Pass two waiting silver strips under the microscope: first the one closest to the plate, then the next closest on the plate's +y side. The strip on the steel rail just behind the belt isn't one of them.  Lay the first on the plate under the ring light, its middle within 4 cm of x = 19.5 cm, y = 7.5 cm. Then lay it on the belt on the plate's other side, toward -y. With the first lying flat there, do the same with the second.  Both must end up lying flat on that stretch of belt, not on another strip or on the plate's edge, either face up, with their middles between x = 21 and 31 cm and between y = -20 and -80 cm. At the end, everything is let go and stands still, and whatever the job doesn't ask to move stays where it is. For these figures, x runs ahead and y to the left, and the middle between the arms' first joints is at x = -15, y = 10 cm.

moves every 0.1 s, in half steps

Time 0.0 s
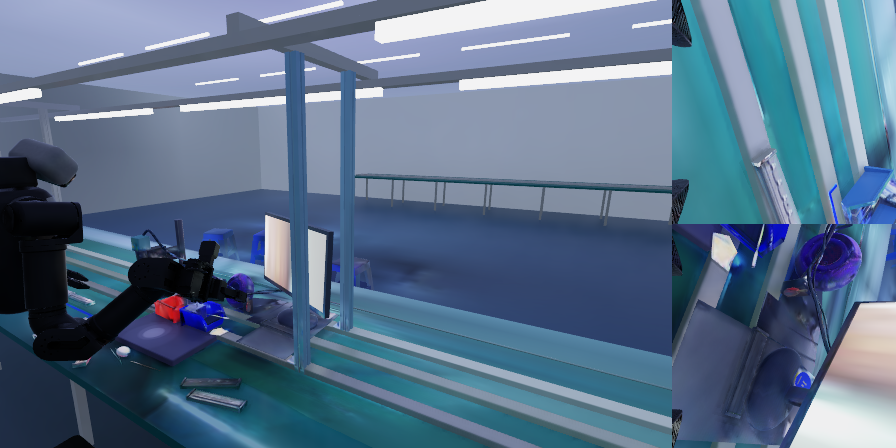C513 R415632528517559579598497482092e330625461 L221665647564559549559503419093e193624530

R497504500498494501500 L502500496500506500500
R494506500498490501500 L502498493498512501500
R492512499496482501500e524484452 L502498487497522503500e448480516
R490518498494478502500e534476438 L505496485497528503500e438474523
R489526494490474501500 L501500477497532505500
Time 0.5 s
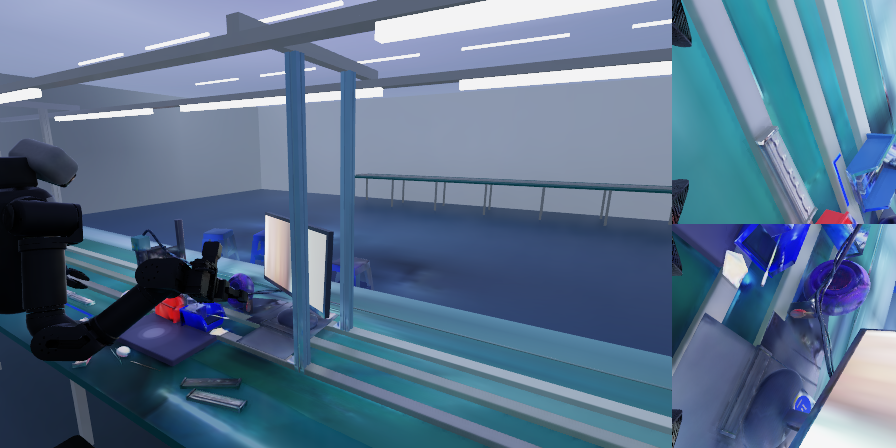C513 R414634528505561579600497496092e336622454 L223664644571560537545503411093e185621534

R485526498490470501500 L506498476497536505500
R483524499491468502500e544468453 L504498478497538505500
R486524499491468502500e549462449 L504498480498536504500
R486528493489470502500 L506496479498536504500
R483528496490470501500 L506496479498536504500
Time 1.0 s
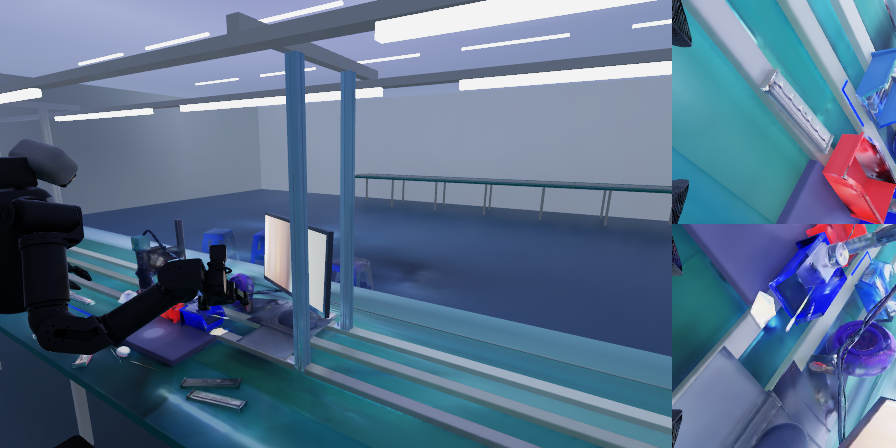C513 R410640528483567572597497525092e346615445 L224663637577563511512502401093e176615544

R485524498492470499500e545460469 L507496481500536506500
R486522499492470499500e550452466 L507496481500536506500
R486528493489468499500 L507494481498538504500e468462552
R483528496492468499500 L504494480498536504500e465456554
R486522499493470498500e546458492 L501500477499536508500
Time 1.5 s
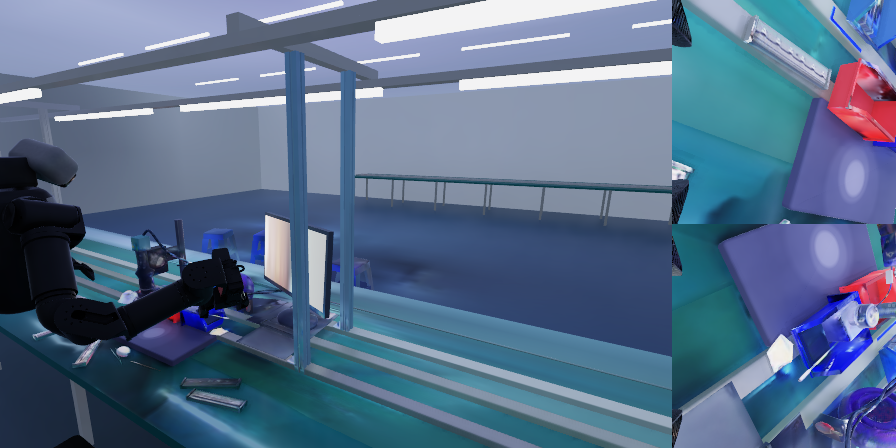C513 R406645528465572560585498552092e357606441 L226661632573566485479501402093e170607556

R487522501493470498500e550450491 L505500475500538506500
R486526493489470496500 L506496479501538504500e488462553
R486526496490472498500 L504496483501534504500e484456551
R492514499496482498500e533464501 L499500487500522506500
R494510500497486500500e532460494 L502500487498518504500
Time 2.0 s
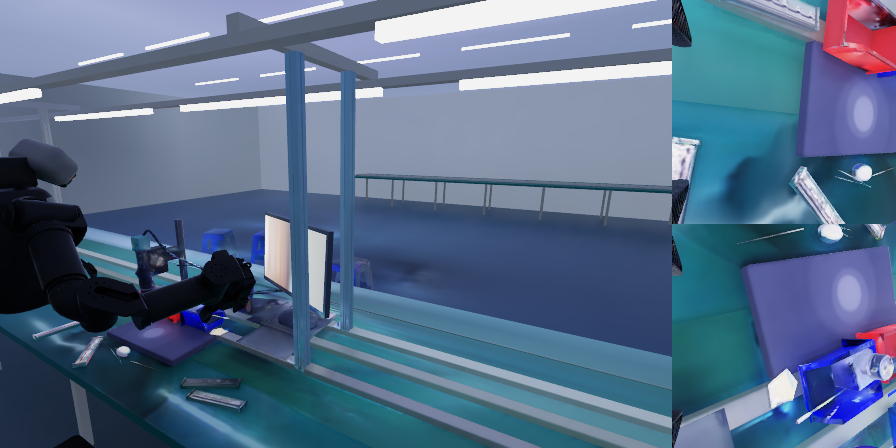C513 R403649528455576547571499570092e367597441 L227660627564569466453501412093e168600567

R493516492493484498500 L502498487500520503500
R492516497496486498500 L503496492501518502500e491466532
R494510500497486497500 L502498493501516502500e485460532
R496510498496486498500e527466503 L494502490501516507500
R496508498496488498500e530460503 L501502489501516504500
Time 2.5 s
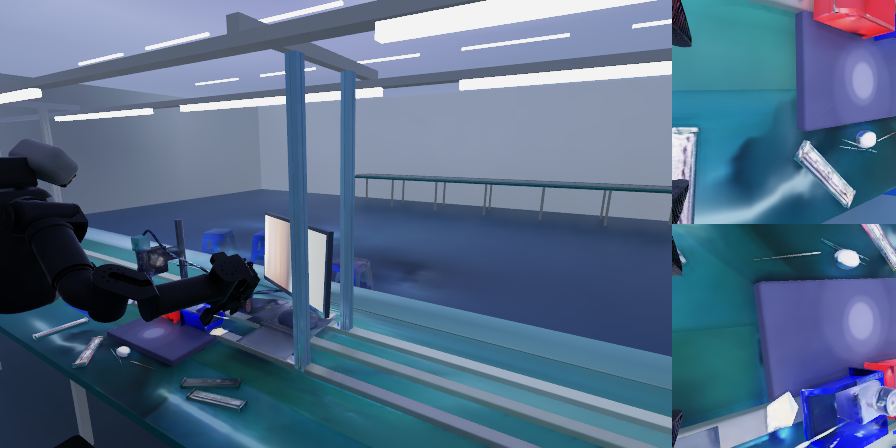C513 R401651528451578540562499578092e372592443 L227660625558570458442500419093e168595573

R498510494496488498500 L502498490501516502500
R496508498499494498500 L502498496500508500500e497480518
Re506492500 Le492478512
L493504501
hold
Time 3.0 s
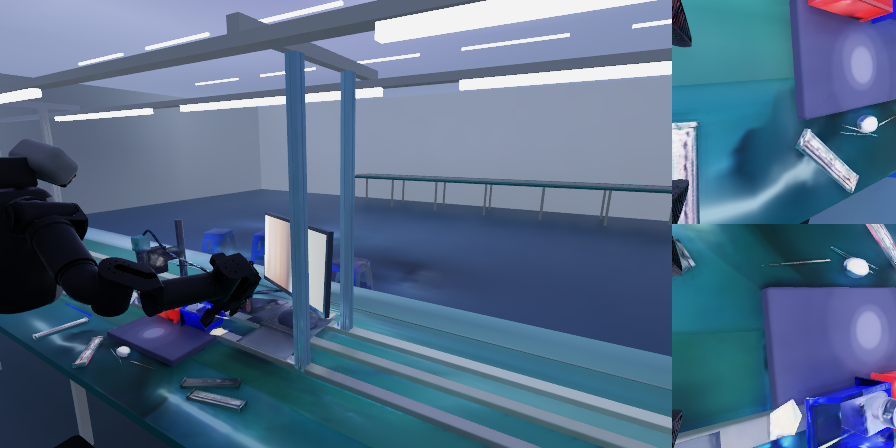C513 R401652527451579536559500581092e374588443 L228660623555570455436500423093e168593576

hold
hold
hold
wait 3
L509506486500504500470
L519510473498508501470
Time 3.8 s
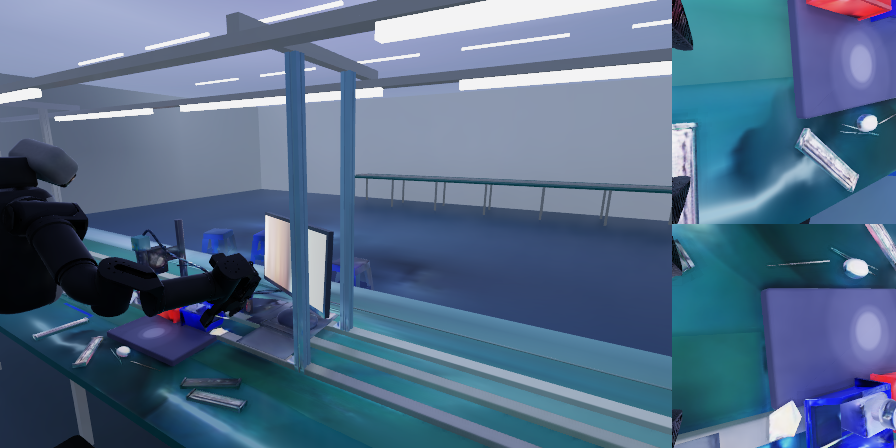C513 R401653527450579536559500581092e374588443 L228660623554571455435501424089e168593576

L531520454498514501474
L539524444500516500488e493488501
L530520455500512500500e491482505
L521520455500514503500
L535522448498516501500
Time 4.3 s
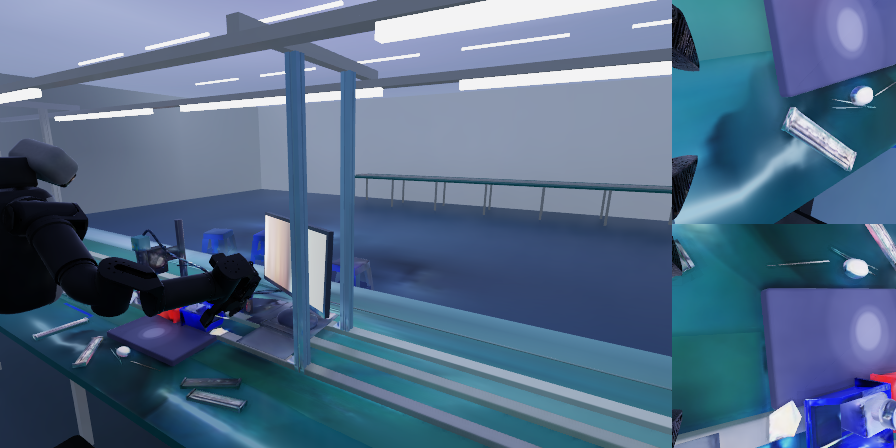C513 R401653527450579536559500581092e374588443 L237665611547571448426500433062e168592575

L541524443499516498500
L541522443500516500500e507508502
L541522443500518500500e508508503
L539522444500518500500
L542522445500516500500
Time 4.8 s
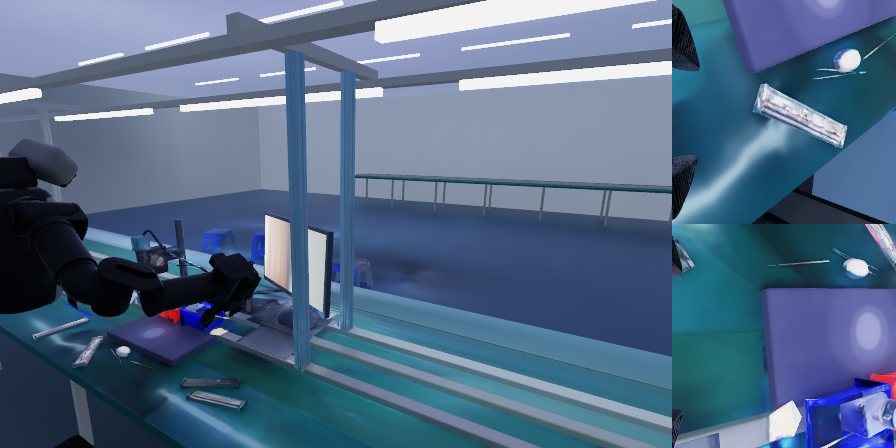C513 R401653527450579536559500581092e374588443 L247671596539571441417500445062e171596575

L543522443500516500500
L542522445499516498500
L543522443499516498500
L543522443500518500500
L542520445500518500500e527520506
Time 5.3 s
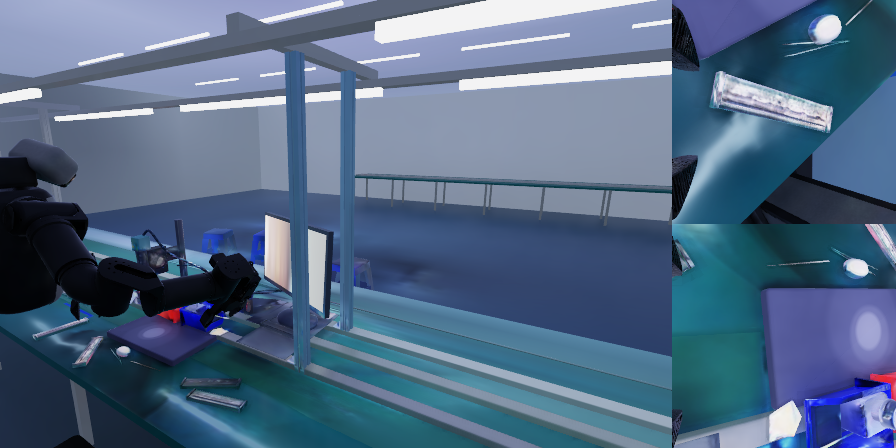C513 R401653527450579536559500581092e374588443 L257677582530571436409500458062e176603574

L540520446499516498500e527518506
L534520451500514500500
L531516457500512500500
L526512466500510500500
L518508479500506500500
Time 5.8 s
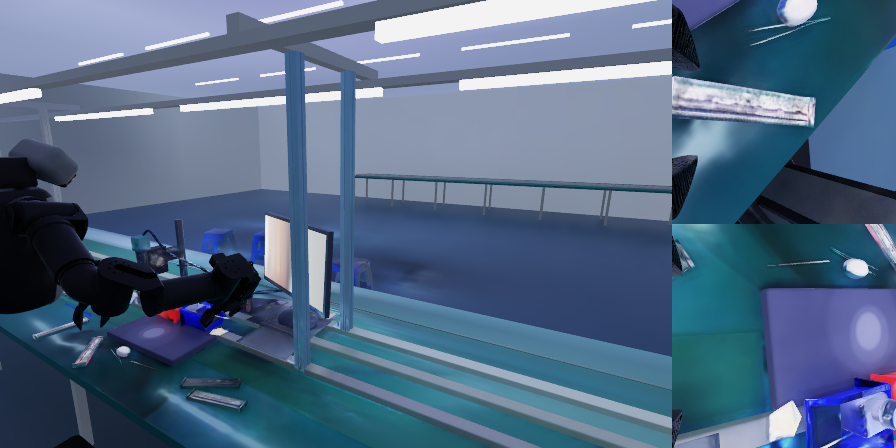C513 R401653527450579536559500581092e374588443 L265682572523571433405500468062e182607574

L514506482500506500500
L512506484e509498511
L512506484500504500500e508498512
L506506489500506500500
L506504492
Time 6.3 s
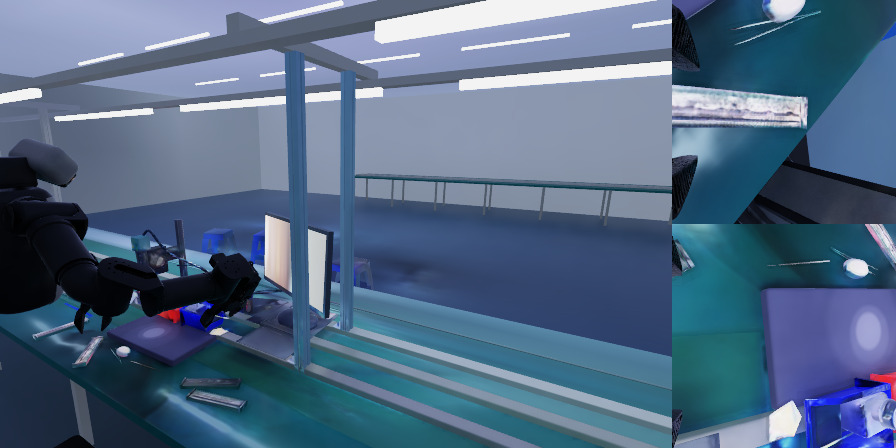C513 R401653527450579536559500581092e374588443 L267683568520571432404500472062e185608575

L506504489
L506506489500504500500
L508506488
L505502493e504496510
Le501492510
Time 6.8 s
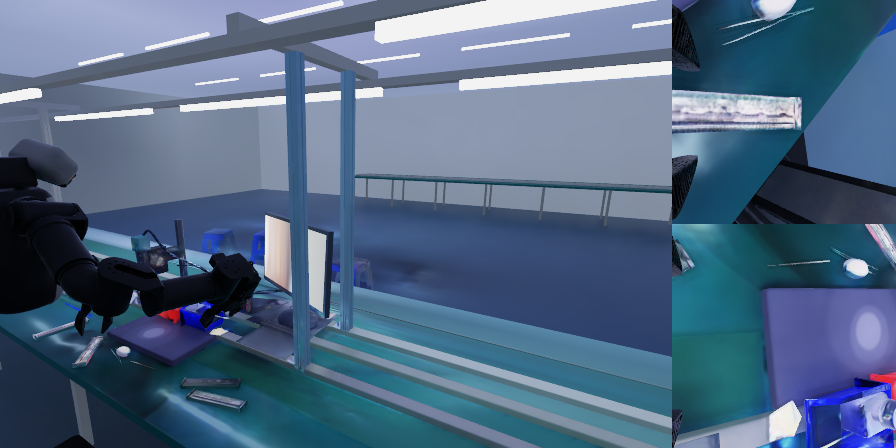C513 R401653527450579536559500581092e374588443 L269684566519570432404500474062e186609575

hold
hold
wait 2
L504518489
L508530479
L508530472
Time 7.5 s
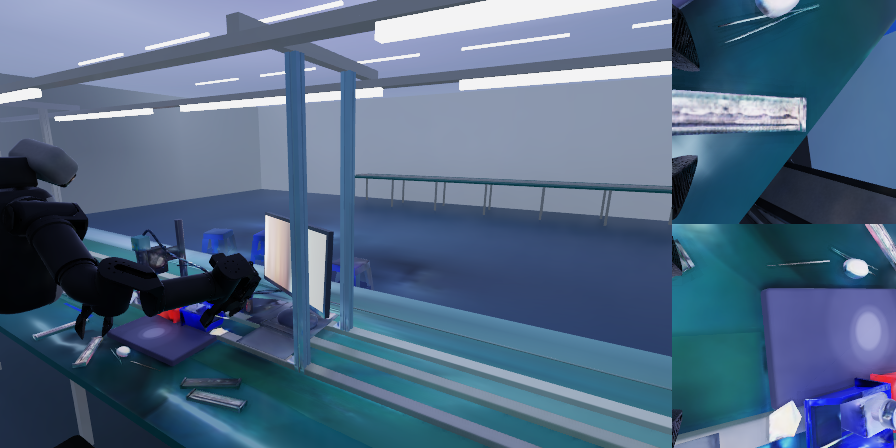C513 R401653527450579536559500581092e374588443 L270687564519571432404500473062e187609575

L506524476
L504520480
L505518482
L504514483
L504512486
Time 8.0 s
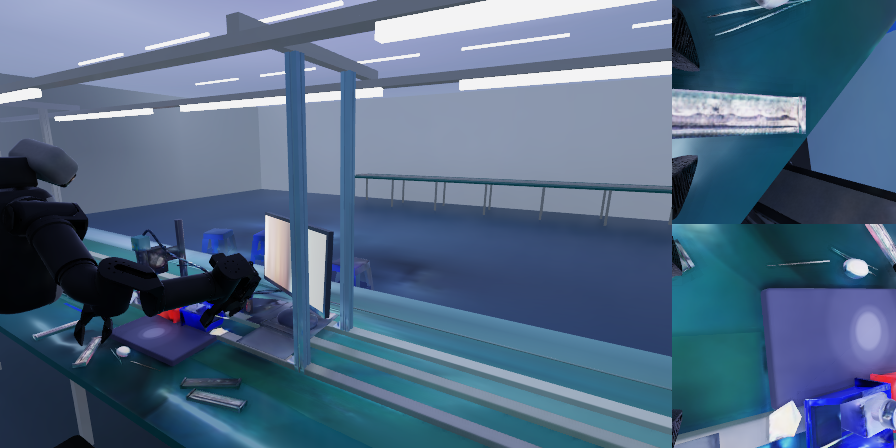C513 R401653527450579536559500581092e374588443 L271692561519571432404500473062e188611573

L501512489
L502512487
L502512487
L502510490
L500506494
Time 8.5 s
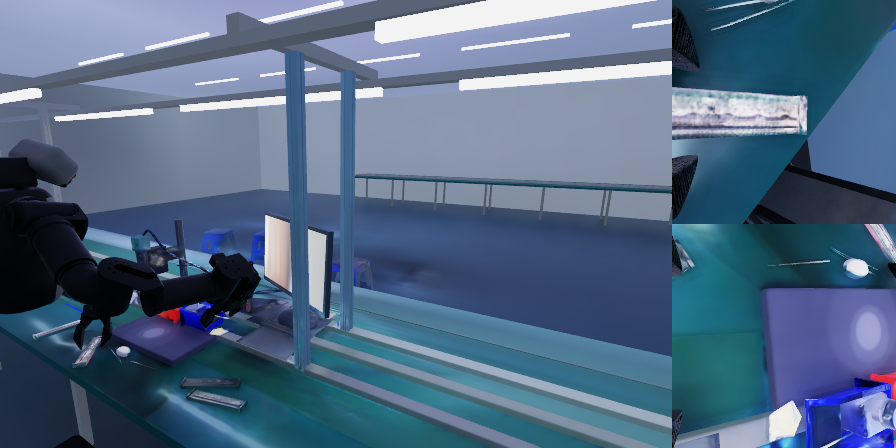C513 R401653527450579536559500581092e374588443 L271694559519571432404500473062e189612572

L502502496
L502502496
hold
hold
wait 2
L500500500500500500460
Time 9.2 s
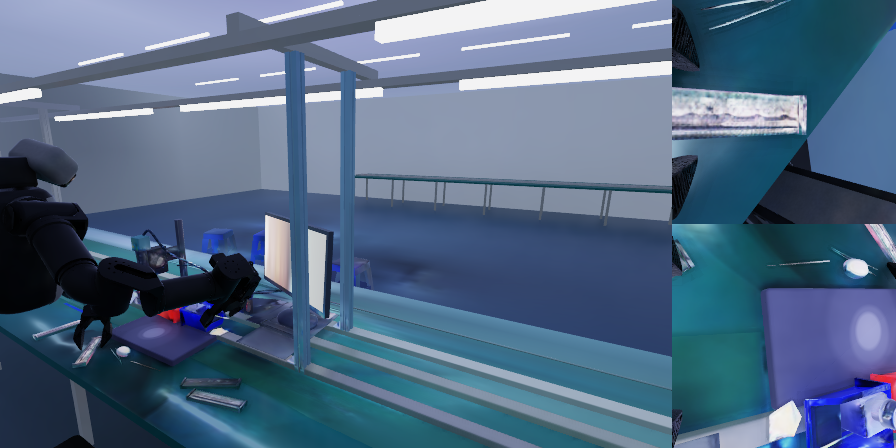C513 R401653527450579536559500581092e374588443 L272694558519571432404500474058e189613572

L500500500500500500460
L500500500500500500460
L498502501501498502464
L498502501501498502464
L498502501500500500464
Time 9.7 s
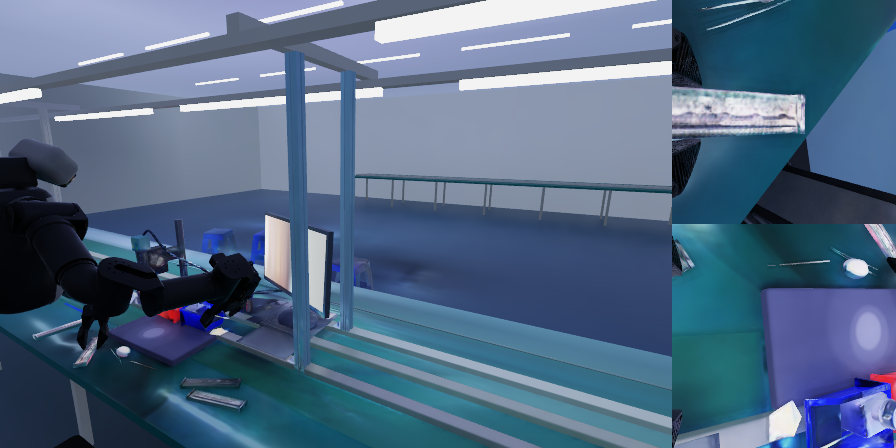C513 R401653527450579536559500581092e374588443 L272694558519571432404500474037e189612572

L498494504
L498488504
L498470507
L498454507
L499448511
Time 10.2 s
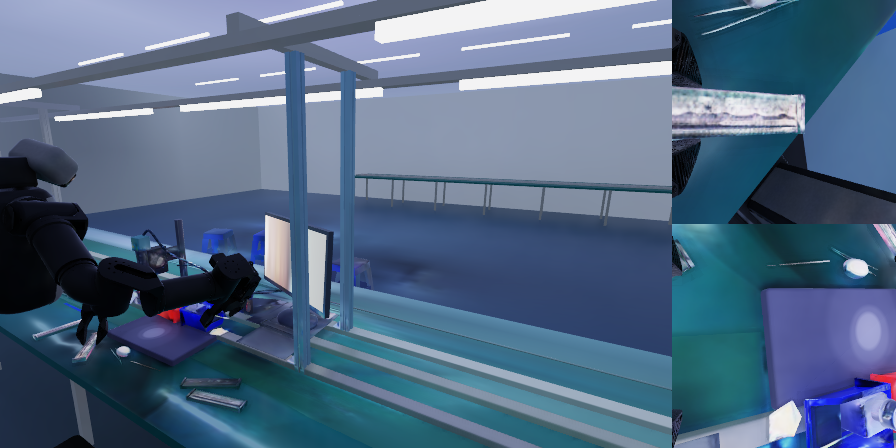C513 R401653527450579536559500581092e374588443 L272689559519571432404500474037e187611573

L498448510
L498466507
L498486504
L498496501
L498496501
L498496501
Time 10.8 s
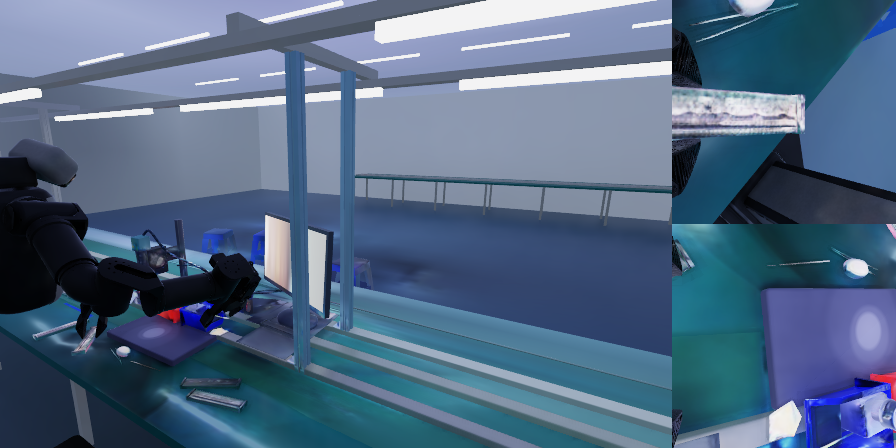C513 R401653527450579536559500581092e374588443 L271683560519571432404500474037e185609574

hold
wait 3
L509500508500494500490
L518500514500488500490
L532500525500478500490
L542498530500472500490
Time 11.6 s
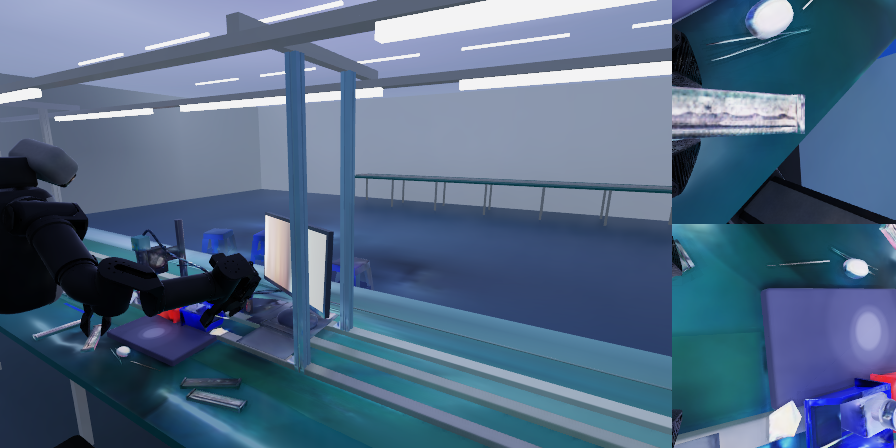C513 R401653527450579536559500581092e374588443 L275683564526571435407499463037e185609573

L550496536500468497490
L554496540500466497490
L555498542500464500490
L557496541500464500490
L557494541500464497490
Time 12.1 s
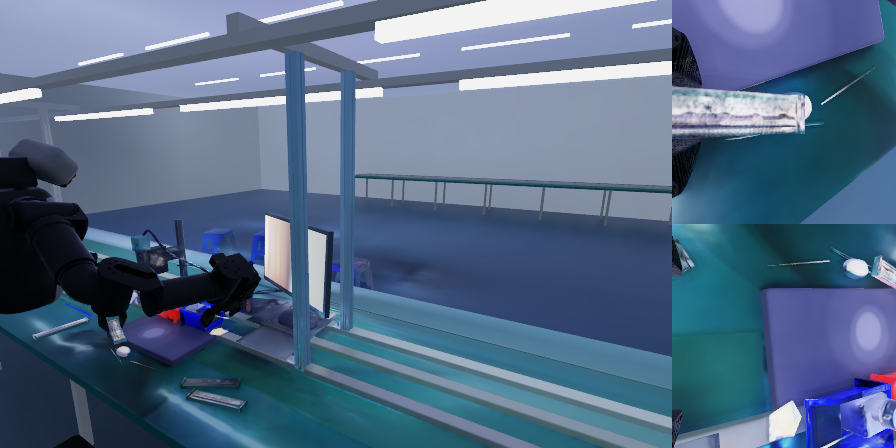C513 R401653527450579536559500581092e374588443 L288683575545571446424499435037e186612571

L557496541500464497490
L561498537499466498490
L567496531500466497490
L544496517502480499490e523522477
L541500496502490499490e530522479
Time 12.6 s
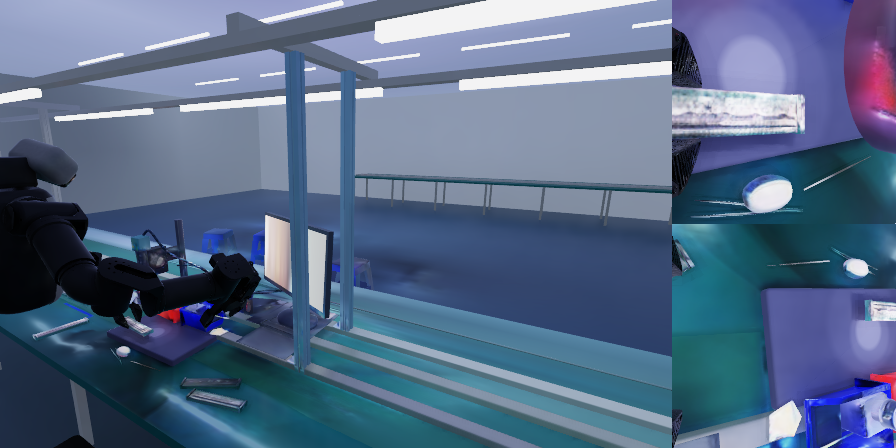C513 R401653527450579536559500581092e374588443 L301683583557572460443500418037e191616567

L551506485499492498490
L555504481499494498490
L545506487502494499490
L530504492
L521510490
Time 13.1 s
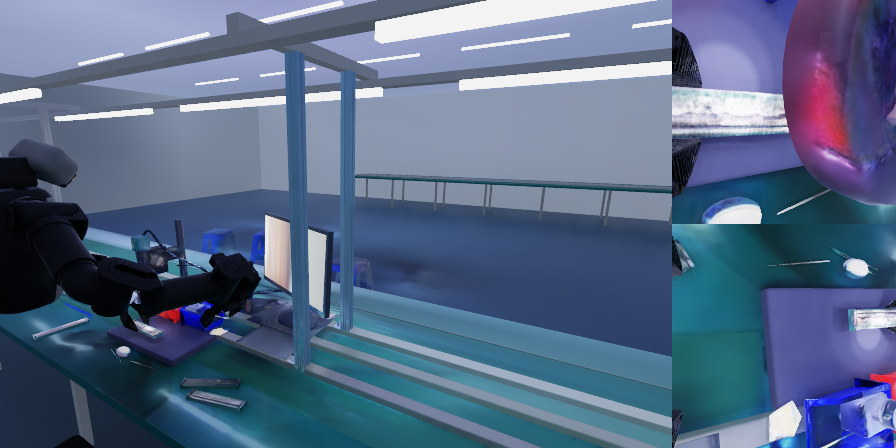C513 R401653527450579536559500581092e374588443 L310685580560571463448500415037e198620564

L517514493
L515512492
L513508494
L513508497
L513508494
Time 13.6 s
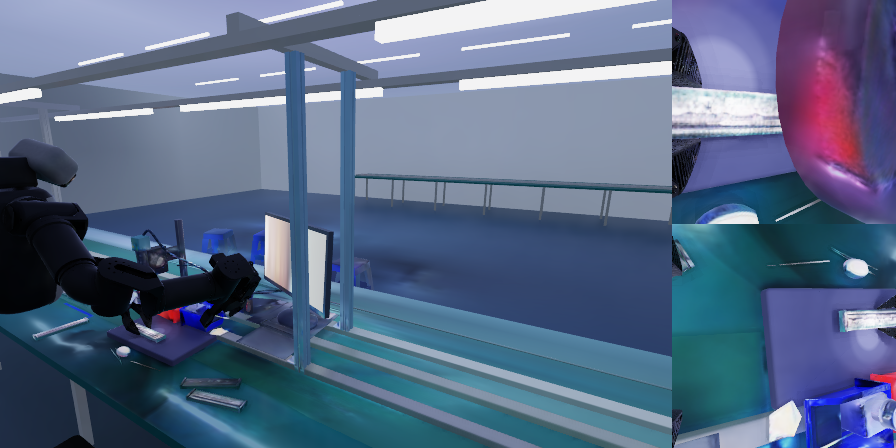C513 R401653527450579536559500581092e374588443 L313687578560571463448499415037e200621564

L513508494
L513508494
L509504498
L504502499
L504504499
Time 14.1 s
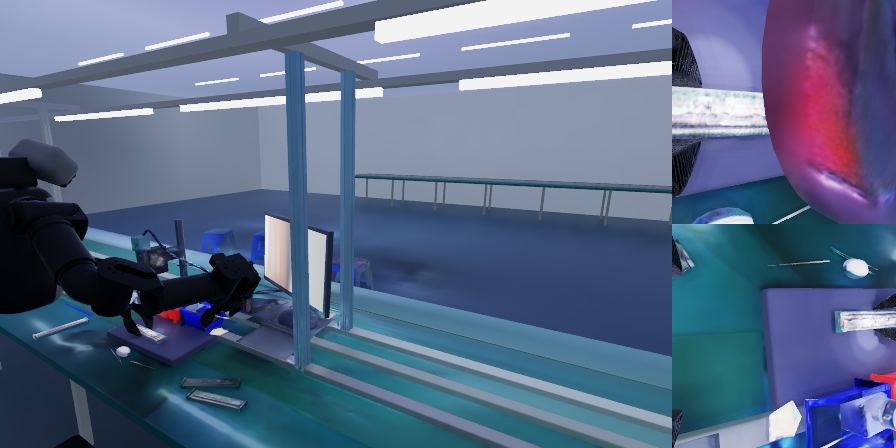C513 R401653527450579536559500581092e374588443 L314688577560571463448500415037e201621563

L503504500
L502502499
hold
hold
R500500500500500500469 L500502500500500500526
R500500500500500500469 L500502500500500500526
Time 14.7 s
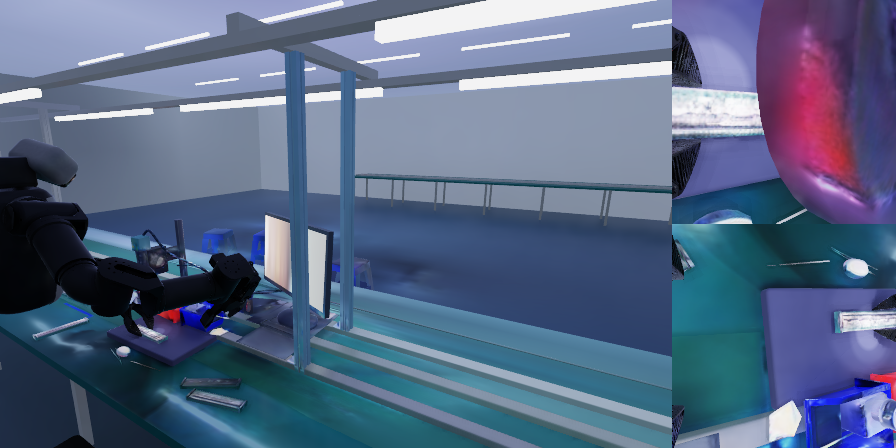C513 R401653527450579536559500581080e374588443 L315689578560571463448500415045e201621563

R500500500500500500474 L500502500498500501523
R500500500500500500489 L500500500500500500510
hold
hold
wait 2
R491504505 L487488509
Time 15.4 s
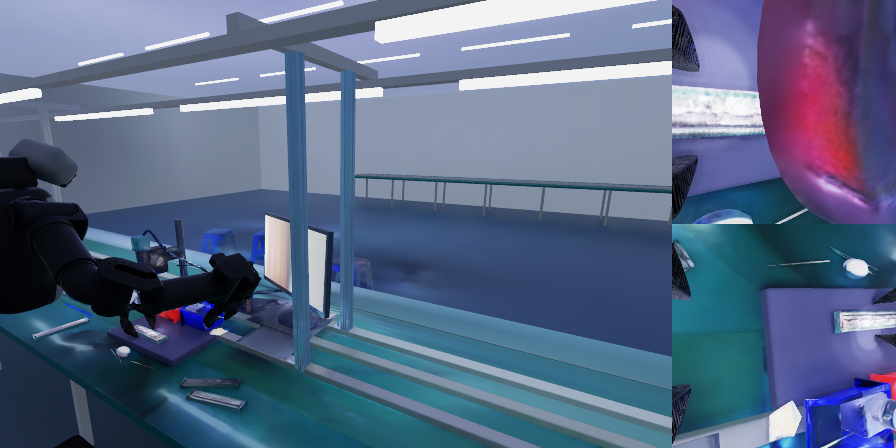C513 R401653527450579536559500581062e374588443 L315688577560571463447500415062e201621563

R482508510 L475478517
R471512515 L454470527500496500500
R465516518498498501500e502492496 L443466529498494501500
R469514514e506490498 L450476525
R471514512 L448480519500490500500
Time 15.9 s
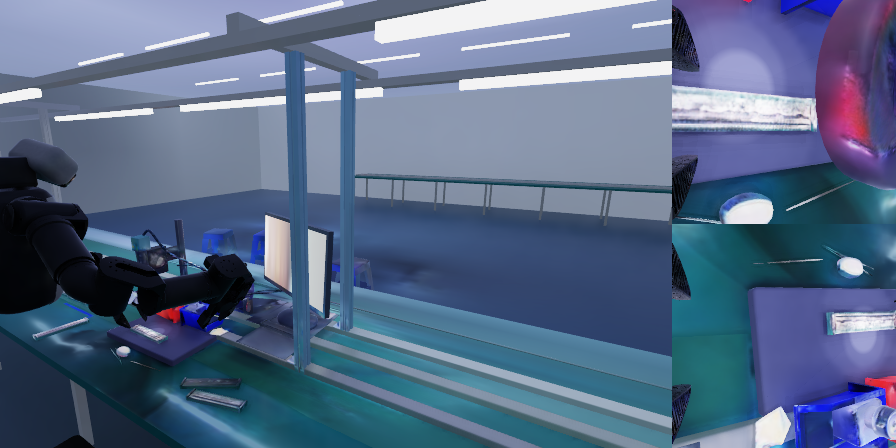C513 R395655530450579536558500581062e374588442 L305682583561571464449500414062e193618564

R466516516 L438482514500482500500
R463518519500498500500 L427486516501480502500
R477512510 L454490508500490500500
R474512512 L451498505498484501500
R466516519500498500500 L439500503500474500500
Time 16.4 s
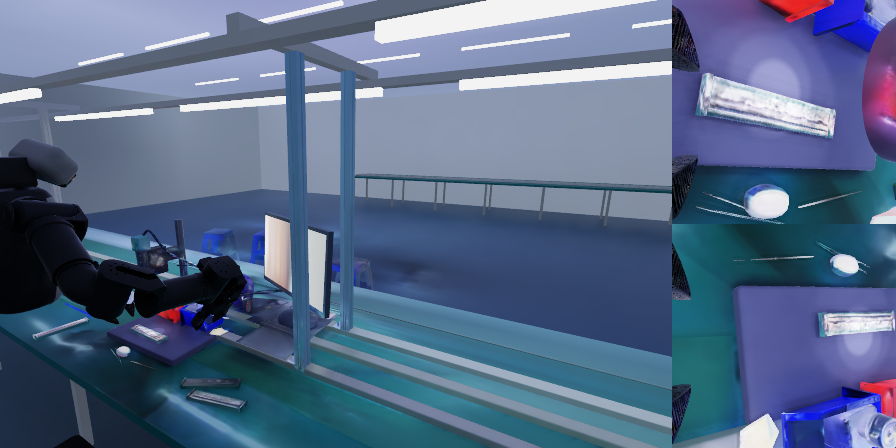C513 R388658534450579535558500581062e373589442 L292678585566570473462500407062e179614557

R463516519 L433504500500476503500
R463514522 L434504497498476501500e453480435
R460516524 L431502500500472500500e454478420
R465514520 L441506496498476501500
R466514522501498502500 L442504498500476500500
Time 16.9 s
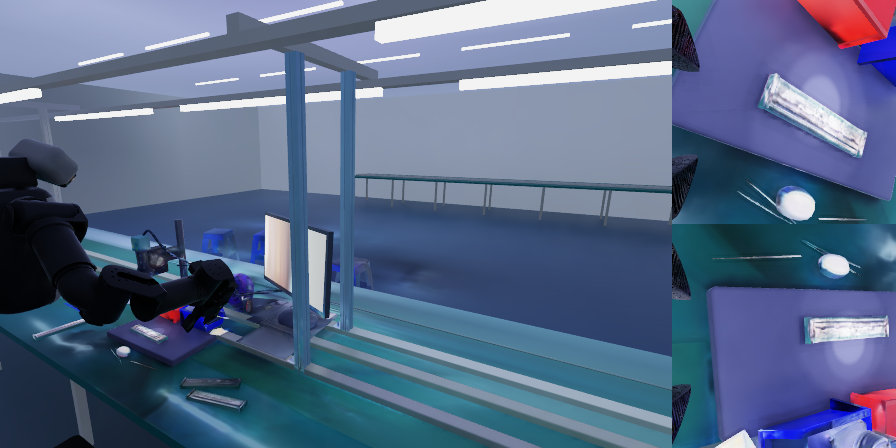C513 R379663539449579534557501582062e371592443 L276680585569571489484500401062e167608541

R461516526 L433502500500470500500
R465514520 L441504496497476500500
R465514520500496500500 L442504498499476498500
R463516524 L432504501500470500500
R464512523 L439506495498476501500
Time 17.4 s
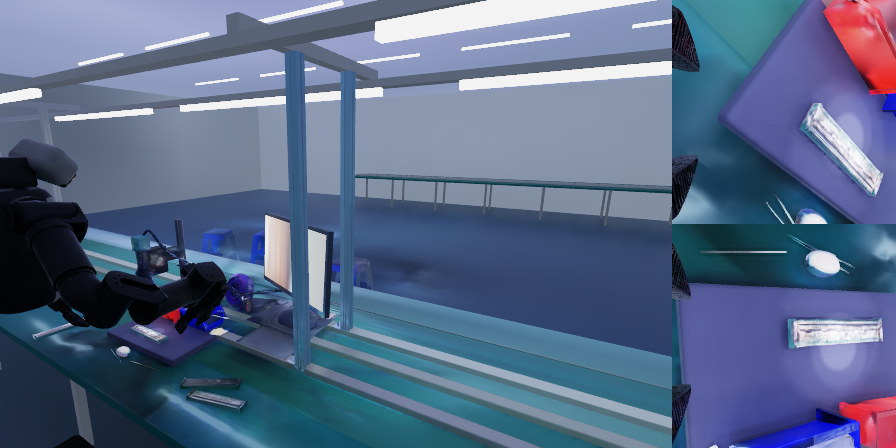C513 R369667545449579534556501583062e369597446 L259681585570571507510500400062e161600522

R465512520 L439504497498476501500
R460516524 L432502501500472500500
R463514522e485526513 L439504497498476501500
R466514522501496502500e483526514 L439504497498474501500
R461514526 L433502500500470500500
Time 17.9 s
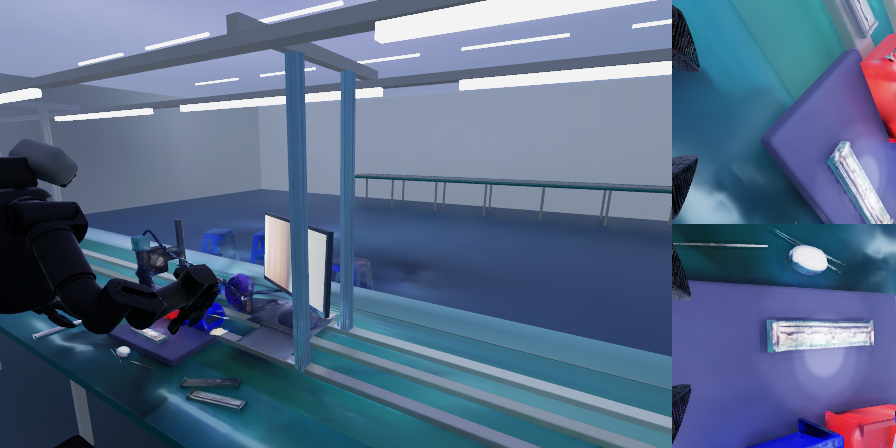C513 R361671549448579533555501584062e366602448 L246681585568571521529500404062e161594508

R467514521 L439506497498476501500
R465514520 L438506499500476500500
R461516526 L431504500500470500500
R463512522 L437510494498474501500
R466512522502498499500 L438506499500476500500e496468477
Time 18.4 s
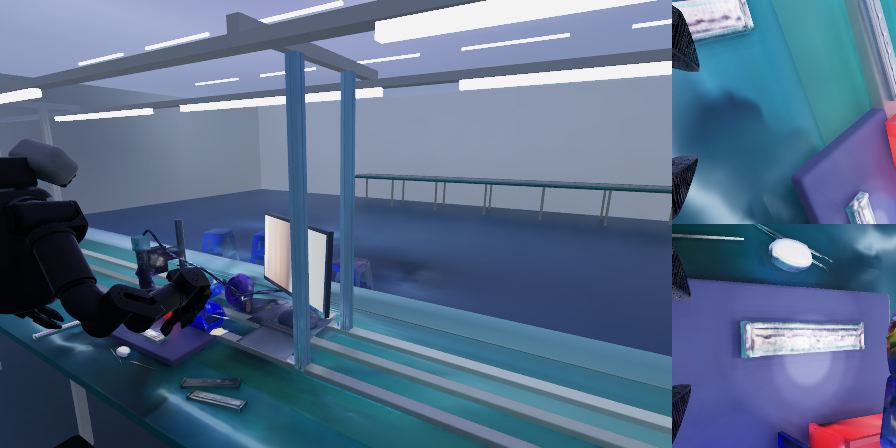C513 R351676555448579533554501584062e363606452 L229682585561570538553500415062e164586494

R463516524 L428504499500472500500e491462481
R463512522 L435508493497478503500
R467510521501496502500 L445506495498478501500
R472510519 L449504499500478500500e493474492
R475512517 L452506497498480501500e483470505
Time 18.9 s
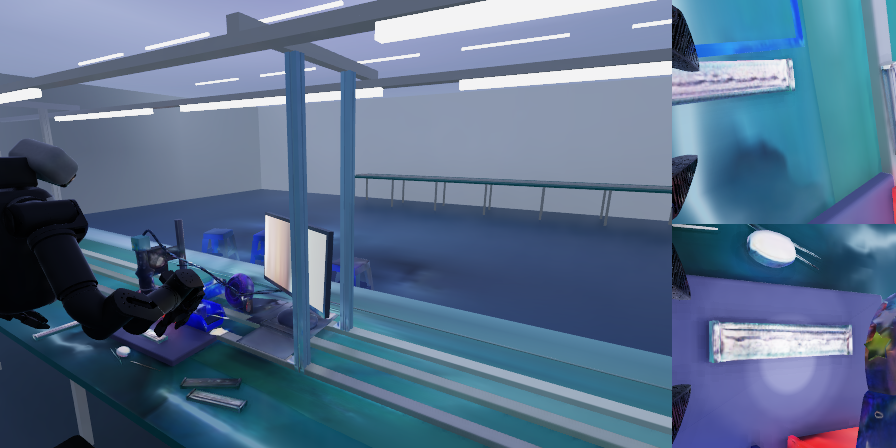C513 R343679560447578532552500585062e361610456 L215683585551570550569500428062e164580490

R481510514 L462506493498488501500
R488506511 L479504494498492501500
R491506508 L479504497498492501500e485482510
R492506507 L480500499500492500500e479480516
R492506507 L483504493498496501500
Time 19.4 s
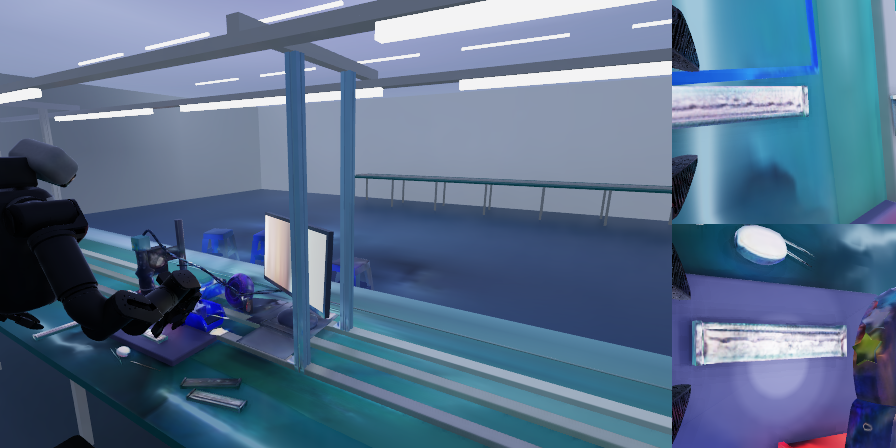C513 R340680561447578532552500585062e359612457 L209683585547571553575501433062e161575492

R494504505 L488506495497494500500
R494504505 L489502499
R494504505 L486502499500496500500e485486513
R495502507 L486502499500494500500e482484519
R497502505 L489506494
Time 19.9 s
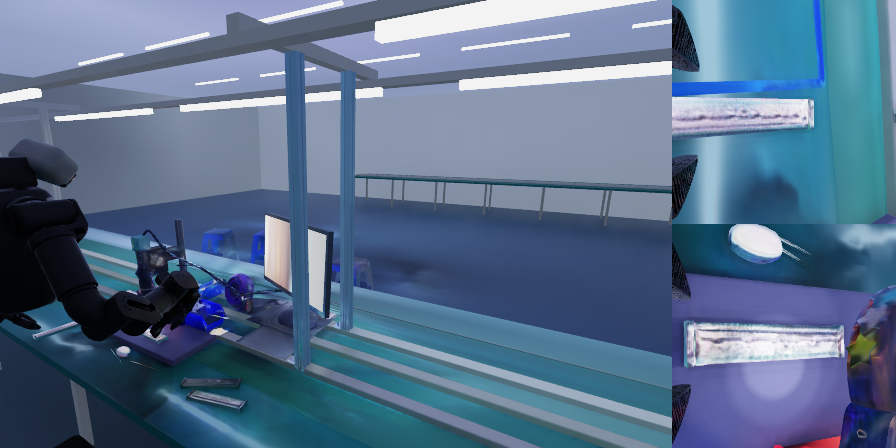C513 R338681562447578532552500585062e359612458 L206683585544571555578501437062e159573493

R497502505 L493504495
R500502503 L496502498
hold
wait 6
R488506508
R475512514
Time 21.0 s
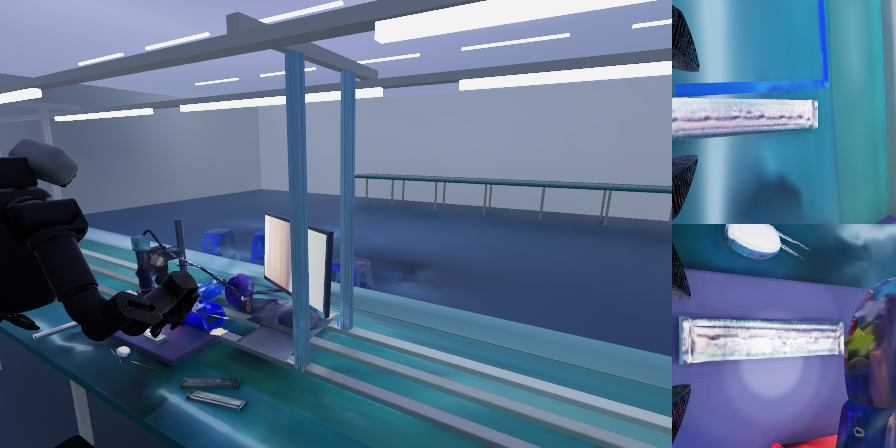C513 R337682564448579533553500585062e358613459 L205684584544571555578500437062e158573494

R463516519
R466518519
R470516518
R478514514
R484508509
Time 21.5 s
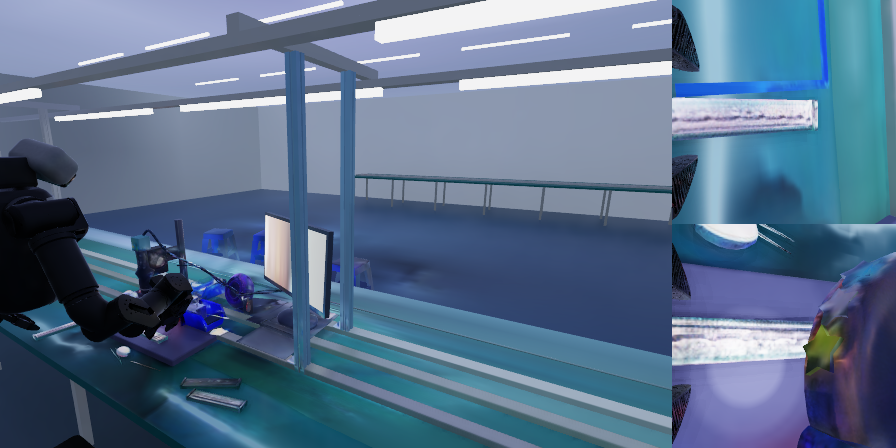C513 R329686568447578533553500585062e355616464 L205684584544571555578500437062e158573494

R488508505
R491510505
R491510505
R491508505
R493506504
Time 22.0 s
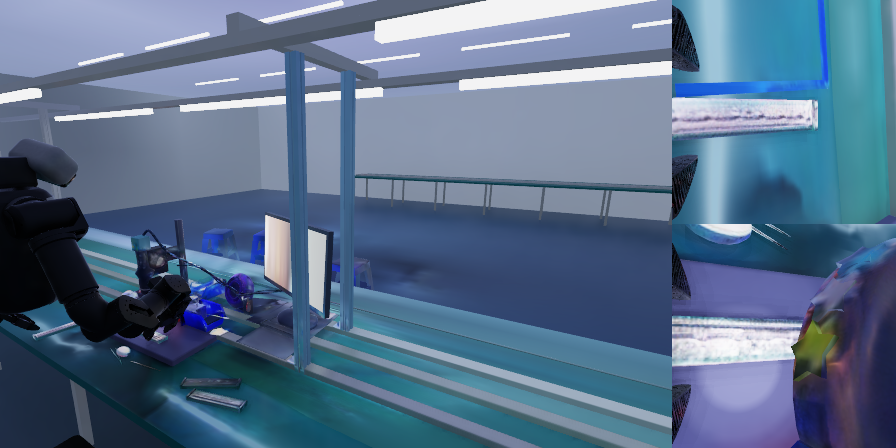C513 R327688570447578533553500585062e353617465 L205684584544571555578500437062e158573494

R493506504
R493506504
R493504504
R496502501
hold
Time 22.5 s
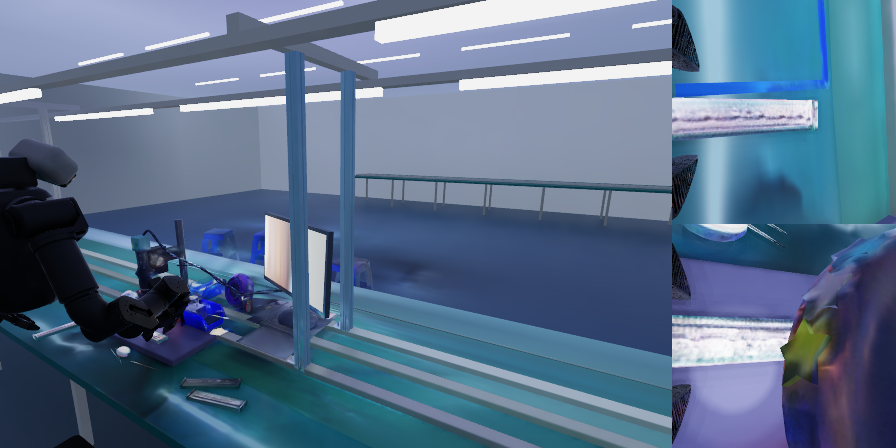C513 R326689570447578533553500585062e353618466 L205684584544571555578500437062e158573494

hold
hold
R499500498499500498460
R499500498499500498460
R497498500500498500460
R502502499500500500463
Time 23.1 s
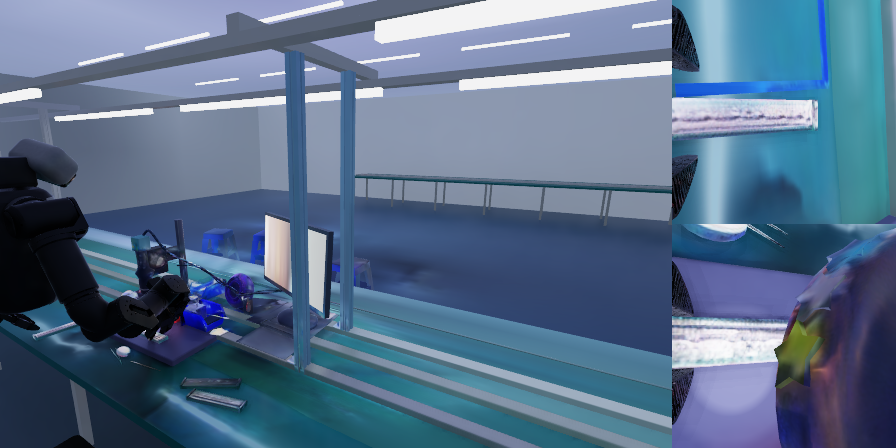C513 R326689571448579532552500585037e353618466 L205684584544571555578500437062e158573494

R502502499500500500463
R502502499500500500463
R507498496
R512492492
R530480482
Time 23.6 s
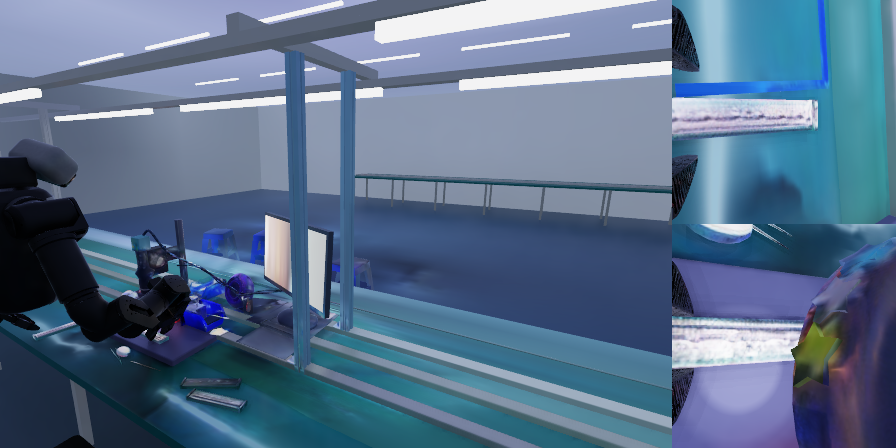C513 R327689570448579532553500585037e353617465 L205684584544571555578500437062e158573494

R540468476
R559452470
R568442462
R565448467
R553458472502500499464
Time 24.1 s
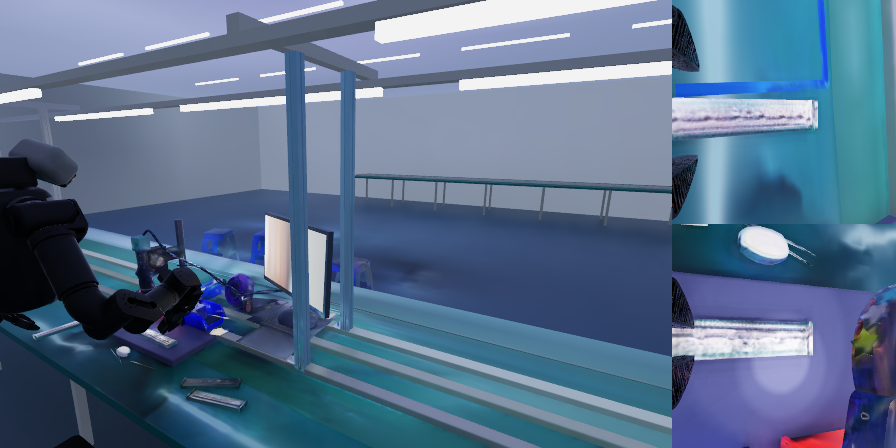C513 R342678560448579532553500585010e360611457 L205684584544571555578500437062e158573494

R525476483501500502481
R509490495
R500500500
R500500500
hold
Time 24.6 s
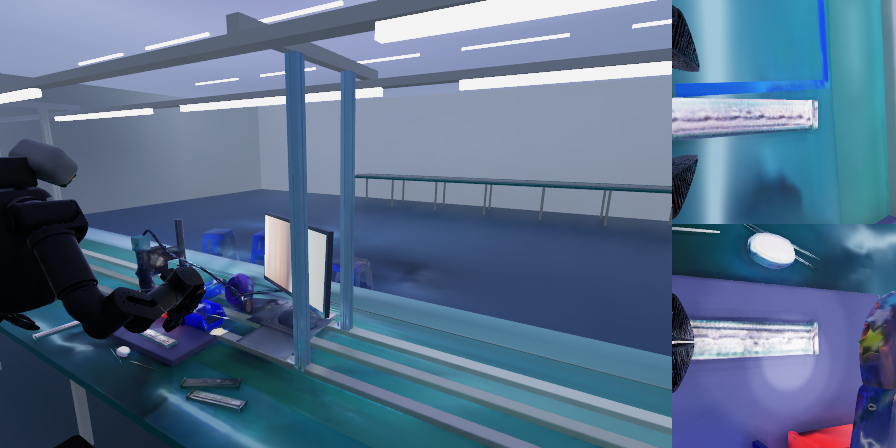C513 R345676559447579532553500585000e362609455 L205684584544571555578500437062e158573494

hold
hold
R498496501500500500540
R498498501500500500540
R498498501500500500540
R500498500500500500536
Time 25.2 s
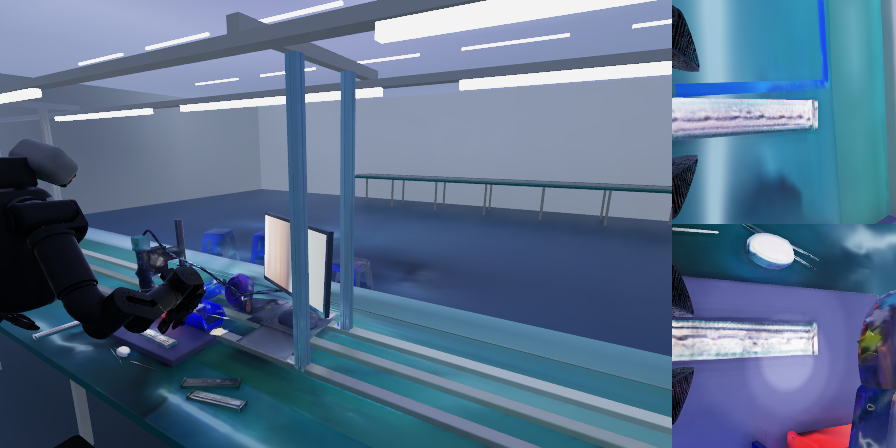C513 R345676559447579532553501585042e362609455 L205684584544571555578500437062e158573494

R500498500500500500524
R500500500500500500514
R500500500500500500505
hold
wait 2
R494512502
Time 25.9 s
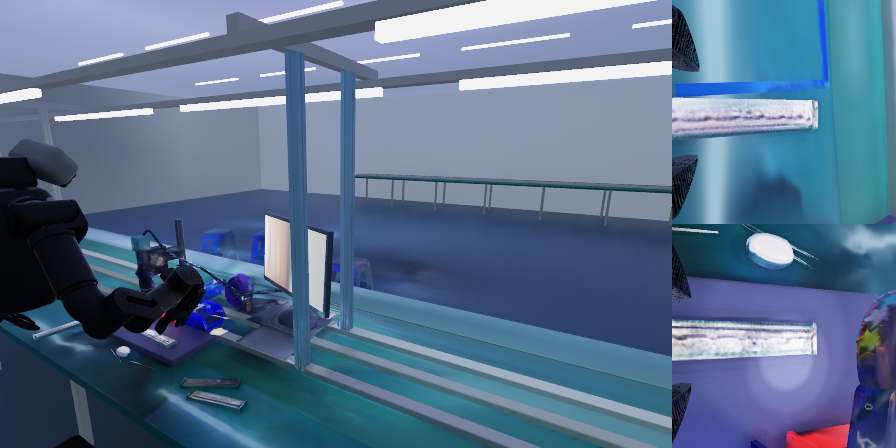C513 R344676559447578532553500585060e362609455 L205684584544571555578500437062e158573494

R487526506
R481536509
R479536510
R484530509
R487526506
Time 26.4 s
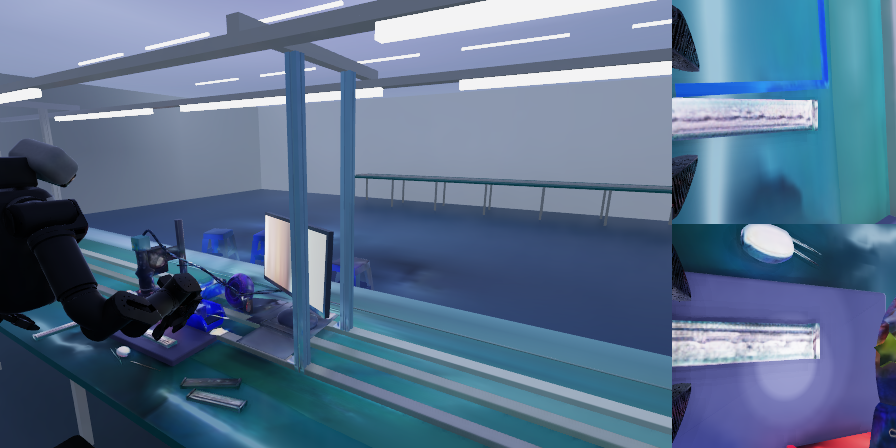C513 R340683561447578532553501585060e359612457 L205684584544571555578500437062e158573494

R492518507
R493514504
R494512505
R494512505
R494510505
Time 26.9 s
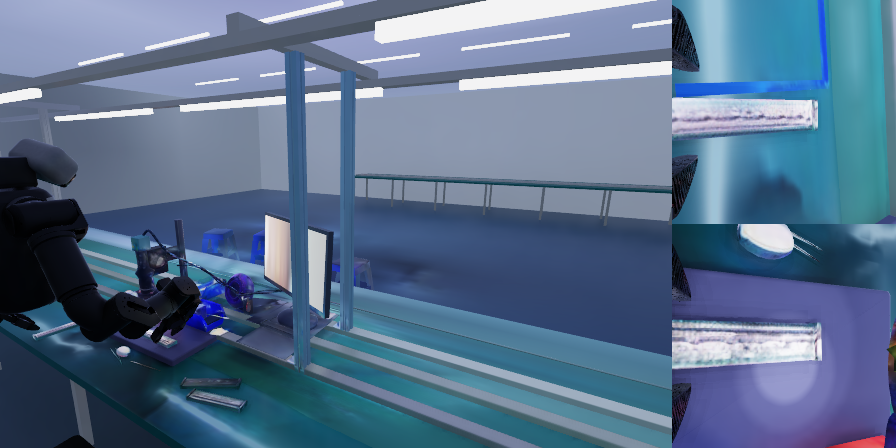C513 R338686562447578532553501585060e358613459 L205684584544571555578500437062e158573494

R495510504
R495510504
R495510504
R497508503
R498506501
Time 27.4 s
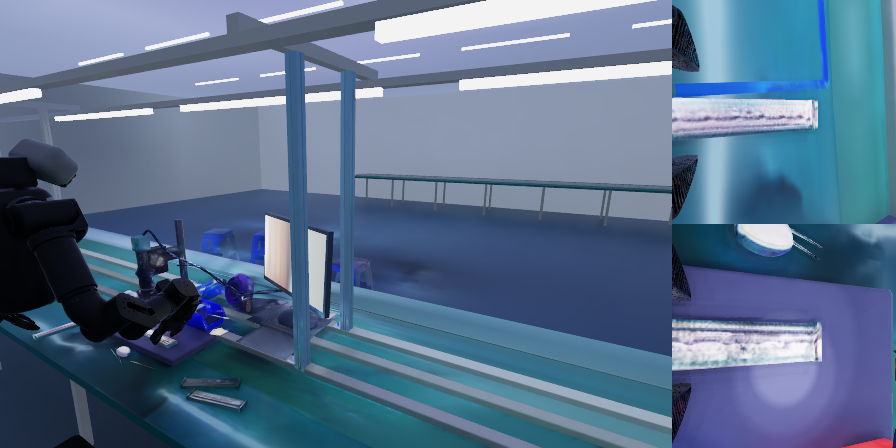C513 R337688563447578532553501585060e357614460 L205684584544571555578500437062e158573494

hold
hold
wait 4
R500500500499500498460
R500500500499500498460
R498498501500498500460
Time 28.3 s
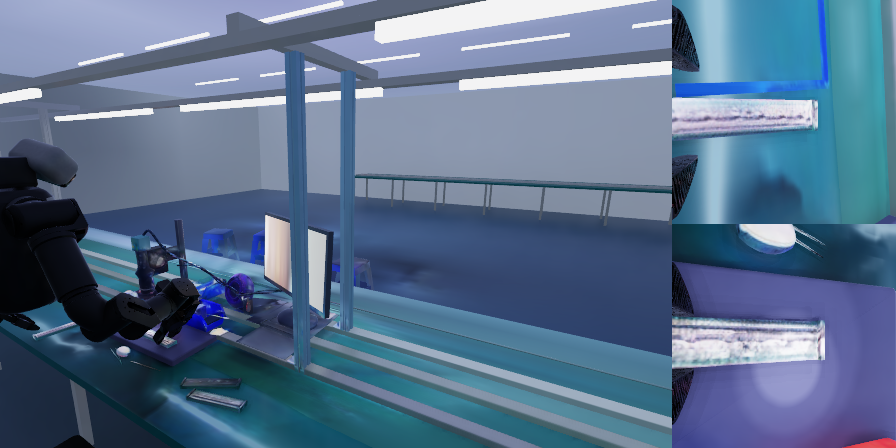C513 R337689563448579532553501585037e357614460 L205684584544571555578500437062e158573494

R499500498500500500463
R500498500500500500463
R500498500500500500463
R506494498
R512488492
R528476483
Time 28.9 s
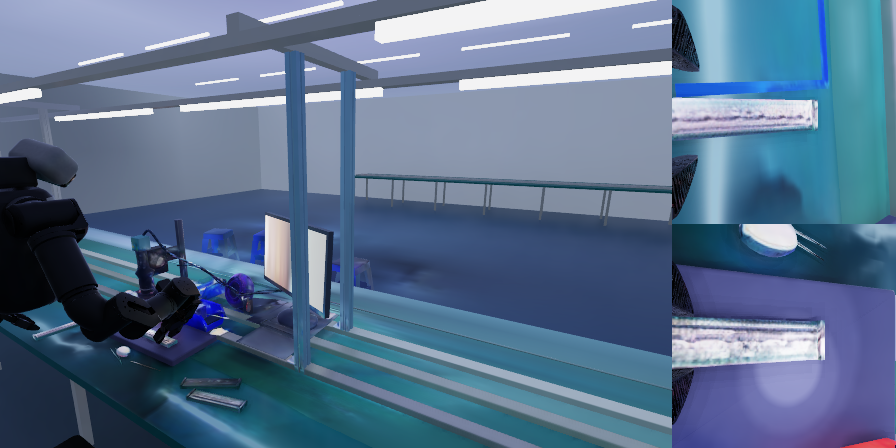C513 R339687562447579532553501585037e358613459 L205684584544571555578500437062e158573494

R540468476
R560456466
R571448459
R566454463
R553462470
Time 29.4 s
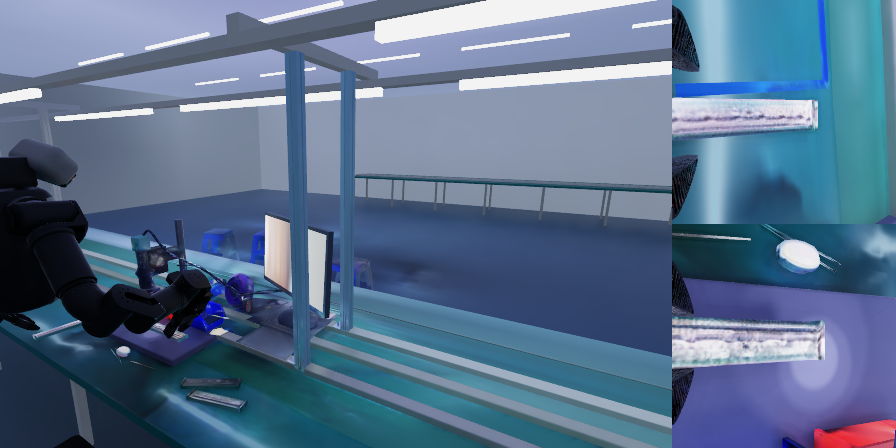C513 R353676553447579532553501585037e364606452 L205684584544571555578500437062e158573494

R525480483
R510492496
hold
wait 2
R512500492
R528502483502500499490
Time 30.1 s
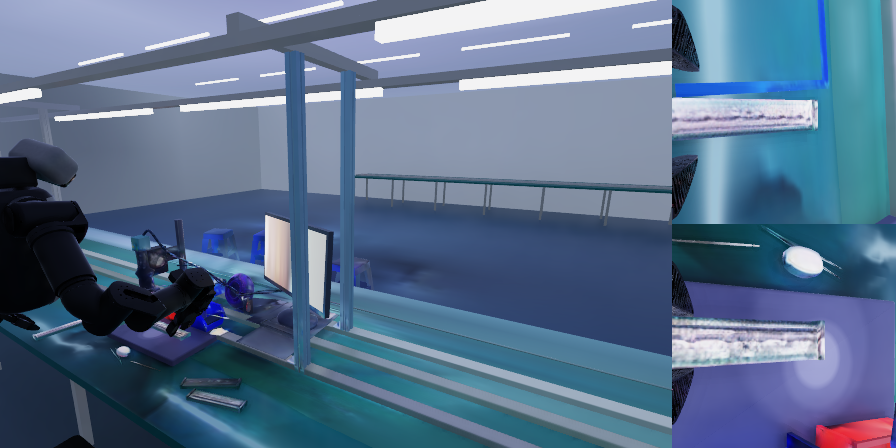C513 R356675551447579532552500585037e365604450 L205684584544571555578500437062e158573494

R553508472500504497490
R565508467499506498490
R551508476499506498490
R552506481499508498490
R561506479500512500490
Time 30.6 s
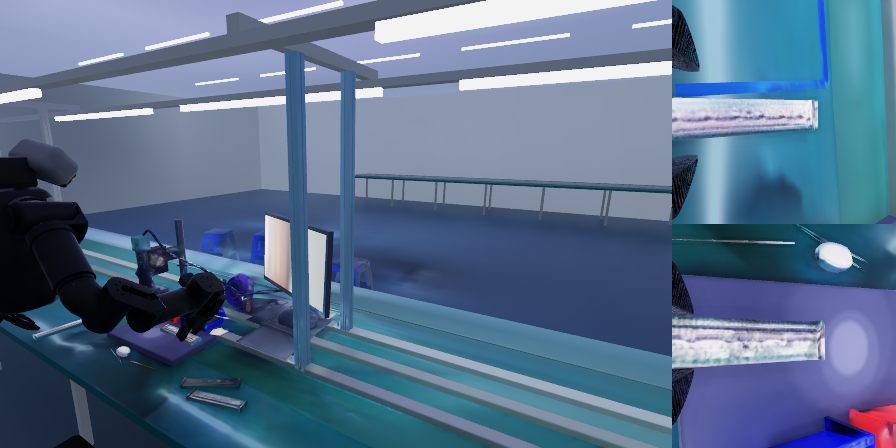C513 R367676546449579534555499584037e367601447 L205684584544571555578500437062e158573494

R570508476500514500490
R568512478500516500490
R572514479500516500490
R568514480499516498490e498508507
R568518483500516500490e496512514
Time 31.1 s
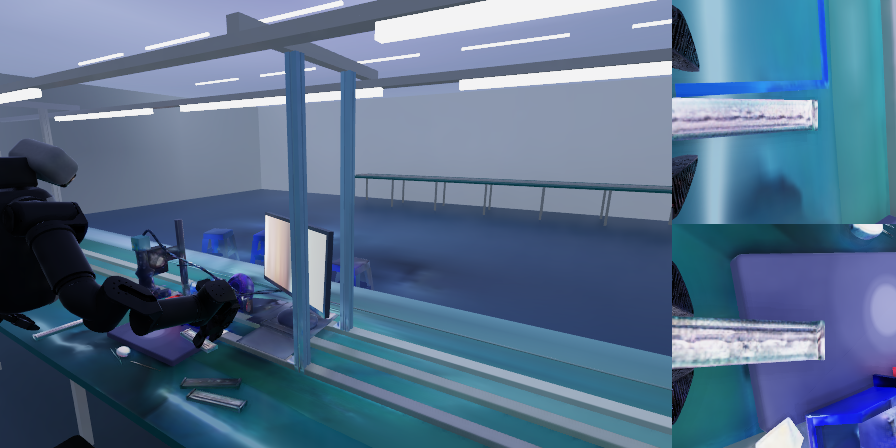C513 R384679540454579540565500576037e367600447 L205684584544571555578500437062e158573494

R566522485501516502490
R565524483498516501490
R558526487500512500490
R549528489500510500490
R540530489500510500490
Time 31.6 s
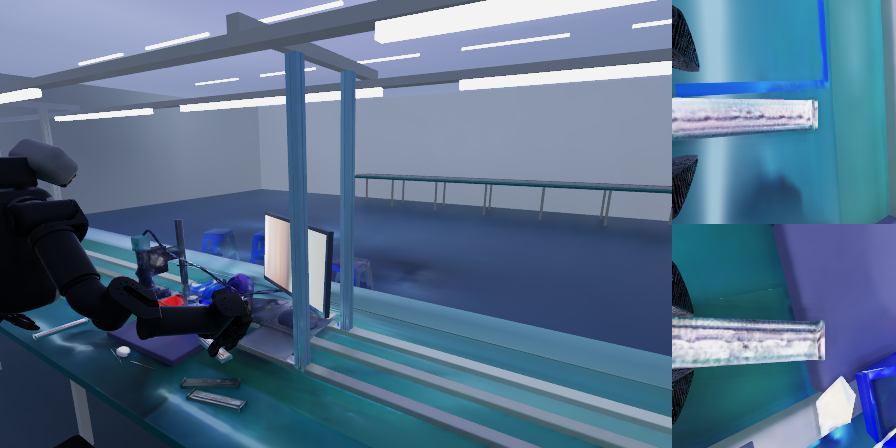C513 R400686536459579546574500568037e368602453 L205684584544571555578500437062e158573494

R532522491500508500490
R522516494
R511516498
R507518499
R506520498
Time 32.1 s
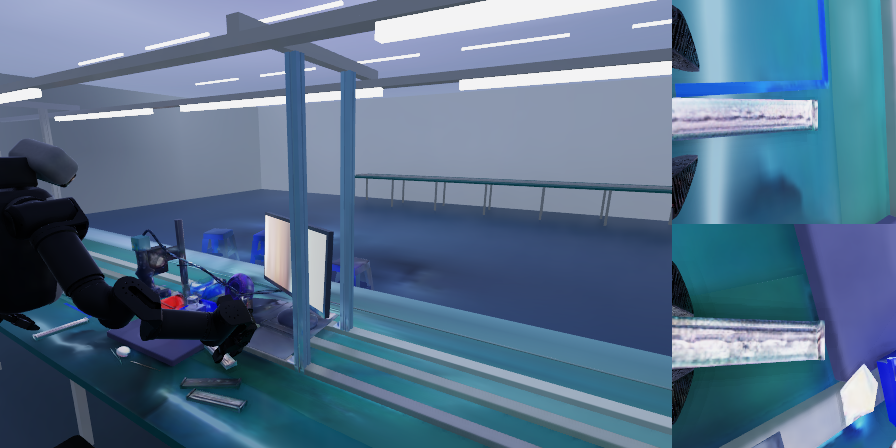C513 R403690535460579547575500566037e368604457 L205684584544571555578500437062e158573494

R504516499
R504512499
R504510499
R506510500
R503512500
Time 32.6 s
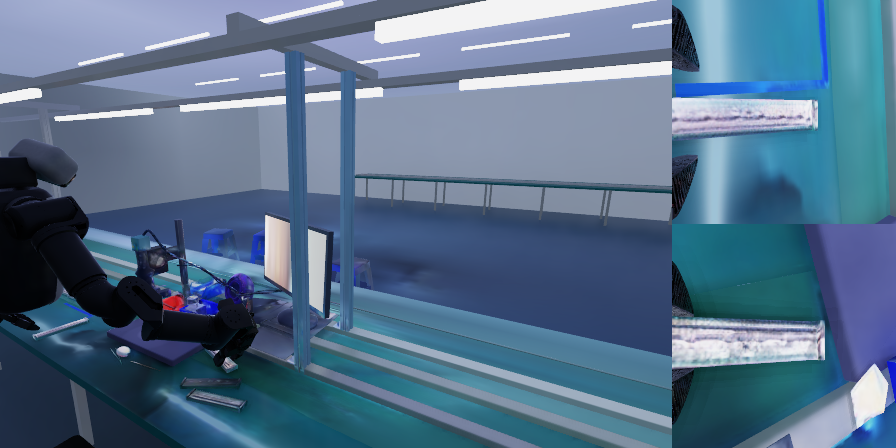C513 R404693534460579547575500566037e369604460 L205684584544571555578500437062e158573494

R503510500
R503506500
R503502500
hold
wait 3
R502502499500500500516
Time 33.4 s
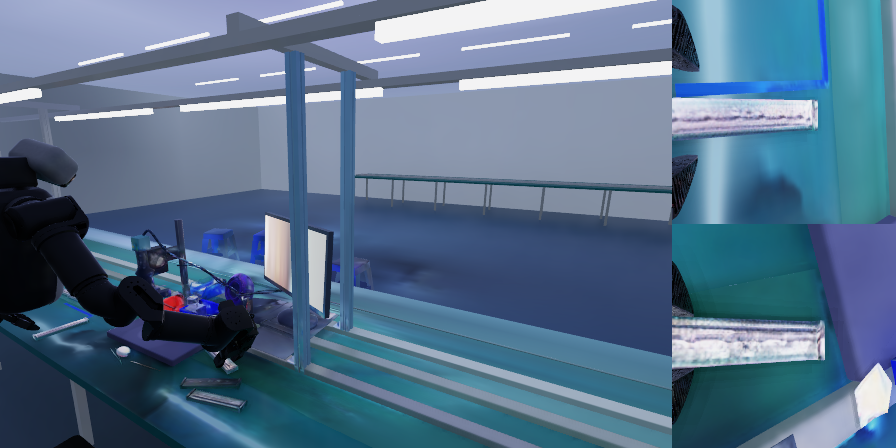C513 R404694534460579547576500565037e369605461 L205684584544571555578500437062e158573494

R502502499500500500516
R502500499500500500514
R500502500500500500507
hold
hold
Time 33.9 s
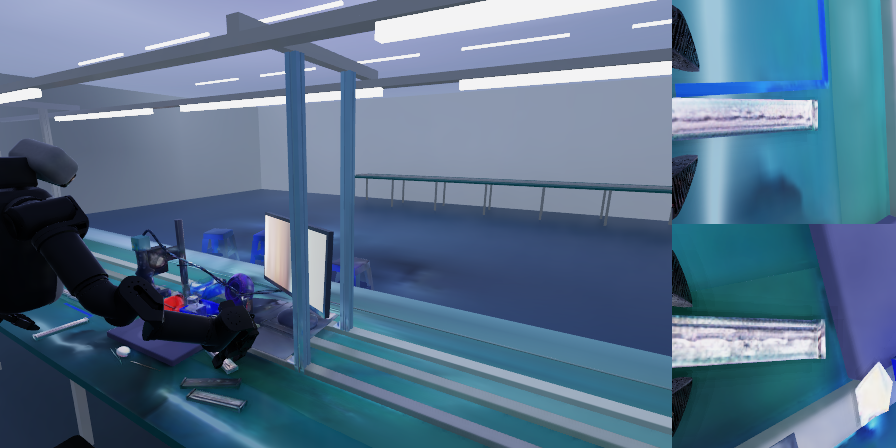C513 R404694534460579547576500565052e369605461 L205684584544571555578500437062e158573494

hold
hold
R493480504
R484462509500498500500
R462444515500492500500
R441436517500486500500
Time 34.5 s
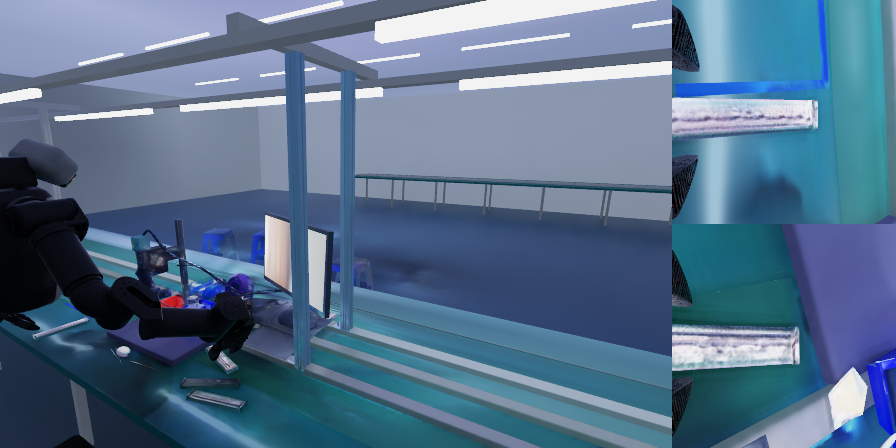C513 R399686537458579545574500567052e368603454 L205684584544571555578500437062e158573494

R416432523502480499500
R403434523500480500500
R398436526500478500500
R399436524500478500500e490498479
R415444521501480502500e491504489
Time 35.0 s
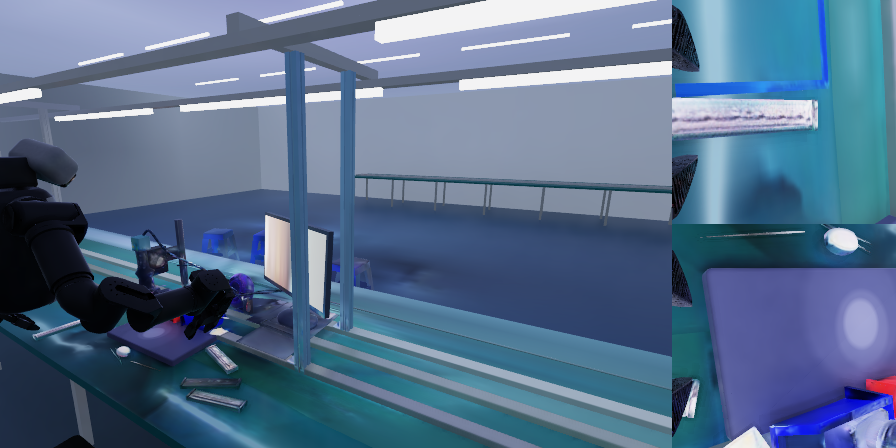C513 R378672542452579537562501578052e367600446 L205684584544571555578500437062e158573494

R432454520503484500500
R465476509502492499500
R487494501
R499502496
hold
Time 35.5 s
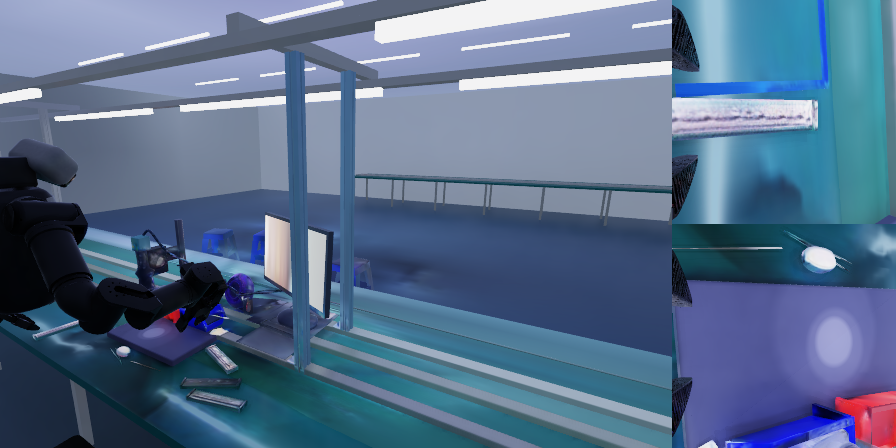C513 R369666545449579535557499582052e366600445 L205684584544571555578500437062e158573494

hold
L505510506500498500500
L512520511
L519528515502496499500
L519528518
L516526515e497526521
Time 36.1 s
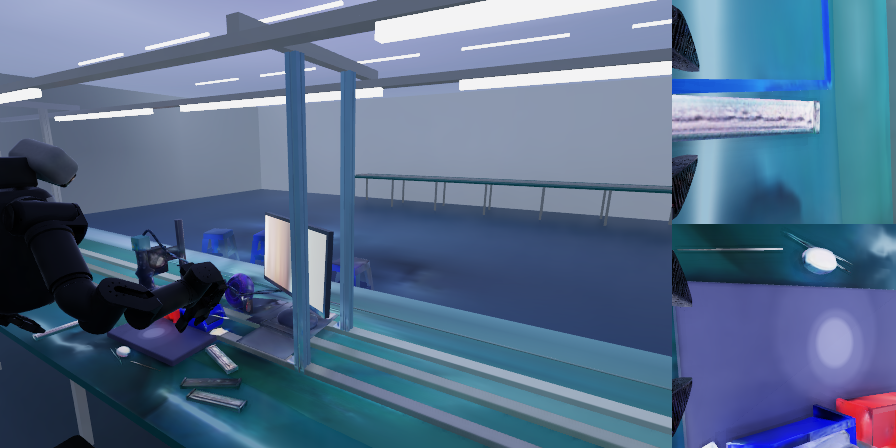C513 R369666545449579535557500582052e366600445 L208689587543571556579500439062e159579496

L513520512e494518521
L511512506
L508510506
L505512506
L507512508
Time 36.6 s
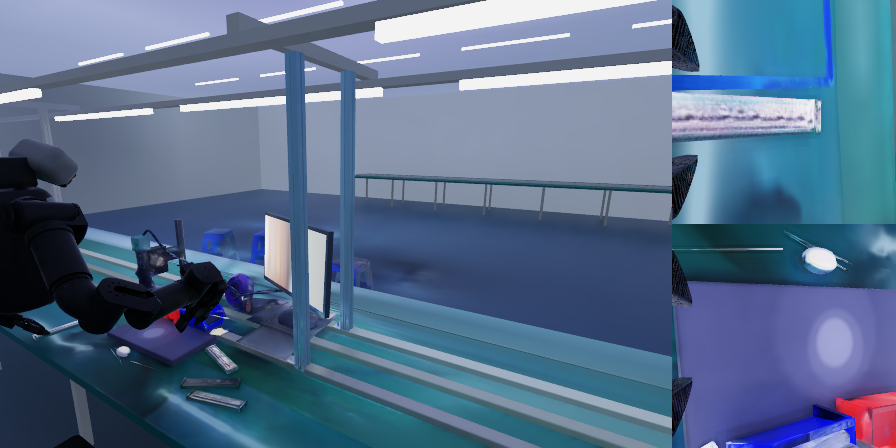C513 R369666545449579535557500582052e366600445 L210692589543570556579500439062e159582499

L507512508
L507510508
L505510506
L504506505
L503504500
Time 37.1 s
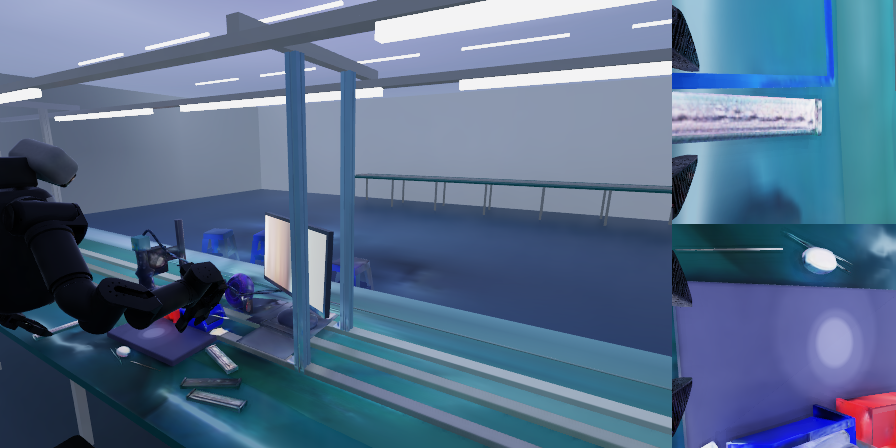C513 R369666545449579535557500582052e366600445 L211694591544570556579500439062e159584500

hold
hold
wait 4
L500500500500498500460
L500500500500498500460
L500500500500500500460
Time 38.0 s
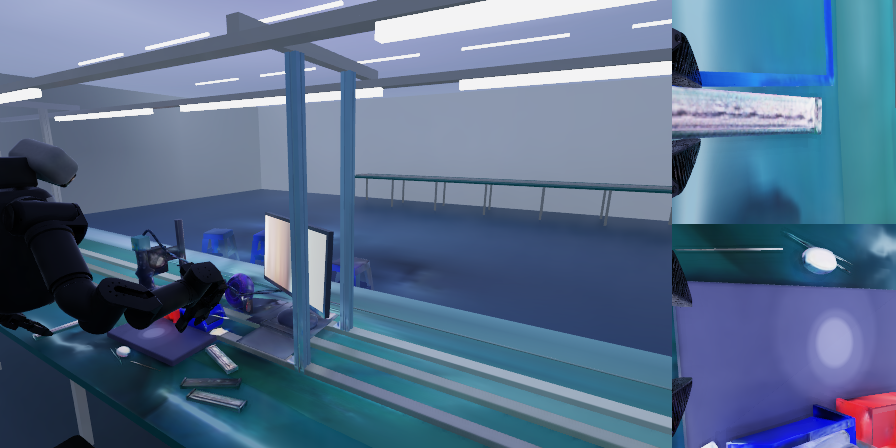C513 R369666545449579535557500582052e366600445 L211694591543570556579500439037e160585500

L497502500500500500464
L497500500500500500464
L497500500498500501464
L499494498
L499488498
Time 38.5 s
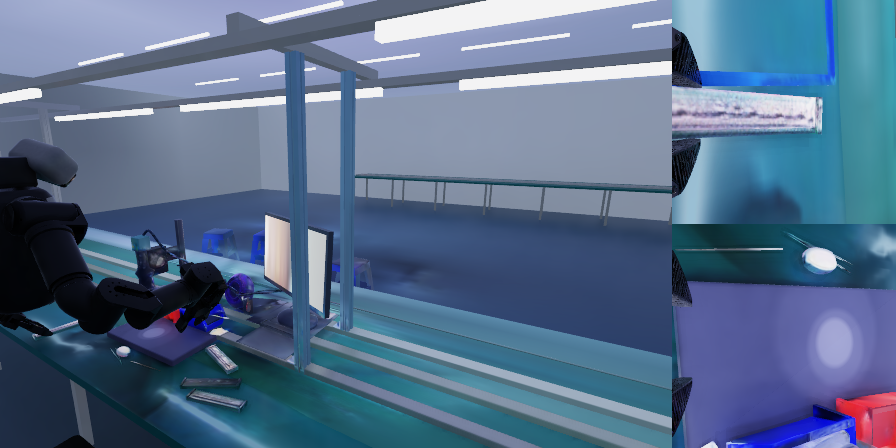C513 R369666545449579535557500582052e366600445 L211694590543571556579500439037e159584499

L496468498
L497452500
L497446500
L496446498
L498466501
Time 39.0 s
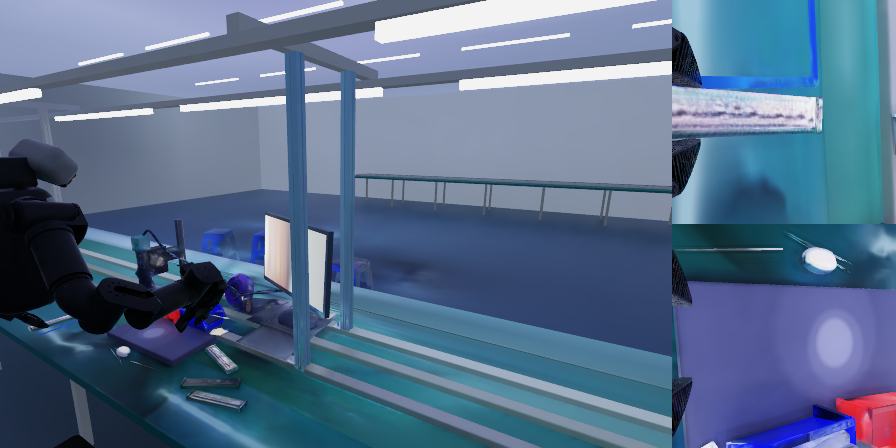C513 R369666545449579535557500582052e366600445 L210684589543571555579500439037e157576497

L500484503
L501494504
L501494504
L501494504
L501494504
L503496503
hold
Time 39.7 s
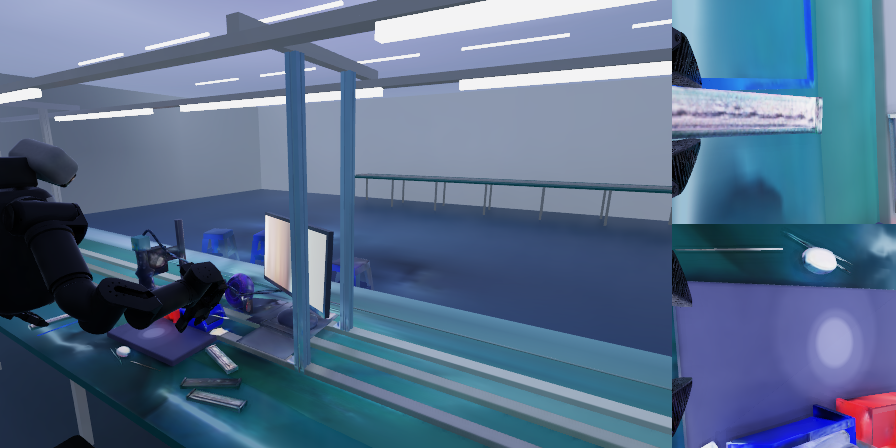C513 R369666545449579535557500582052e366600445 L210683589543571556579500439037e157575497

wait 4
L513500499500506500490
L526500499500512500490
L550502499500522500490
L565502499500530500490
L575498501500534500490
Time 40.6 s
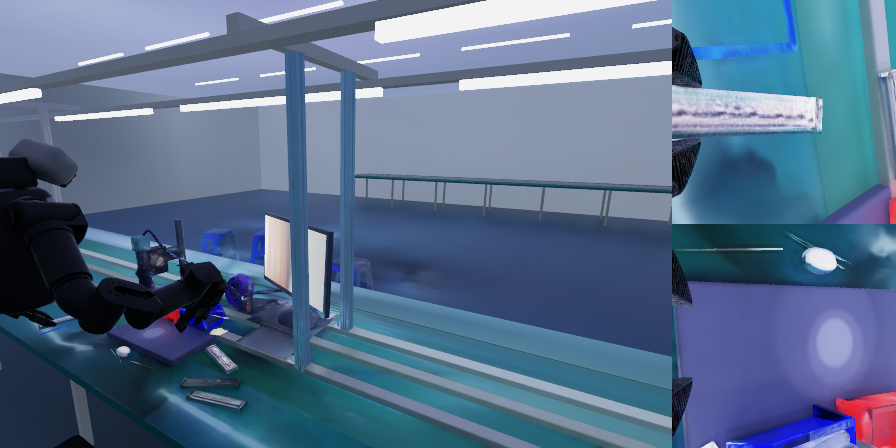C513 R369666545449579535557500582052e366600445 L220683589551571548568500427037e154577503

L577498499500536500490
L555498499502524499490
L552500499500524500490e495520537
L565502496498532501490
L555496502502524499490
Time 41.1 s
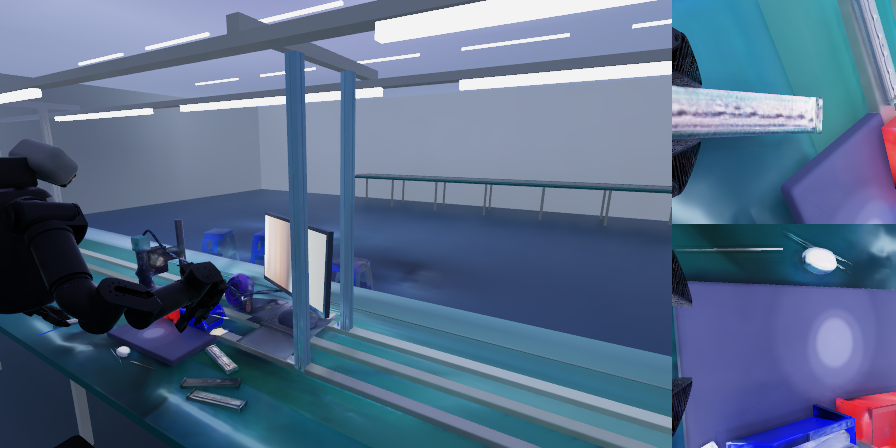C513 R369666545449579535557500582052e366600445 L235682589561571535549501413037e151582516

L554498501502524499490
L565504496500532500490
L552500502500526500490
L551500501500524500490
L561502497498532501490
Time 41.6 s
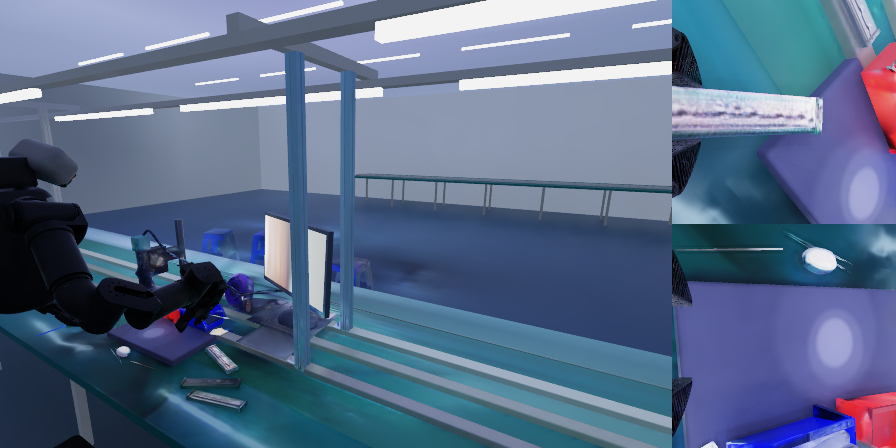C513 R369666545449579535557500582052e366600445 L247683589567571521530500405037e151586528

L551498501500524500490
L551500503503524500490e515526551
L561506497501532502490
L551500503500524500490
L549500505501524502490
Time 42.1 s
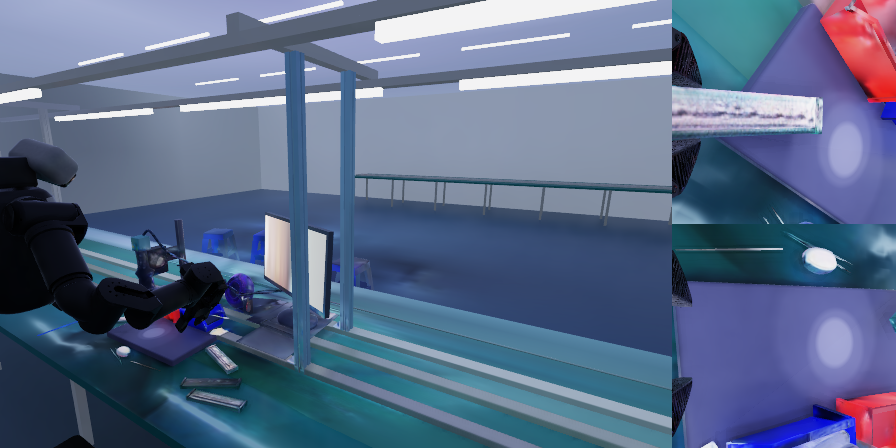C513 R369666545449579535557500582052e366600445 L263682589571570504505500400037e155594544

L561504497500532503490
L549498502500524500490
L549498505502524499490
L560504498501530502490
L549498505503522500490
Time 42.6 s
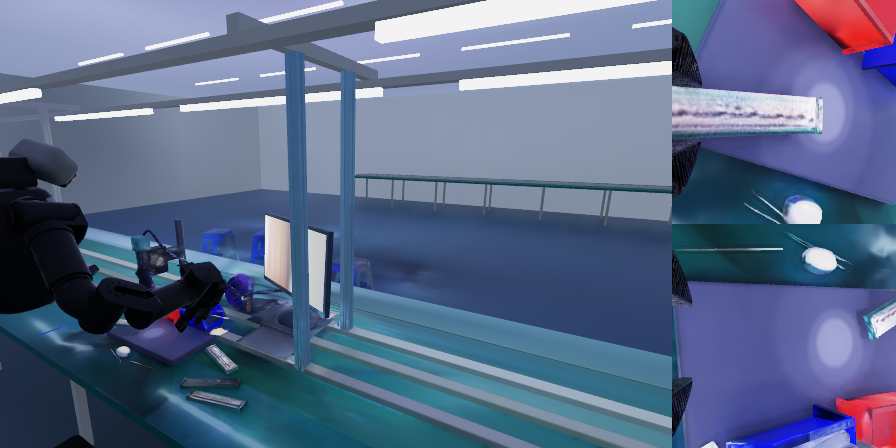C513 R369666545449579535557500582052e366600445 L277682589570571487481501402037e164601558

L552498505500524500490
L561504500498532501490
L555498505502522499490
L554500501502520499490
L560504493498526501490
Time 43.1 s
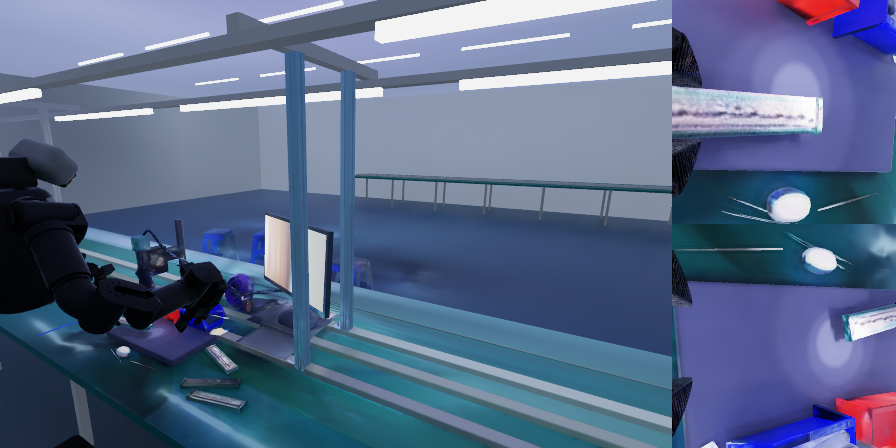C513 R369666545449579535557500582052e366600445 L290682588564571471459500409037e177608566

L564500494500524500490
L562504489502514499490
L557510480500508500490
L550510475498508501490
L540508481498506501490
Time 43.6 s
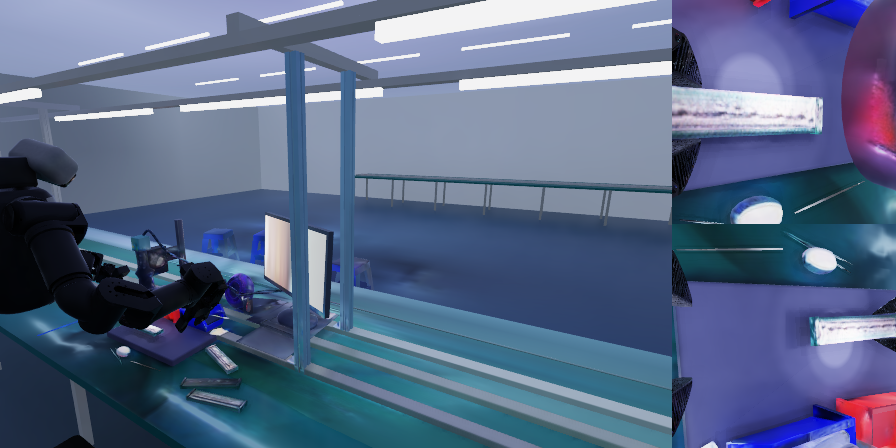C513 R369666545449579535557500582052e366600445 L304683584561571464449501414037e190614570

L526504488e527516495
L518512490
L515516492
L509516492
L509512495
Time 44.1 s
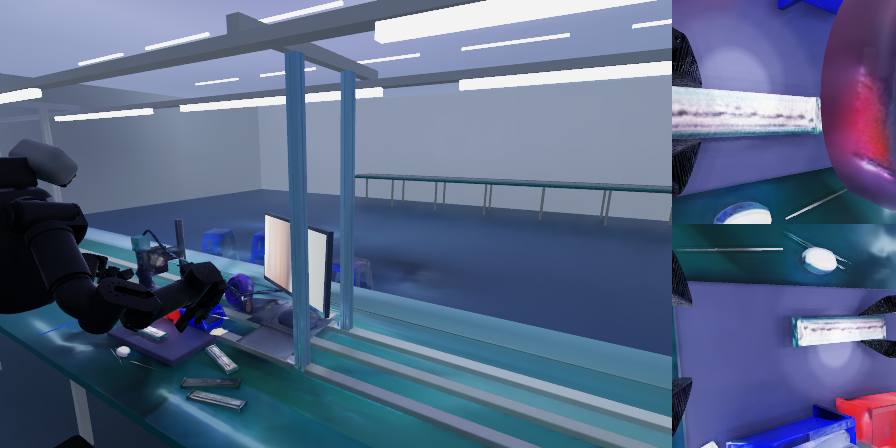C513 R369666545449579535557500582052e366600445 L309686582561570463449500414037e195617569

L507510496
L507510496
L509510495
L507510496
L504508499
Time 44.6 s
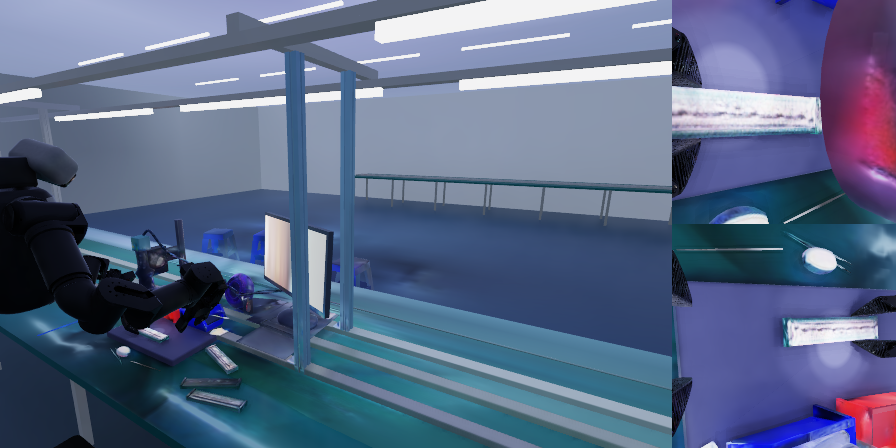C513 R369666545449579535557500582052e366600445 L311688580561570463449500414037e197618569

L503504500
hold
hold
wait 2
R500500500500500500509 L498502501500502500526
R500500500500500500509 L498502501500502500526
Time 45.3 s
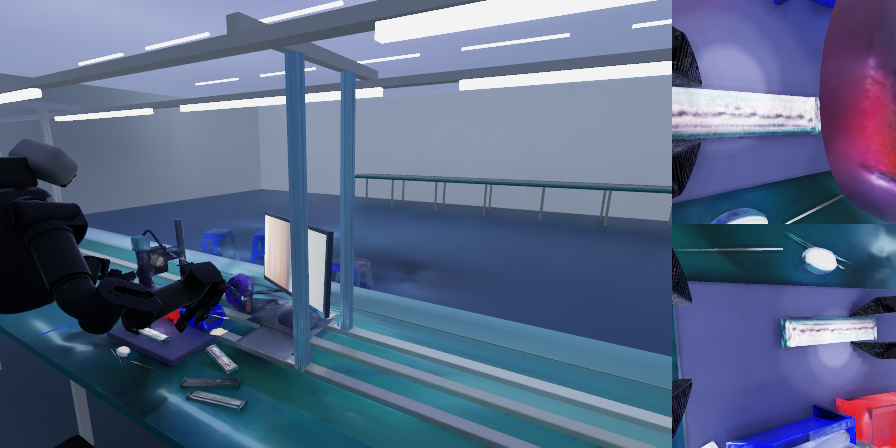C513 R369666545449579535557500582056e366600445 L311688581561570463448500415045e197618569

R500500500500500500507 L497502500501500502523
L497502497500500500510
hold
L497502500
hold
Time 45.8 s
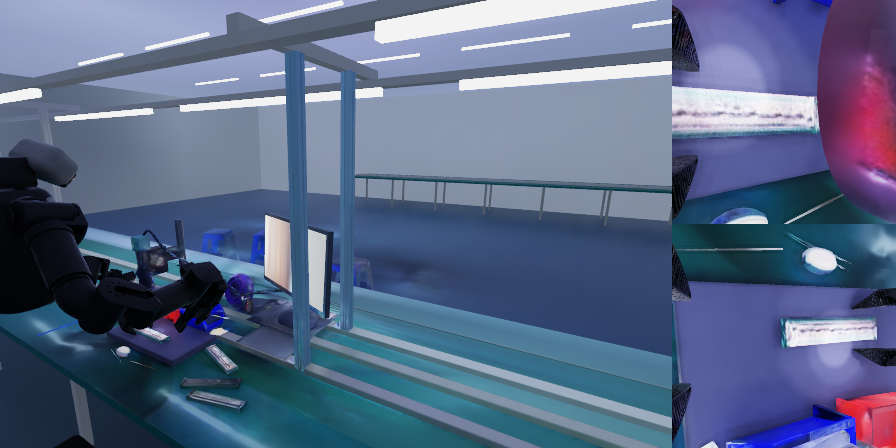C513 R369666545449579535557500582060e366600445 L311688580561570463448501415062e196617569

hold
R488506508 L487488509
R476512515 L478476517
R459518526500496500500 L463464527
R451522532 L453458531
R458518528 L458466528
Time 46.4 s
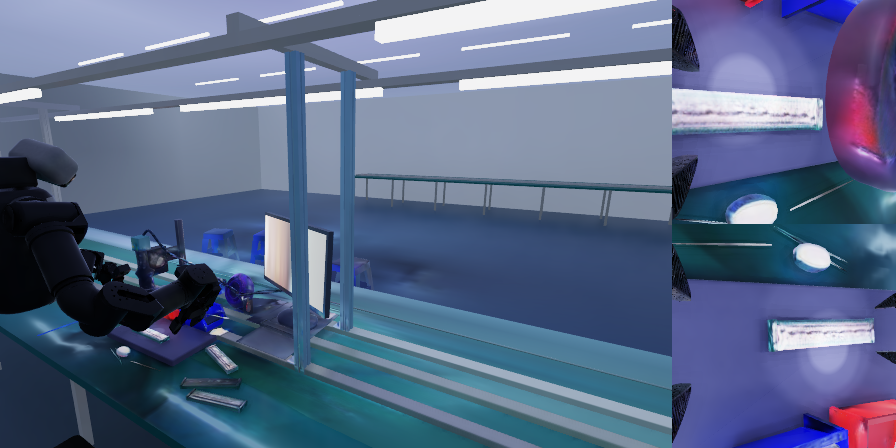C513 R362670549449579534556500583060e364603448 L303681585561570463448501415062e190613571

R457518527501496502500 L458466528
R453522531 L453460528
R448524535 L447458536
R466514522 L466472522
R466514522500496500500 L475480517
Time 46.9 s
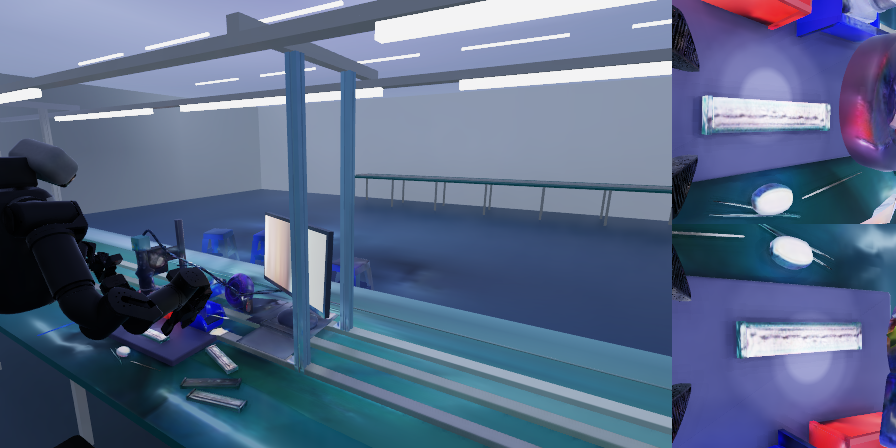C513 R352675555448579533554500584061e362608452 L294673592561571464448501414062e182608573

R464518526 L476480513
R460518527 L475482517e483492496
R469516522501498502500 L479484513e488494495
R481512514 L488490508
R485510513e486514512 L495494504
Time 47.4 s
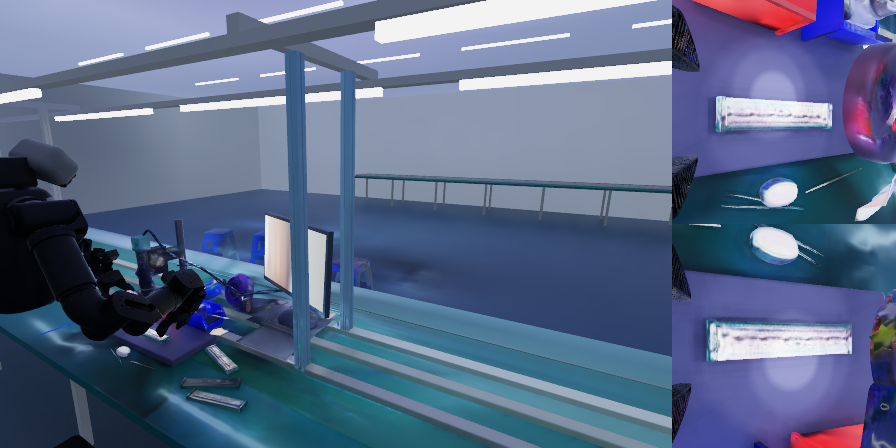C513 R345679560447579532553501585061e359611456 L289670594561570464448501414062e178606572

R486508512e486514512
R484506512
R488508508
R490506506
R492506507500498500500
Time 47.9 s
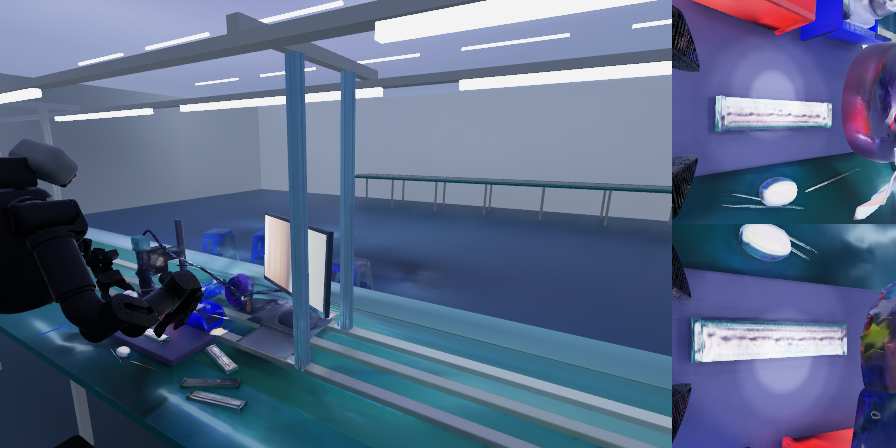C513 R341680562447579532552500585061e357614458 L289669594561570464448501414062e178606572

R492506507
R492504507
R492504507
R497504505
R498502504
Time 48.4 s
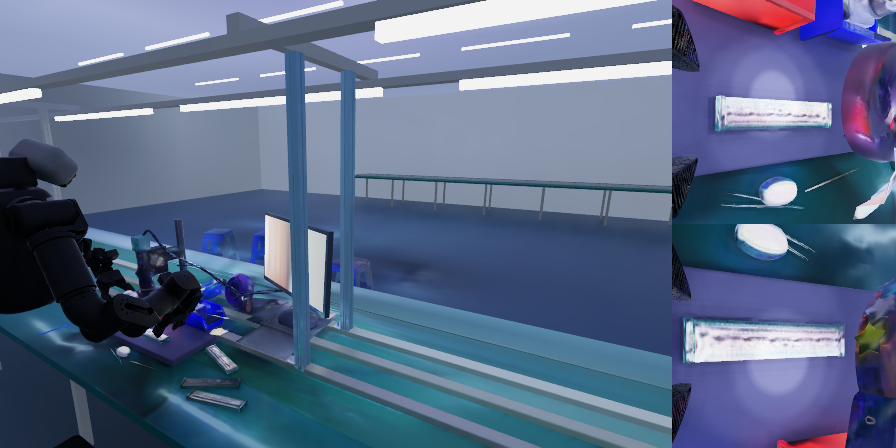C513 R340681563447579532551500586061e357614459 L289669594561570463448501415062e178605572

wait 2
R488506508
R475510514
R465514518
R465516520
R470516518
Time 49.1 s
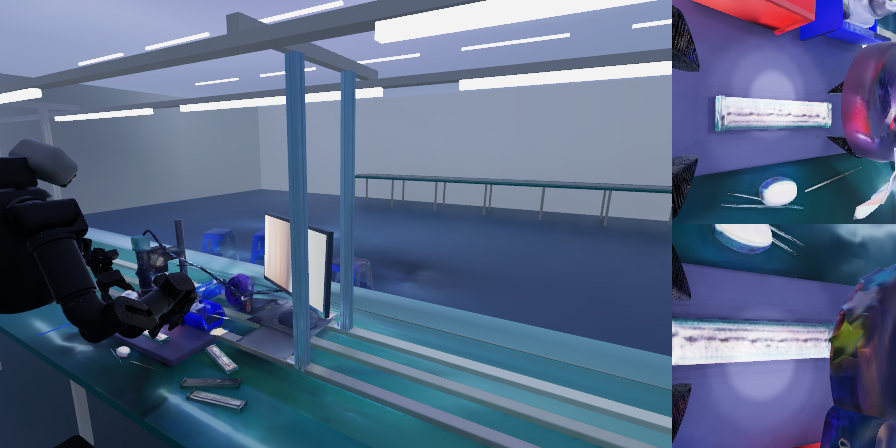C513 R334684566447579532552500586061e354616462 L289669594561570463448501415062e178605572

R478512514
R485508510
R488508508
R490510506
R491510505
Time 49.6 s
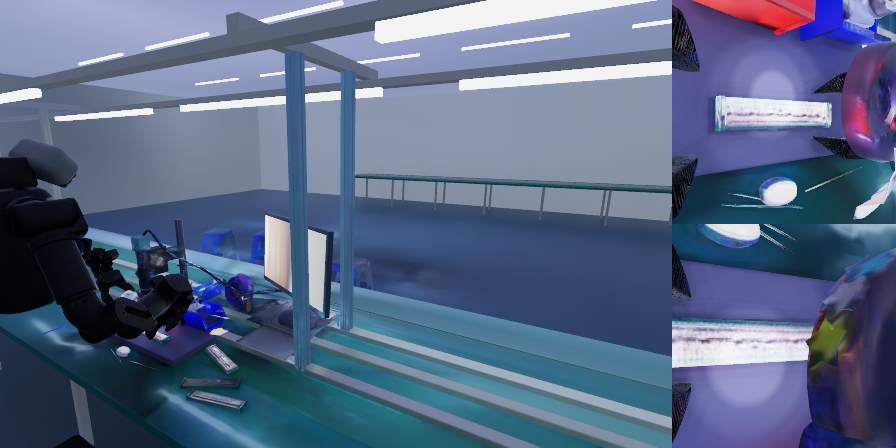C513 R330686569447579532552500586061e352618464 L289669594561570463448501415062e178605572

R494508505
R494508505
R492508507
R491508505
R494504505
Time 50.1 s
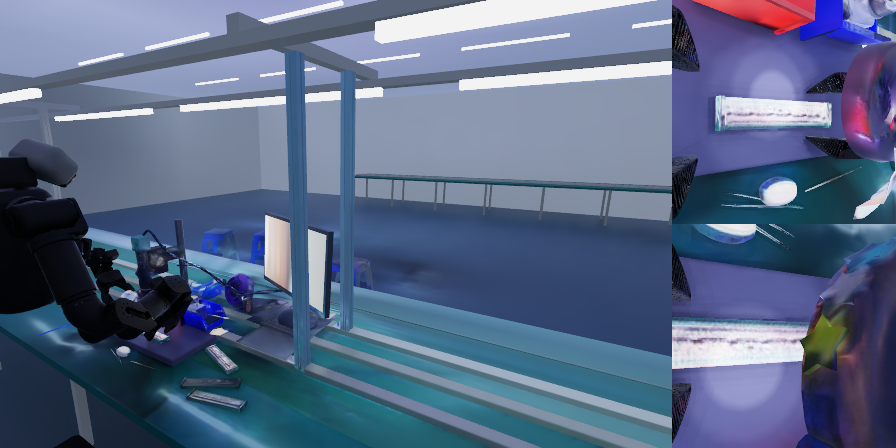C513 R328688570447579532552500586061e351619466 L289669594561570463448501415062e178605572

R497502503
hold
hold
hold
R500502500499502498460
R500500500500502500460
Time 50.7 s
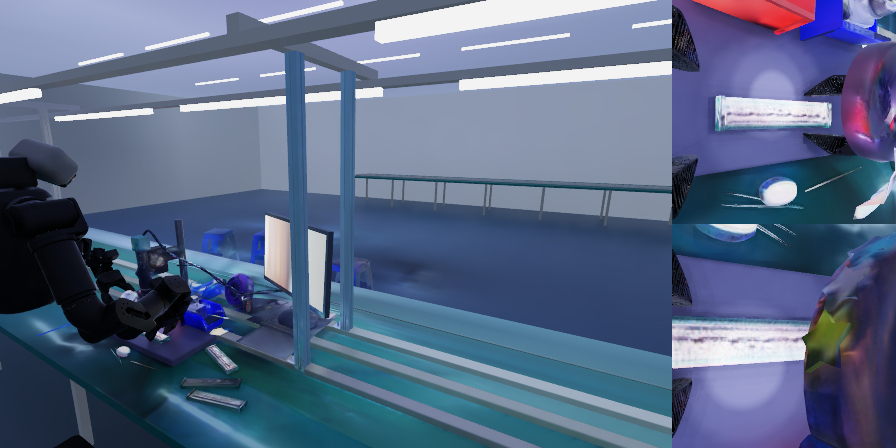C513 R328689570448579532552500585045e351619466 L289669594561570463448501415062e178605572

R497498503500500500460
R498500501500500500463
R500498500500500500463
R500498500500500500463
R507494496
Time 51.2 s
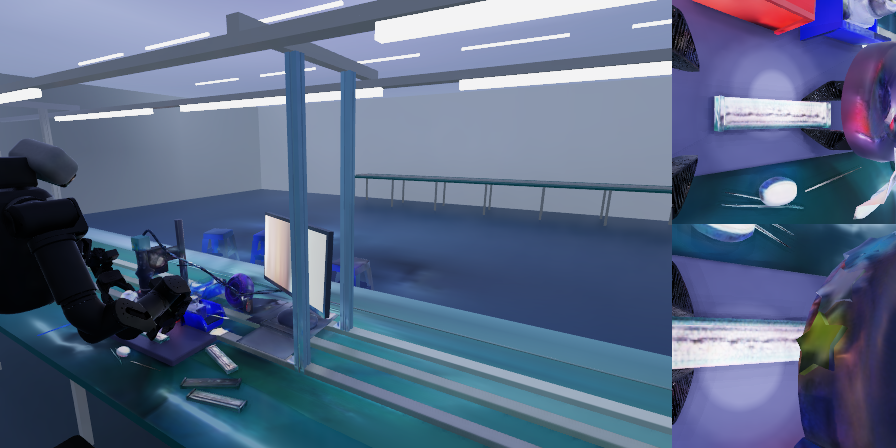C513 R328689570447579532552500585037e351619466 L289669594561570463448501415062e178605572

R513490494
R529478485
R540468476
R560456466
R571448459
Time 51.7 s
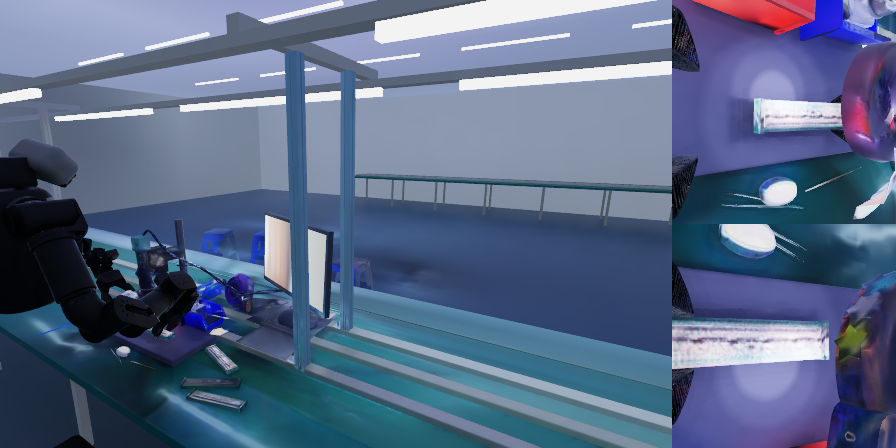C513 R338681564447579531552501585037e355615460 L289669594561570463448501415062e178605572

R566454463
R552462471
R525480483
R510492496
hold
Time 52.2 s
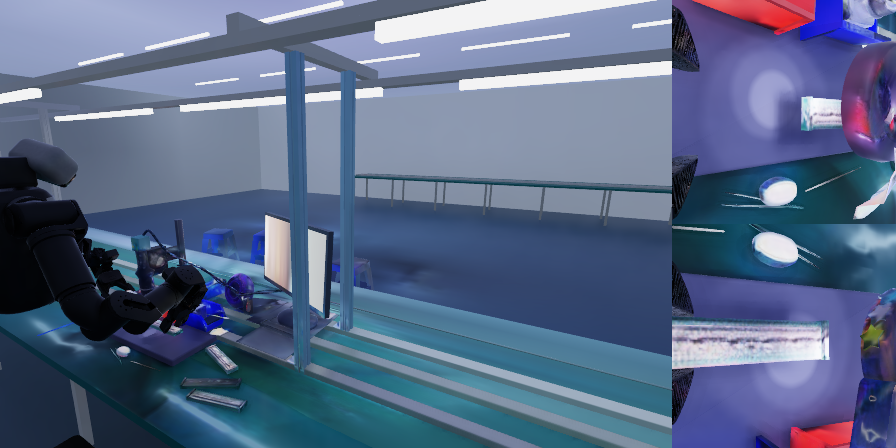C513 R346675559448579532552500585037e360611455 L289669594561570463448501415062e178605572

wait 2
R515500490
R533504479
R556512467499504498490
R564510460499506498490
R558508463499506498490
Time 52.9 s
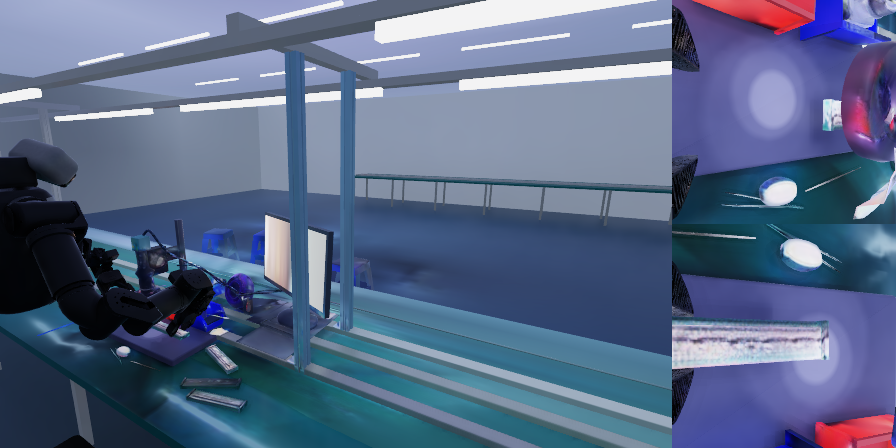C513 R355676554448579533553500585037e362608452 L289669594561570463448501415062e178605572

R555508460499514498490
R557508456500522500490
R556506451498522501490
R541502456498528501490
R534502460499538498490e456498443
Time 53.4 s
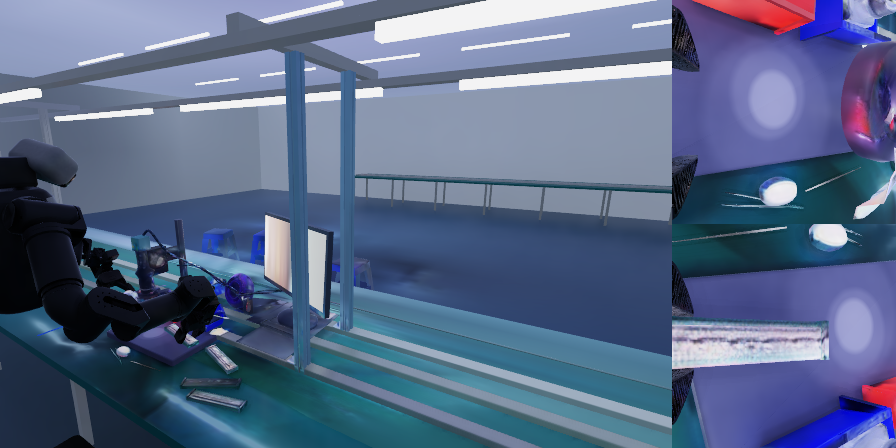C513 R368677544455579541567500574037e360604442 L289669594561570463448501415062e178605572

R522500462500540500490e444506445
R522500467500540500490
R527500473500540500490
R527500479500540500490
R530502482500540500490
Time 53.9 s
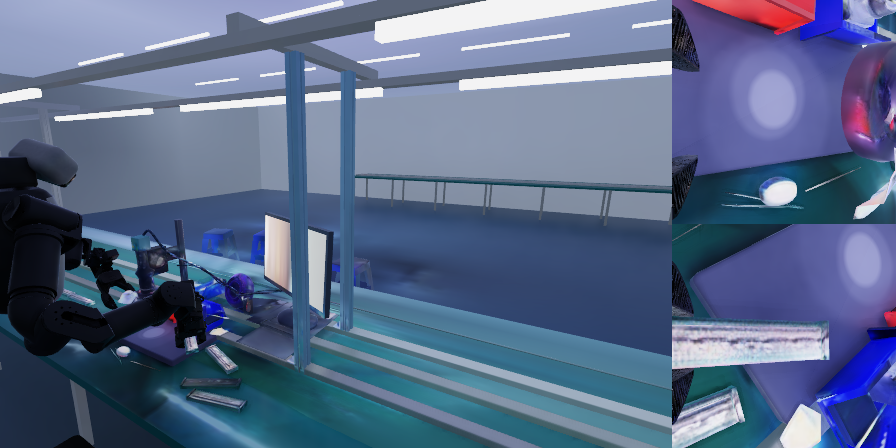C513 R375677536473579555590500544037e346606431 L289669594561570463448501415062e178605572

R532502485502538499490
R535502488502538499490
R535504488500540500490
R535502488500540500490
R535502491502540499490
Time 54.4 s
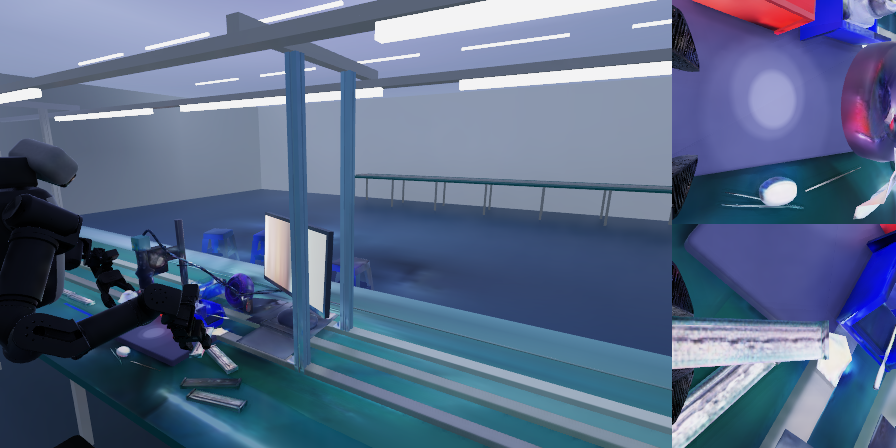C513 R383679533494579561600501509037e334610430 L289669594561570463448501415062e178605572

R536502490502540499490
R535502491502538499490
R539498493502538499490
R537498494502540499490
R539498493502540499490
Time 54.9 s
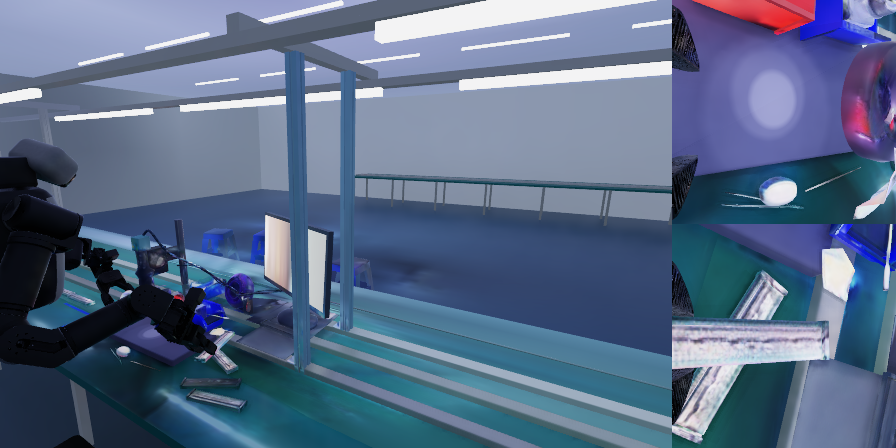C513 R392680529516579558596500473037e322617436 L289669594561570463448501415062e178605572

R537500494502540499490
R539500493502540499490
R536498495503538500490
R539498493502540499490e482518543
R539498493503540497490e483516544
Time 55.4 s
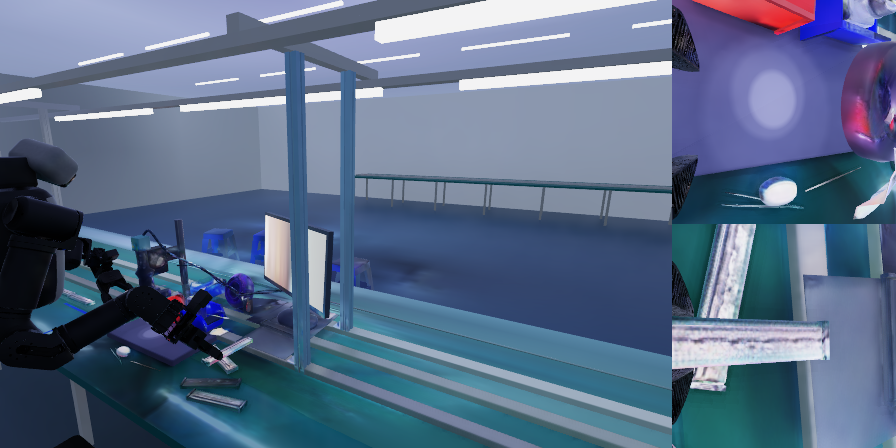C513 R401682526536579549580500440037e314623448 L289669594561570463448501415062e178605572

R537498491502538499490
R536500492502540499490
R539500493502540499490
R535504488500540500490
R538504485500540500490
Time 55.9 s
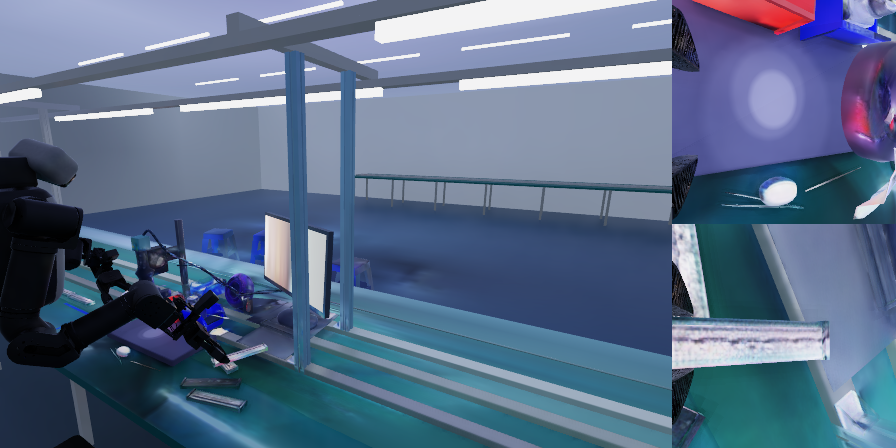C513 R410682523552579532553500415037e312626458 L289669594561570463448501415062e178605572

R538504488500538500490
R538506485500540500490
R536506490502540499490
R536508490500538500490
R534508494501538502490
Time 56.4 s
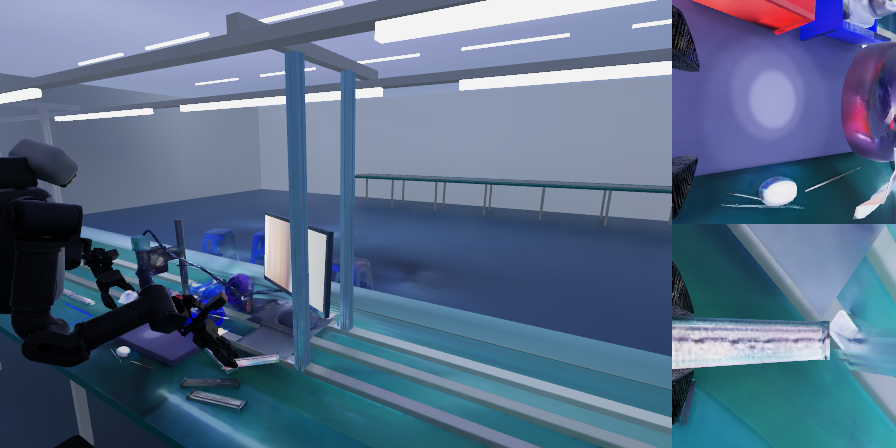C513 R421684519561578509515500401037e317627466 L289669594561570463448501415062e178605572

R540508503501538502490
R541512507500538500490
R542512514500538500490e539500551
R541514517501538502490
R544514517500534500490
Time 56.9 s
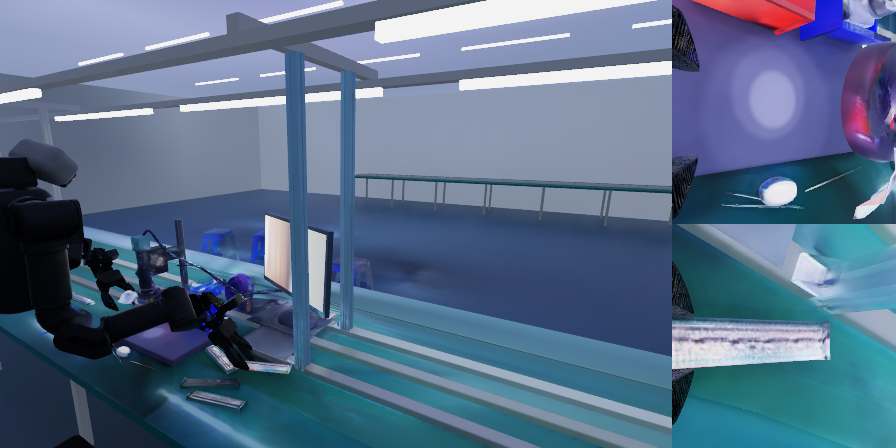C513 R431687519561578487479500402037e325628478 L289669594561570463448501415062e178605572

R540512515500530500490
R532512512500524500490e545490530
R522514507500512500490e540492503
R513518499498502501490
R507518496
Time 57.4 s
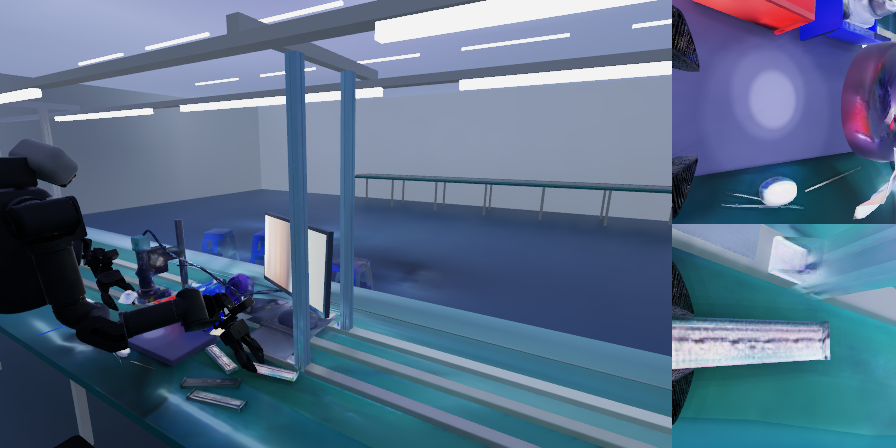C513 R437691521558579479465500406037e333626483 L289669594561570463448501415062e178605572

R508512501500502500490
R509508498e527496479
R509508498e530494471
R506510492
R500512497497500500490
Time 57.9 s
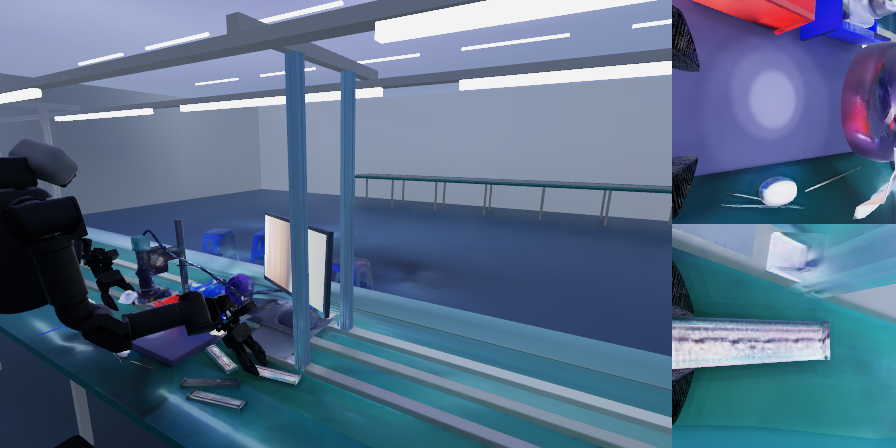C513 R439693520558579478464501407037e337625480 L289669594561570463448501415062e178605572

R503510497
R503506500e524494482
Re524494482
R502500496
R497504497
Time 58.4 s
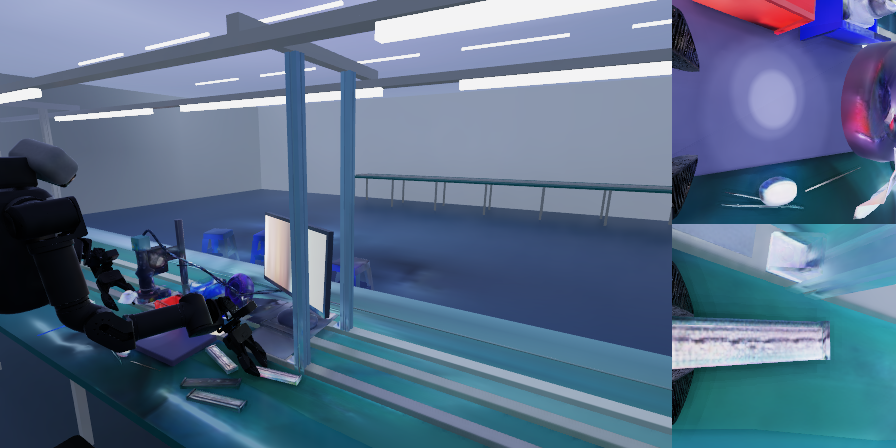C513 R439694521558578478464501407037e339624478 L289669594561570463448501415062e178605572

hold
hold
hold
R502500499500502500516
R502500499500502500516
R501498502500500500514
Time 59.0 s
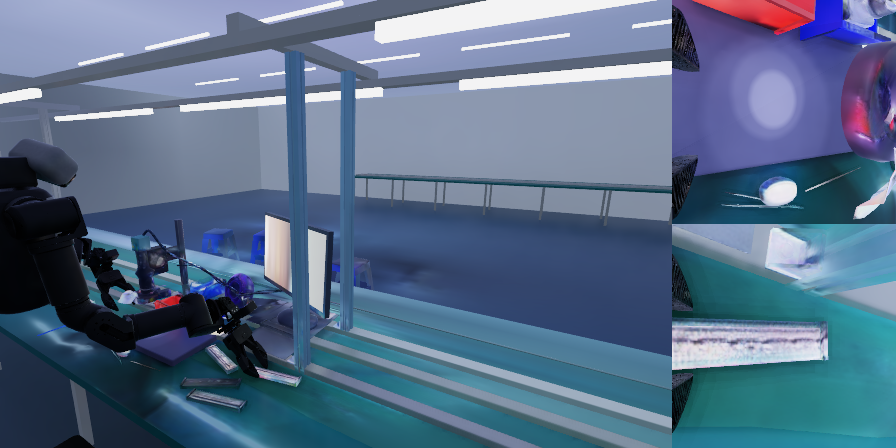C513 R440694520558578478463501407048e339624478 L289669594561570463448501415062e178605572

R498500501498500501506
hold
hold
hold
hold
R496482501
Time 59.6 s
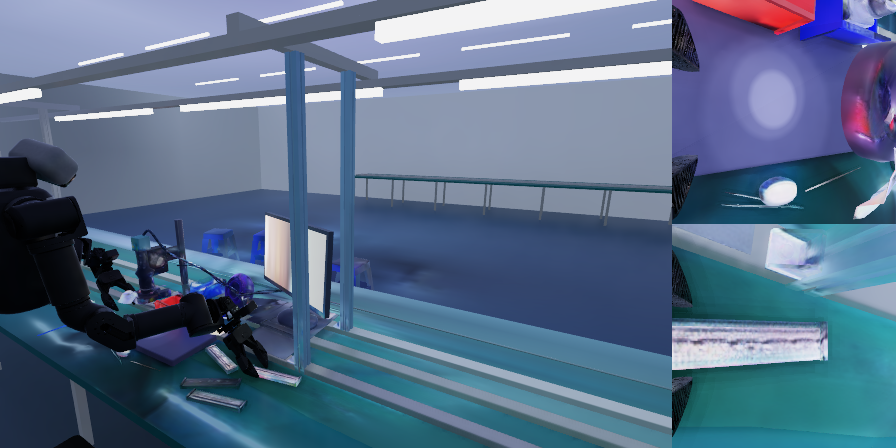C513 R439693520557579477463500407051e339624478 L289669594561570463448501415062e178605572

R491462502
R488430508
R480414507e497502476
R479416510e499500477
R481426509
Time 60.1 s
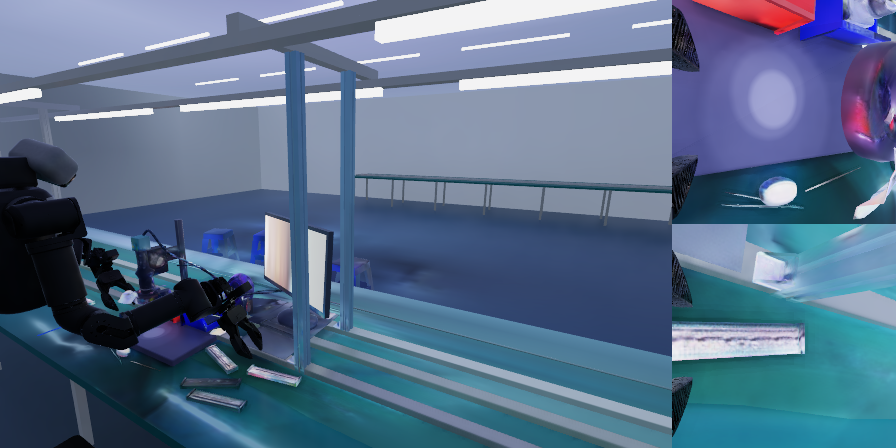C513 R434676522557579476463499407051e339625475 L289669594561570463448501415062e178605572

R488460508
R498486504
hold
hold
hold
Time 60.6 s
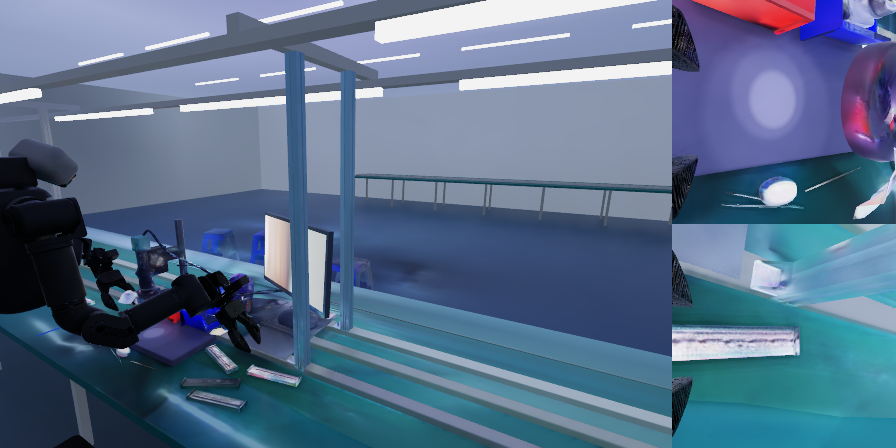C513 R434673523558579477463500407051e339625475 L289669594561570463448501415062e178605572

hold
hold
hold
hold
hold
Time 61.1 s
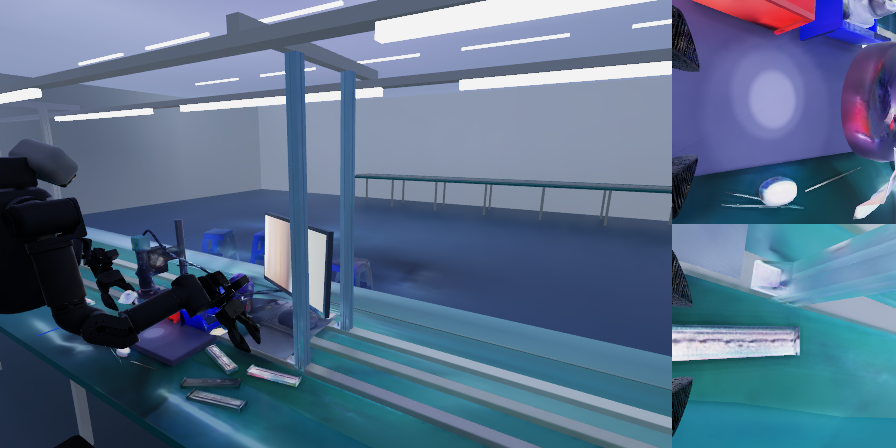C513 R434673523558578477463500407051e339625475 L289669594561570463448501415062e178605572

hold
hold
hold
hold
hold
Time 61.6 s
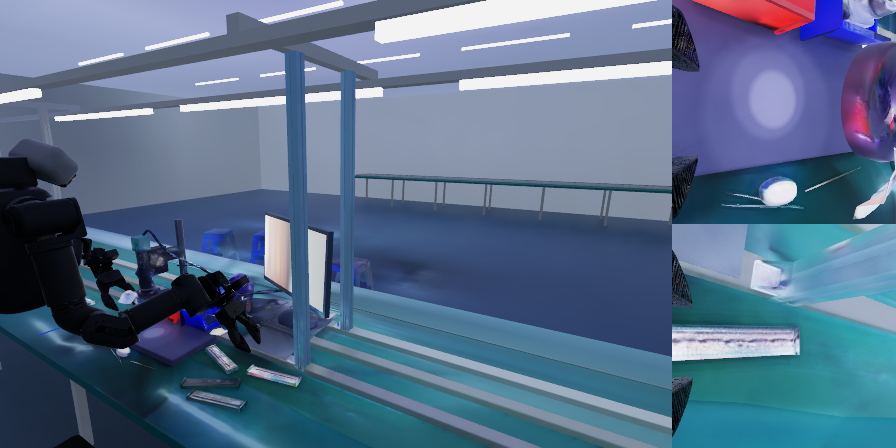C513 R434673523558578477463500407051e339625475 L289669594561570463448501415062e178605572

done
